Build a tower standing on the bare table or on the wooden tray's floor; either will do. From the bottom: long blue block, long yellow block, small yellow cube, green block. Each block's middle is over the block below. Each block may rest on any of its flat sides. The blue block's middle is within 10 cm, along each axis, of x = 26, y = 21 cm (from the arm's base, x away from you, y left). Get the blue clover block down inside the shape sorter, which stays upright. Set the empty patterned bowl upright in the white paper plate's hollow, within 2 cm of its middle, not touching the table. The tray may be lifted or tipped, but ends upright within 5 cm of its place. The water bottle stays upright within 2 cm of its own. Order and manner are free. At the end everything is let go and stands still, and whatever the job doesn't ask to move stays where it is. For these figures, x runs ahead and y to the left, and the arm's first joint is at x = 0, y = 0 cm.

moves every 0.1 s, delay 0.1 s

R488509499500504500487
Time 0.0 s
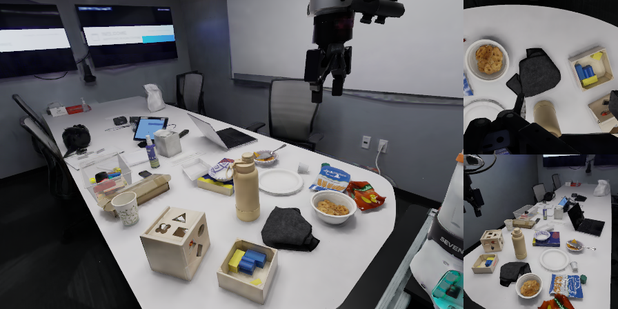C525 R551535378501600495425497434086e632465293

R476518499500507500487
R469523499501509500489
R463528498501511500491
R460530498500513500493
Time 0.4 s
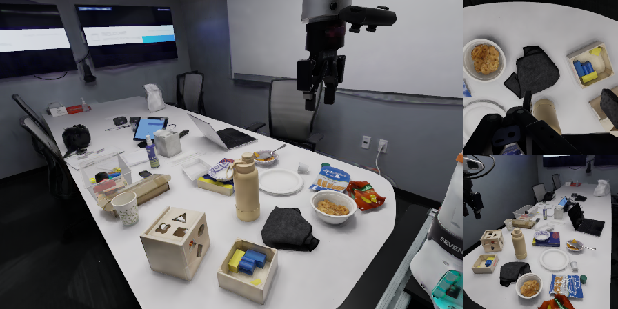C525 R545540378500600496421498438072e628462296

R460529499500513500493
R459530499500513500493
R458530499500514500493
R459529499500513500494
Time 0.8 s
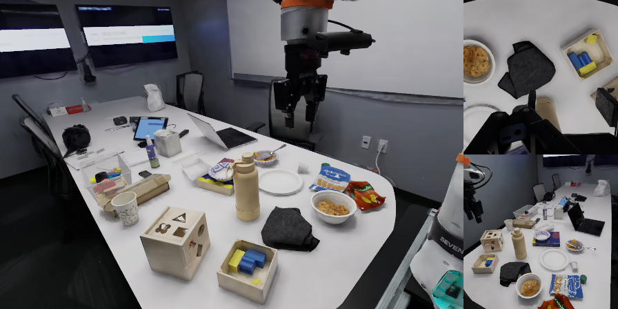C525 R534549377500600496414498448058e621458301

R458529499500513500493
R457528500500514500493
R457526500500514500494
R456526501500514500493
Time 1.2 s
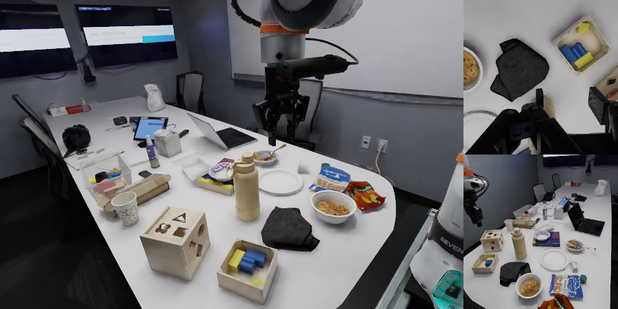C525 R524557376500600497409499458050e614455307

R455526502500514500493
R456525502500513500494
R455526503499514500493
R454527503500514500493
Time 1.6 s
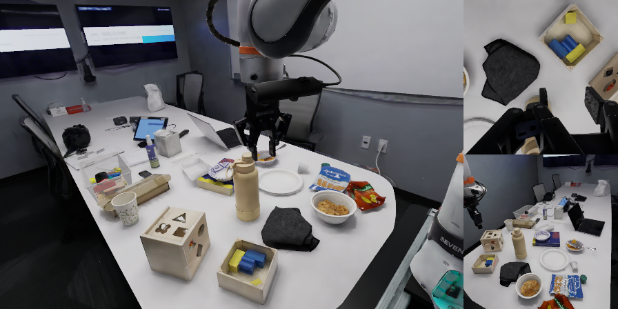C525 R512566375500600498405499470042e603452315

R456527504500514500494
R456528505500513500493
R455528506500513499493
R456527506501513499494
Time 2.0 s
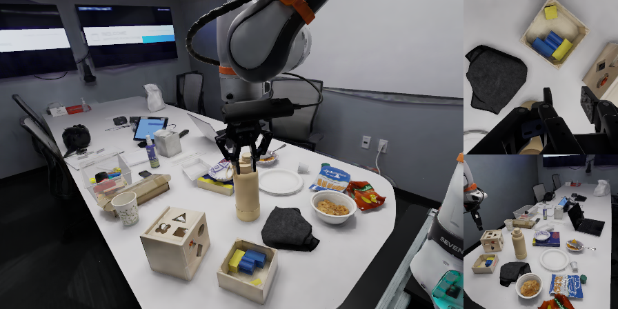C525 R501574374499600497402499483029e593452325

R454528505501513500493
R453529505501514500493
R455528504500513500494
R454529504500514500493
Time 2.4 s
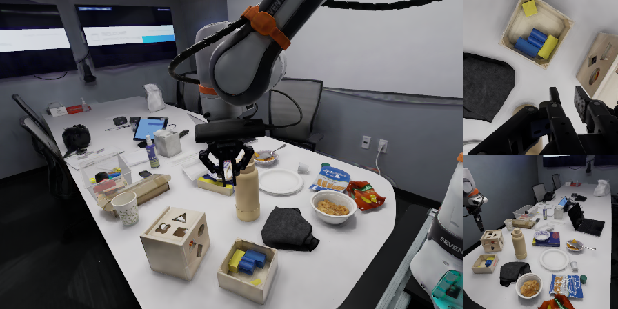C525 R490583374500600499400500495021e583455336

R453529503500515500493
R453528502500515500494
R452529501500515500492
R452530502501516500492
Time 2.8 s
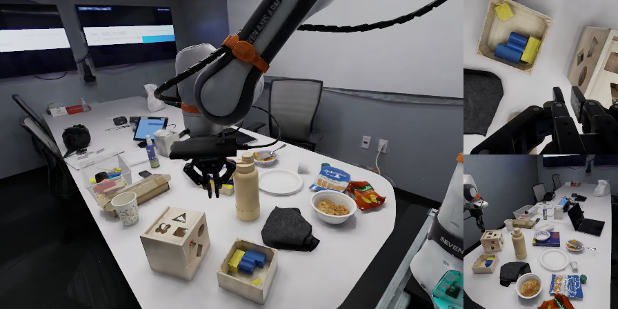C525 R480590374500600499400500507013e574459345

R453529503501516500494
R454530504501514500493
R456528504501511500493
R460525505501508501493
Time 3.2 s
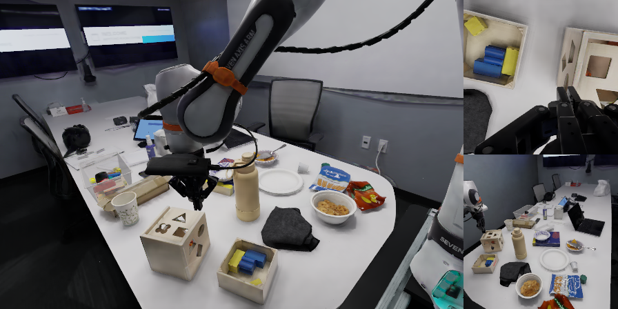C525 R469598373500600499402501521003e564466352

R465521505501507501500
R474513506501505500500
R478510506502505500500
R481507506502504500500
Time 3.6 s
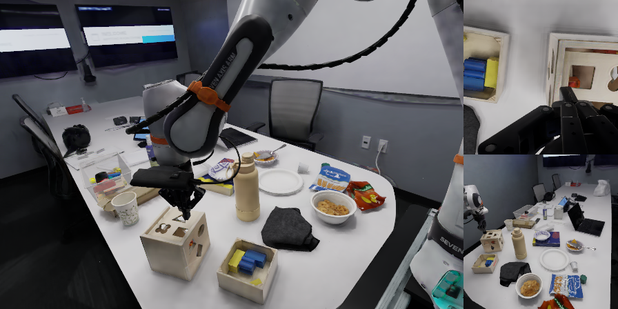C525 R460605373500600498404501527000e557472356

R483506505502504500500
R485506505502504500500
R487506505502504499500
R488506505502503499500
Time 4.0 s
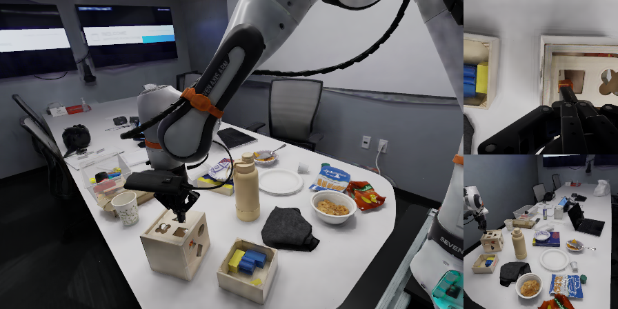C525 R456607373499600498405500530000e553475357

R488505505502503499500
R489505505502503499500
R491502505502503499500
R494501505502502499500
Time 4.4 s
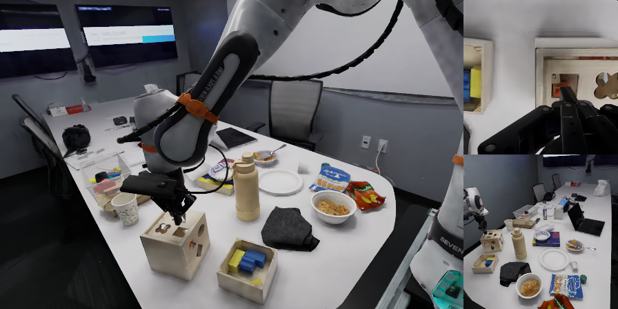C525 R454609373499600498405500531000e551477358

R496499505
R497498505
R498498505
R498498505
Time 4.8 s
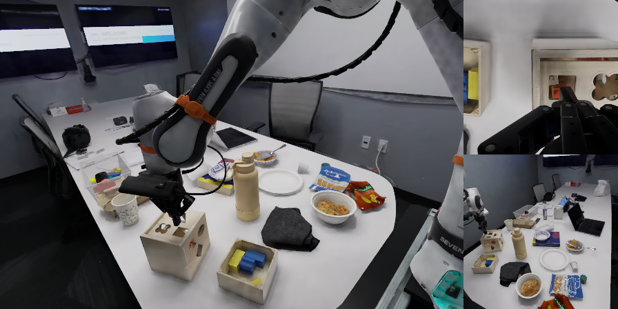C525 R453609374499600498405500532000e551478358

R499499503
hold
hold
hold
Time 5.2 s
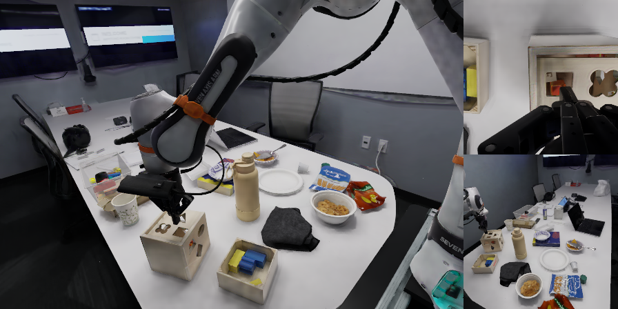C525 R453609375500600500405500533000e550478357

hold
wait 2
R501506501
R502513501
R501518501
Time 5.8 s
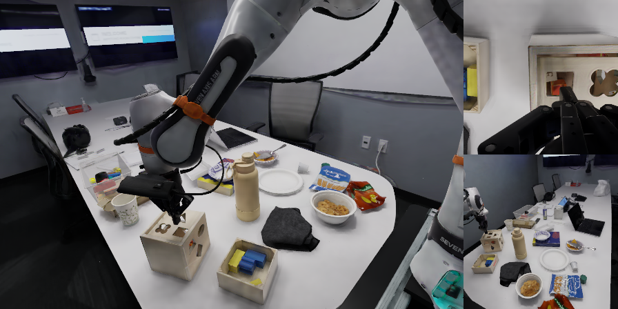C525 R453610375501600500406501533000e550478358

R500520501
R497519500
R495518500
R494517500500501503500
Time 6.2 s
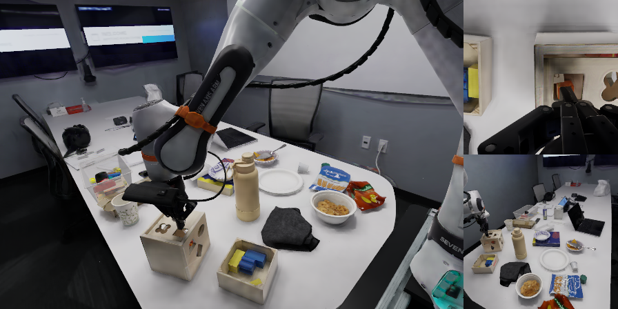C525 R455615375503600500406503533000e548481358

R494516500500501503500
R494516500500501503500
R494516500500500503500
R493512500500500503500
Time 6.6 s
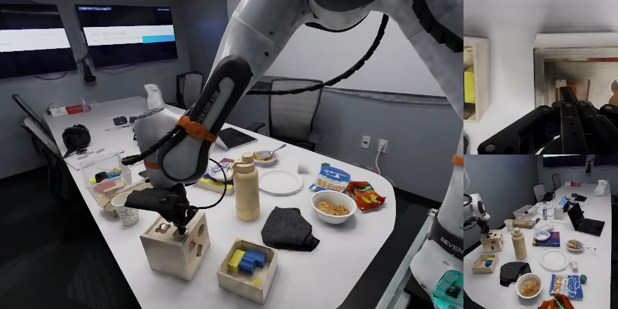C525 R455620375503600500406503533000e546483359

R494508500500500503500
R497505504
R499502509
R501501513
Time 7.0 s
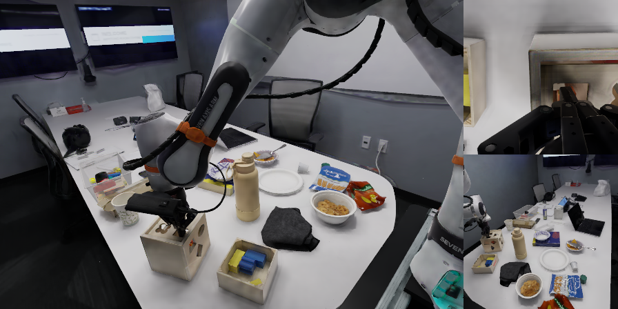C525 R455622376503600500406503534000e545485360

R501501515500500503500
R502500516500499503500
R502500517500499503500
R503500518499498503500
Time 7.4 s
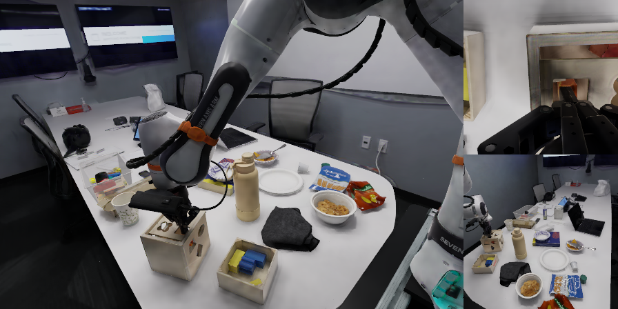C525 R456622379503600500406503535000e546485360

R503500519499498503500
R503500519499497503500
R502500517499497503500
R502500514499497503500
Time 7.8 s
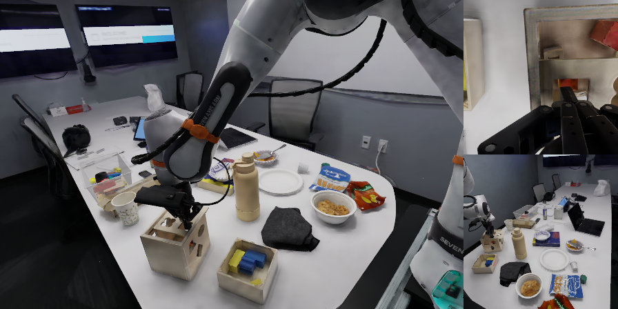C525 R457622384503600501407503535000e547485362

R501500512499498503500
R501500512499498504500
R501500512499498504500
R500500510499497503500
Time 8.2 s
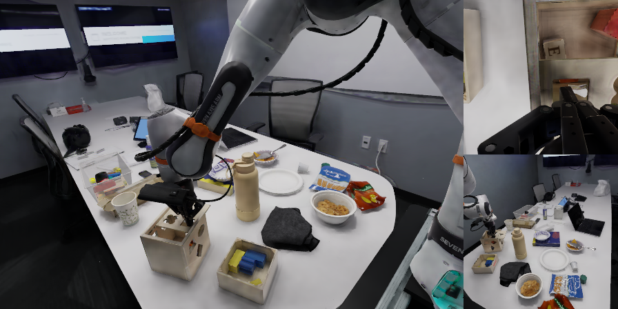C525 R458622387503600501407503536000e547485363

R500500507499497503500
R499500505499497503500
R498500503499498503500
R498500503499498503500
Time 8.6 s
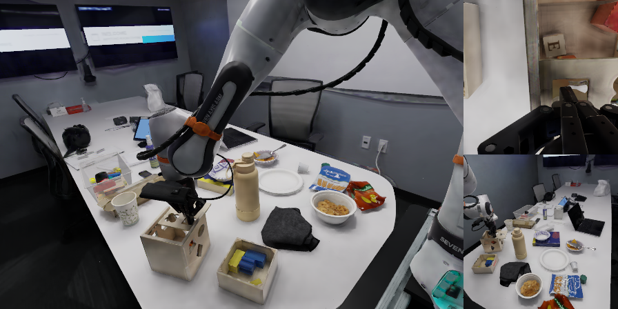C525 R459622388503600501407503535000e547485363

R498500503499498503500
R499500503499498503500
R500500501499499502500
hold
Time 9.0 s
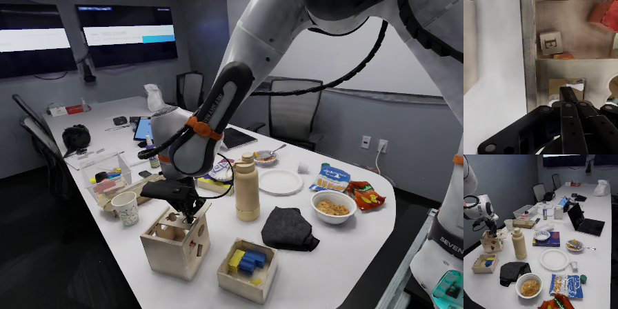C525 R458622390501600501406501534000e548485364

R501500496
R501500495
R501500496
R501499496
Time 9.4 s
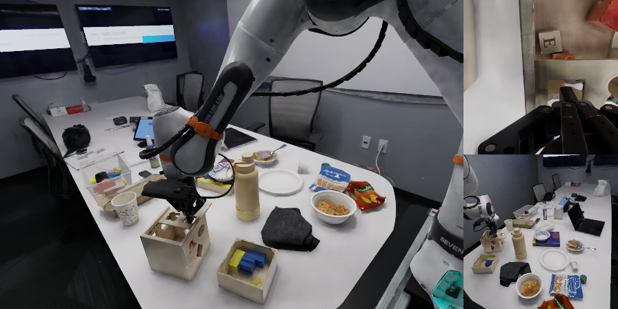C525 R458622390501600501406500534000e548485364

R501499497
R500498497
R500498498
R500498499
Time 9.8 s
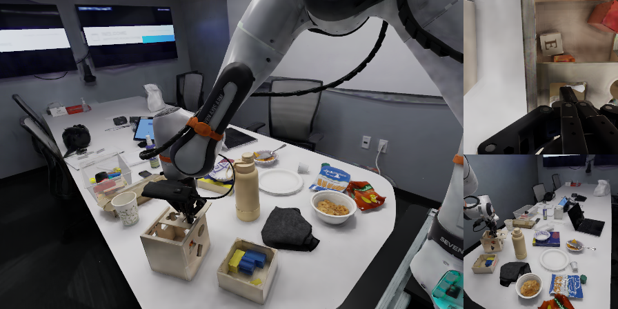C525 R458623389500600500406500534000e548485364

R501498500
R501498500
R501498500
R500489498
R499481495
R504470493
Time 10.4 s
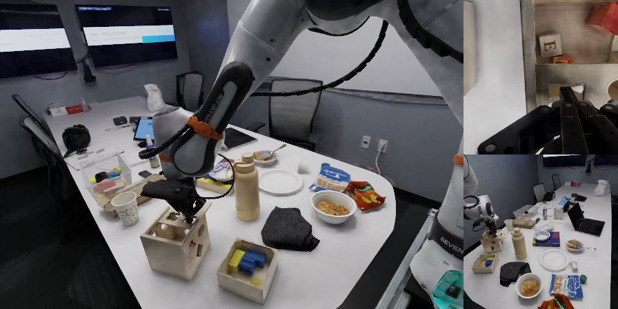C525 R457622389500600500406500534000e548484364

R510462492
R525465488500500498514
R538471484500501498513
R545478483500502497511
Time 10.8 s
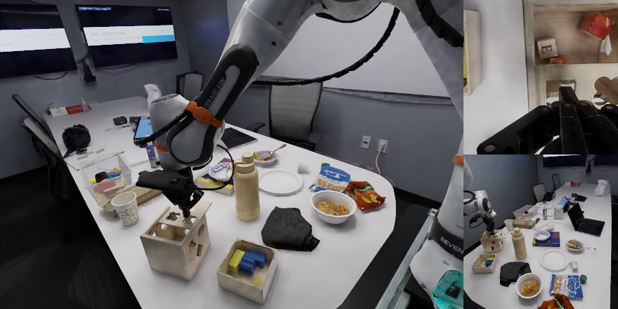C525 R459612385498600500406498534010e553477360

R550488481500502498510
R550496479500502499507
R545500480500502500508
R543508481500503500509
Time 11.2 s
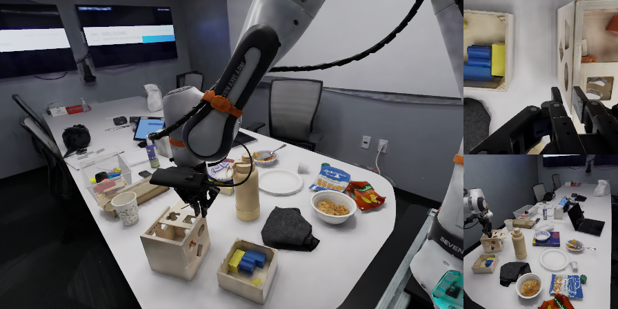C525 R471610380500600500406501535019e559470356

R541514482500504500507
R537517483501504501506
R535522484501505501515
R534525486502505501515
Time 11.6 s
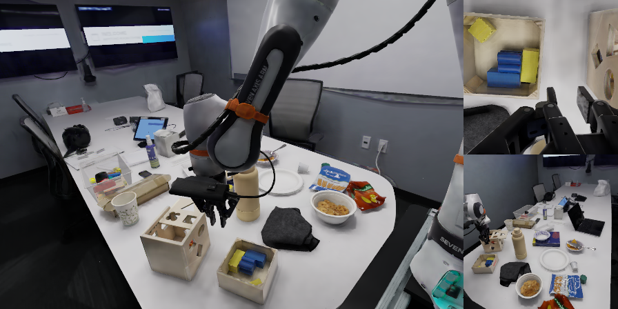C525 R484616373500600498407501537029e562467354

R530524489502504500513
R526524490502504500512
R520521492502503500507
R515520494502503500506
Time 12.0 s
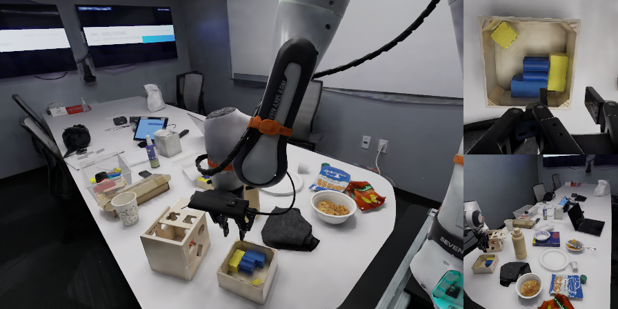C525 R494623369501600498408501540050e562467353

R508515496502502500500
R505515497
R503514498
R502514499
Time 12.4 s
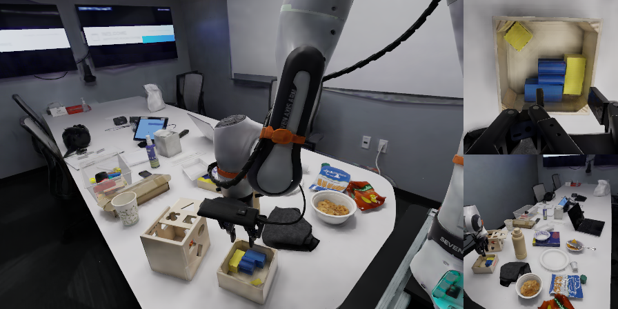C525 R498626367501600498409501541050e561467353

R502514499502502501500
R501513499
R501513499
R501513499
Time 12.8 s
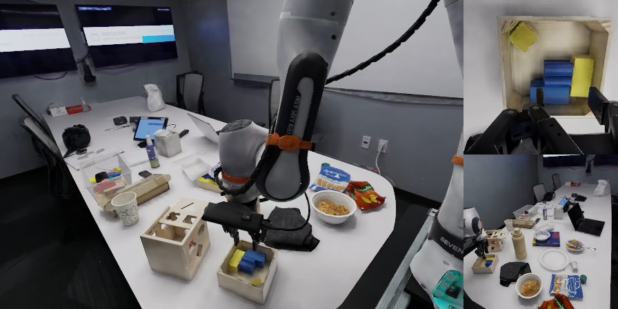C525 R500628366500600499409501542050e560468353

R500512499
R498509500
R497507501
R495506502
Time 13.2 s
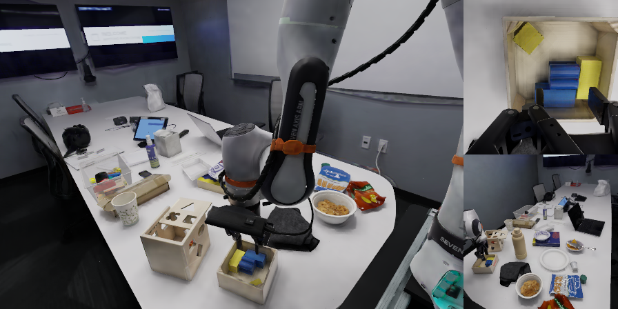C525 R501630365500600499409501542050e559469353

R495505502
R495505502
R495505502
R495505502
R495504502
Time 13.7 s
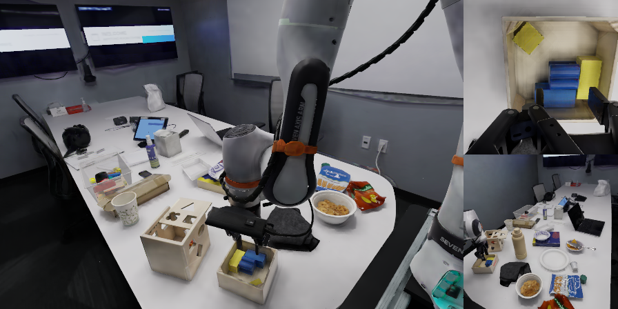C525 R501631365500600500409500542050e559469353

R495503502
R496502502
R497501502
hold
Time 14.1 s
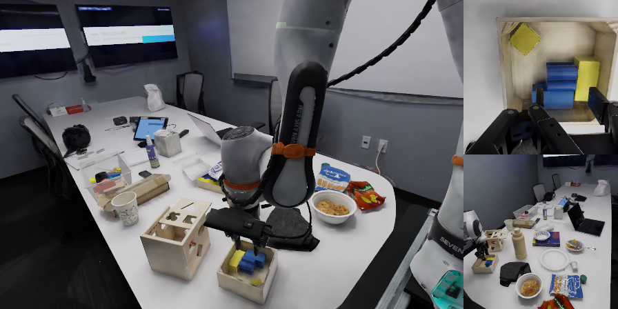C525 R500631366500600500410500543050e558470353

hold
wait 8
R501506500
R500513500500501499500
R500520500
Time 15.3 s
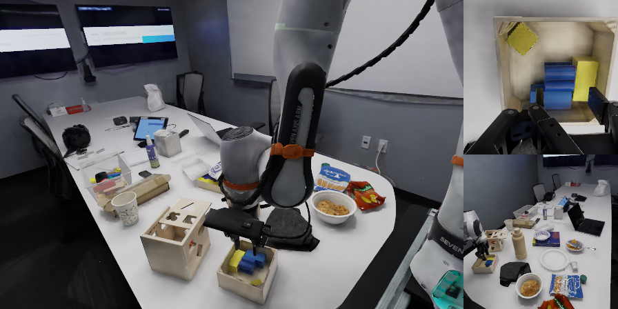C525 R500632366500600500409500543050e556471354

R498523499
R496521499
R495519500
R495516500
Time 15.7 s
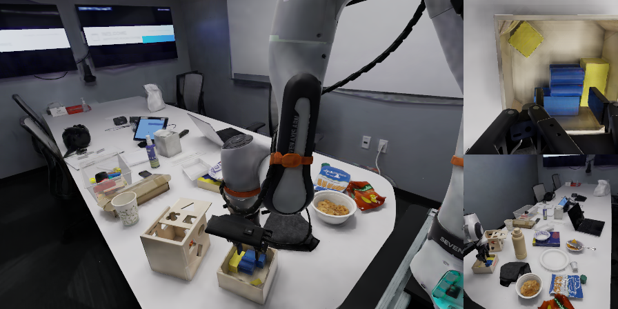C525 R501637366502600500410501543050e553474354

R495514501
R495512501
R495511501
R495512500
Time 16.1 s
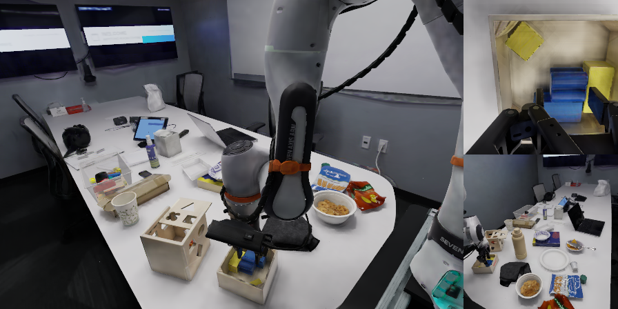C525 R501640366502600500410502543050e550476355

R495511500
R496509500
R496506500
R496504501
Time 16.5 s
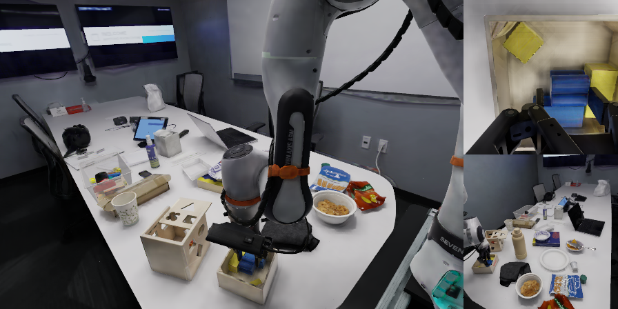C525 R501642366502600500410501543050e549478355

R496503501
R496503501
R497503500
R498503500
hold
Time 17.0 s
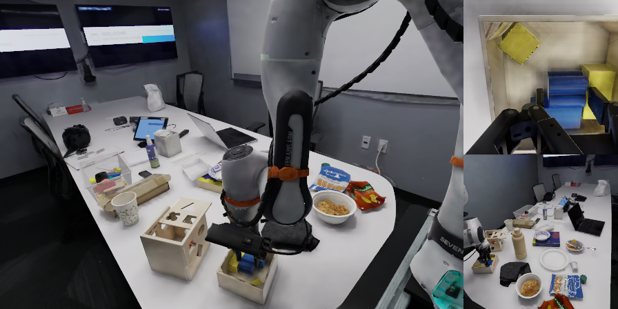C525 R500643366501600500410501543050e548479355

hold
hold
hold
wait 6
R501498500500500500476
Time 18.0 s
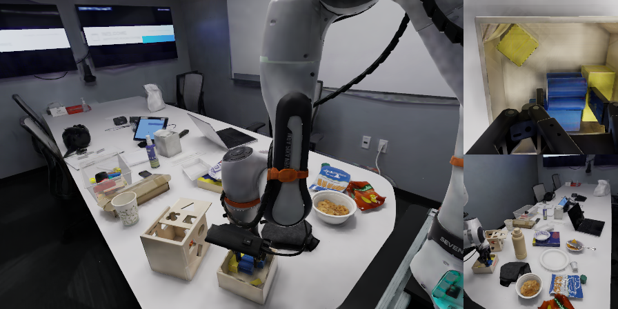C525 R500644366501600500410500543050e548479355

R500498500500500500476
R501498500500500500478
R501499500500500500486
R501499500500500500486
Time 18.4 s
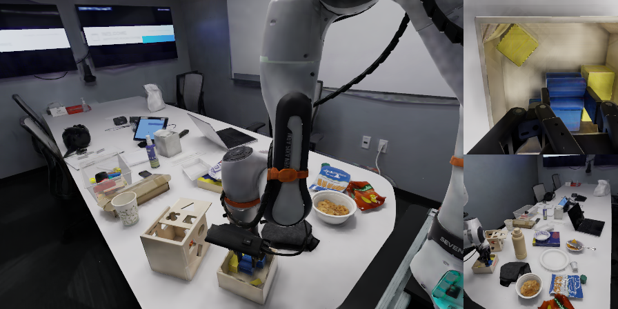C525 R500644366500600500410500543039e548479355

R501499500500500500486
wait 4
R501493498
R502488497
R502481495
R504476494
R503466493
R503458493
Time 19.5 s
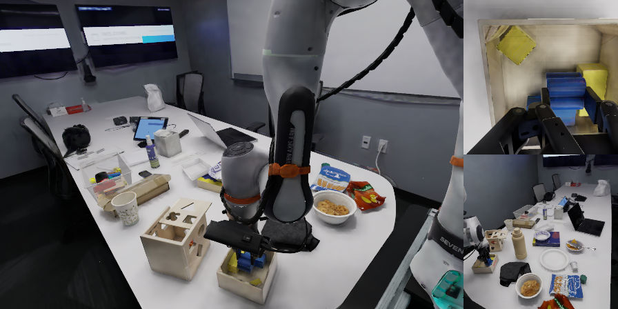C525 R499640366499600501410499543039e551476354

R494450497499500498490
R486445500499498498490
R476441503499497498490
R468440505499496498490
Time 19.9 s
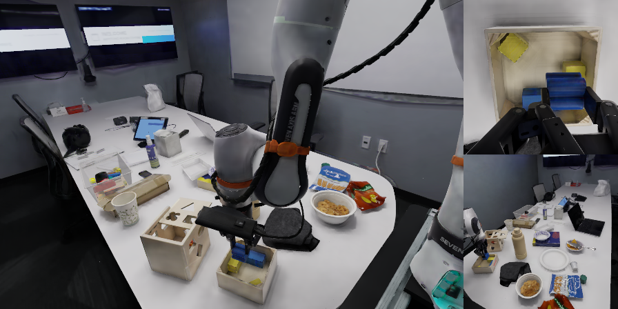C525 R494625365499600501410498543039e559468351

R460442507499496498490
R454445507498495498490
R453458506497495497490
R453469505497496497490
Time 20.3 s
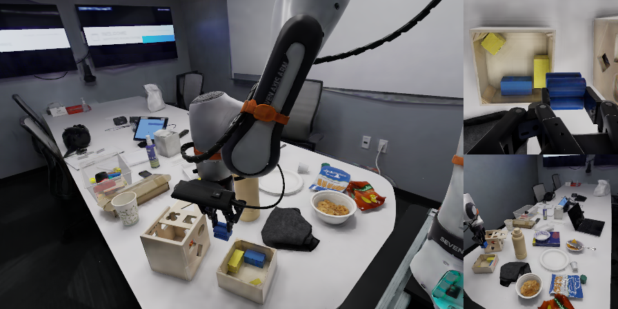C525 R482607369498600503409497541039e565463347

R458481504496496497490
R456492502496496498490
R453500501495496498490
R452505500495496497490
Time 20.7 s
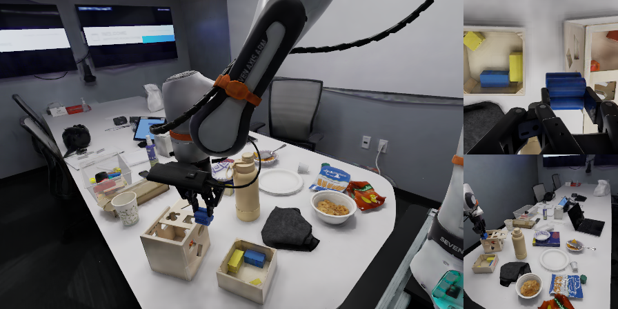C525 R472600372498600505408497539039e564464347

R451509500495496497490
R452512501495496497490
R457513501496496497490
R462514502496496497490
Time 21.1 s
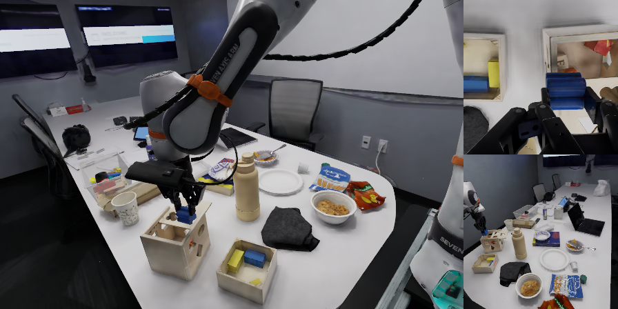C525 R458600374498600503407497537039e557469350

R473512501497496497490
R477511501498496497490
R481511501498496497490
R483510500498496497490
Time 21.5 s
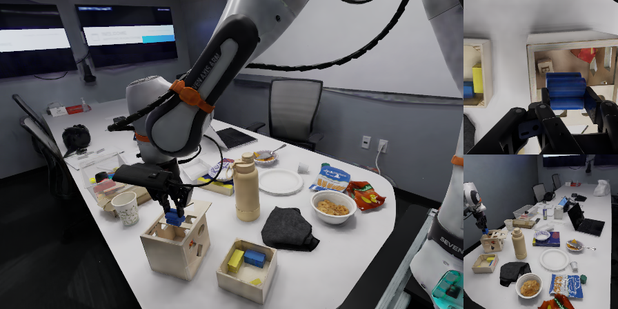C525 R452602374499600502407498537039e552474352

R484509500498497497490
R485509500498497498490
R486509500498497498490
R487509499498497497490
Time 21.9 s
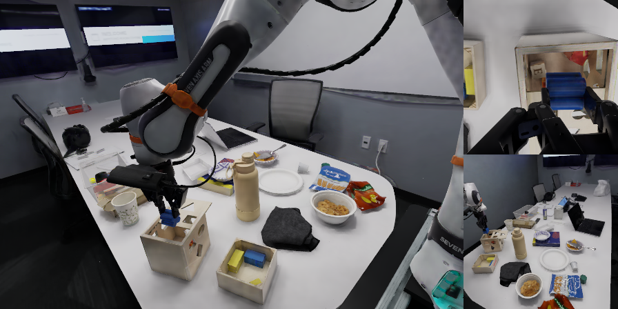C525 R448603375498600502407498536039e550477353

R488509499498496497490
R490508498498496497490
R493508498498497497490
R496507498498497497490
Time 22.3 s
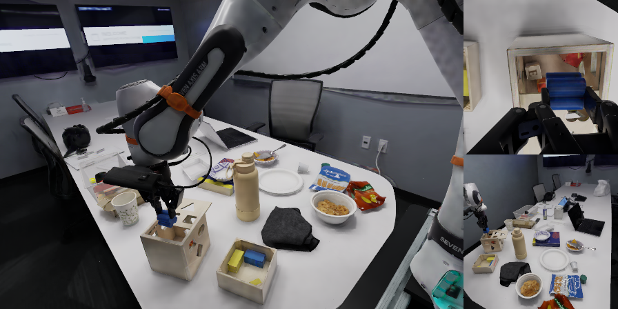C525 R446603376499600502407498536039e548478354

R497506498499497498490
R497506497499497498490
R497505497498497498490
R497505497498498498490
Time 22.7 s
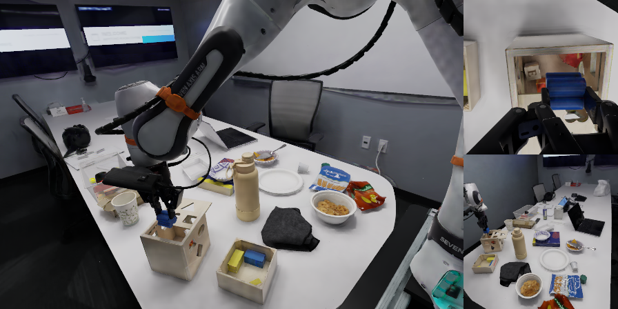C525 R446604376499600502406499535039e548479354

R497504498
R498503499
R499501498
hold
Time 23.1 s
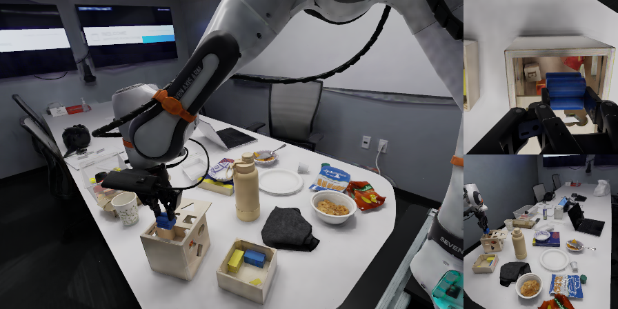C525 R445605376501600501406500533039e546480354

R501498498
R501498498
R501498499
R502498499
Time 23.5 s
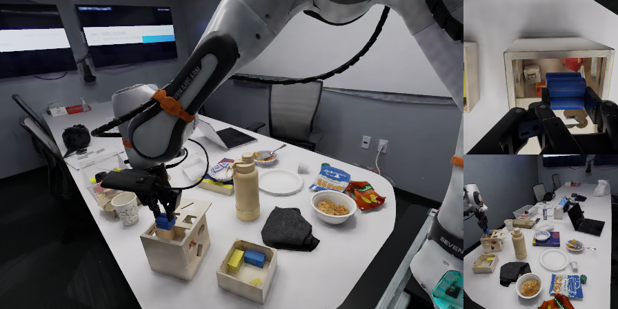C525 R445605375501600500406501533039e546481354

R502498500
R502498500
R502498500
R502498500
R502506500
R503514501501499500490
R502523501
R502531500
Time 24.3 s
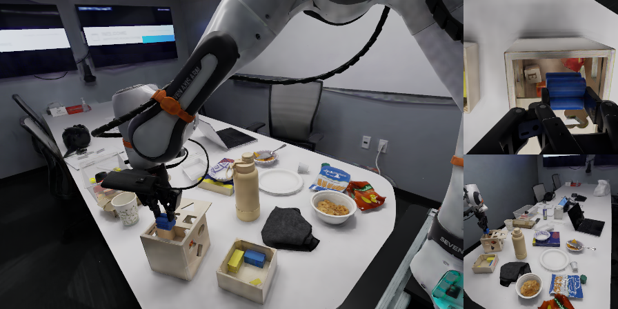C525 R446607375501600500406501533039e545481355

R499536500
R497538501
R495538502
R494537503
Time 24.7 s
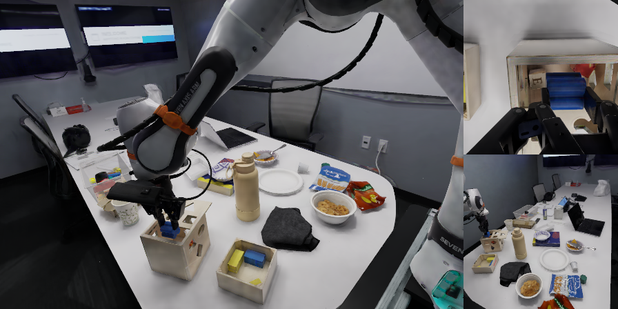C525 R447615375503600499406503533039e543485355

R493534503502499503490
R492531503502499503490
R491526503502499503490
R491519504502499502490
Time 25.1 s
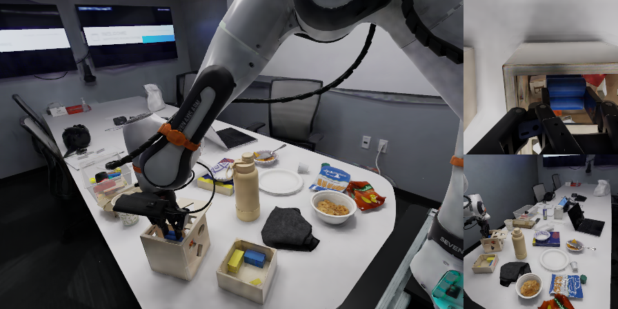C525 R448623374503600498406503533039e541488356

R490517504502499503490
R490516505502499503490
R491516504502499503490
R491518504502499503490
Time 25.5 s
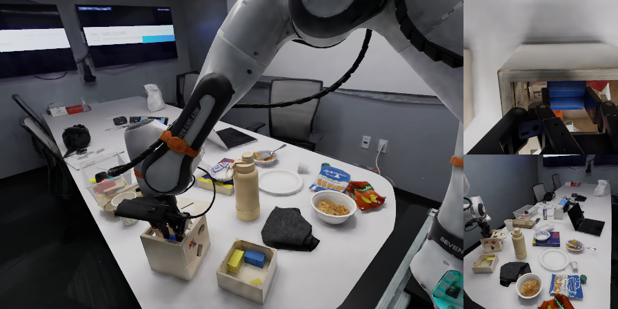C525 R448625374503600498406503533039e539490356

R491518504502499503490
R491517504502499503490
R491514504502499502490
R491511504503499502490
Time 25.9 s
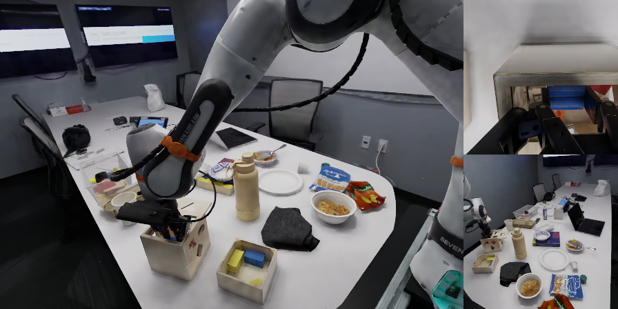C525 R448628374503600498406504534039e539492357

R491509503503499503490
R492508503502499503490
R492508503502499503490
R493508503502499503490
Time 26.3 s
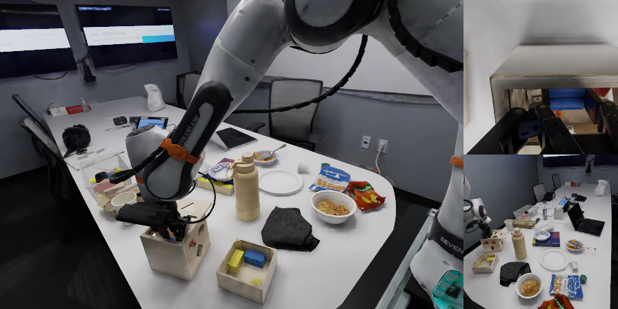C525 R447629374503600499406503533039e538492357

R494508503
R496506502
R497503501
hold
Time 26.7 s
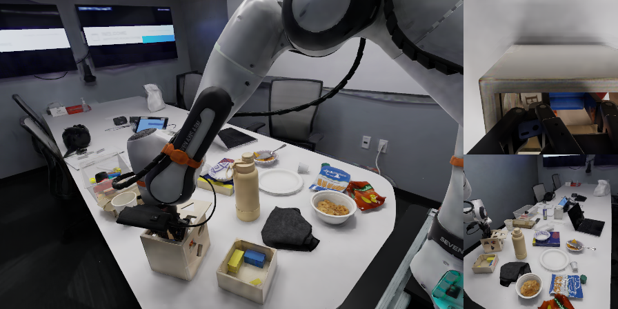C525 R446631375501600500405501531039e537494357

R499498500
R500498500
R501498499
R501499499
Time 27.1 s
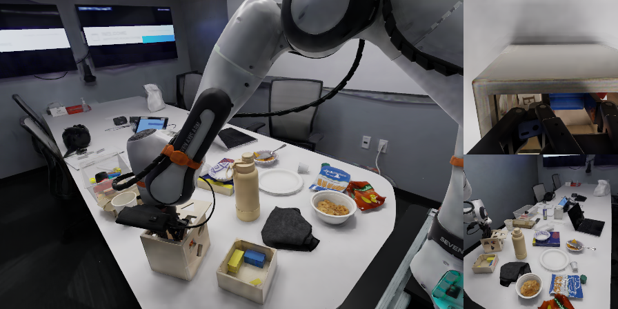C525 R445631375500600501405500532039e537494357

R502499499
R502499499
R502499499
R502499499
R502499499
R502499499500500499514
R502499499500500499506
R502499499500500499506
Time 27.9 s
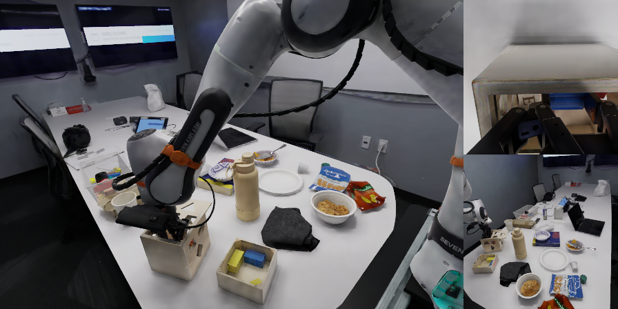C525 R445631376500600501405500532042e537494357

R502499499
R502499499
R502499499
R502499500
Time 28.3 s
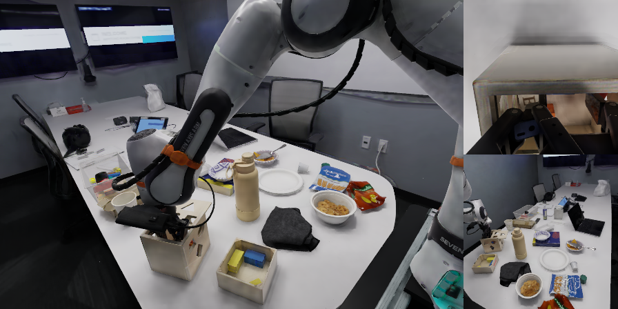C525 R445631375500600500405500532045e537494357

R502499500
R502499500
hold
R500489500
R500479500
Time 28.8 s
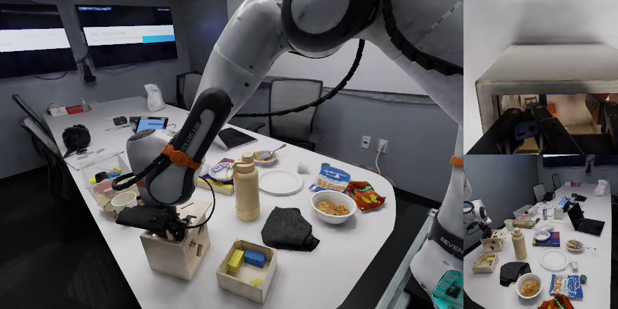C525 R446631375501600500405501532045e538493357

R500469500
R501462499
R504456501499500500491
R509453502498500500491
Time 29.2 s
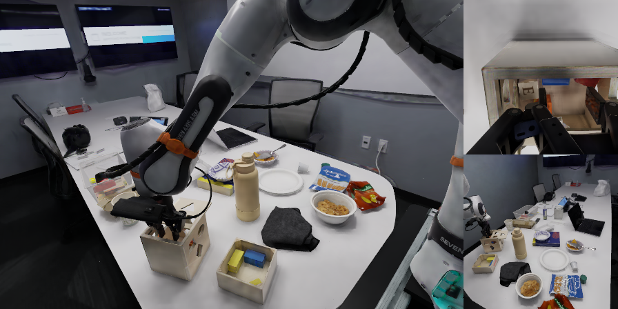C525 R444621376501600502405501532043e540489356

R519463510498501501471
R525474515497500501478
R529485517497499501480
R527493515497498500490
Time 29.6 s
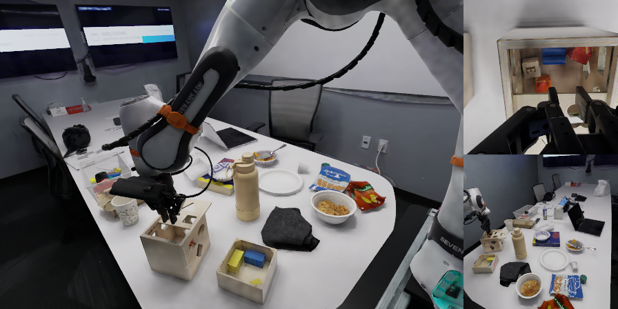C525 R449611381501600503406500534015e545482355

R520496509497498501500
R514499505497498502486
R511500503497498502486
R508501503497498503487
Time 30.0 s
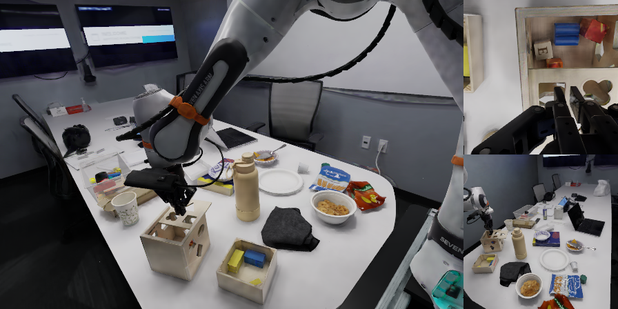C525 R455610385503600503406502534002e548479357

R507502504497498503500
R506502504497498503500
R505502505497498504500
R504501505497498504500
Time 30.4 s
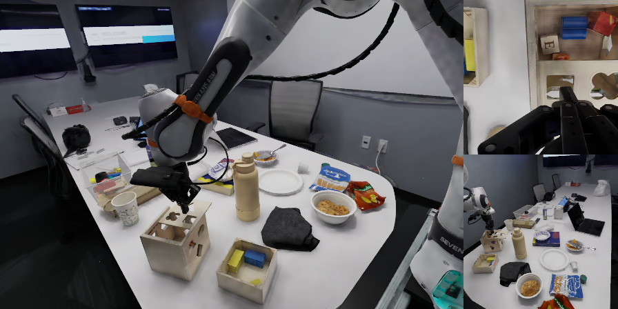C525 R457610387504600502406503534000e550479357

R502501503498498504500
R500500501498498504500
R498500499498498504500
R497500498498498504500
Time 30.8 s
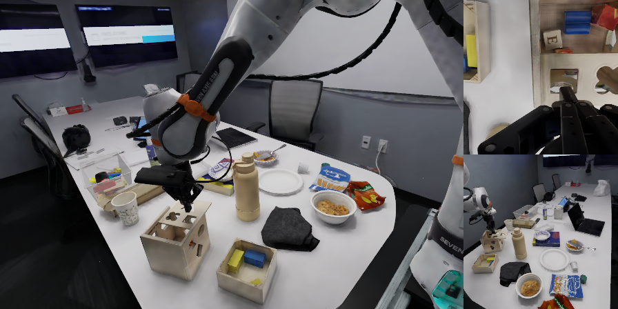C525 R459610388504600502406503534000e550478358

R497501498498498504500
R497501498498498504500
R498501499498499503500
hold
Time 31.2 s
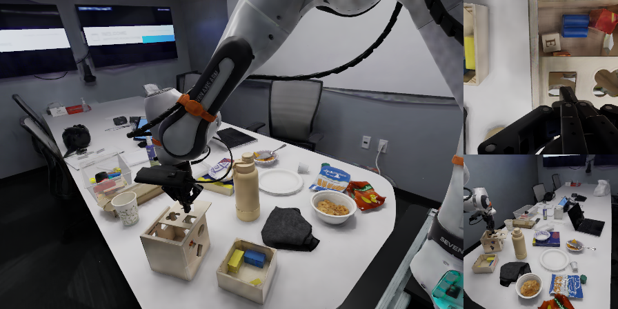C525 R458610388502600500406501533000e550478358

hold
hold
hold
hold
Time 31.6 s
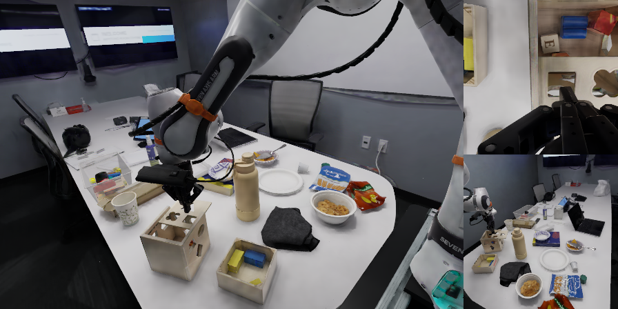C525 R458610388500600500405501533000e551478358

hold
R500507501
R501514502
R500519502
R499522501
R497524501
R495525501
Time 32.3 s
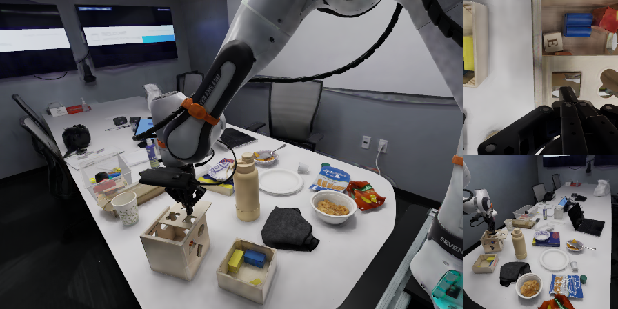C525 R459614388500600499406501533000e550479359

R495525501
R494525501
R494520501
R493514502
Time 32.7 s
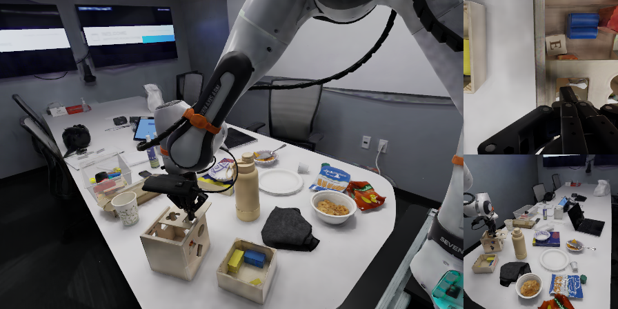C525 R460619388500600499406501533000e548481359

R491510498
R491508493
R489508489
R489508487
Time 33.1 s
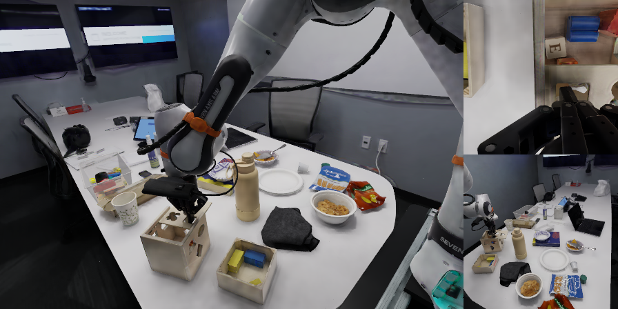C525 R459620386500600499405500532000e548482359

R489508486
R489508485
R488508484501503500500
R488508484501503500500
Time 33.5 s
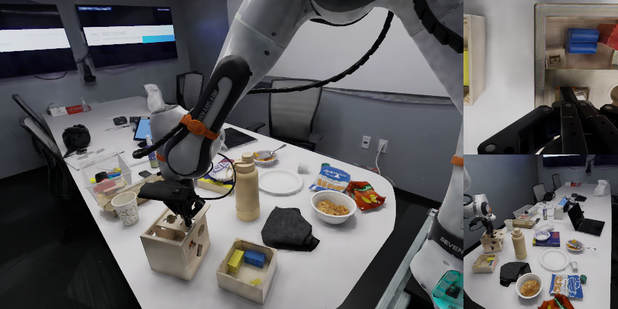C525 R457620382500600499405500531000e547482357

R489508485501503500500
R489507486
R490507488
R491507489
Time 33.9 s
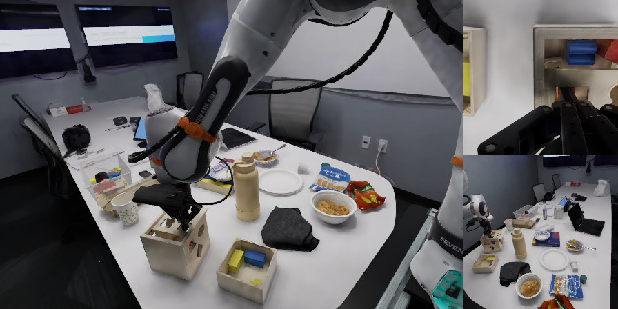C525 R456620378500600499405500532000e546482356

R491507489
R491507489
R491507491
R492507493
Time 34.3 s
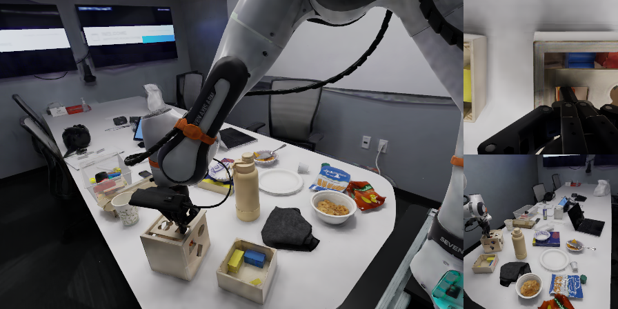C525 R455620376500600499405500532000e545482355

R493508496
R494508497
R494508498
R494507498
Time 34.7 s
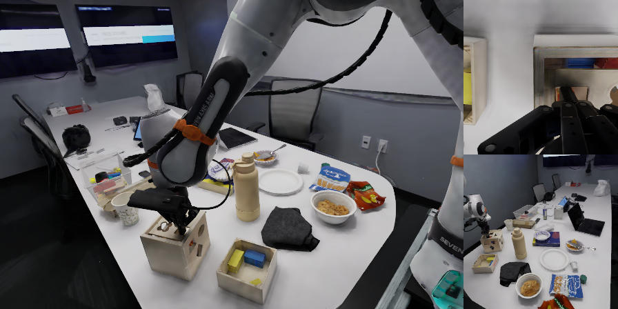C525 R455620375500600499405500532000e545482355

R494507498
R495506500
R496504501
R497502502
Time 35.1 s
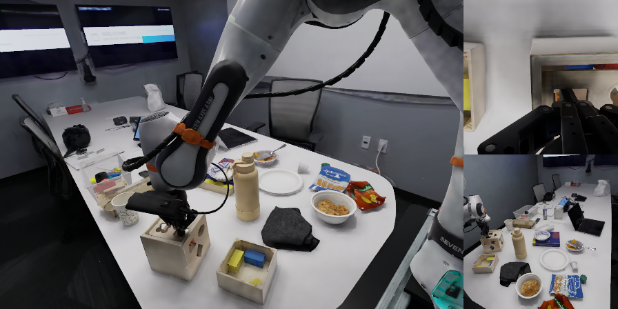C525 R454622374500600499406500534000e544483355

R498500503
R499498503
R500497502
R501497502
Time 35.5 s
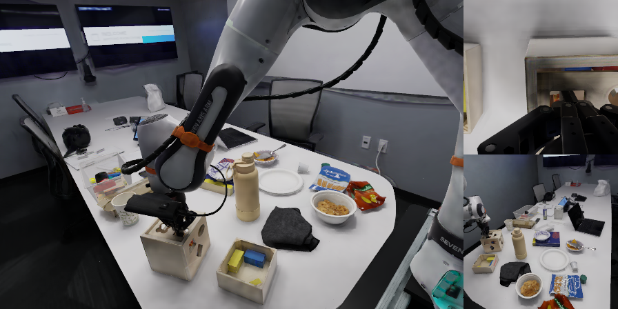C525 R453622375499600500406500534000e543484355

R502498501
R503498501
R503499500
R503499500
R503499500
R503499500
R504489502
R504480505
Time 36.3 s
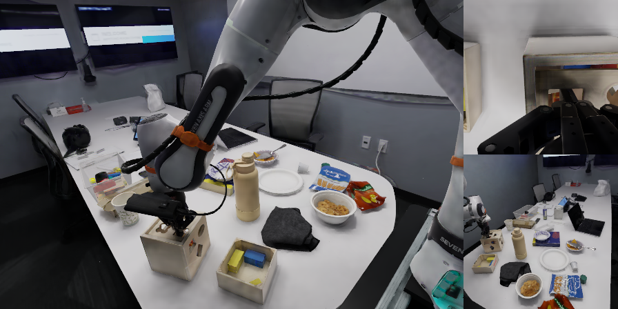C525 R453622375500600500406500534000e544483355

R506470505
R508463505
R514467502500493499514
R520474499501486499509
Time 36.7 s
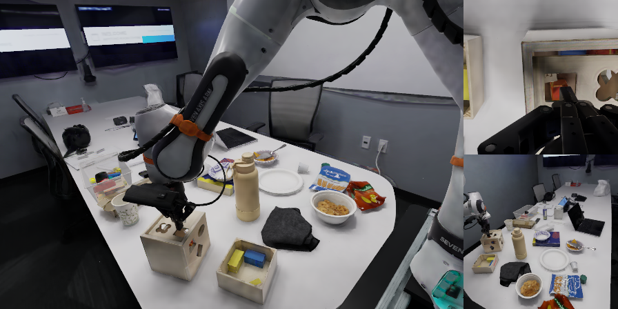C525 R453616378500600501406500534001e546481354

R528483497501479499507
R533489497502475499500
R537491498502472499508
R537490500502471500508
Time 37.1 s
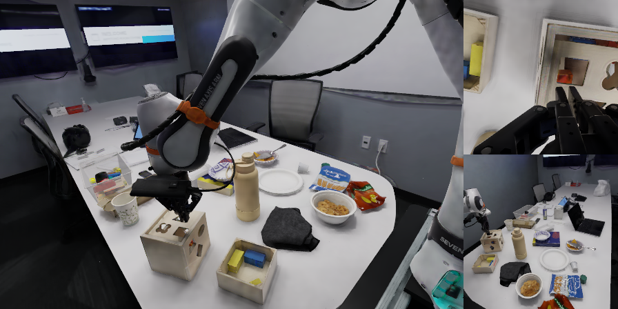C525 R460611379503600505401502513009e551475353

R537493500502471501506
R538495500502471502500
R540502500502471502507
R542507499503471502507
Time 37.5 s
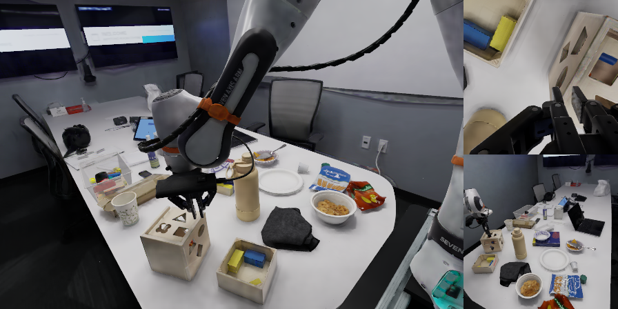C525 R470610381503600508401504486016e556471352

R537510499502472502507
R532510498502474503500
R525509498502474504507
R521508498502473505507
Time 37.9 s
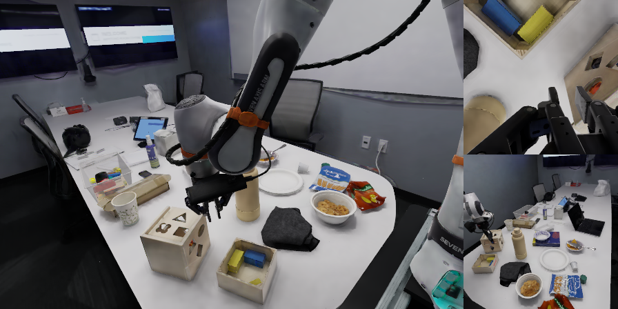C525 R480614381501599512408506462024e560468353

R520508499502471505506
R520508499502471505500
R520509500502471505507
R520509500502471505507
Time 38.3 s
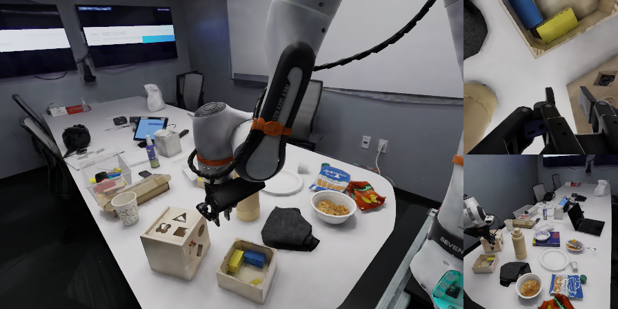C525 R485618382495599514421505438031e561468354

R520510499502471505506
R519512498502471505500
R519514498502471505508
R518517497501471504508
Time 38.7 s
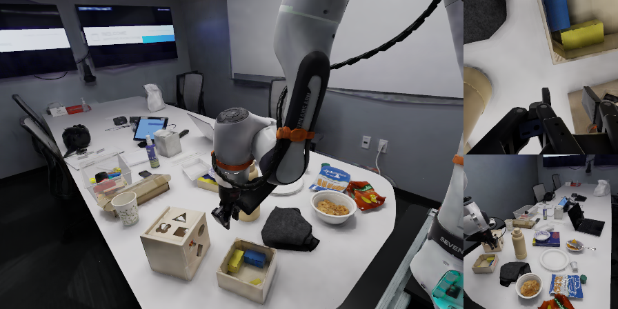C525 R492622384489598516441506419039e561469356

R516519495501472504506
R513518494500475504500
R510516493500478504500
R507514492500482503500
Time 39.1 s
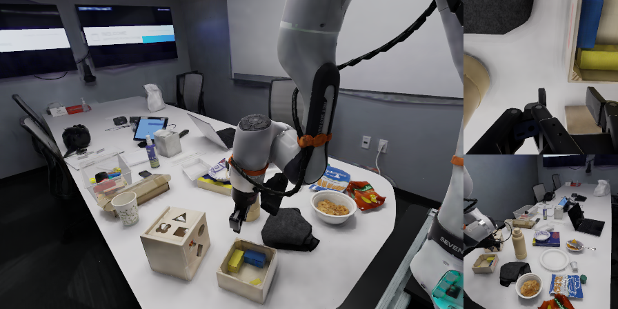C525 R498627385483597515463508407045e557471355

R504511492499486503500
R501510492499488502500
R500509493499489503500
R501509496499489503500e477515484
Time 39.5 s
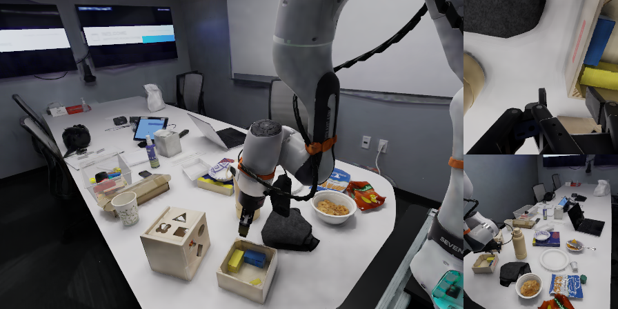C525 R500630384481597514474509404045e551474351

R502509497499489503500
R500507497499492502500
R499504497499495502500
R496501497499496503500
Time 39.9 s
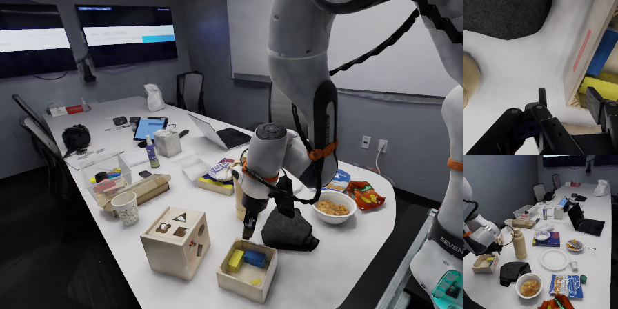C525 R502632384480597513481509402045e547477348

R495499498499497503500
R495499497499498503500
R496500497499498503500
R498500497
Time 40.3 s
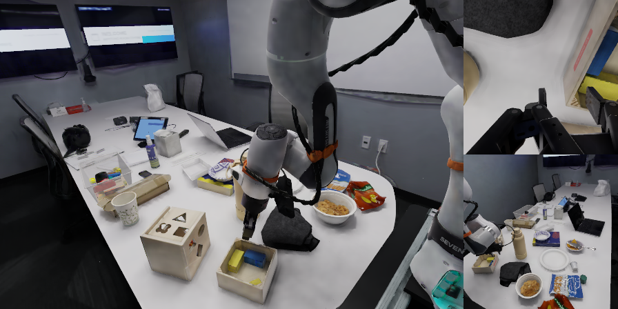C525 R501632384479597513482509402045e546478347

R500501497e500501502
R502501497e502499504
R501500498
R501499497
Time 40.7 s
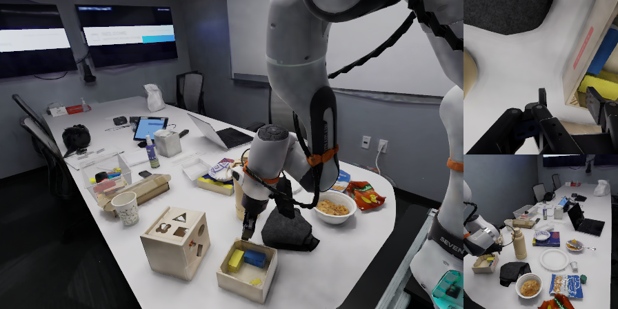C525 R501632384477597512484509402045e545478347

R500498499
R499497500
R499497500
R499496501
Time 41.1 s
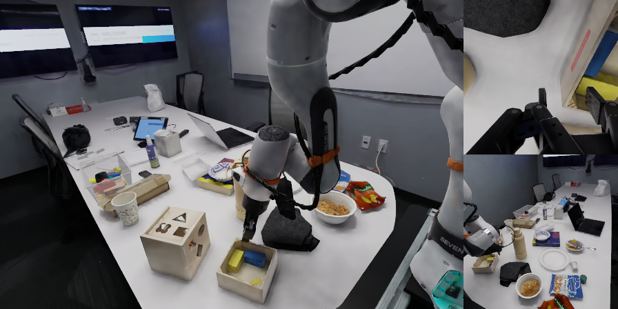C525 R501633383477597511484508402045e545478347

R499497500
R500498500
hold
hold
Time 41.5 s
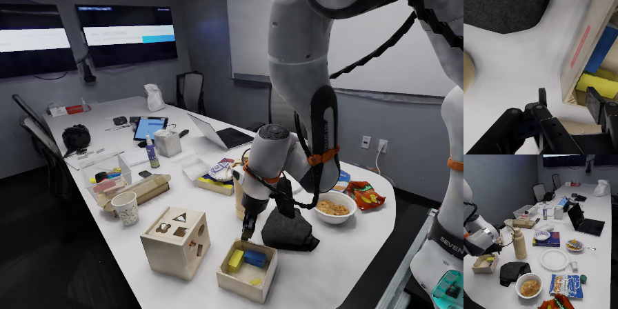C525 R500632383476596511483507402045e546478348

hold
hold
hold
hold
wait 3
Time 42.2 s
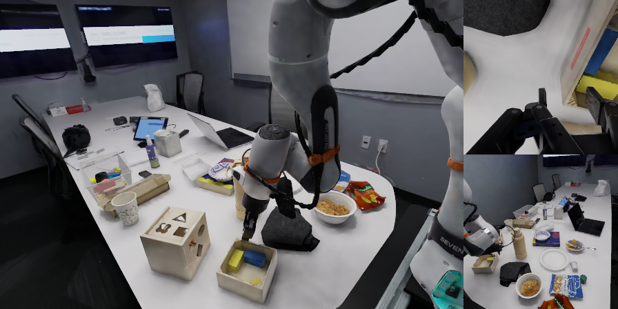C525 R501632383477597512483508402045e546478348

hold
R497508502
R494516503
R493522505e484520507
R493526506e482524509
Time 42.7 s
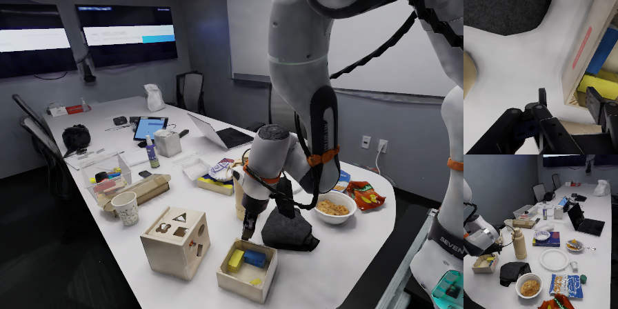C525 R500633384477597512482508402045e545479348

R493524506
R494523507
R493520508
R492519507
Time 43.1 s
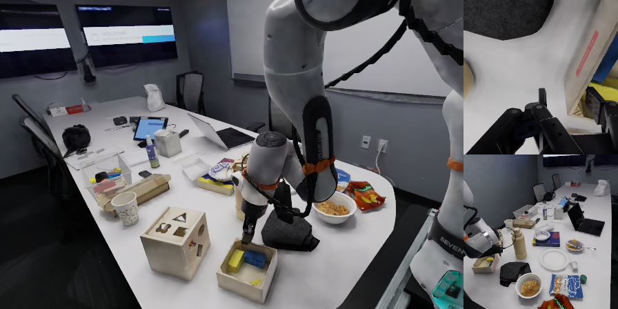C525 R500637385478597513483509402045e543481349

R492516505
R492516504
R491517504
R491518504498498502500e489519510
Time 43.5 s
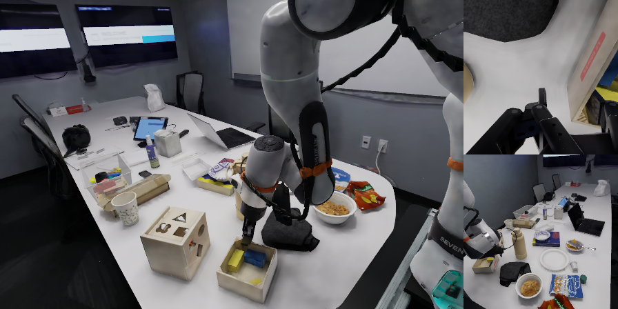C525 R500640386479597513483509402045e541484350

R491516503498498502500e491517510
R492513503498499502500
R494511503
R494509502
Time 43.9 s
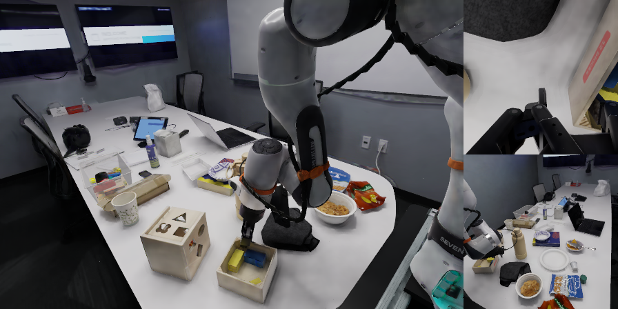C525 R499642386479597512483509402045e540486351

R495508501
R495508501
R495508501
R496506500
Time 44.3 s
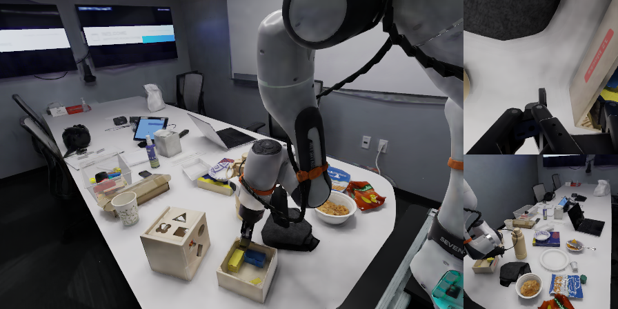C525 R498643386478597512483508402045e540487352

R498504500
hold
hold
R500497500
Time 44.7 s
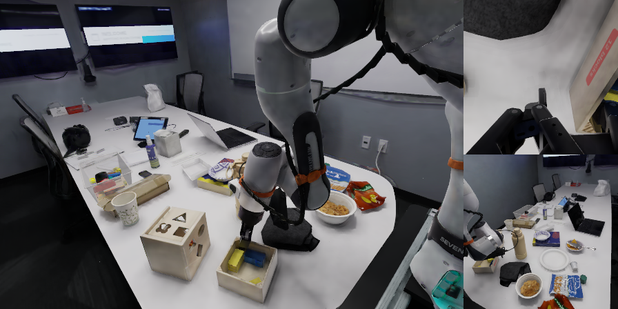C525 R497645387477597511484507402045e538489352

R500497500
R501497500
R501497500
R501497500
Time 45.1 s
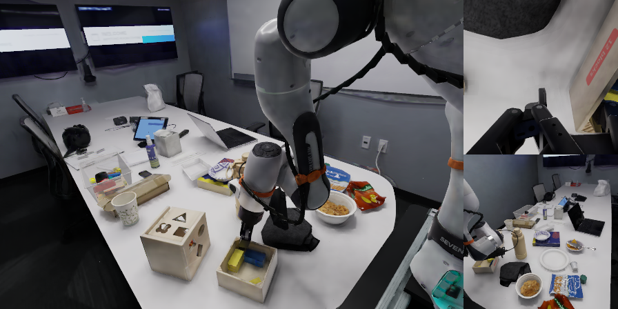C525 R497645387477597511484507402045e538489352

R501497500
R500497499
R500497499
R501498500
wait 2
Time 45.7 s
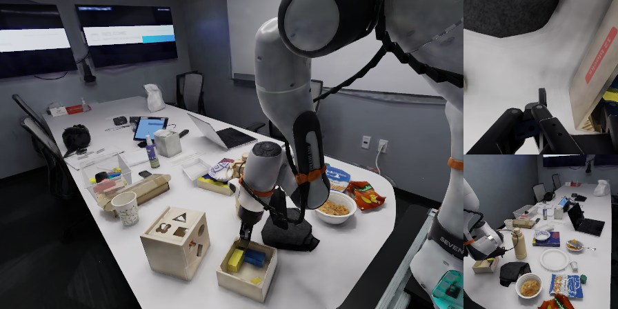C525 R497644387477597511483507402045e539489352

R502499500
R500500495
R498501491
R496502487
R495503484
R497503488
R499503493
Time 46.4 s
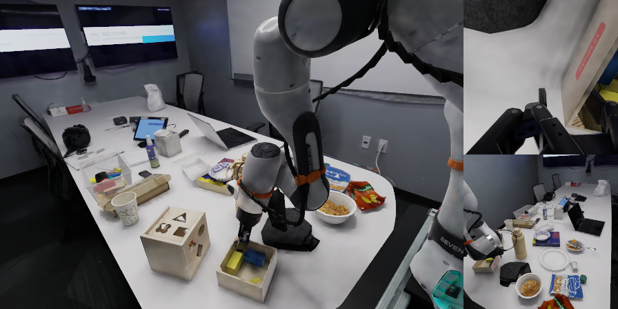C525 R495644383477597510484507401045e538488351

R503497496
R506490498
R508478498
R509467497
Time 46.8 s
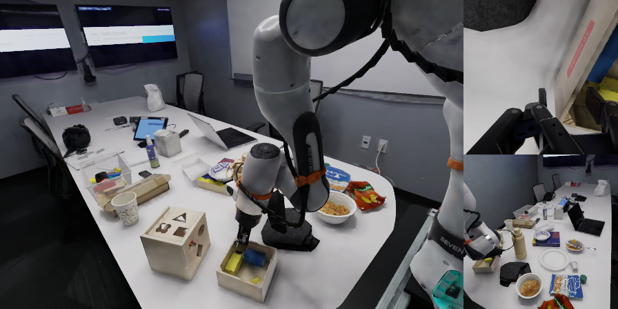C525 R495643382476597510484506401045e540486350

R511464496
R512465495
R512473494501509499500
R511482493500517499500
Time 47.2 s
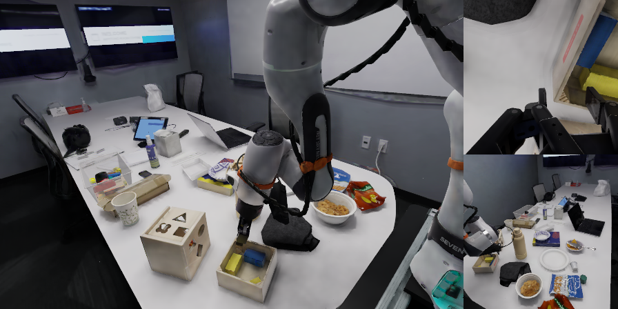C525 R496634382476596511483507402045e545480349

R510490492500523498506e510483478
R509495491500527498506
R509496490500528498512
R509496491500528498507
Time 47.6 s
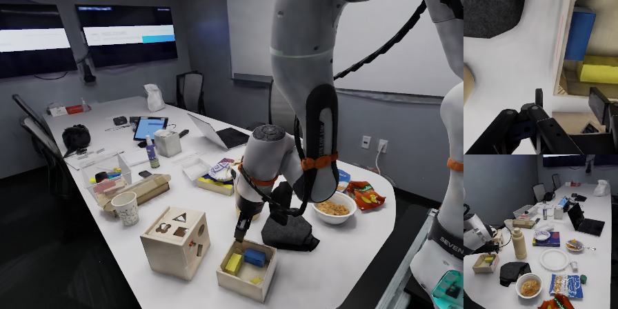C525 R497630380478596516459505409052e548474343

R510496492500528498506
R510496494500528499500
R510497494500529499500
R510498493499529499500
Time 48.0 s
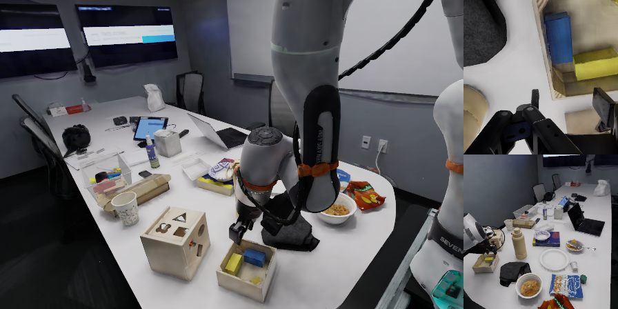C525 R499629377483596520435504424058e548473336

R510500493499528499500
R510502493500528499500
R509502495500528499507
R508503495500528499507
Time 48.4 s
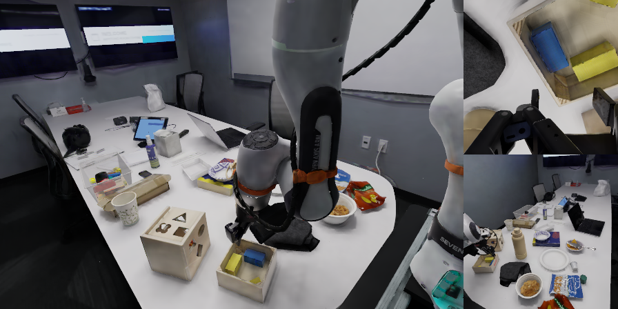C525 R500629375489597523416503445059e549472331

R507503496501528499506
R507504497501529500500
R506504497501529500500
R505506497501528500500
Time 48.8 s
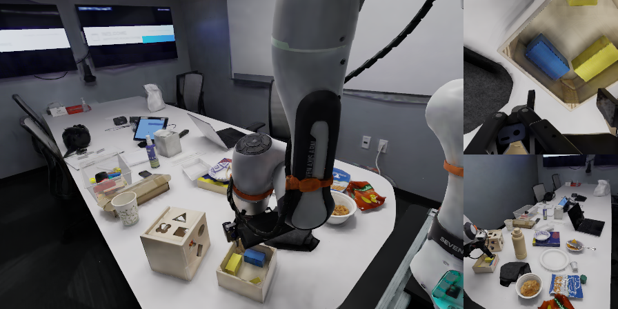C525 R502629373494597525404502471066e549472326

R505507498501528499507
R503508499501528499507
R501508500502528499506e490511478
R500509500502528499500e489513477
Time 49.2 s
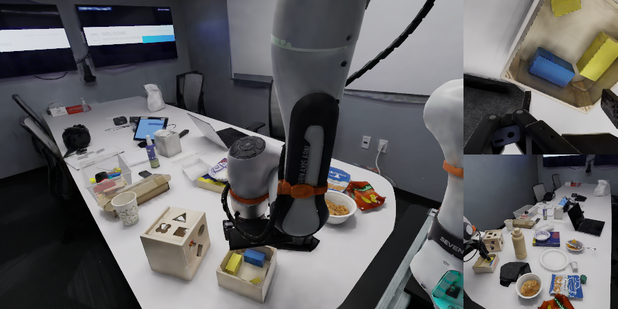C525 R504630371501597524400501500073e548472323

R500511499502528499500
R500512499502528499500
R500513500502528499500
R500513500502528499500
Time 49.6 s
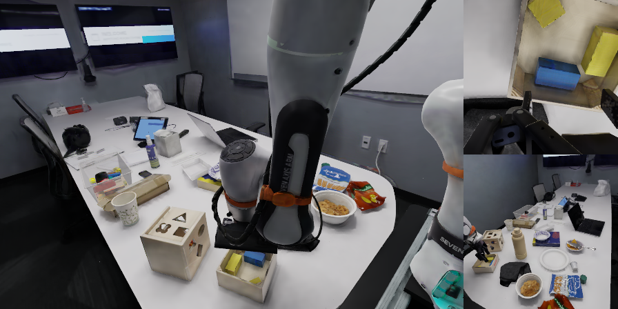C525 R505632370507597523404500528073e547473319

R498510501502520499500
R497508502502512499500
R497507503502506499500
R498506503502503499500
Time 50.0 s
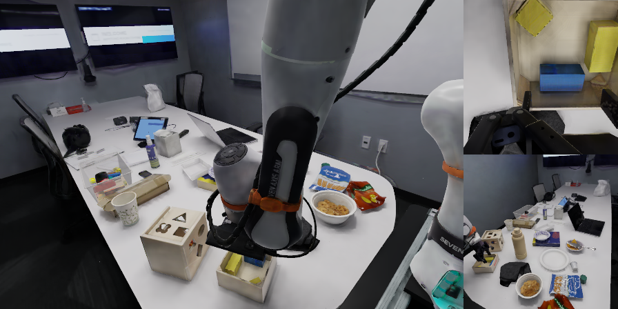C525 R505633369510597522409500542073e546475317

R498505503
R498505502
R498505502
R498504501
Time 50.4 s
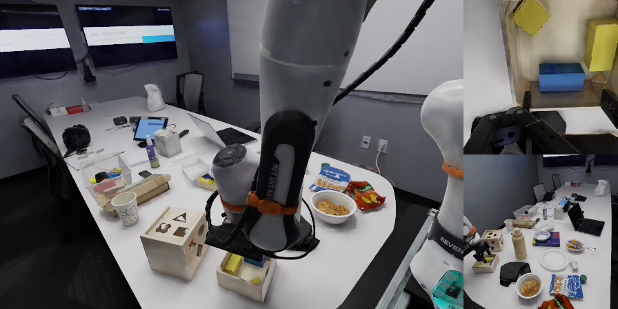C525 R504634369511597523410499544073e545476316

R499502501
hold
hold
hold
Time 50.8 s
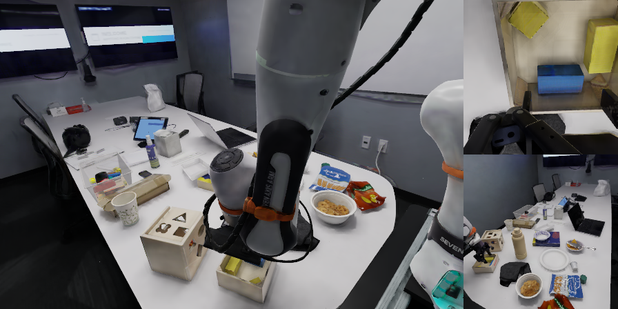C525 R504635370512596524410500544073e544477315

hold
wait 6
R502505502499502500500
R503512505499504500500
R503518506499504500500
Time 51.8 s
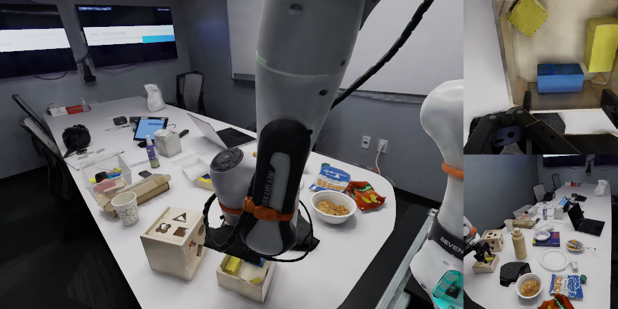C525 R504635370512596524411500545073e544478315

R503523507
R501523508
R498522508
R497521507
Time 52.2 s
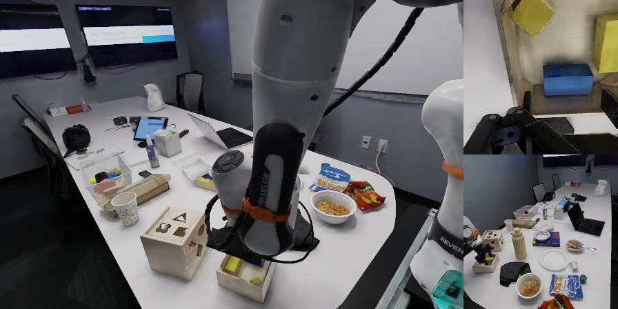C525 R507639371514597521412502548073e542479318

R496520507
R496517506
R496516506
R496517506
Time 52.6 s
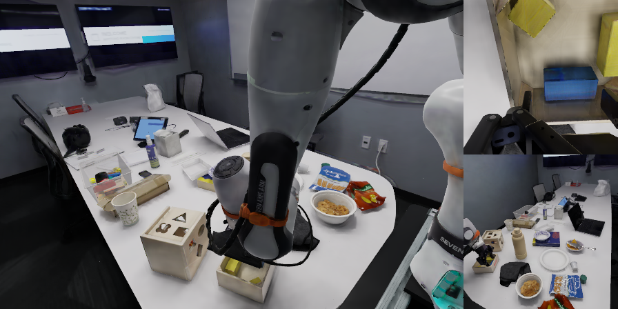C525 R507641372514597522412502548073e540481318

R496517506
R496515506
R496512505
R496510505
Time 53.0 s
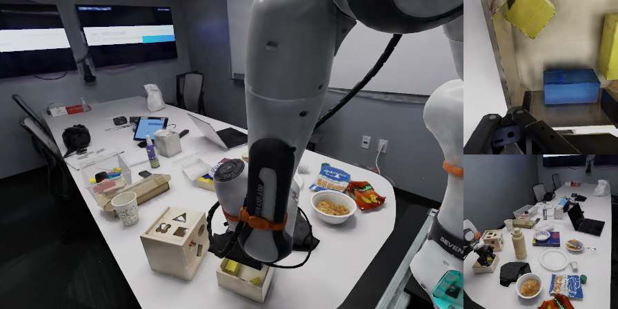C525 R507643372514597522412502548073e538483319

R495509504
R497508503
R498506503
R499503502
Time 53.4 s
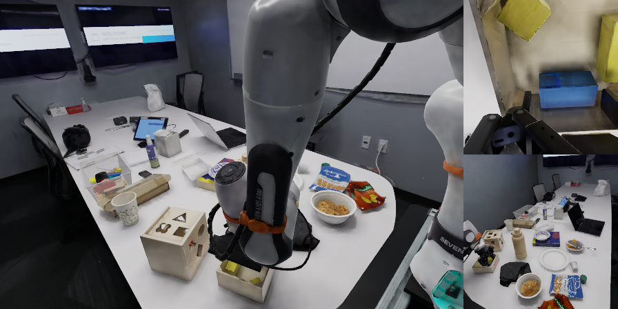C525 R506645373513597523412501547073e537485320

hold
hold
R500498499
R500498499
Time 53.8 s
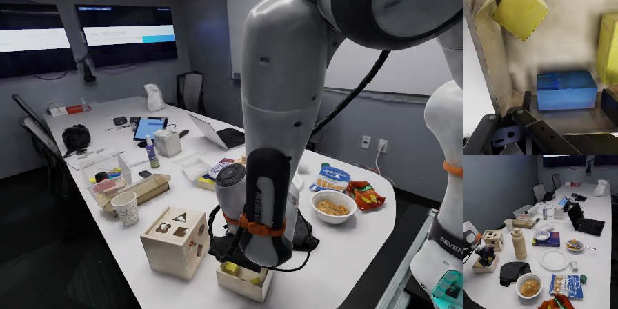C525 R506646374512596523412500547073e536486320

R501499499
R501499499
R501499499
R501499499
R501499499
R501499499
R501499499499500500470
R501499499499500500470
R501498499499500500473
R500498499500500500482
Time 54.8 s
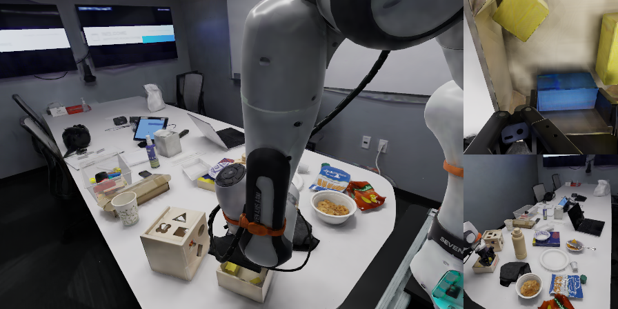C525 R506646374513597523412500547059e536486320

R500498499500500500484
R501498499500500500484
R501499499500500500484
R501499499
R502499499
R502499499
hold
R500494497
R498490496
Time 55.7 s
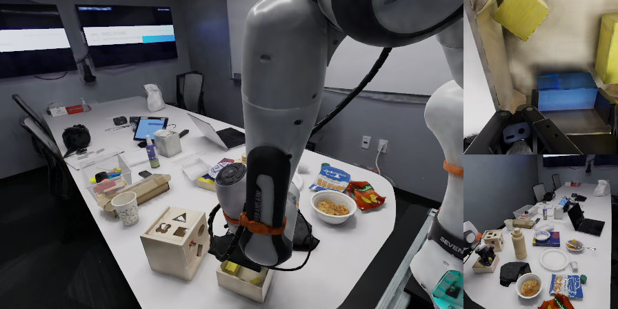C525 R506646373512597523412500547059e537485320

R497482494
R498476494
R499469494
R500464494
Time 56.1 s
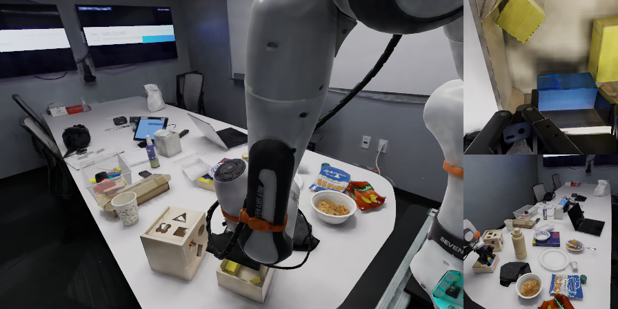C525 R504641372511597523411499546059e540481318

R504460489500498498490
R509457485500496498490
R517462477500491498490
R523468471500488499490
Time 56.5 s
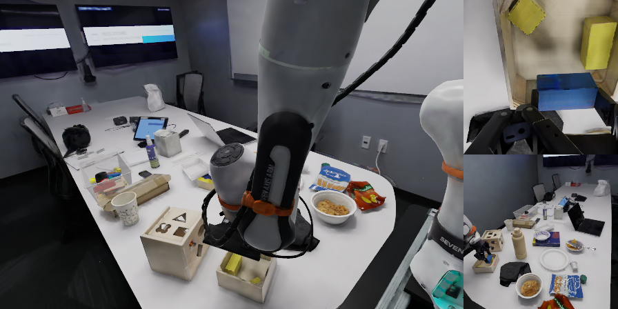C525 R504631369510597524410499543059e547475314

R528477466500486499490
R529483464500484499490
R527488465500482501490
R526491466500481502490
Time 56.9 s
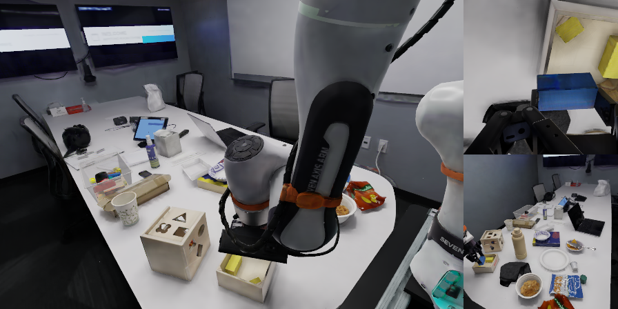C525 R513625358509597525403502525059e558467310

R524497468500481502490
R523501469500480502490
R518510474501479502490
R514517479501478502490
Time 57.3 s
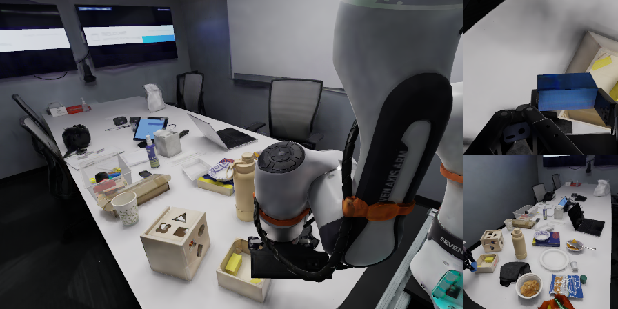C525 R522625346503597525400502505059e563464307

R508524487501478502490
R503528495502479501490
R500529503503482501490
R497523508503488501490
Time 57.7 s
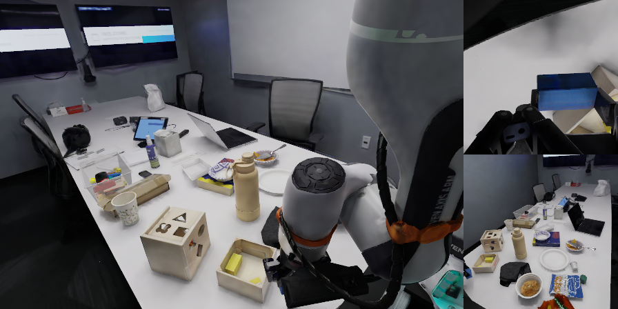C525 R525631340496597523401500484059e559468304

R496522509503491500490
R494520507502492500490
R492519506502492500490
R490518506502493501490
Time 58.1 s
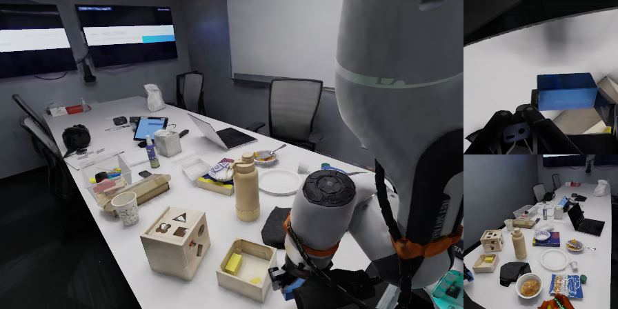C525 R527635340494597524403500476059e553473302

R490518507502493501490
R491518506502494500490
R491518506502494500490
R491517506501495500490
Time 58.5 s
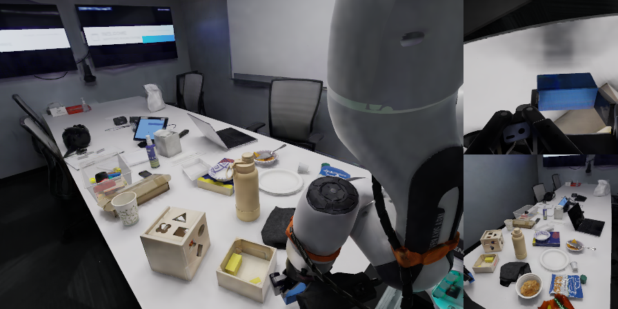C525 R527638340493597524404500471059e550477300

R491514506501496500490
R492511507501497500490
R492509506
R492507505
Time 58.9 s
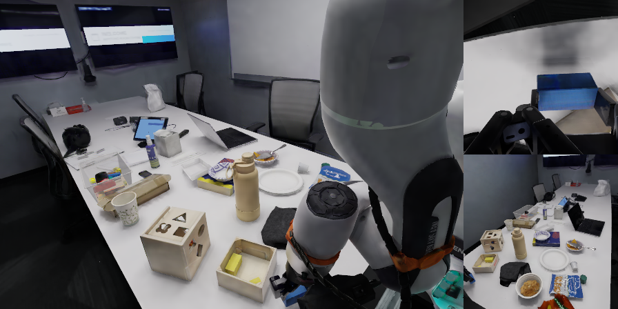C525 R527640341493597524405500469059e548479299

R492507505
R492507505
R493507505
R495505504
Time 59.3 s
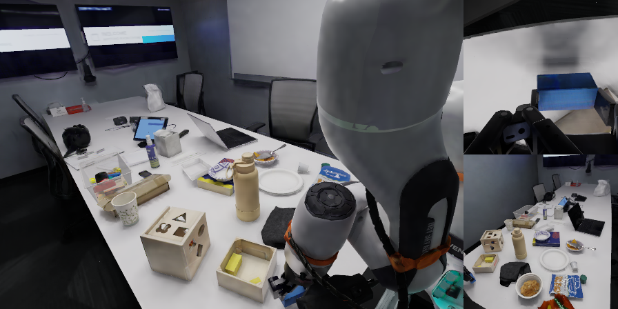C525 R525641341492597524405500468059e547480299

R497503502
hold
hold
R501499498
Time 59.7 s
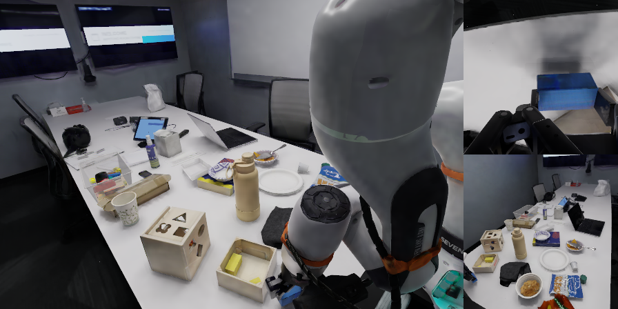C525 R524642342492597525406501467059e545482299

R501499498
R501499498
R501499498
R501499498
R501499499
R501499499
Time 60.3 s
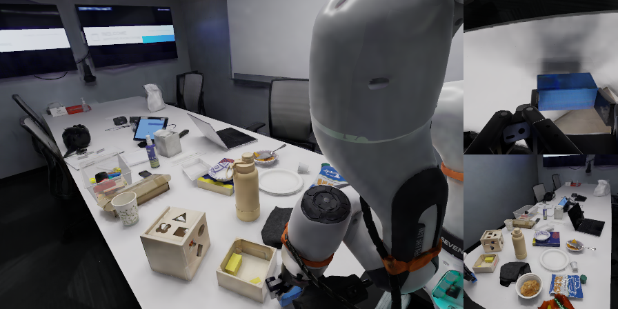C525 R524642342492597525405501468059e545482299

R501498499
R501502499
R501505499
R501508499
R501510501
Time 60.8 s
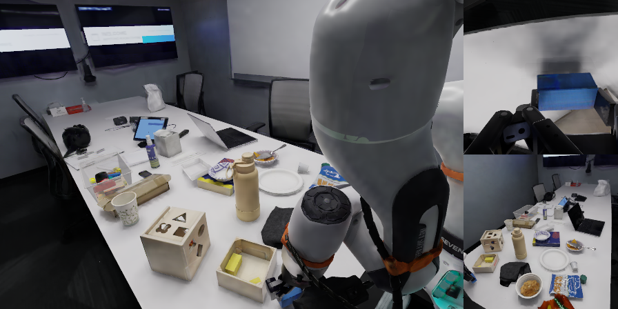C525 R524642341492597524405500468059e545482299

R501512503
R499514504
R498513504
R497510504
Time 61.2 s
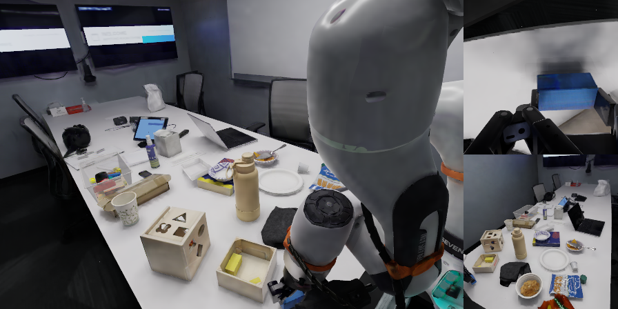C525 R525645341492597524405500468059e544484298

R497508504
R497506504
R498505504
R498504504
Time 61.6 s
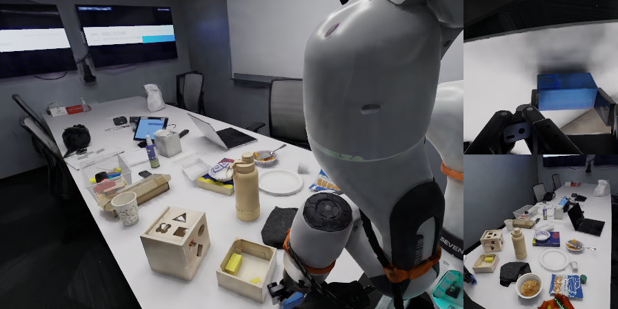C525 R525645341492597524405500468059e543485298

R498504503
R499503502
R499502501
hold
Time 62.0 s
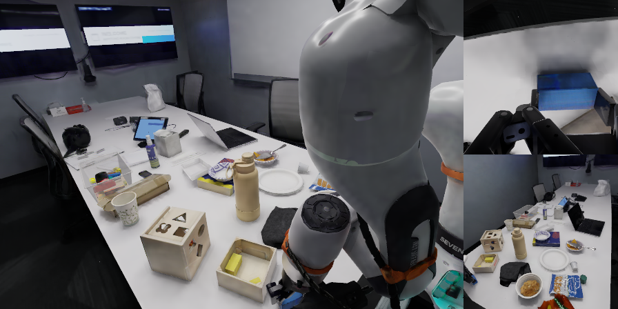C525 R525647342492597525405500468059e542487298

hold
hold
hold
R500499500500500500514
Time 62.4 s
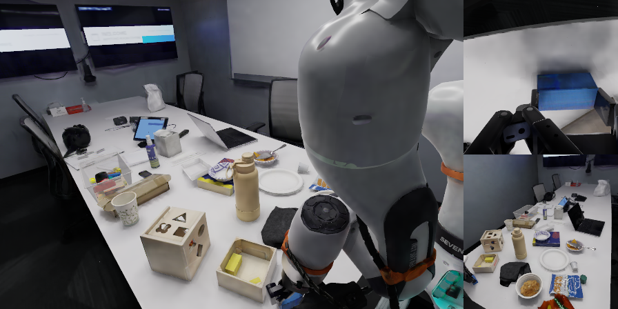C525 R525647342492597525405500468059e541487298

R500499500500500500512
R500499500500500500512
R500499500500500500506
hold
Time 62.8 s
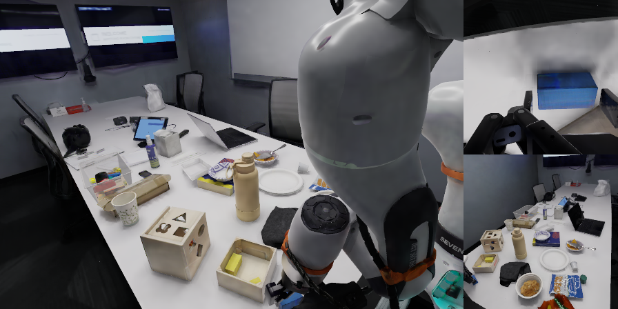C525 R525647342492597525405500468071e542487298

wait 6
R501489498
R502480496
R502466495500499500500
R504454495500498499500
R498451502499491498500
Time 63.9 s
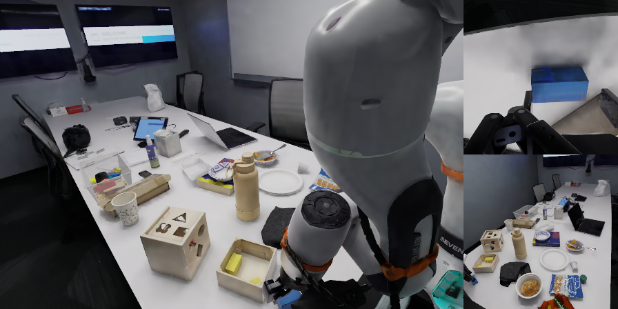C525 R522641342490596525405499467071e546482299

R492452507497486497500
R488463514495482495500
R485475518495480494500
R481484523495478494500
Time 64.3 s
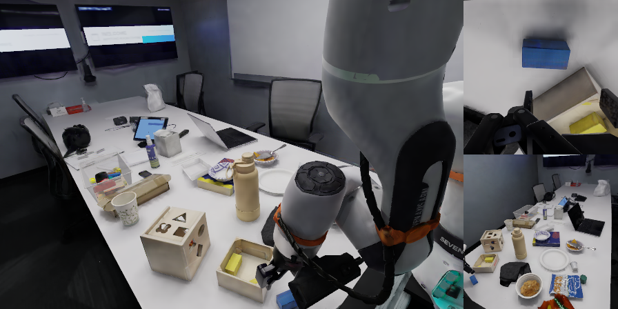C525 R518631344488597521411499454071e553471308

R475490527496476494500
R469494529496475494500
R466496530497475495500
R464498531497475495500
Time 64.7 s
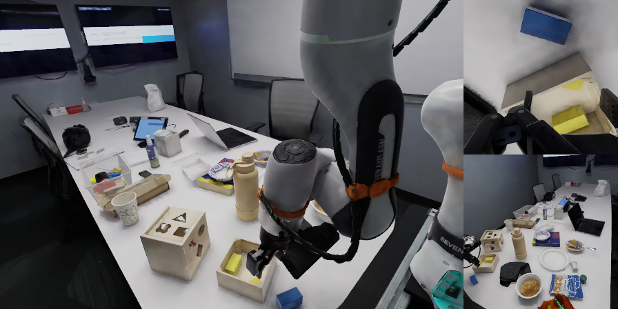C525 R510629352488598512424499435071e555467326

R465500531498474495500
R475501522499480496500
R478504520499482496500
R483507515500483495500
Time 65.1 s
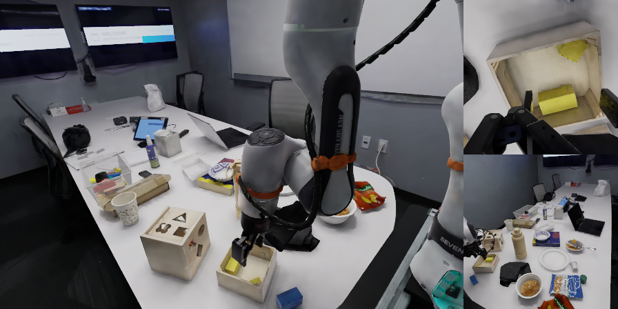C525 R501628361487599507439498421071e556468343

R485510510499484495500
R487515509499486495500
R490518507499488495500
R492519505500490495500
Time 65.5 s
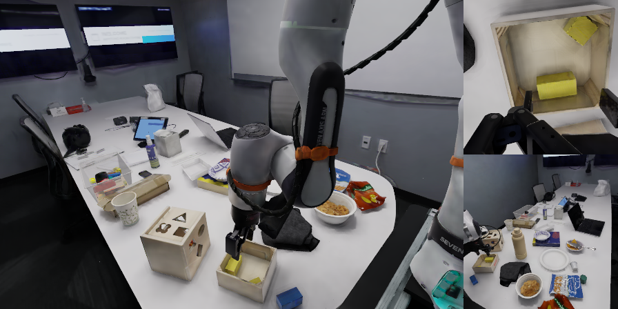C525 R497628365488599505449498414071e557469351

R493518503500492496500
R494517502500493496500
R495516502500493496500
R496515502500493496500
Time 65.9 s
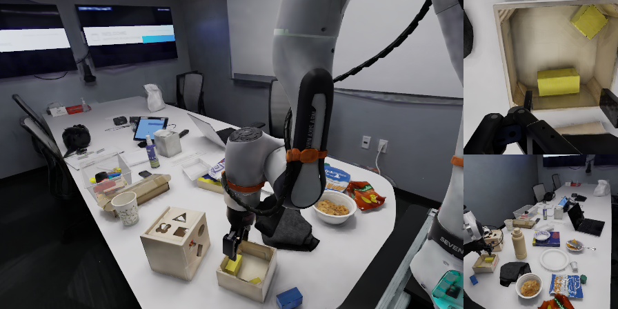C525 R494631366489599504454499411071e556472354

R497514502500494496500
R499512501500495496500
R500511499500496496500
R502509498500497496500
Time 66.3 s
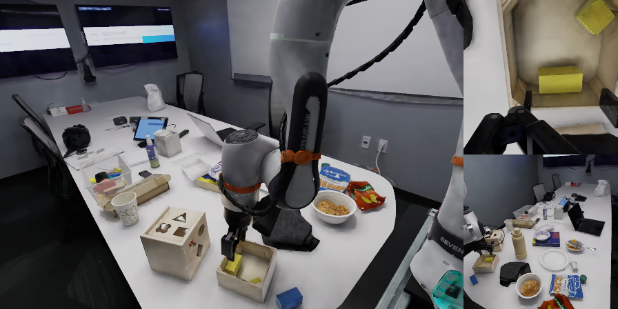C525 R493632367490599504457499410071e555473356

R502509498500497497500
R503508498500498497500
R503508498500498497500
R502507498500498497500
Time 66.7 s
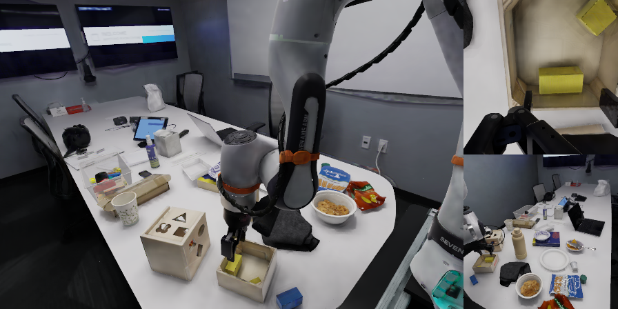C525 R493633367491600504458499409071e554474356

R501505498
R500503500
hold
hold
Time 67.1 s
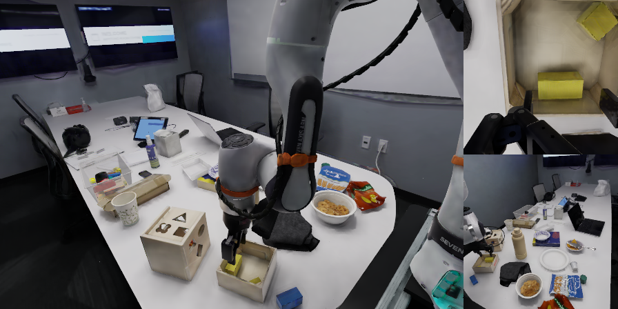C525 R493635367493600503459500409071e553475357

hold
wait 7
R499506499
R498513499500501500500
R498519499
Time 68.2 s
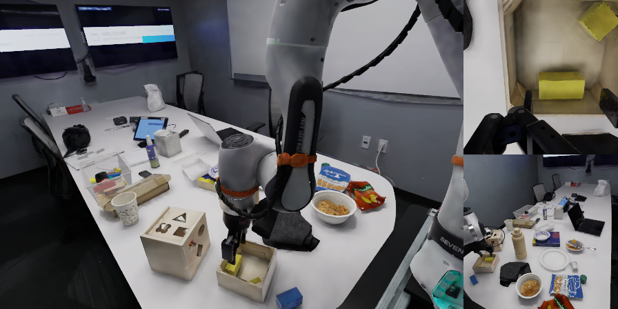C525 R493635367493600503460500409071e553476357

R496523500
R495521500
R493519500500502502500
R493517500500503503500
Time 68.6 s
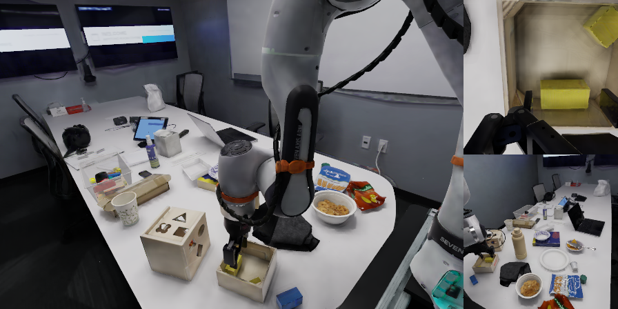C525 R494640367495600503460501408071e550478357

R493515500500503503500
R493512499500502503500
R493511499500502503500
R493511500500502503500
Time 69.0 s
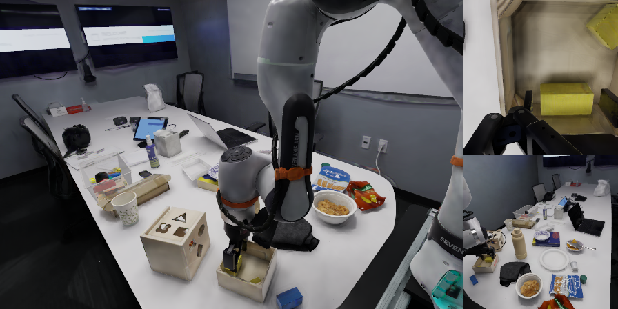C525 R494643367495600503460501408071e547481357

R494511500500502502500
R495509500500502502500
R495507500500502502500
R495505500500502503500
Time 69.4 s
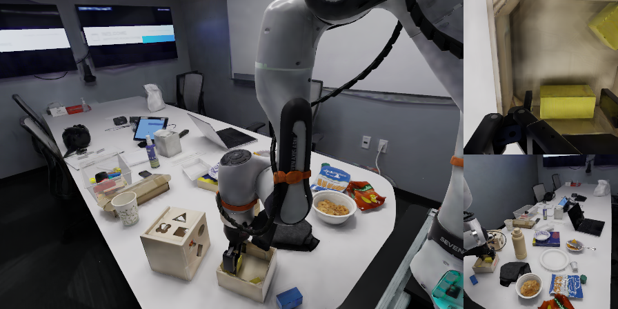C525 R493645367495600503460501408071e546482357

R495504500500502503500
R495503499500502503500
R495503499500502502500
R496503499
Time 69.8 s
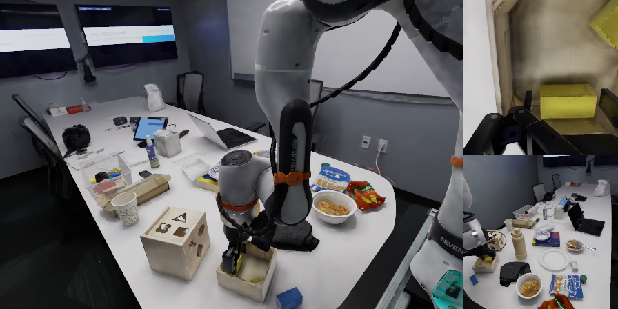C525 R493645367493600503459500409071e545483357

R497503499
R499502500
hold
hold
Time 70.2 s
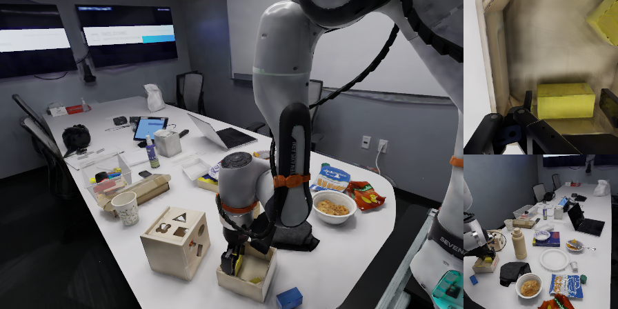C525 R492646367493600503458500409071e544484357

hold
hold
hold
R500499500500500500472
R500499500500500500472
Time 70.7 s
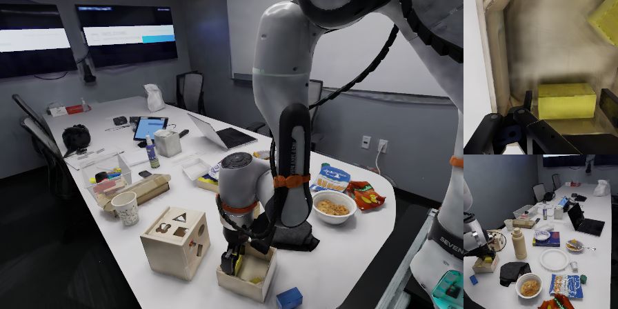C525 R492646367493600503458500409069e544484357

R500499500500500500475
R500499500500500500484
R500499500500500500485
R500499500500500500485
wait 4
R502494499
R504488498
R507480497
R509472496
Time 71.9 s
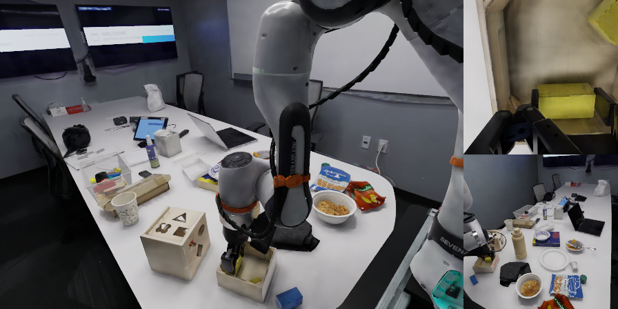C525 R492645367492600504458500409059e545482357

R512462495
R515456496
R524450491500505498490
R532447486500509498490
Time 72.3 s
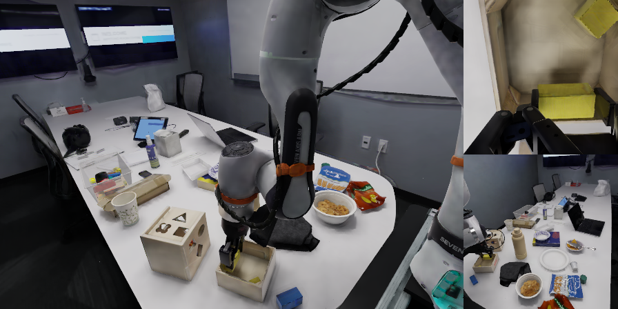C525 R491636366490599503457498410059e552476355

R541452479500514497490
R546459472500518497490
R544468473501517496490
R544476471501518497490
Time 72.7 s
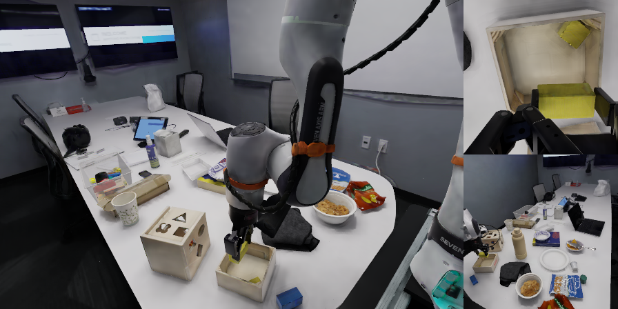C525 R499625360490599504445498417059e561466350

R544481471501521497490
R546487471501522497490
R546490470500523498490
R544498471500523499490
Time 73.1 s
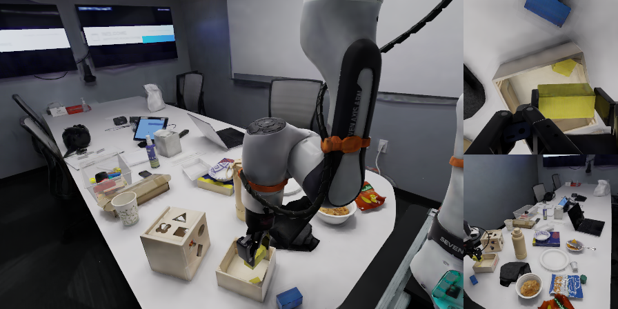C525 R510622351494600505429500430059e567461342

R542504471500523500490
R529504480500516500490
R523511483500516500490
R517515487500516500490
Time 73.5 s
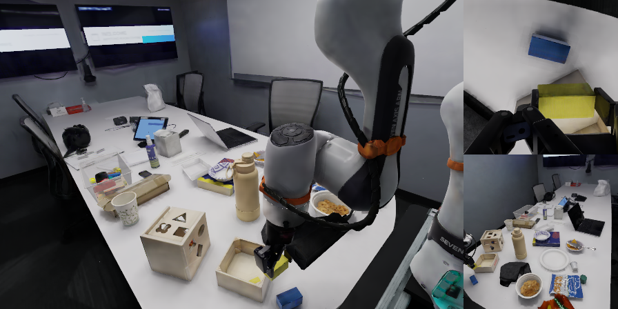C525 R519623344496600507418500443059e567460337

R516519488500516500490
R512518491499512500490
R510519494499509499490
R507518497500508499490e471517483
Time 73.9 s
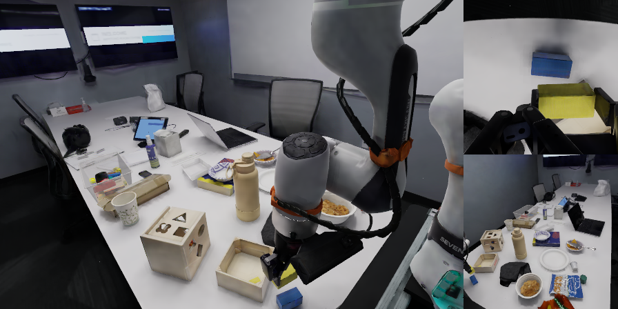C525 R523627340496600507410500457059e562462331

R505517500500507500490
R502516501501506500490
R500516501501505500490
R500515500501505499490
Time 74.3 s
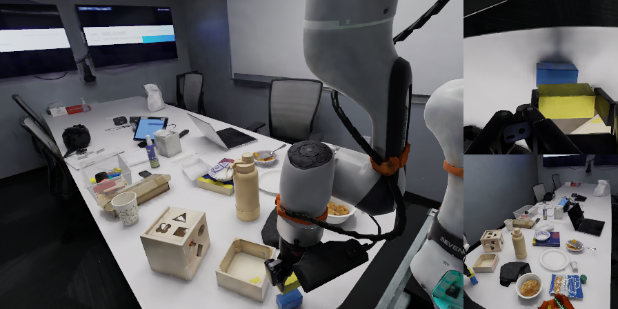C525 R525631339497600507407499463059e556466327

R500515501501505499490
R499513502501505500490
R498510503501504500490
R498507503
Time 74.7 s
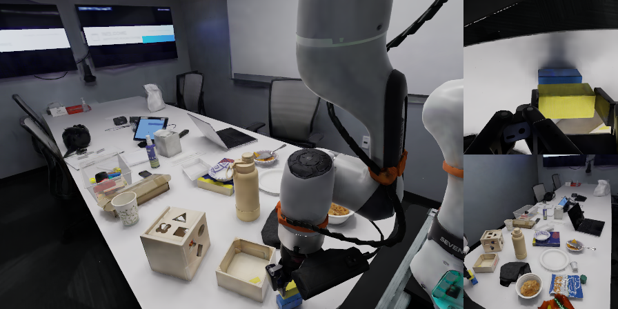C525 R526634338498600507406500466059e553468323

R497505503
R496503503
R496503503
R497503502
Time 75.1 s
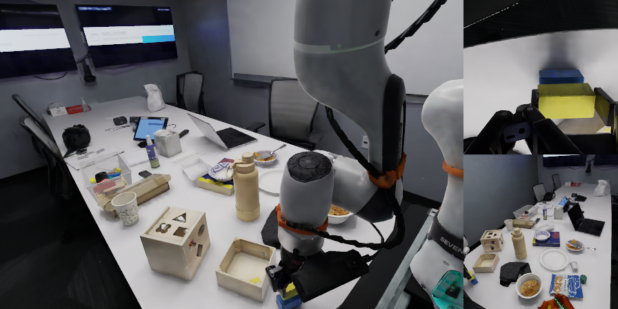C525 R526634338498600508406501467059e551469322

R498503502
R499502501
hold
hold
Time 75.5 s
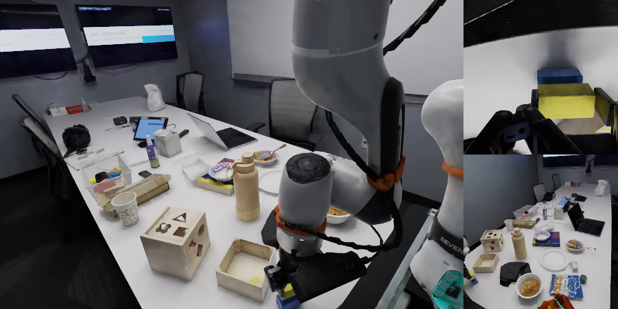C525 R525635339498600508405501468059e551470321

hold
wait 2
R501503500
R501506500
R502509500
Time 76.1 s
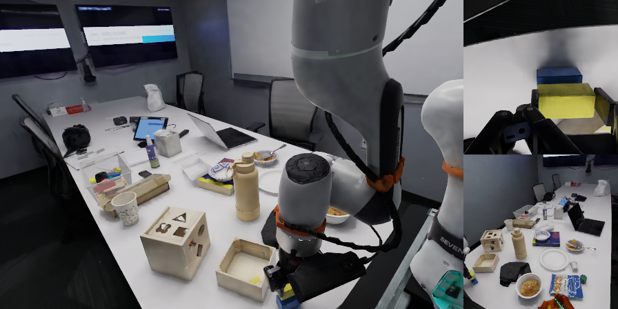C525 R525635339498600508405500469059e550471320

R503511500500500500490
R502512500
R501512501
R501510501
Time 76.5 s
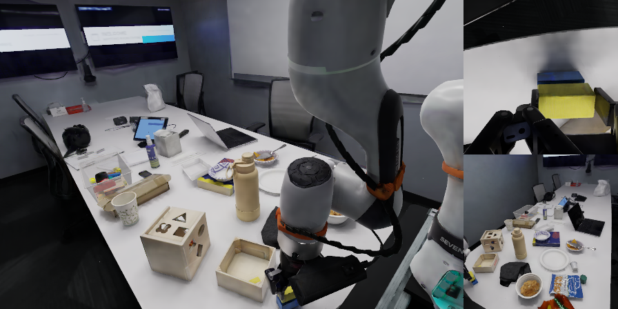C525 R526638338497600508405500469059e547474317

R500507501
R500504501
R500502501
hold
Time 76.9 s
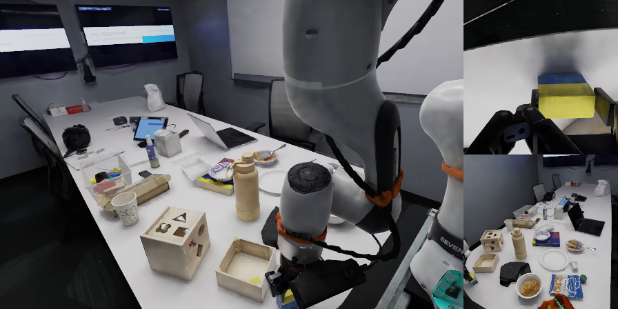C525 R526640339497600508405500469059e545476315

hold
hold
R500500500500500500514
R500500500500500500512
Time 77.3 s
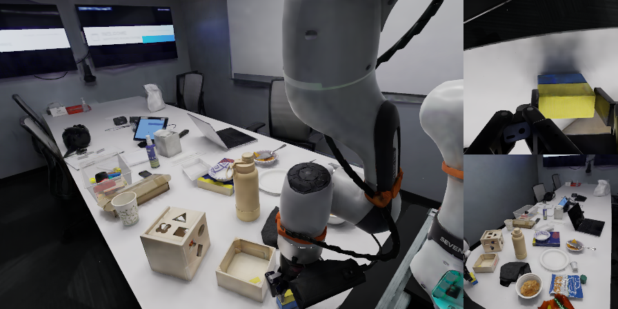C525 R526640339497600508405500469059e545477315

R500500500500500500512
R500500500500500500506
hold
hold
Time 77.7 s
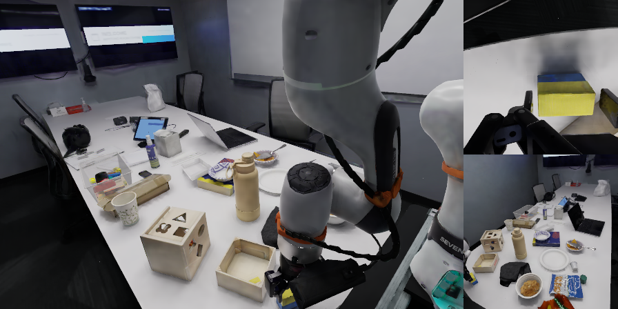C525 R526640339497600508405500469071e546475316

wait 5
R501491499
R501482499
R499469500499500500500
R499458501
R491455508491500497487
R483455517485499496487e581456609
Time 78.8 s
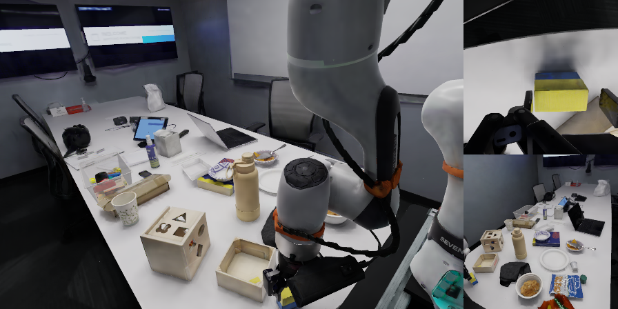C525 R524635337498600506405501468069e551470325

R476461527480498494489e574472607
R471467535476497491500e566487602
R464474538472495489492e554501601
R457478540469495489492e545513601
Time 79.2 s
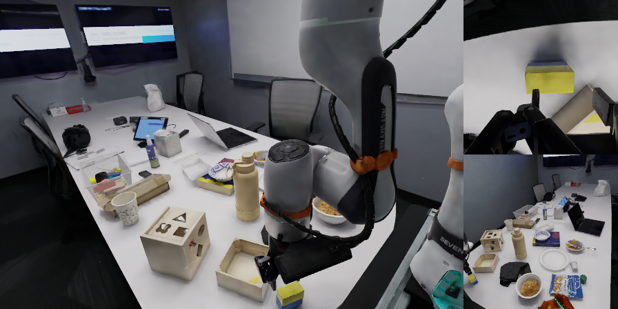C525 R521631342502600499405502469056e561465344

R456478533471495491494e538514586
R452484529468495492493e528525586
R452490522468496494493e518534582
R455497516471497496493e508539572
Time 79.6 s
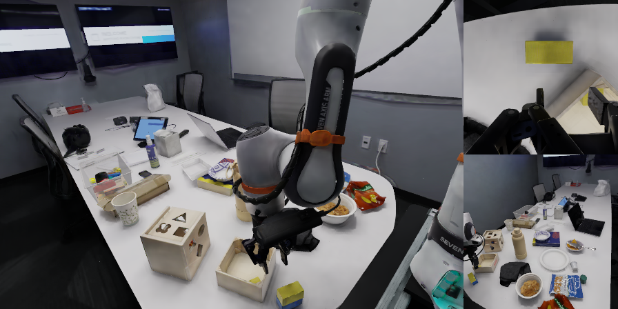C525 R514627352512597481406505465042e568468360

R465506509476498497500
R476511500482498496500
R483510496486498495500
R487506496490499495500
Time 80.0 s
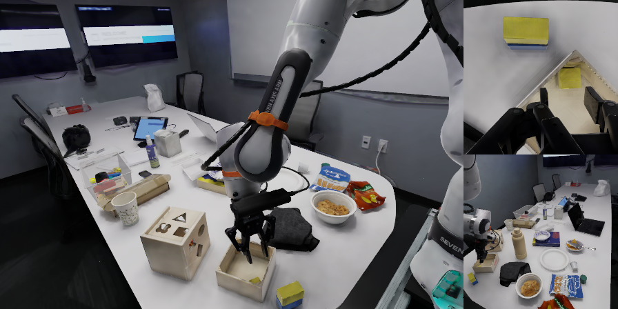C525 R506630356514592462407499463042e569476375

R490503500492499496500
R492501503493499496500
R493500505493499496500
R495500506494499496500
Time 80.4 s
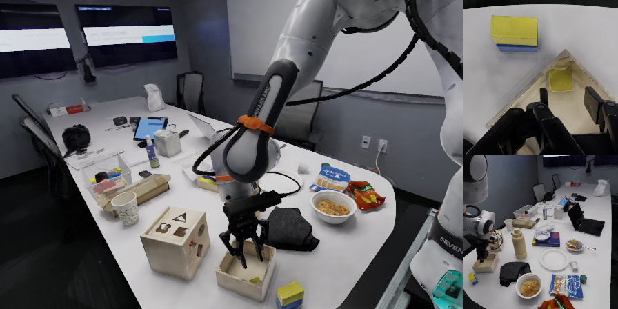C525 R503632355516589457407499462042e567482380

R497499505496499496500
R500498504497500497500
R502497503498500497500
R503496503499499497500
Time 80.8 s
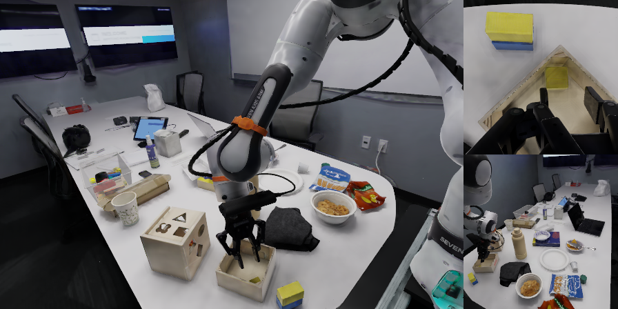C525 R501633356517587454407498462042e566484382

R504495503
R502495503
R501496502
R501498501
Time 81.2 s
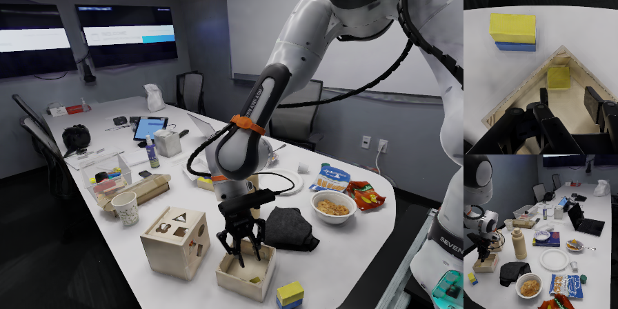C525 R502632357519586453408500462042e566485382

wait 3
R501506498500501500500
R501513496
R501520494
R502526493
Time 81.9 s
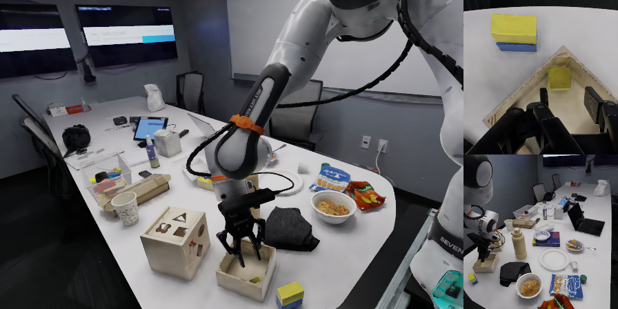C525 R503633356520586452408500462042e566486383

R500530494
R498530495502501502500
R497526497503501502500
R496523498503501502500
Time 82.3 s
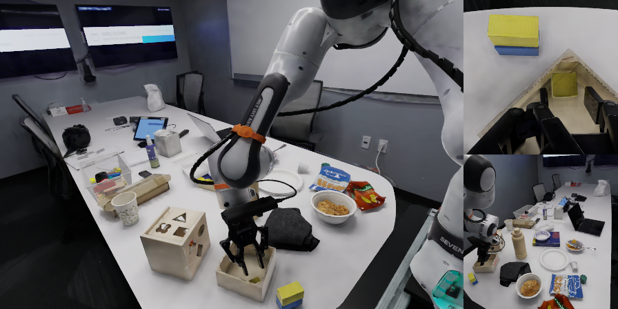C525 R504638354520585451407500462042e564489384

R496520499503501501500
R496519500503501501500
R495516501503501501500
R495517501503501501500
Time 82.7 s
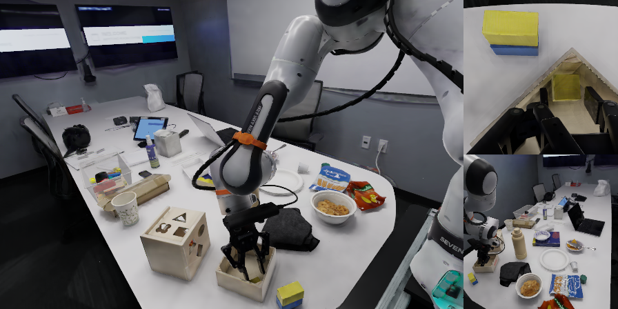C525 R504642353520585451407500462042e563491385

R496517501503501501500
R496518500503501501500
R496516500503501501500
R496513501504501501500
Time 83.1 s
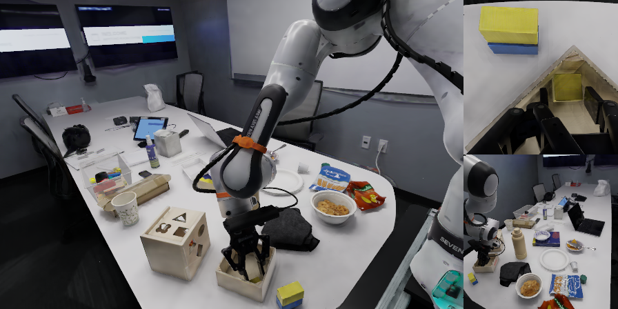C525 R505644352520585451407500462042e562493386

R495511502504501501500
R496509502504501501500
R496509502504501501500
R496509502504501501500
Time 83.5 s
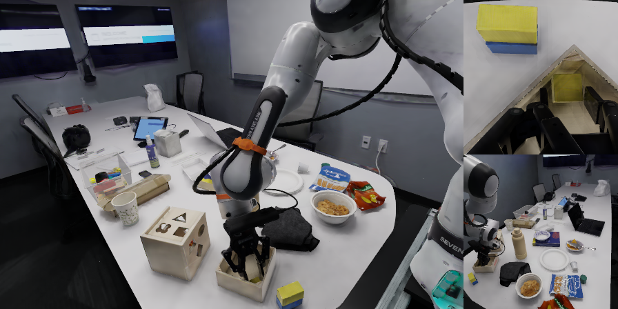C525 R504645353519585451407499462042e561494386

R497508501503501500500
R498505500
R499503500
hold
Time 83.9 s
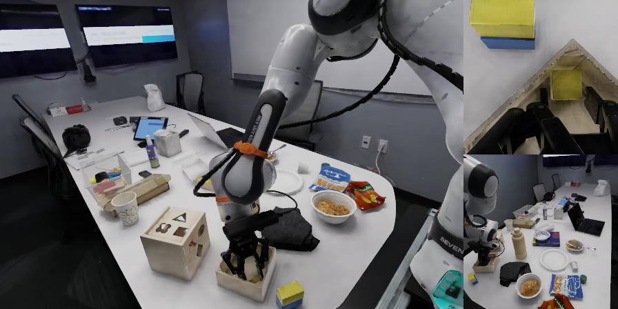C525 R503647352519586453407500463042e560494385

hold
hold
hold
hold
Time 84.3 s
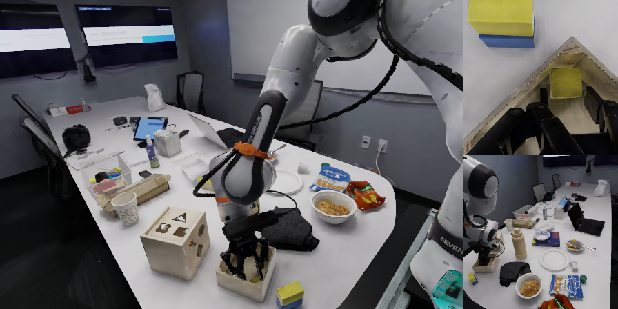C525 R503647353519587454407500463042e560494385

hold
R501499499499500500472
R501499499499500500472
R501499499499500500474
R501499500499500500484
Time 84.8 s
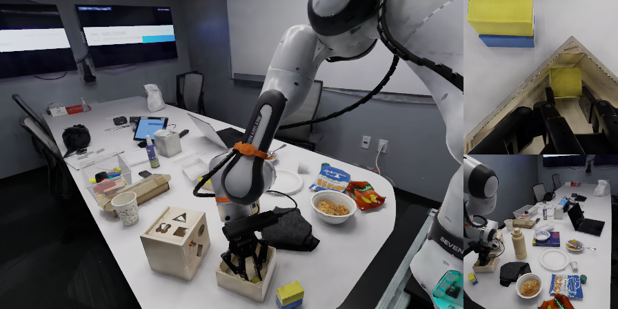C525 R503647353519587454407500463030e560494385

R501499500499500500485
R501499500499500500485
R501499499499500500485
hold
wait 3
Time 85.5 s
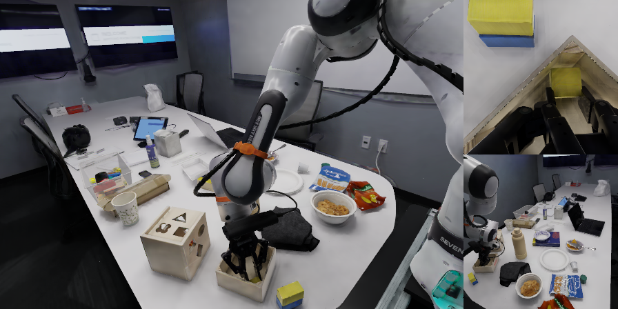C525 R503647353518586453407500464030e560495386

R500494501
R499488503
R498479505
R497472508
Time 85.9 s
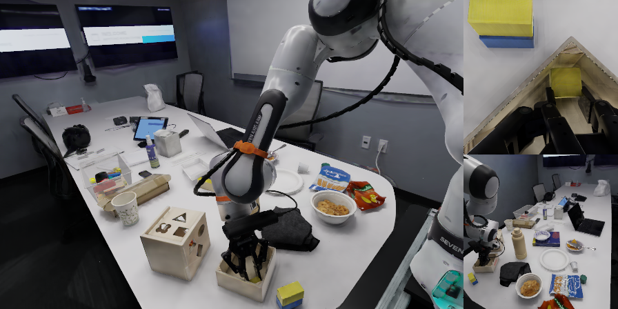C525 R503646353518586452407500464030e562494386

R498461510
R499453510
R510445503502500500490
R522441495
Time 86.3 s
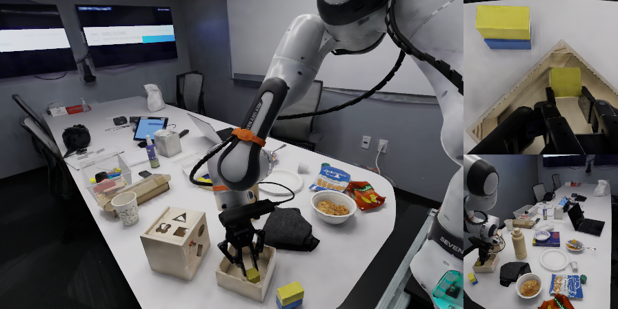C525 R501638355518586451407499464030e565490385

R538452485502501499490
R549466481503501499490
R552479480503501499490
R541488485503501500490
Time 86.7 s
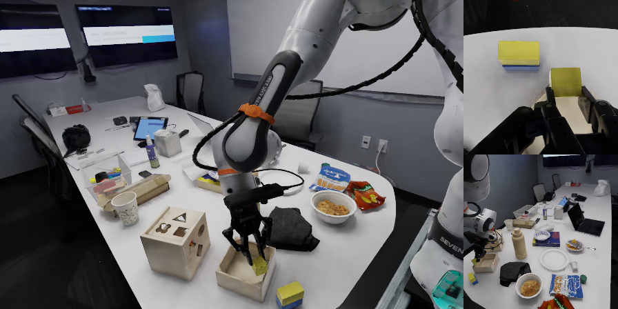C525 R508625351518585450406499466030e572479380

R532497489503502501490e508476476
R524503492503502501490e502483481
R520506494504502502490
R517508496504501502490
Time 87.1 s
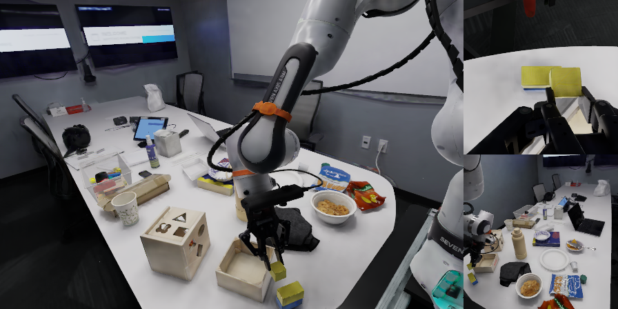C525 R518625346518585450406500467030e576474377

R515507498504501502490
R512506500504501501490
R510505501504501501490
R509505501504501501490
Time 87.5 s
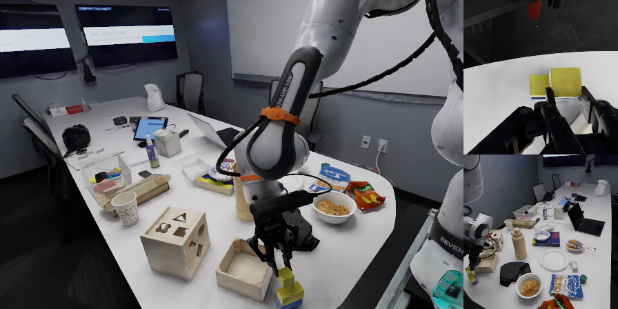C525 R521627344517585450405500468030e576474377

R509505501504500501490
R508505501504500502490
R506503502504500502490
R504502503504500502490
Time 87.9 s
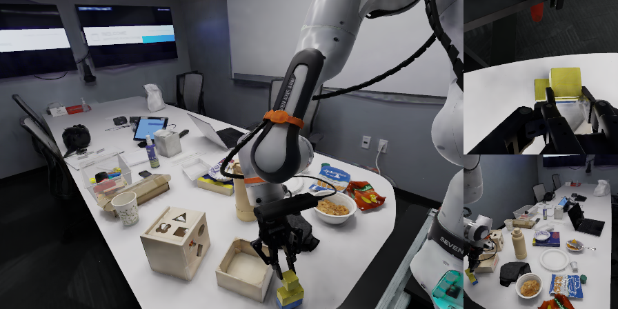C525 R523628343517585450405500469030e576474377

R503501504504500501490
R502501505504500501490
R502501505504500501490
R502501505504500501490
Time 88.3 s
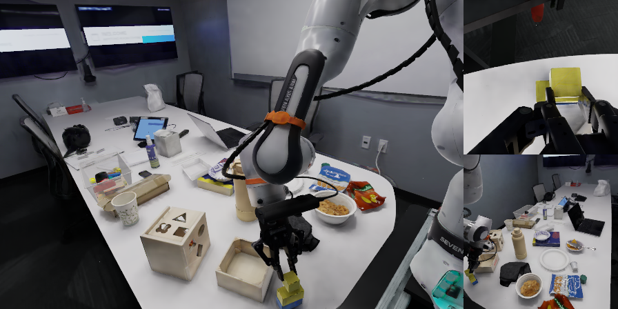C525 R524629343517585450405500469030e576474376

R502500504503500501490
R502498503
R502498502
R501499502
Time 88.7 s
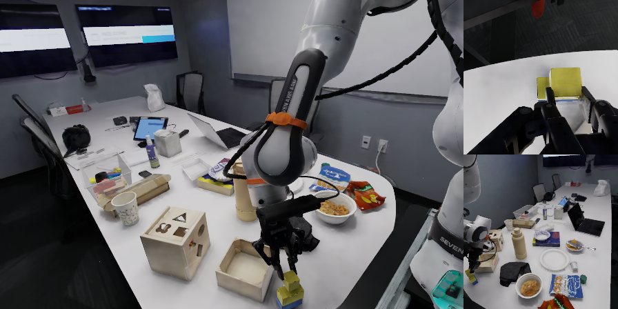C525 R524629343516586452405500469030e575473375

hold
hold
hold
R499501498
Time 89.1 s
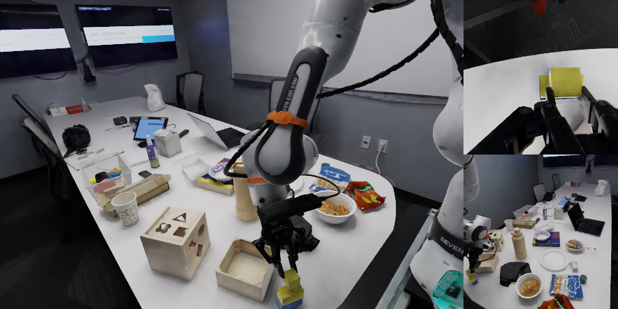C525 R524629344516587453405501469030e575472374

R499501498
R499501498
R499501498
R499501498
R499501498
R498505498
R498507498
R498510499
R497511500
R497511501
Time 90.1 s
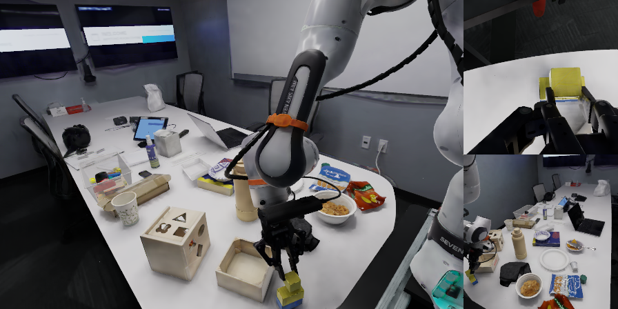C525 R525630343516586452405500469030e574473375

R496511502
R496510503
R496508503
R496506504
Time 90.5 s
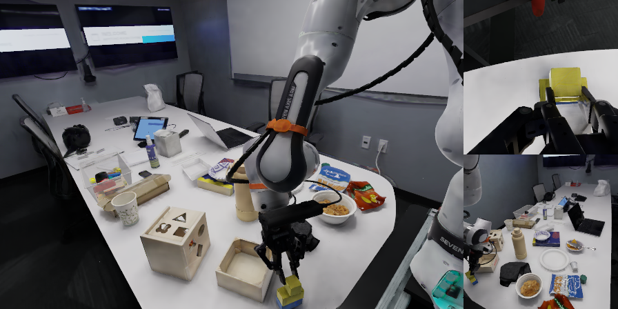C525 R525633342515586452405500470030e573475376

R496504504
R496503505
R496502505
R496502504
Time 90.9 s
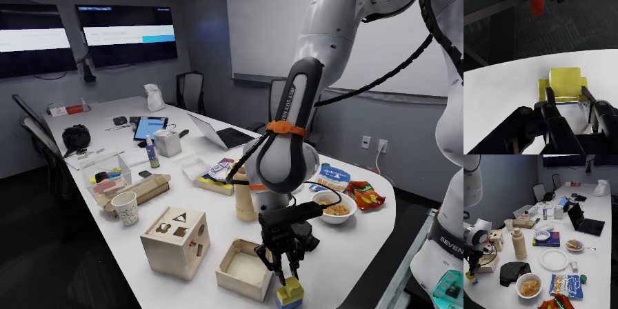C525 R524633342515586452405500470030e573476377

R497502503
R498502501
hold
hold
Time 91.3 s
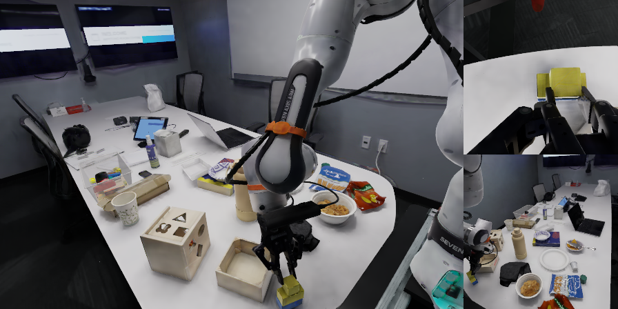C525 R524634343515586452405499468030e572476377

hold
hold
hold
R501499501
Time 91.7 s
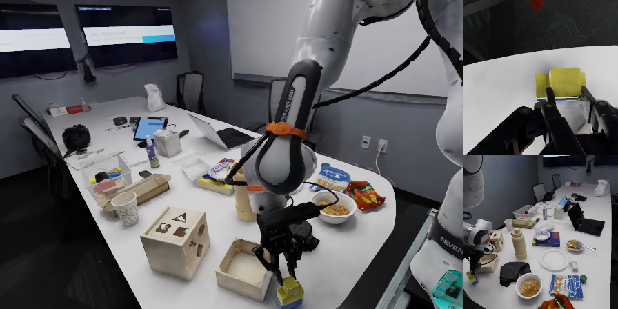C525 R523634343515586452405500469030e572477378

R501499501
R501499501
R502499501
R502499500500499500515
R502499500500499500515
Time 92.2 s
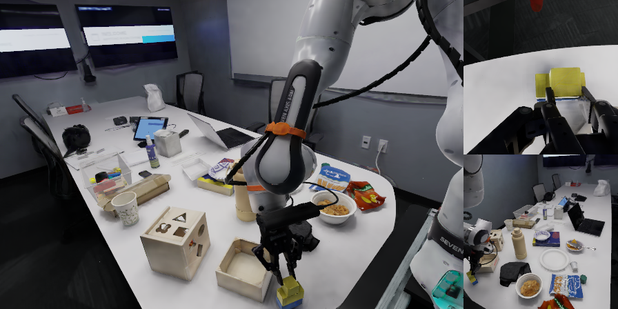C525 R523634343515586452405500469030e572477378

R502499500500499500515
R502499500500500500514
R501499501500500500506
hold
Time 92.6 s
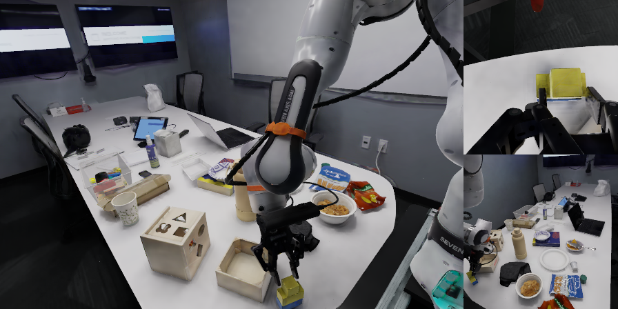C525 R524634343516586452405500469044e572476378

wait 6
R500490505
R499481509
R499471517
R499464524
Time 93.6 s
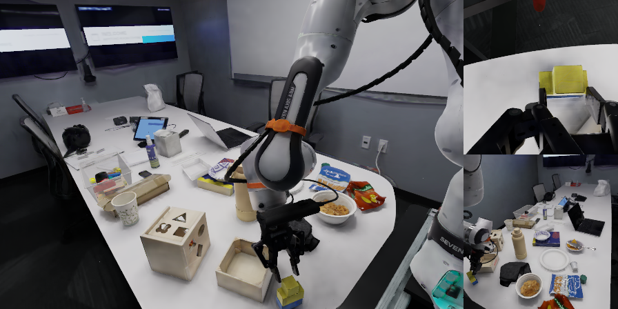C525 R524631346516586452405501469044e575474376

R505471533500502504500
R510479539501503505500
R514488539501504506500
R518493537500505507500
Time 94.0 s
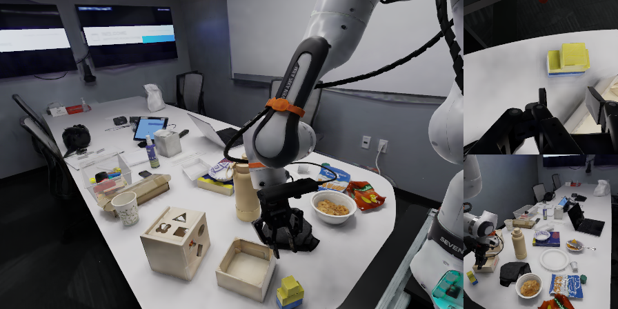C525 R526624358513588454404499472044e582469373

R518495535500505507500
R517496535500504507500
R515496536501504507500
R515496537501504507500e514495496
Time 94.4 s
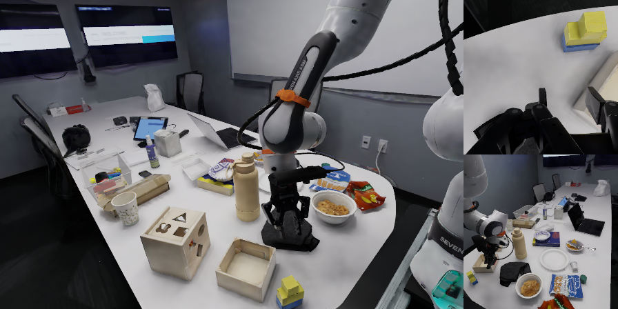C525 R533623371506589454403495477044e589467373

R514497538502504507500
R513497541502504507491
R512497543502505508491
R511497543502505508493
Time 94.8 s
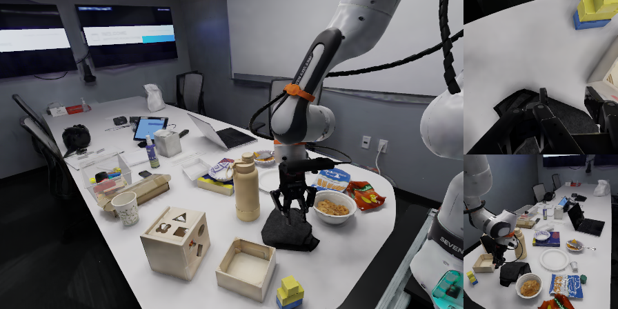C525 R538622381501590455402491481039e593466372

R510498544501505508500
R508498545501505508500
R506498544501505508500
R501499545500505508500
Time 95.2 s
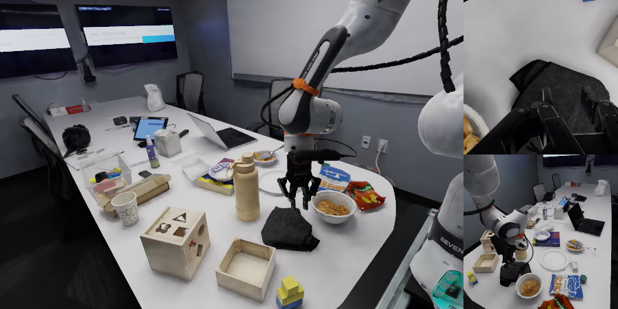C525 R544621395493591459402487486035e598466373

R498501546500505509500
R495502545500505509500
R491504546499505510500
R488505547499506510500
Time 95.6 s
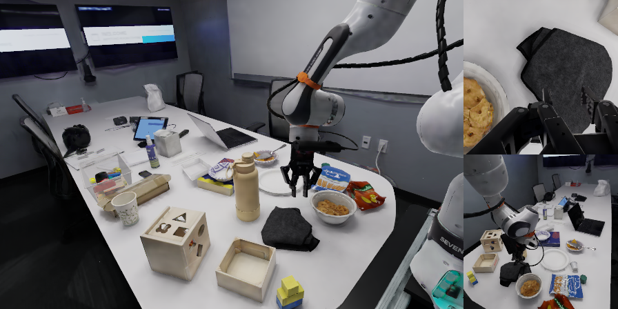C525 R547619409487592462402482491035e601467375

R485506547499506510500e508522526
R481507547500506510500e506523527
R477507547501505510500
R474508545501505509500
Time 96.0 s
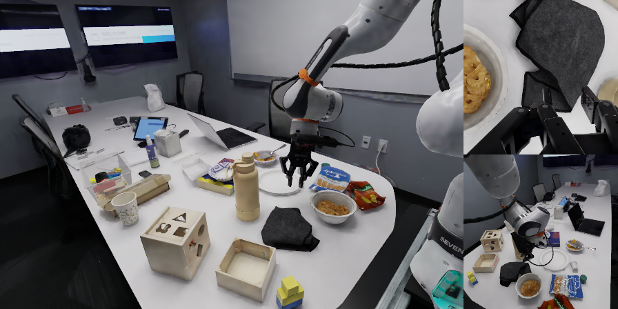C525 R546619425478591466403475497035e604471381

R470509544501505509500
R468510544501505509500
R467510544501505508500
R464511543501505508500
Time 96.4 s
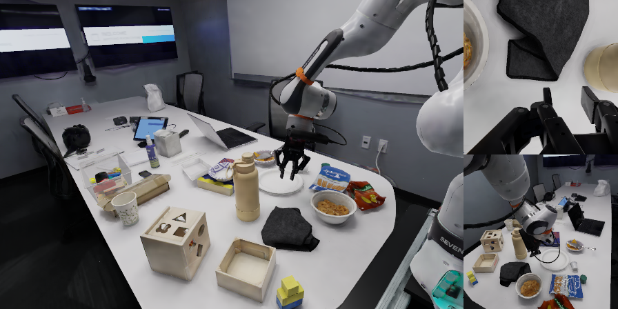C525 R541618438471591470405470501035e605476386

R462512543501506508500
R461512541501506508500
R460513541501507507500
R460513542501507507500
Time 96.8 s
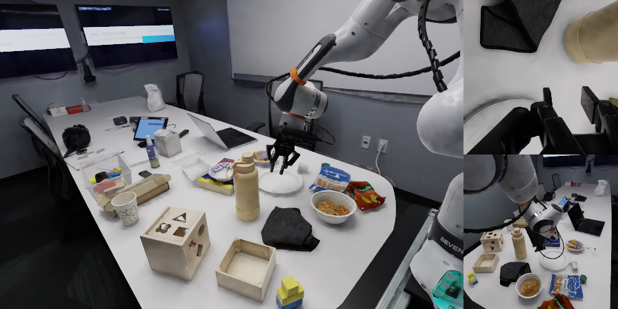C525 R532618450465590474407464503035e604483391

R460514541501508506500
R459514542501508506500e482535523
R459515543501508507500
R460515543501508507500
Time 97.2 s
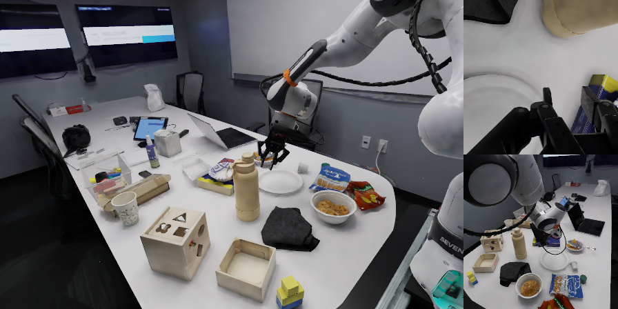C525 R523619461459589478409460506035e601489396

R461516542501508506500
R464516540501508506500
R467516536501507505500
R470516531500506505500
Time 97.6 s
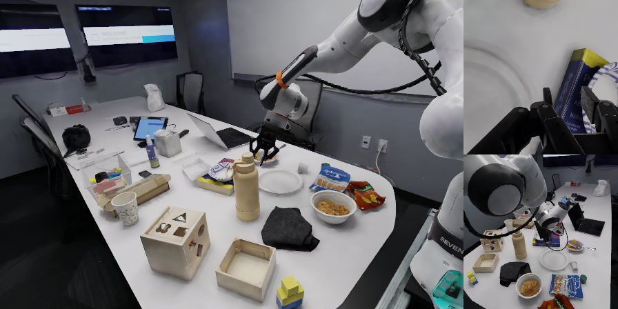C525 R515619472454587483411455510035e598496400

R477516522500505504500
R481515518499505503500
R483515515499505503500
R484514514499504502500
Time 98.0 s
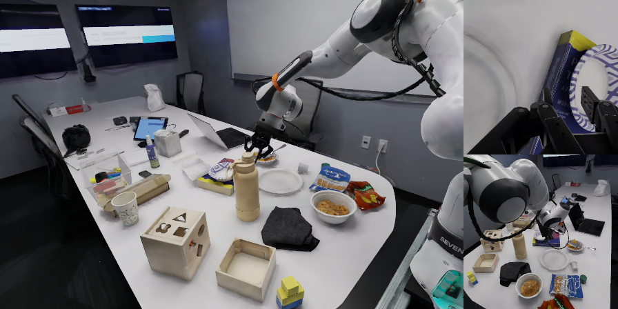C525 R510620478451586485413453511035e596501402

R485513512499504502500
R486513510499504502500
R487514509499504502500
R488514509499504502500
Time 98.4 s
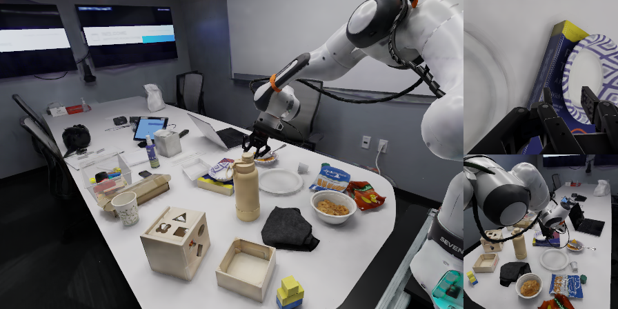C525 R508620481450586487413451512035e595504403

R488514509498504502500
R489514506498503501500
R491514504498503501500
R492514501498502501500
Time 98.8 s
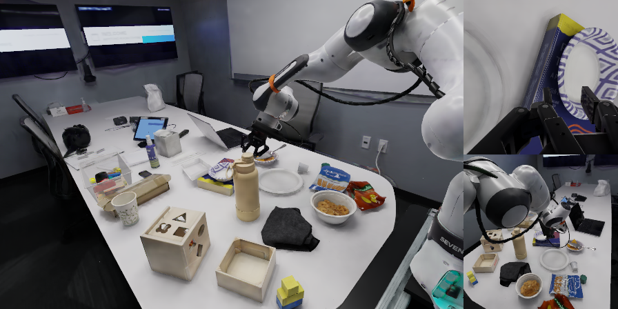C525 R507620483449585488414451512035e594505403

R494513500498502501500
R494513500498502501500
R495513500498502501500
R495512500
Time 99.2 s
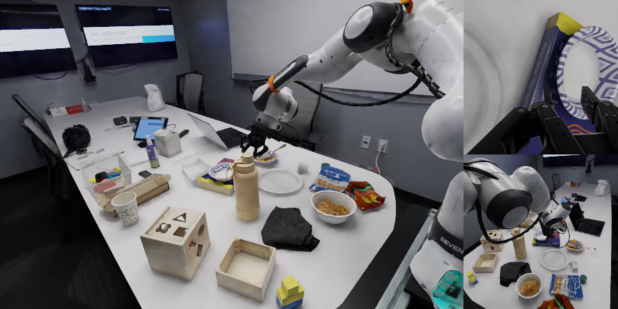C525 R506621483449585488414450514035e593507404

R496509500
R498504501
hold
R500498501
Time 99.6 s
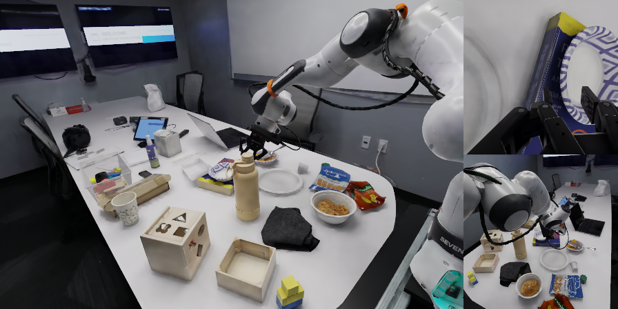C525 R505624483448584487415450515035e592509404

R501497501
R501498499
R501499498
R501499498
R501499498
R501499498
R501499498
R501499498
R495506498
R489512499
R485519498
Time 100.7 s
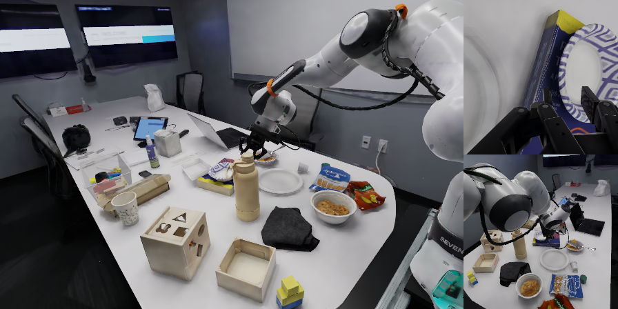C525 R504624483448584487415450515035e592509404

R483524500
R486522504
R488522507
R490520509
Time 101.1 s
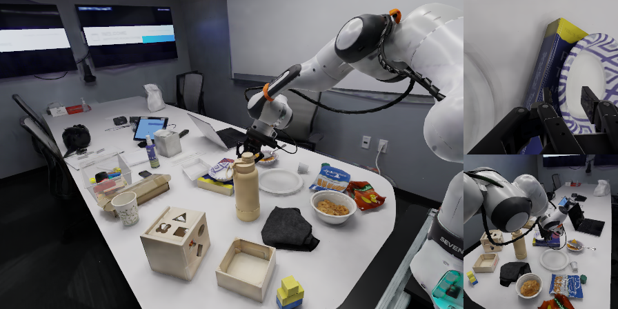C525 R500628480449585485414451514035e589512405

R490518509
R491517509
R492513509
R493513509
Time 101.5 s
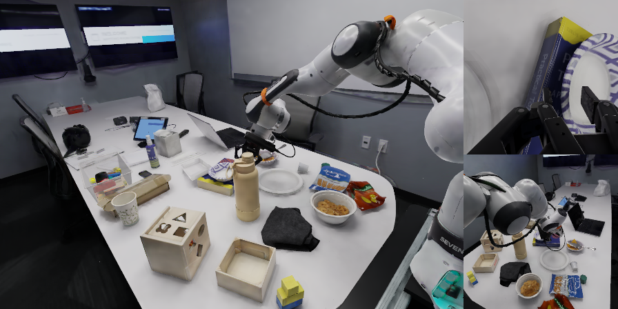C525 R498632480448584485414450515035e588515405

R493513509
R493514508
R493514508
R494512508
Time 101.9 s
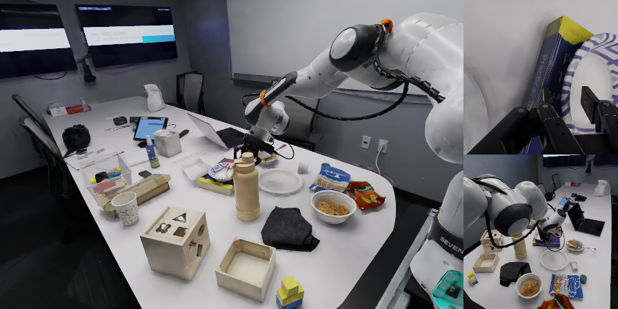C525 R497633480448584485415450515035e587516405

R496510509
R497508509
R498507509
R498507509
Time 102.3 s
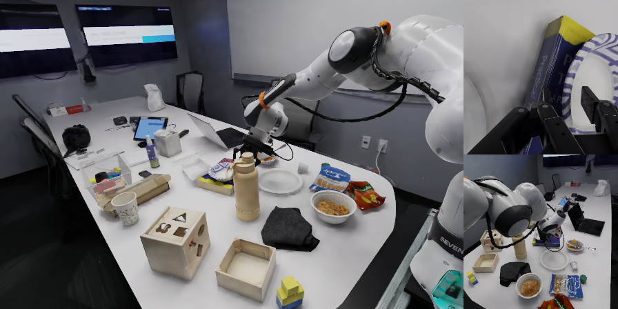C525 R497634480448584485415450515035e586518406

R498507509
R498507507
R499506505
R499504503
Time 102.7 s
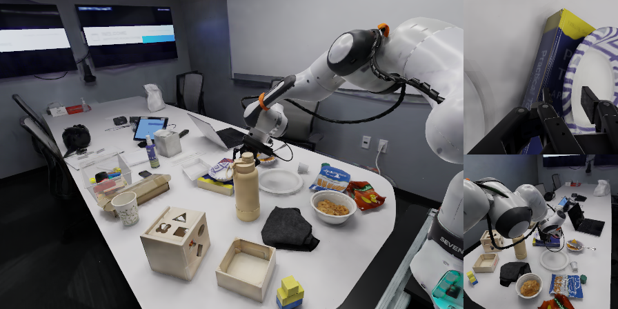C525 R496636482448584487415450515035e586519406

hold
hold
R501498500
R501498499
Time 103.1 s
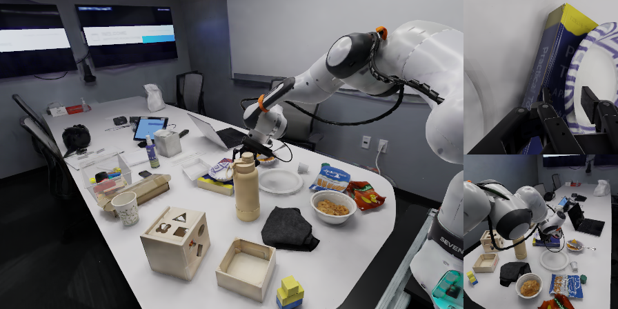C525 R496636483448585488415450515035e585520406

R501498498
R501499498
R501499498
R501499498
R501499498
R501499498
R501499498500500499464
R501499498500500499464
R501498498500500500466
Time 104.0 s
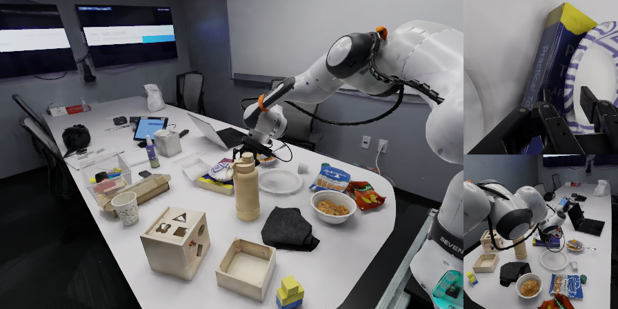C525 R496636483448585488415450515024e585520406

R501498498500500500475
R501498498500500500484
R501498498500500500489
R501498498500500500489
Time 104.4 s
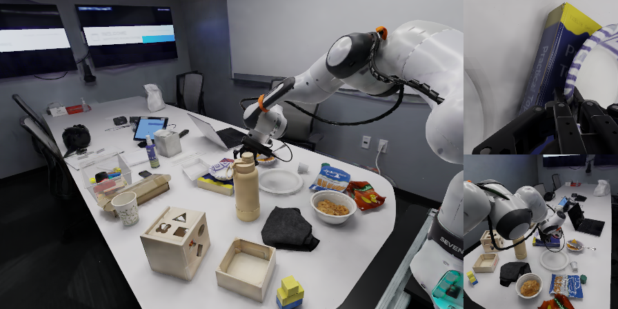C525 R496636483448585488415450515010e585520406

R501499499500500500489
hold
hold
hold
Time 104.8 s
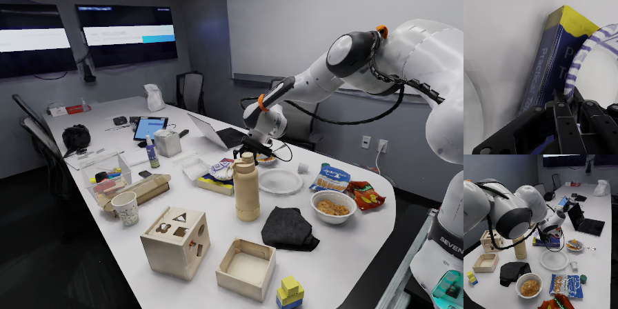C525 R496636482448585488415450515010e585520406

hold
R501489500
R501478499
R508467497500504500490
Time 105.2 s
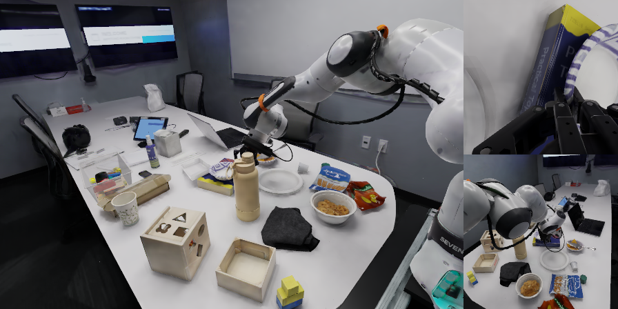C525 R497635483449585488415450515010e586517405

R516461494499507500490
R528467489499509501490
R539476484499510501490
R534486484498508501490
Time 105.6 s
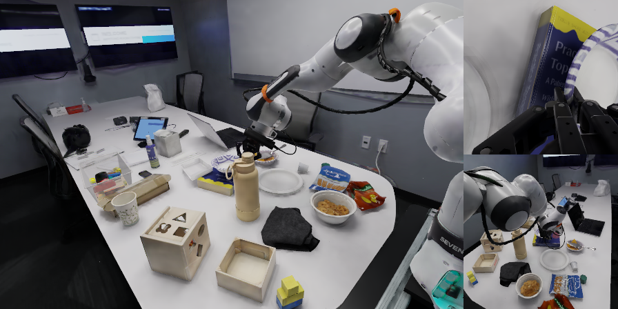C525 R503625483448585493416450521010e591508404

R536492482498512501490
R534493483499516501490
R537494482500518501490
R540493481499518501490
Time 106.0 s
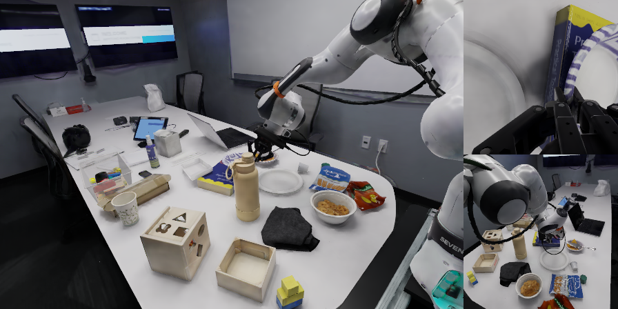C525 R514625480448585499419451532010e598500402

R539492482499517501490
R540492484499517501490
R539492485500517501490
R538495486500518501490
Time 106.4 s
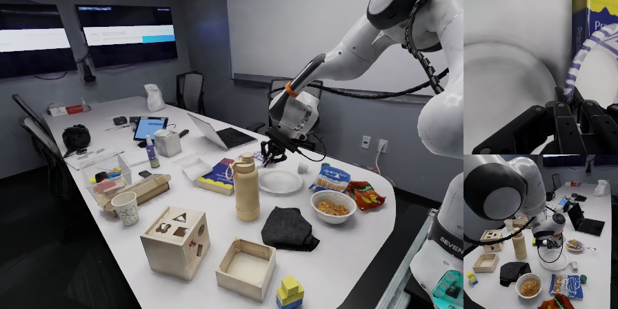C525 R530625475449585510427451548010e606493398

R537497486500518502490
R535502488500518502490
R530505490500516502490e523500497
R525507493500514502490
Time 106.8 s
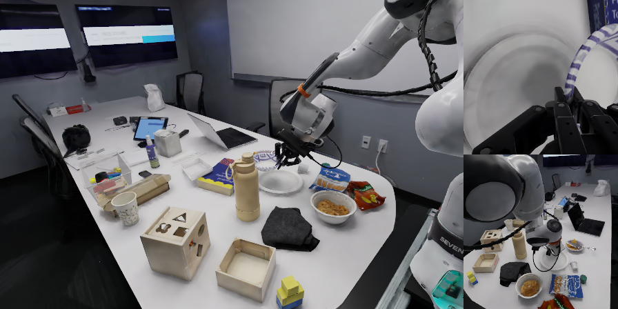C525 R542627471452586518436451560010e613490396

R517506496500511502490
R506503501501506503490
R501505504501504503490
R498506506502504503490
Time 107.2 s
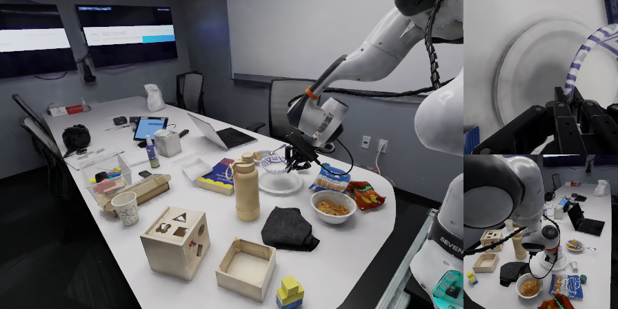C525 R551629467455586523444453568010e618490395

R497508507502504503490
R495509507502503503490
R495509507501503504490
R495508508501503504490
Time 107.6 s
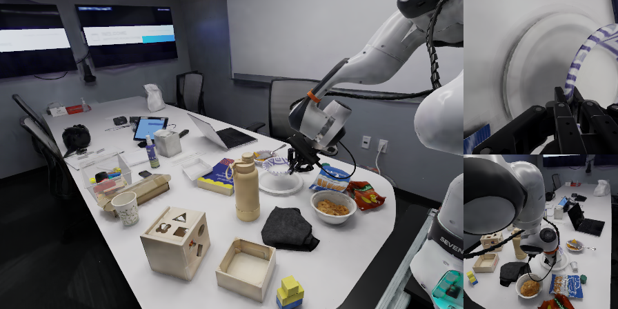C525 R553632466457587526447453570010e619492395

R495508509501503504490
R495507509502502503490
R492504509502501503490
R491502509502500503490
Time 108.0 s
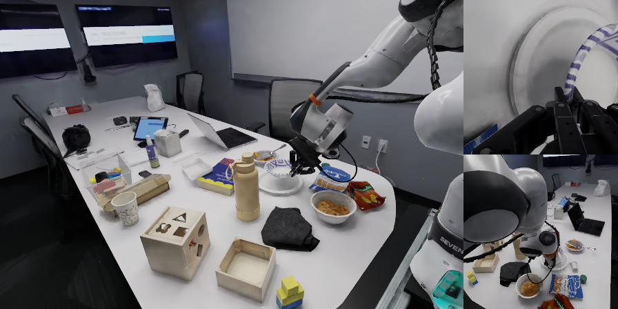C525 R554634466457586527449452572010e621494396

R490501510501500503490
R490500510501500503490
R490500510501499503490
R490500510501499503490
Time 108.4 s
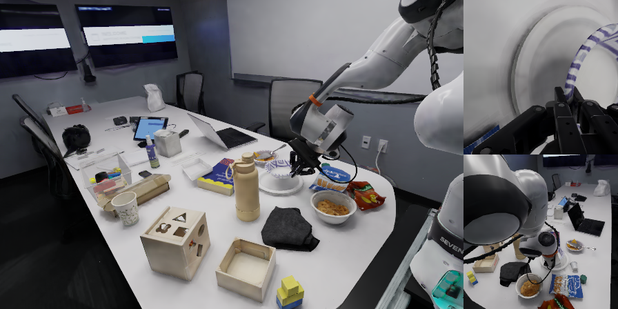C525 R554634466457586527449452572010e621495397

R491500511502499503490
R493501510501500503490
R497502507
R499502504
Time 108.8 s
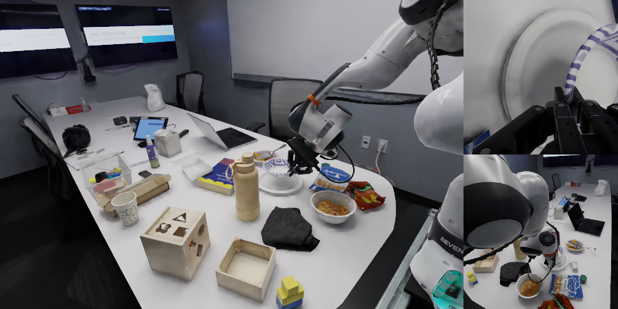C525 R552634468456585528450450571010e622496397

hold
hold
R499499499
R499498498
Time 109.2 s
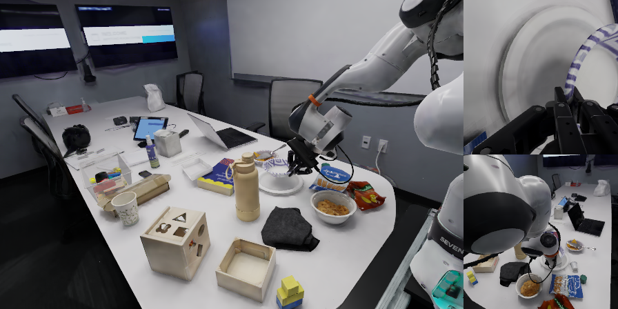C525 R552634469455584528451450571010e623498398

R500499498
R501499498
R501499498
R501499498
R501499498
R501499498
R503506498
R504513497
R504519497
R504524497
R503523499
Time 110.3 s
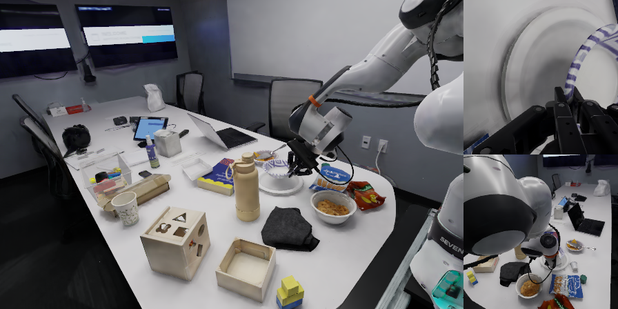C525 R552637467455585527451451572010e623499398

R502521503
R501518506
R501517508
R501515508
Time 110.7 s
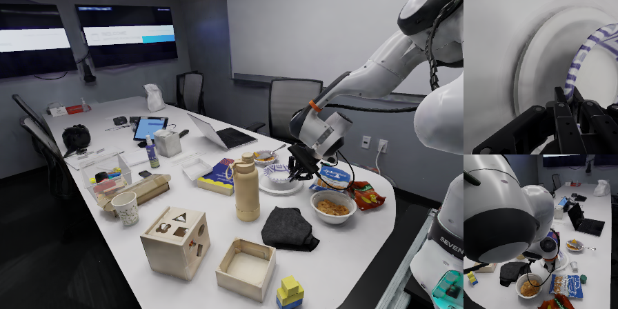C525 R553641466454585526451451572010e624502399

R501515507
R501515507
R501515506
R501513506
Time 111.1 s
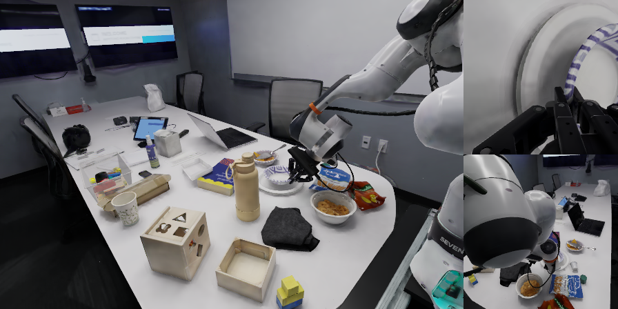C525 R553643466454585526451451572010e625505400

R501511506503499499490
R500508507503499499490
R501507507
R501506506
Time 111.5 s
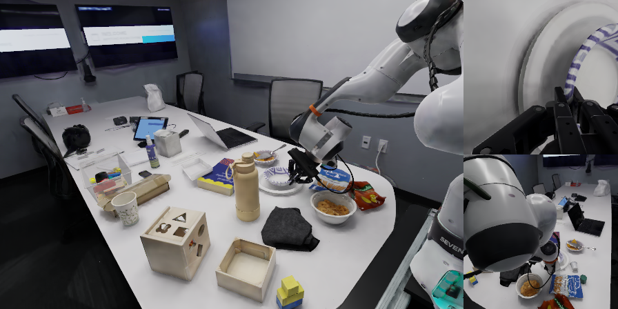C525 R553644466454585527451451572010e625506401

R501506506
R501506504
R500505503
R500503502
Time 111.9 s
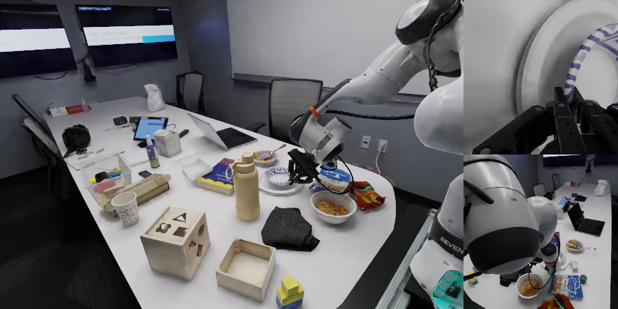C525 R553646468454585528450450571010e625508401

hold
hold
hold
hold
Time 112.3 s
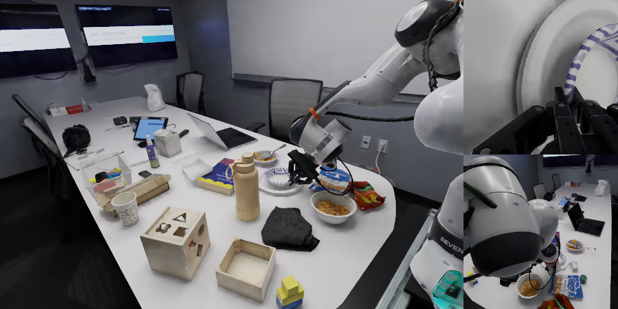C525 R553646468454584528450449570010e625509401

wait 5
R501499499499501499514
R501499499499501499514
R501499499499501499514
R501498500499501500507
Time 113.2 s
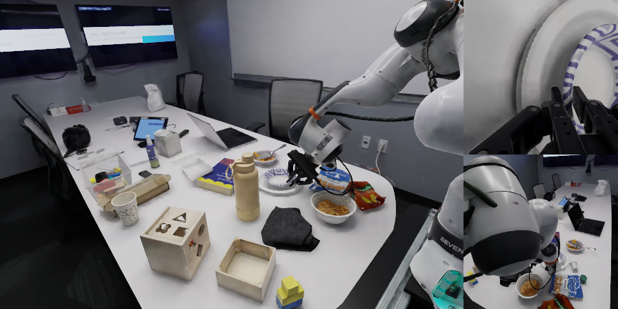C525 R553646468455585528450450571024e625509402

R501499499
hold
R501500498
R500500498
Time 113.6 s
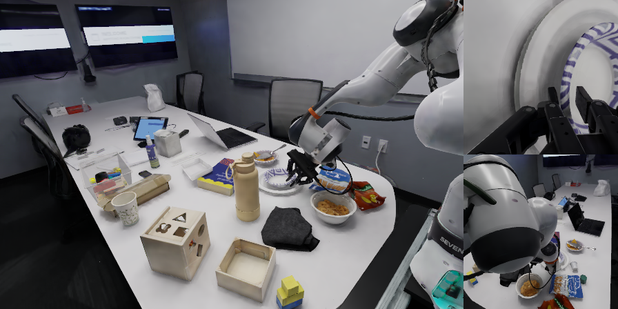C525 R553646468455585528450450571024e624508402

R500500498
hold
hold
R504490496
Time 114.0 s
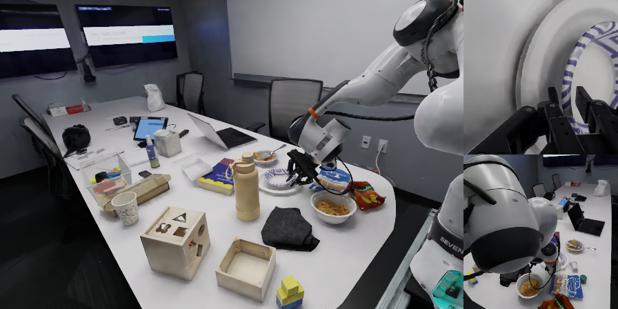C525 R553646468455585528451450572024e624507401

R509481493
R516471494499497499500
R521464495497495499500
R530456505493489497513
R538452514489485495513
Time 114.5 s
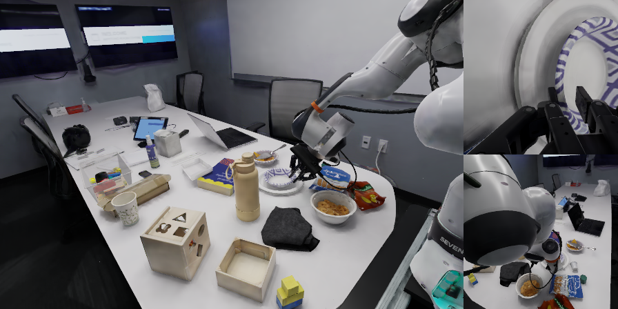C525 R558639468455586525448452570026e623498397

R543456521489485493511
R540460527490486492500
R530473523492488493500
R528488521492487493507
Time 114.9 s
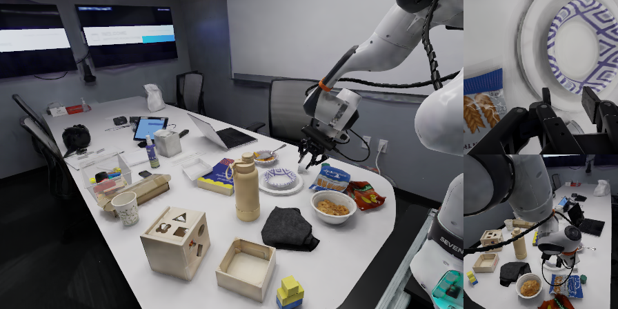C525 R570626475457590511437462567037e617485392

R530499521491486493507
R535506525491485492513
R538509529491485492507
R536513531491486492506
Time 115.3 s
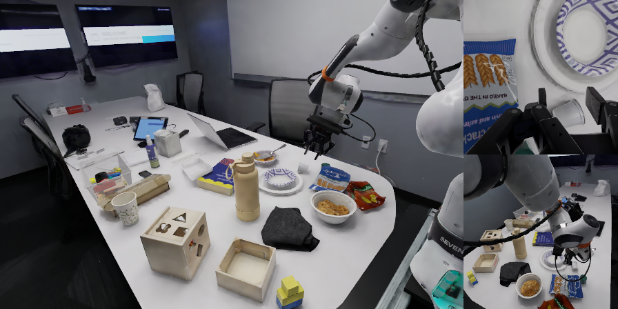C525 R581619481465593497425473560051e613485392

R535519532491486492500
R535523533491485492500
R535530534491485491507
R534533533491486492507
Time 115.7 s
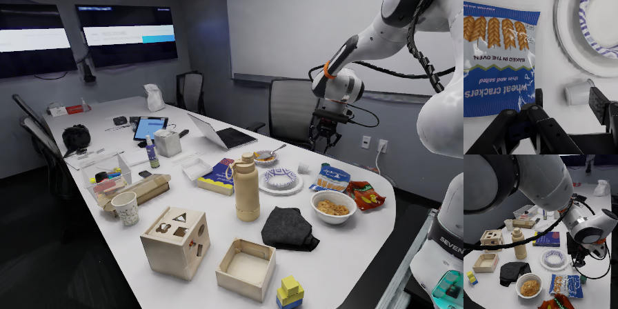C525 R590618487472595486417483553052e613491396

R531535530493487492506
R527535526494488494500
R519531520496490496500
R516530516497491497500
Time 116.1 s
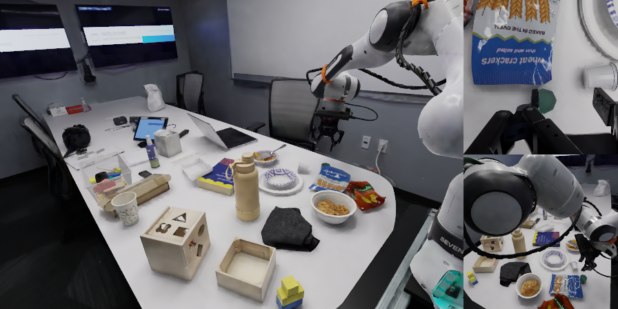C525 R599623494481595476411494545059e612504402

R515529512497491497500
R514529510497492497500
R513528509497492497500
R513528508498493497500
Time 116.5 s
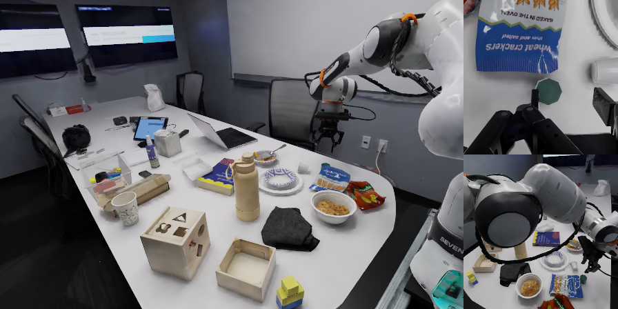C525 R601625497484595474409497542059e611510405

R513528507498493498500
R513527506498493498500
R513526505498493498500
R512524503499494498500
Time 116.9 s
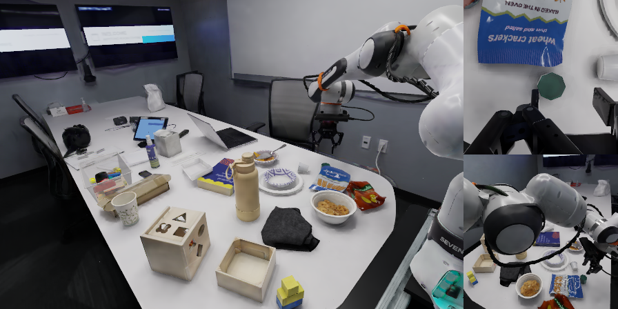C525 R602628498487595472408499539059e610516407

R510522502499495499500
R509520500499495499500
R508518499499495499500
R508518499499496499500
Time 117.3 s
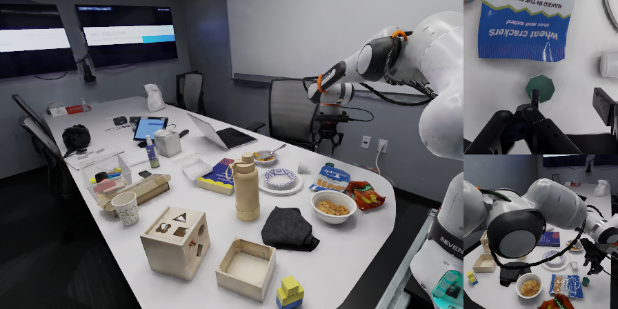C525 R603629499488595472407499538059e610519407

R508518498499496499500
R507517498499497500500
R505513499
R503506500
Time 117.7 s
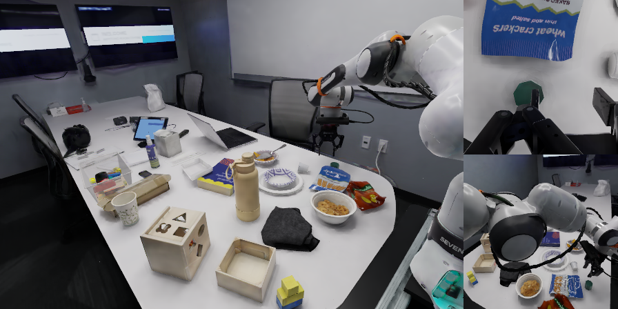C525 R604632499490595471406501535059e610522408

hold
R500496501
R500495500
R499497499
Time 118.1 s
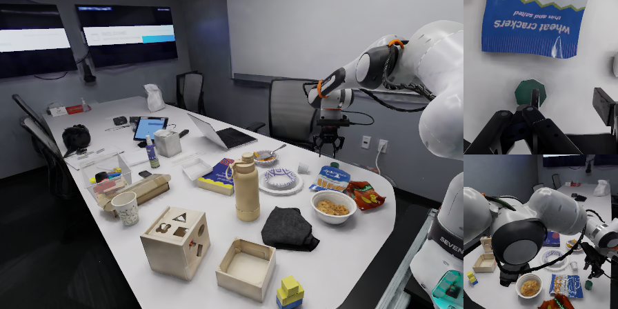C525 R605634499490595471406501534059e610524408

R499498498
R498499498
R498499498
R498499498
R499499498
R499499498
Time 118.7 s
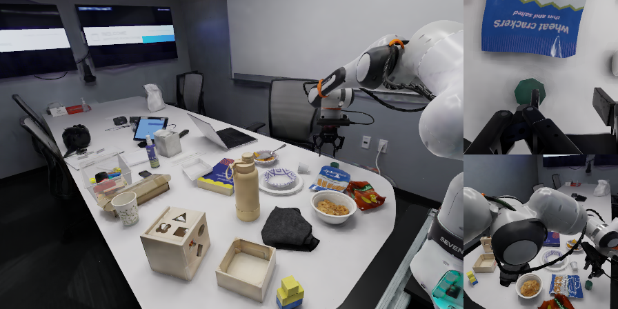C525 R605634499489595471406500534059e610524408

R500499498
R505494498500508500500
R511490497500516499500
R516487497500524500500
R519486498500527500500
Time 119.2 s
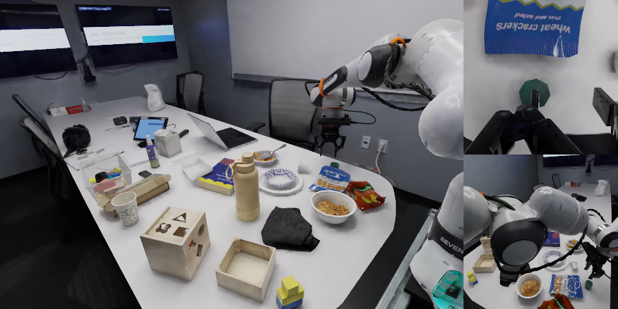C525 R607632499488595471409501541059e611523407

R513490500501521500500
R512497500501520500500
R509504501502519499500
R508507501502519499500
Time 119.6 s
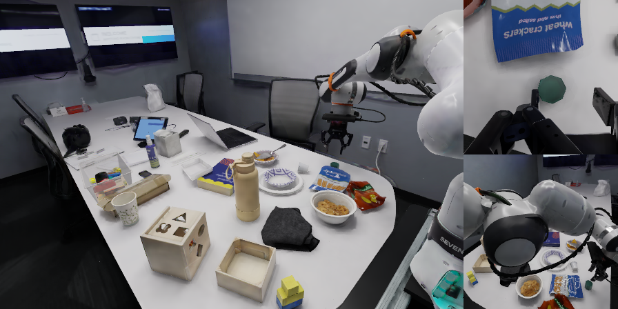C525 R613629498481594473419501559059e616518406

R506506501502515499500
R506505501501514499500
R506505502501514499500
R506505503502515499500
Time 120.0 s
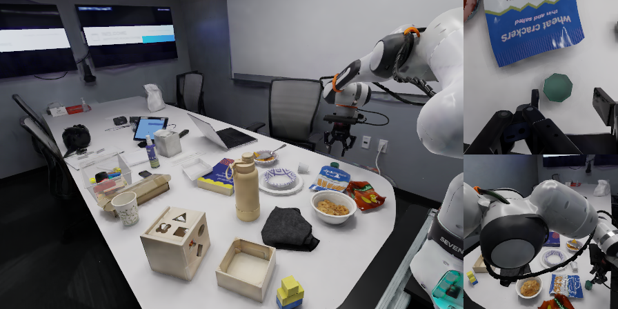C525 R615631498479594475426501567059e617517406

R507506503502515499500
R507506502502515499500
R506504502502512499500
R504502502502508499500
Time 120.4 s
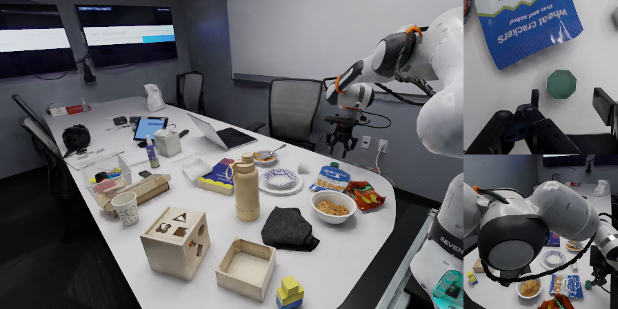C525 R617633498476594478435501576059e619517405

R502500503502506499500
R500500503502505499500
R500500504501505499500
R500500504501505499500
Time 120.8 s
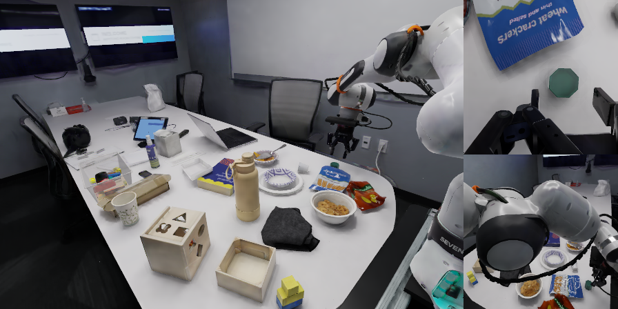C525 R617633498475594479436501577059e619516405

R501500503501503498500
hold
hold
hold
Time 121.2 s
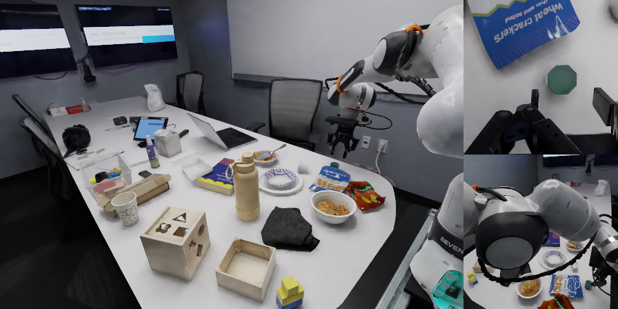C525 R617633498476595480439501579059e619516405

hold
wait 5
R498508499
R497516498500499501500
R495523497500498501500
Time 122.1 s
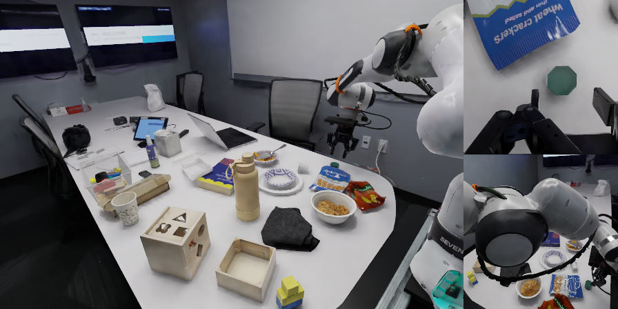C525 R617634498476595480439501579059e618516405

R495526498
R495524500501497501500
R496522501501497501500
R496519502502497501500
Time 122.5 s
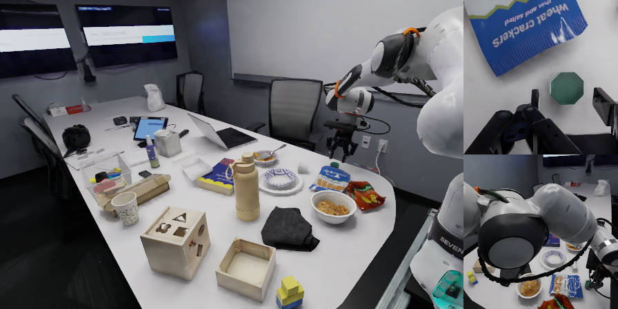C525 R616639496476595479438502579059e618518406

R497517502502497501500
R498515502501497501500
R497514502
R497514503
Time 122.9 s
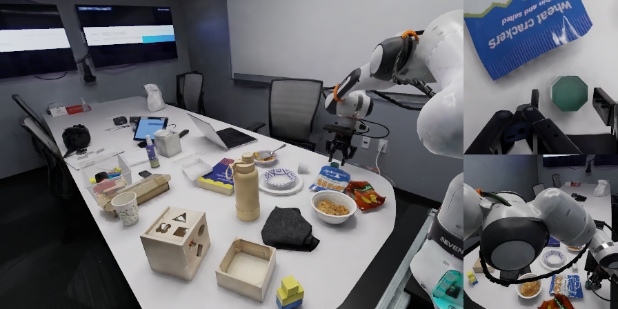C525 R615643495476595479438502579059e618519406

R497515503
R498513504502498501500
R499511505502498501500
R499508505
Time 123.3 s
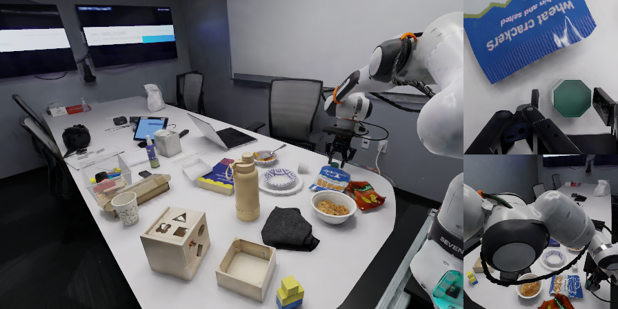C525 R615645495477595479438502579059e618520406

R499506504
R499506504
R499506504
R499505504
R499504504
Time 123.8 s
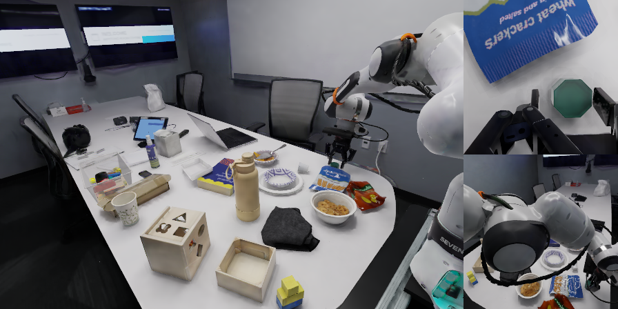C525 R615646495477595480437501578059e618521406

R499502504
R500501504
R501500503
R501500502
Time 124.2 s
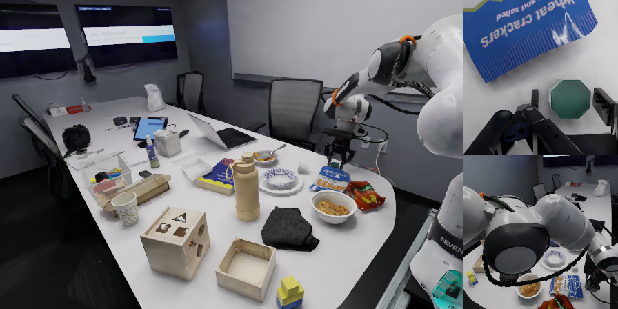C525 R614646496476595480437500577059e618522406

hold
hold
R500499498
R500499497
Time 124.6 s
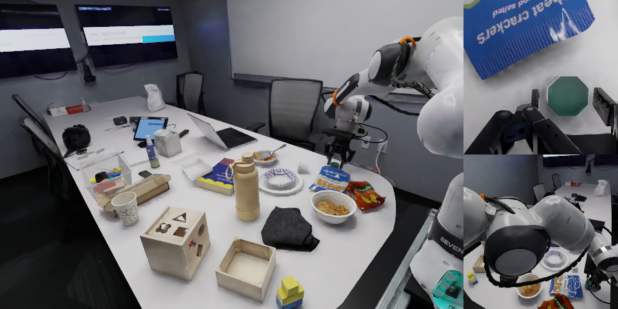C525 R614647497476595481437500578059e618523407

R500499497
R500499497
R500499497
R500499497
R500499497499499500463
R501499498499499500463
R501499499499500499465
R501499500500500499475
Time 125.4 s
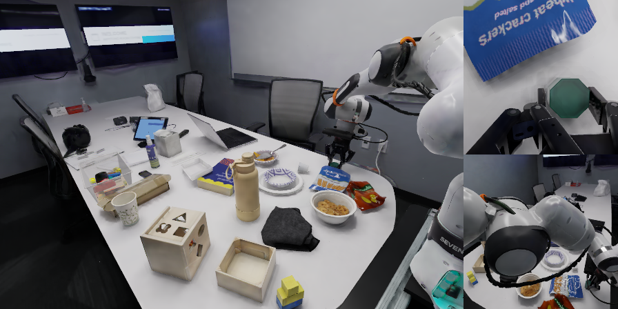C525 R614647496476595480437500577042e618523406

R501499500500500499484
R501499500500500499484
R501499500500500500484
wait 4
R500491501
R501483501
R501470502
R502459501
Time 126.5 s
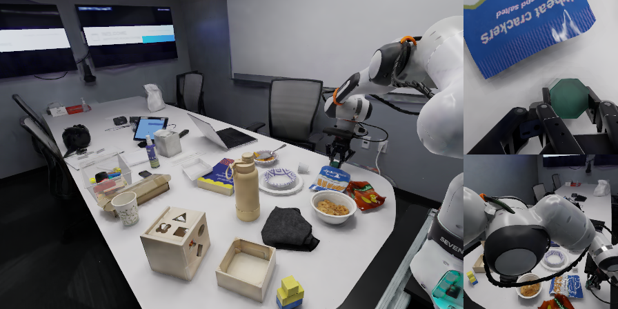C525 R615645497476595480436500577037e618521406

R499444496
R496434491499502500490
R488443475
R481456461
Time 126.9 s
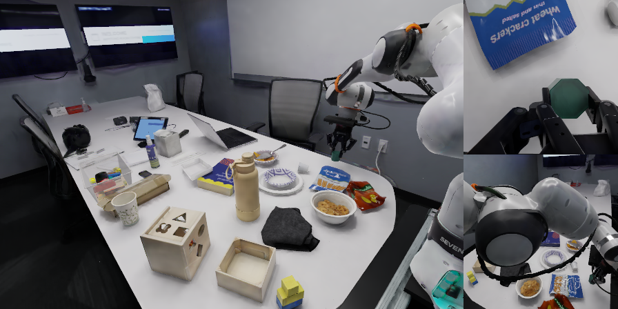C525 R616630499476595481436499577037e618513405

R479473457498502500490
R477485452499503500490
R476492451501504500490
R475494449501505500490
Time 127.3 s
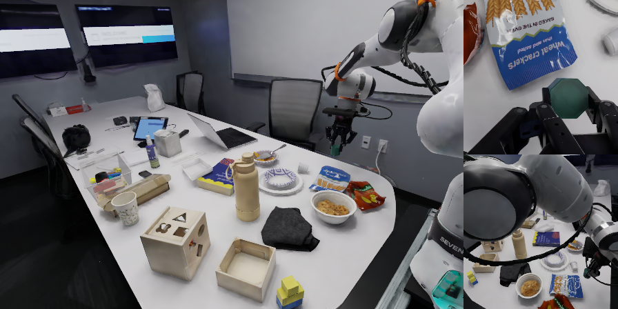C525 R610621489477595479435501576037e616498399

R474494447501505500490
R474493447502505500490
R475492448502505500490
R475493448502506500490
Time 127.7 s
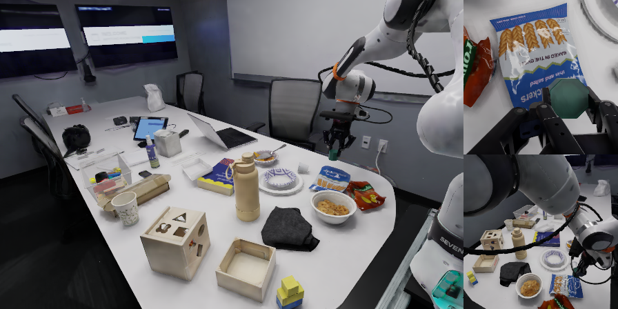C525 R602620476476595478435501576037e614487394

R476494448502506500490e483460470
R477495450503506499490e483463471
R477495450503505499490
R478495451503505499490
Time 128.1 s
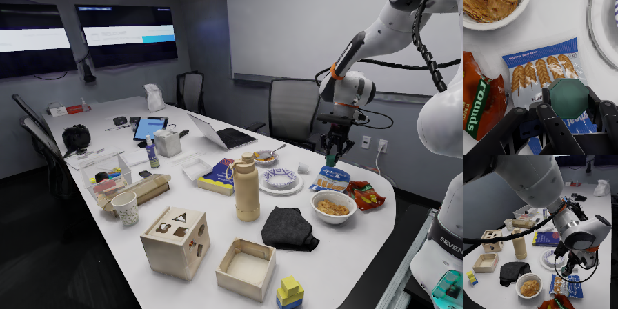C525 R594620463475594478437501577037e611479388

R479495452503505499490
R479495452503505499490
R479495453503505499490
R480494454503505499490
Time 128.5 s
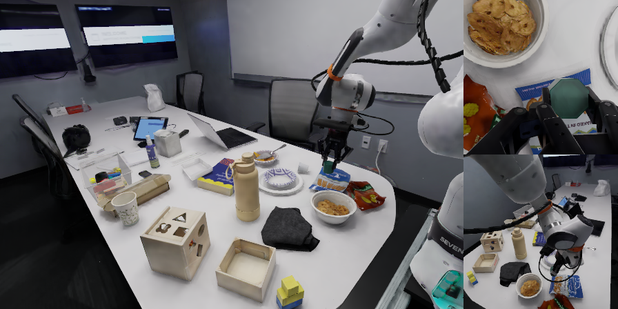C525 R586620449475594478437501578037e608473382

R480494454503505498490
R480494454503506498490
R480495455503506498490
R480495455503506498490
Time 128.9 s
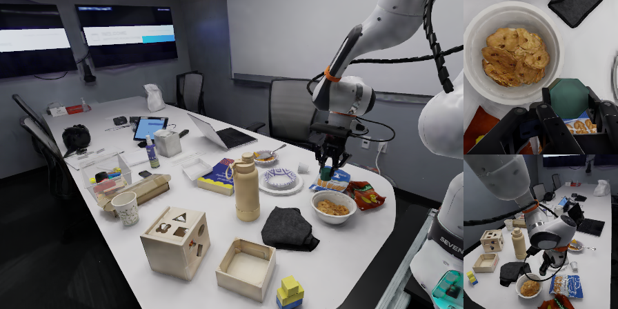C525 R579620436475594478438501578037e605468376

R480495455503506498490
R481495457503506498490
R482495457504506498490
R482495457504506498490
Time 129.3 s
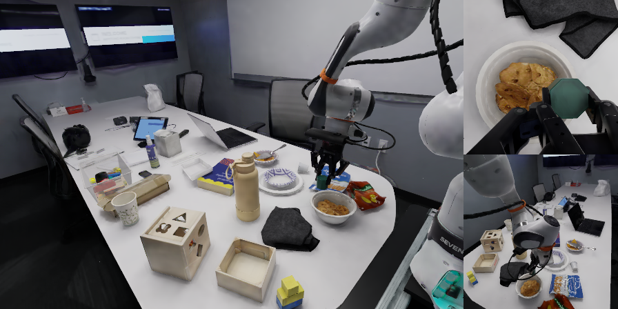C525 R572620425474594478438501579037e602464371

R483495457504505498490
R484495457503505498490
R485495458504505498490
R486495460504504498490
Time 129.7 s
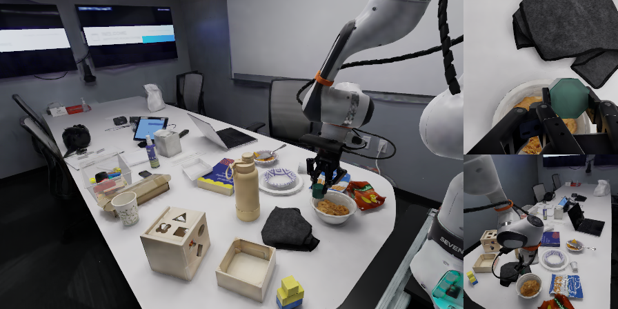C525 R563620410473594478440502580037e598461365

R486495459504504498490
R487495459504503498490
R488496461504503498490
R488496461505503497490
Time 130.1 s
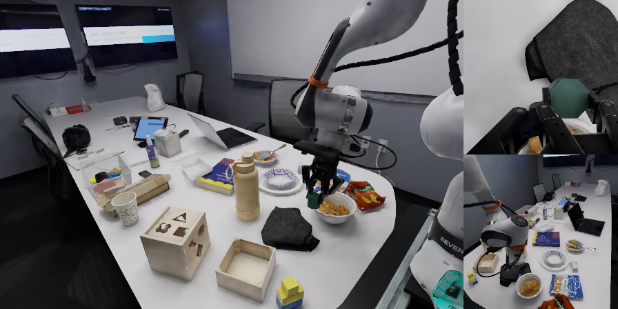C525 R556619399473594478442502581037e594459359

R488497462505503497490
R489497462505502497490
R489497462505502498490
R490497463505502498490
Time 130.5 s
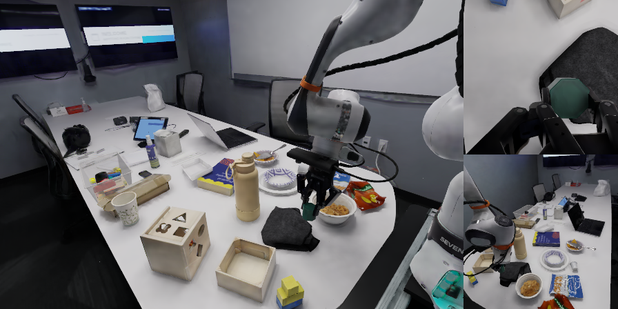C525 R547619384473594479443502582037e589457353

R490498465505503498490
R490498465505503497490
R490499465505502497490
R490499466504502497490
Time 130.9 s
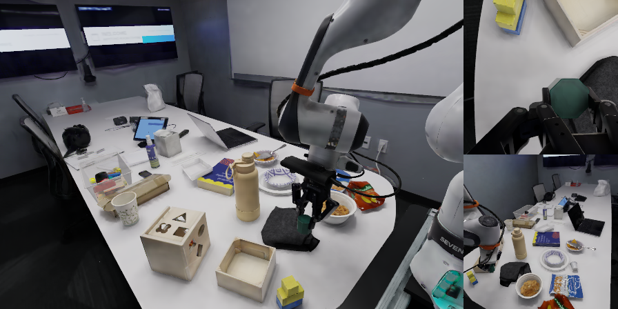C525 R540619371472594479443501582037e585456347

R490499466504502497490
R489499467504503498490
R489500467505504498490
R489501467505503498490
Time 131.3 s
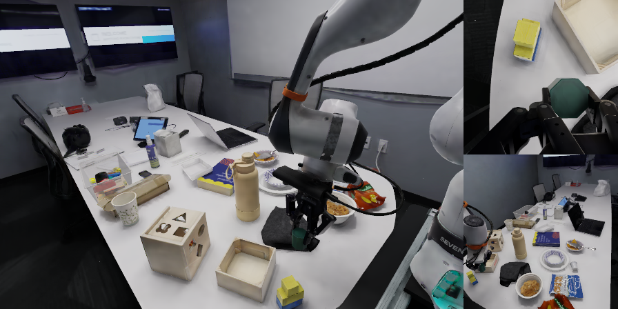C525 R534618360472594479444501583037e582456343

R489501470504503497490e487502492
R489502475503503498490e487504498
R490503480503503498490
R495504490503504498490
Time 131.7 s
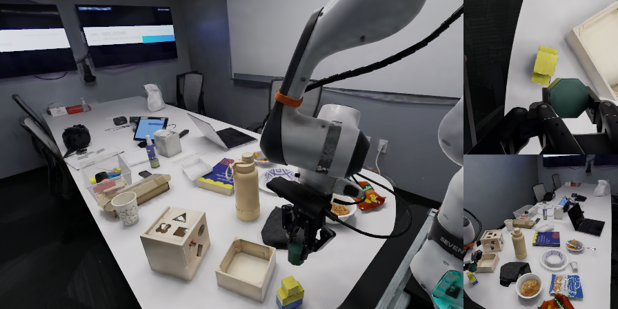C525 R529618348472594481444500583037e580456339

R497506494502504498490
R499507497502504497490
R500508497501503497490
R501508497501503497490
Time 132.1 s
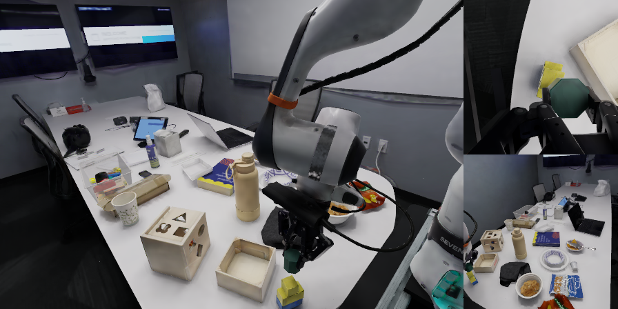C525 R525618343472594482445499583037e577456340

R502507497502503497490
R502507498502503497490
R502506498502502497490
R503506499502502496490
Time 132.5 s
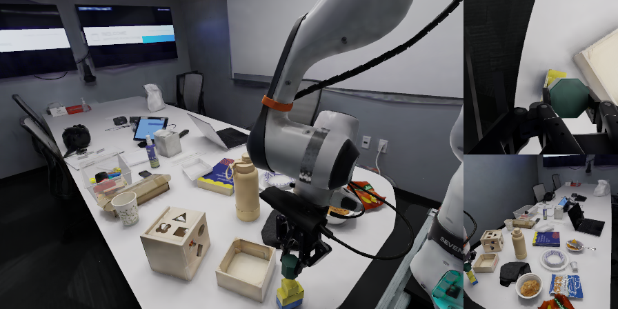C525 R523619341471594481445499583037e575458342

R505505502503502496490
R507505504503503496490
R508505506502503496490
R509505507502502496490
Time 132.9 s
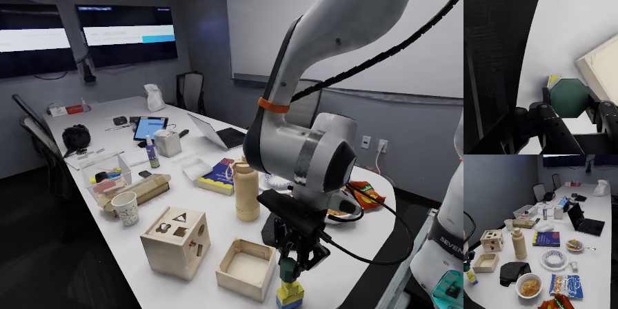C525 R523619339471594482445499583037e574458343

R509504507502502497490
R509504507502502497490
R507504506502502497490
R504503503
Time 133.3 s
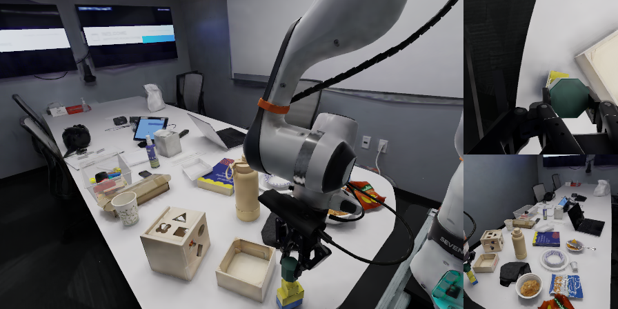C525 R524620341473595483446499584037e573459343

R501502501
R500500499
hold
hold
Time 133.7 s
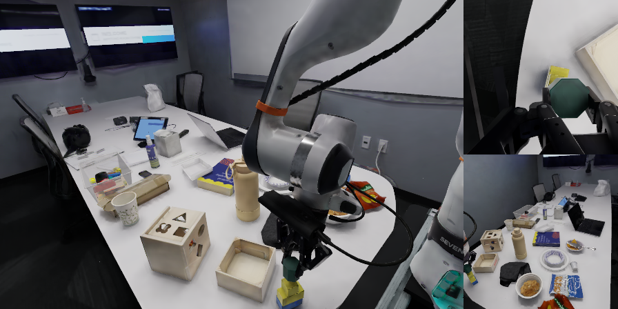C525 R525621341474595484446500584037e572459345

hold
R500502500
R500505500
R500508501
R499509501
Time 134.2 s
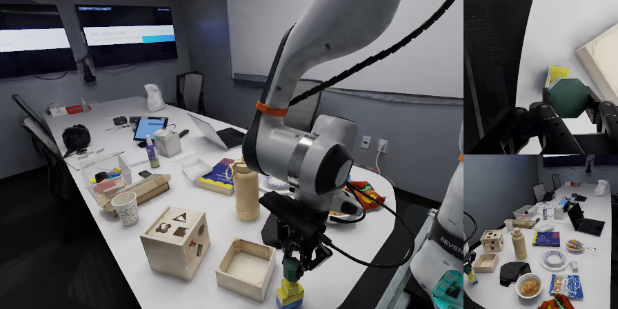C525 R525621341474595485446499584037e571460345

R498511500
R498512499
R498510499
R497507498
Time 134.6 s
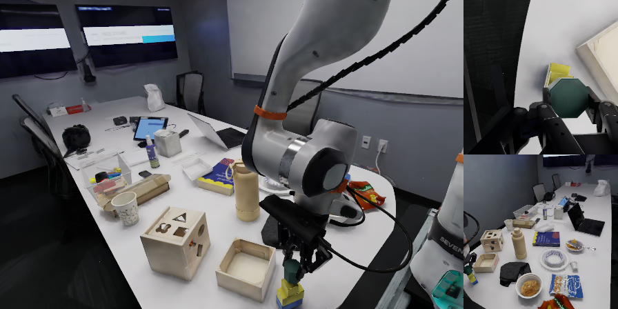C525 R526624342475596485446499584037e568461345

R496504498
R496502499
R497501499
R497501499
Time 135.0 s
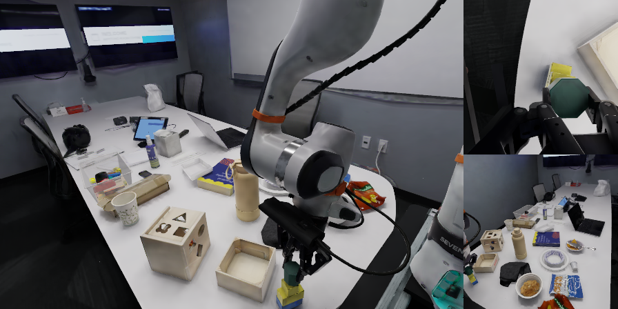C525 R525625341475596485446499584037e567462346

R498501499
R498501499
hold
hold
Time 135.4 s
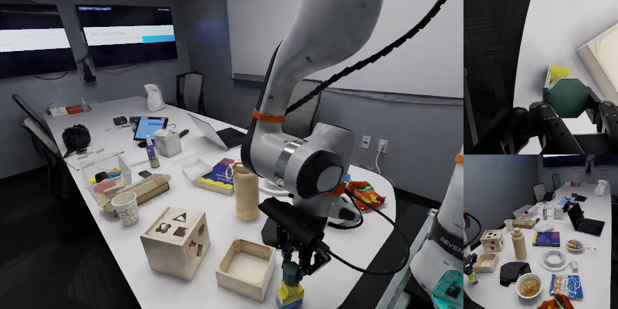C525 R525625341474595484446499584037e567462346

hold
hold
hold
R501500500500500500515
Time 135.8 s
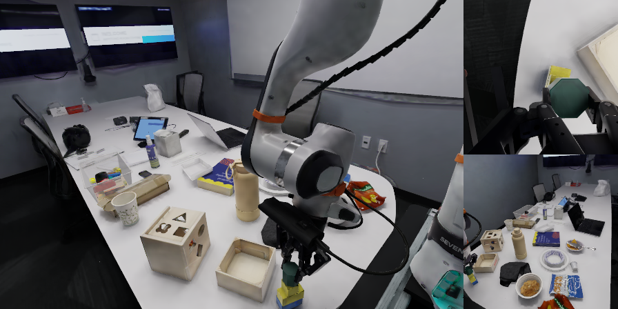C525 R525625341474595484446499584037e566462347

R501500500500500500515
R501500500500500500515
R501500499500500500508
hold
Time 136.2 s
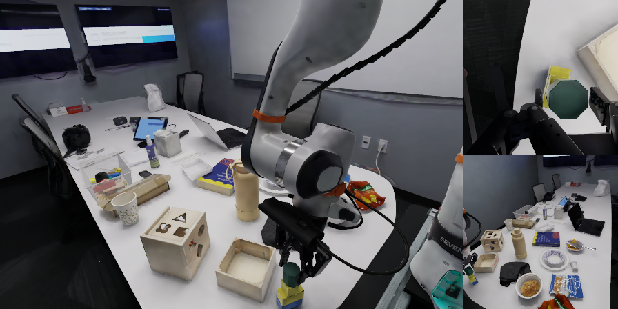C525 R525625341474595484446499584053e566462347

hold
hold
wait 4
R503490502
R505480503
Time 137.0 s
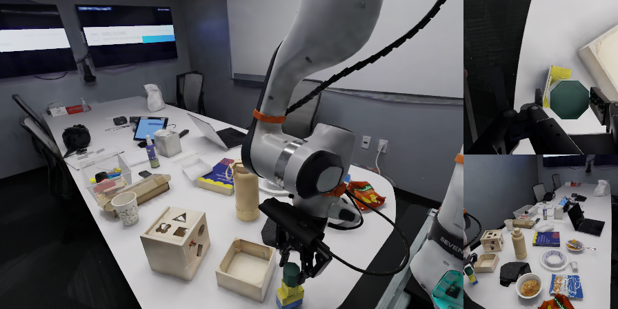C525 R525625341474595484446500584052e568462346

R501465509
R497452518
R482446529504502500500e561471399
R471444535505502498500e551477400
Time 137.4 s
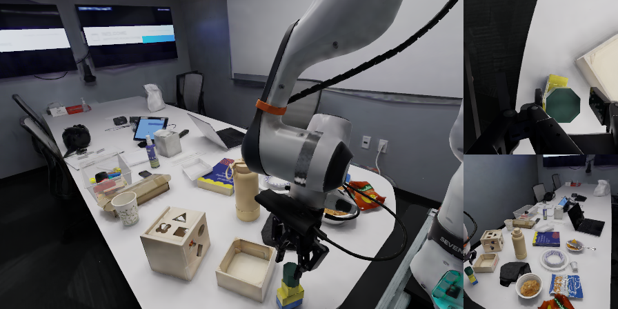C525 R520617342471593479444501583052e576458341

R468447537505503496500e539485415
R465451536505504496500e527493437
R477467527504504496500
R488481517503503498500
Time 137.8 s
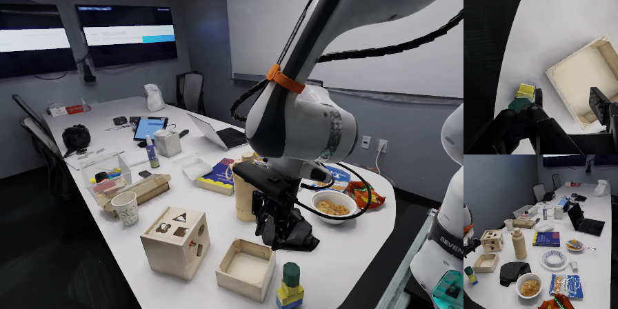C525 R511605350472594482444500583052e584453325

R495492508501502498500
R497496504
R497497503
R496497502
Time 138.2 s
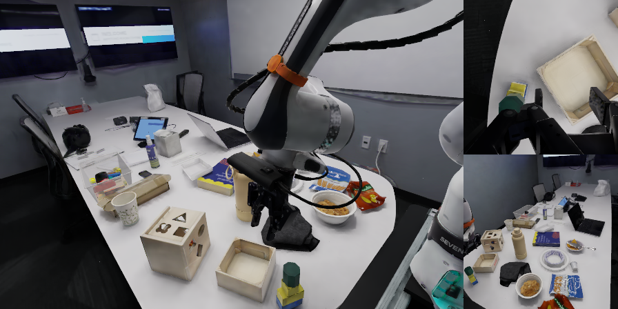C525 R509602353473595483445499584052e586453321

R496496502
R496496501
R497497501
R499498501
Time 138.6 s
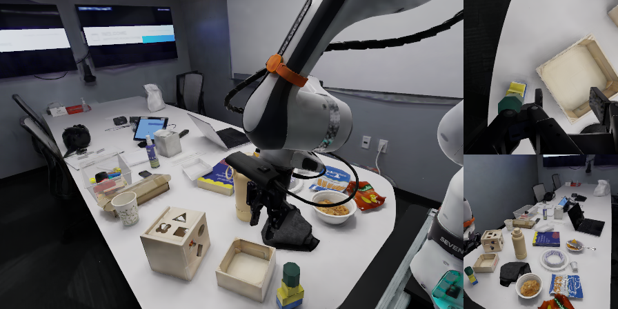C525 R509602353474595484446500584052e586453321

R500500500
hold
hold
hold
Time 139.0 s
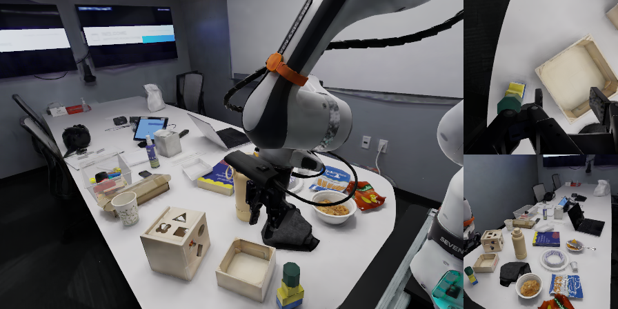C525 R508601353474595484446499584052e586453320

hold
hold
hold
hold
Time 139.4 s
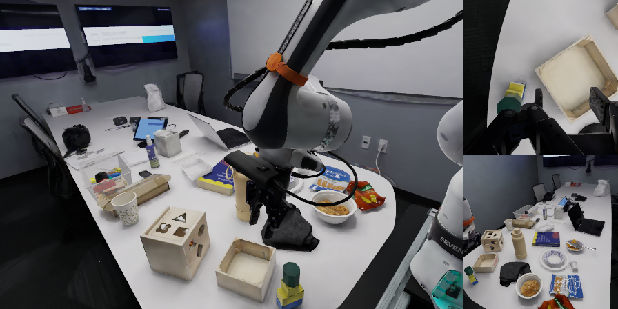C525 R508601353474595484446499584052e586453320

hold
hold
hold
hold
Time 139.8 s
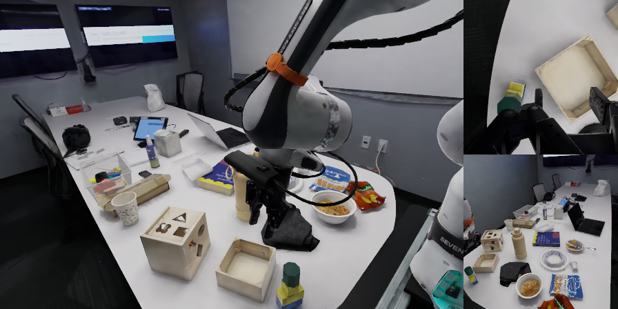C525 R508601353474595484446499584052e586453320

hold
hold
hold
hold
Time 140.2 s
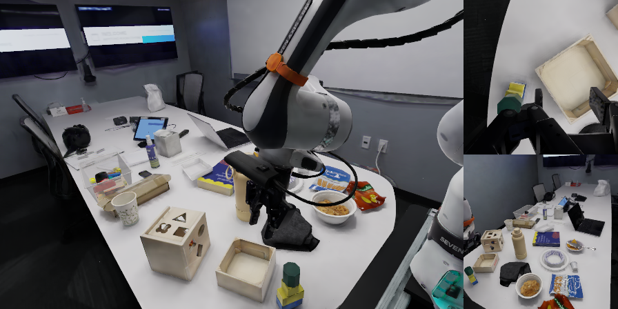C525 R508601353474595484446499584052e586453320

done
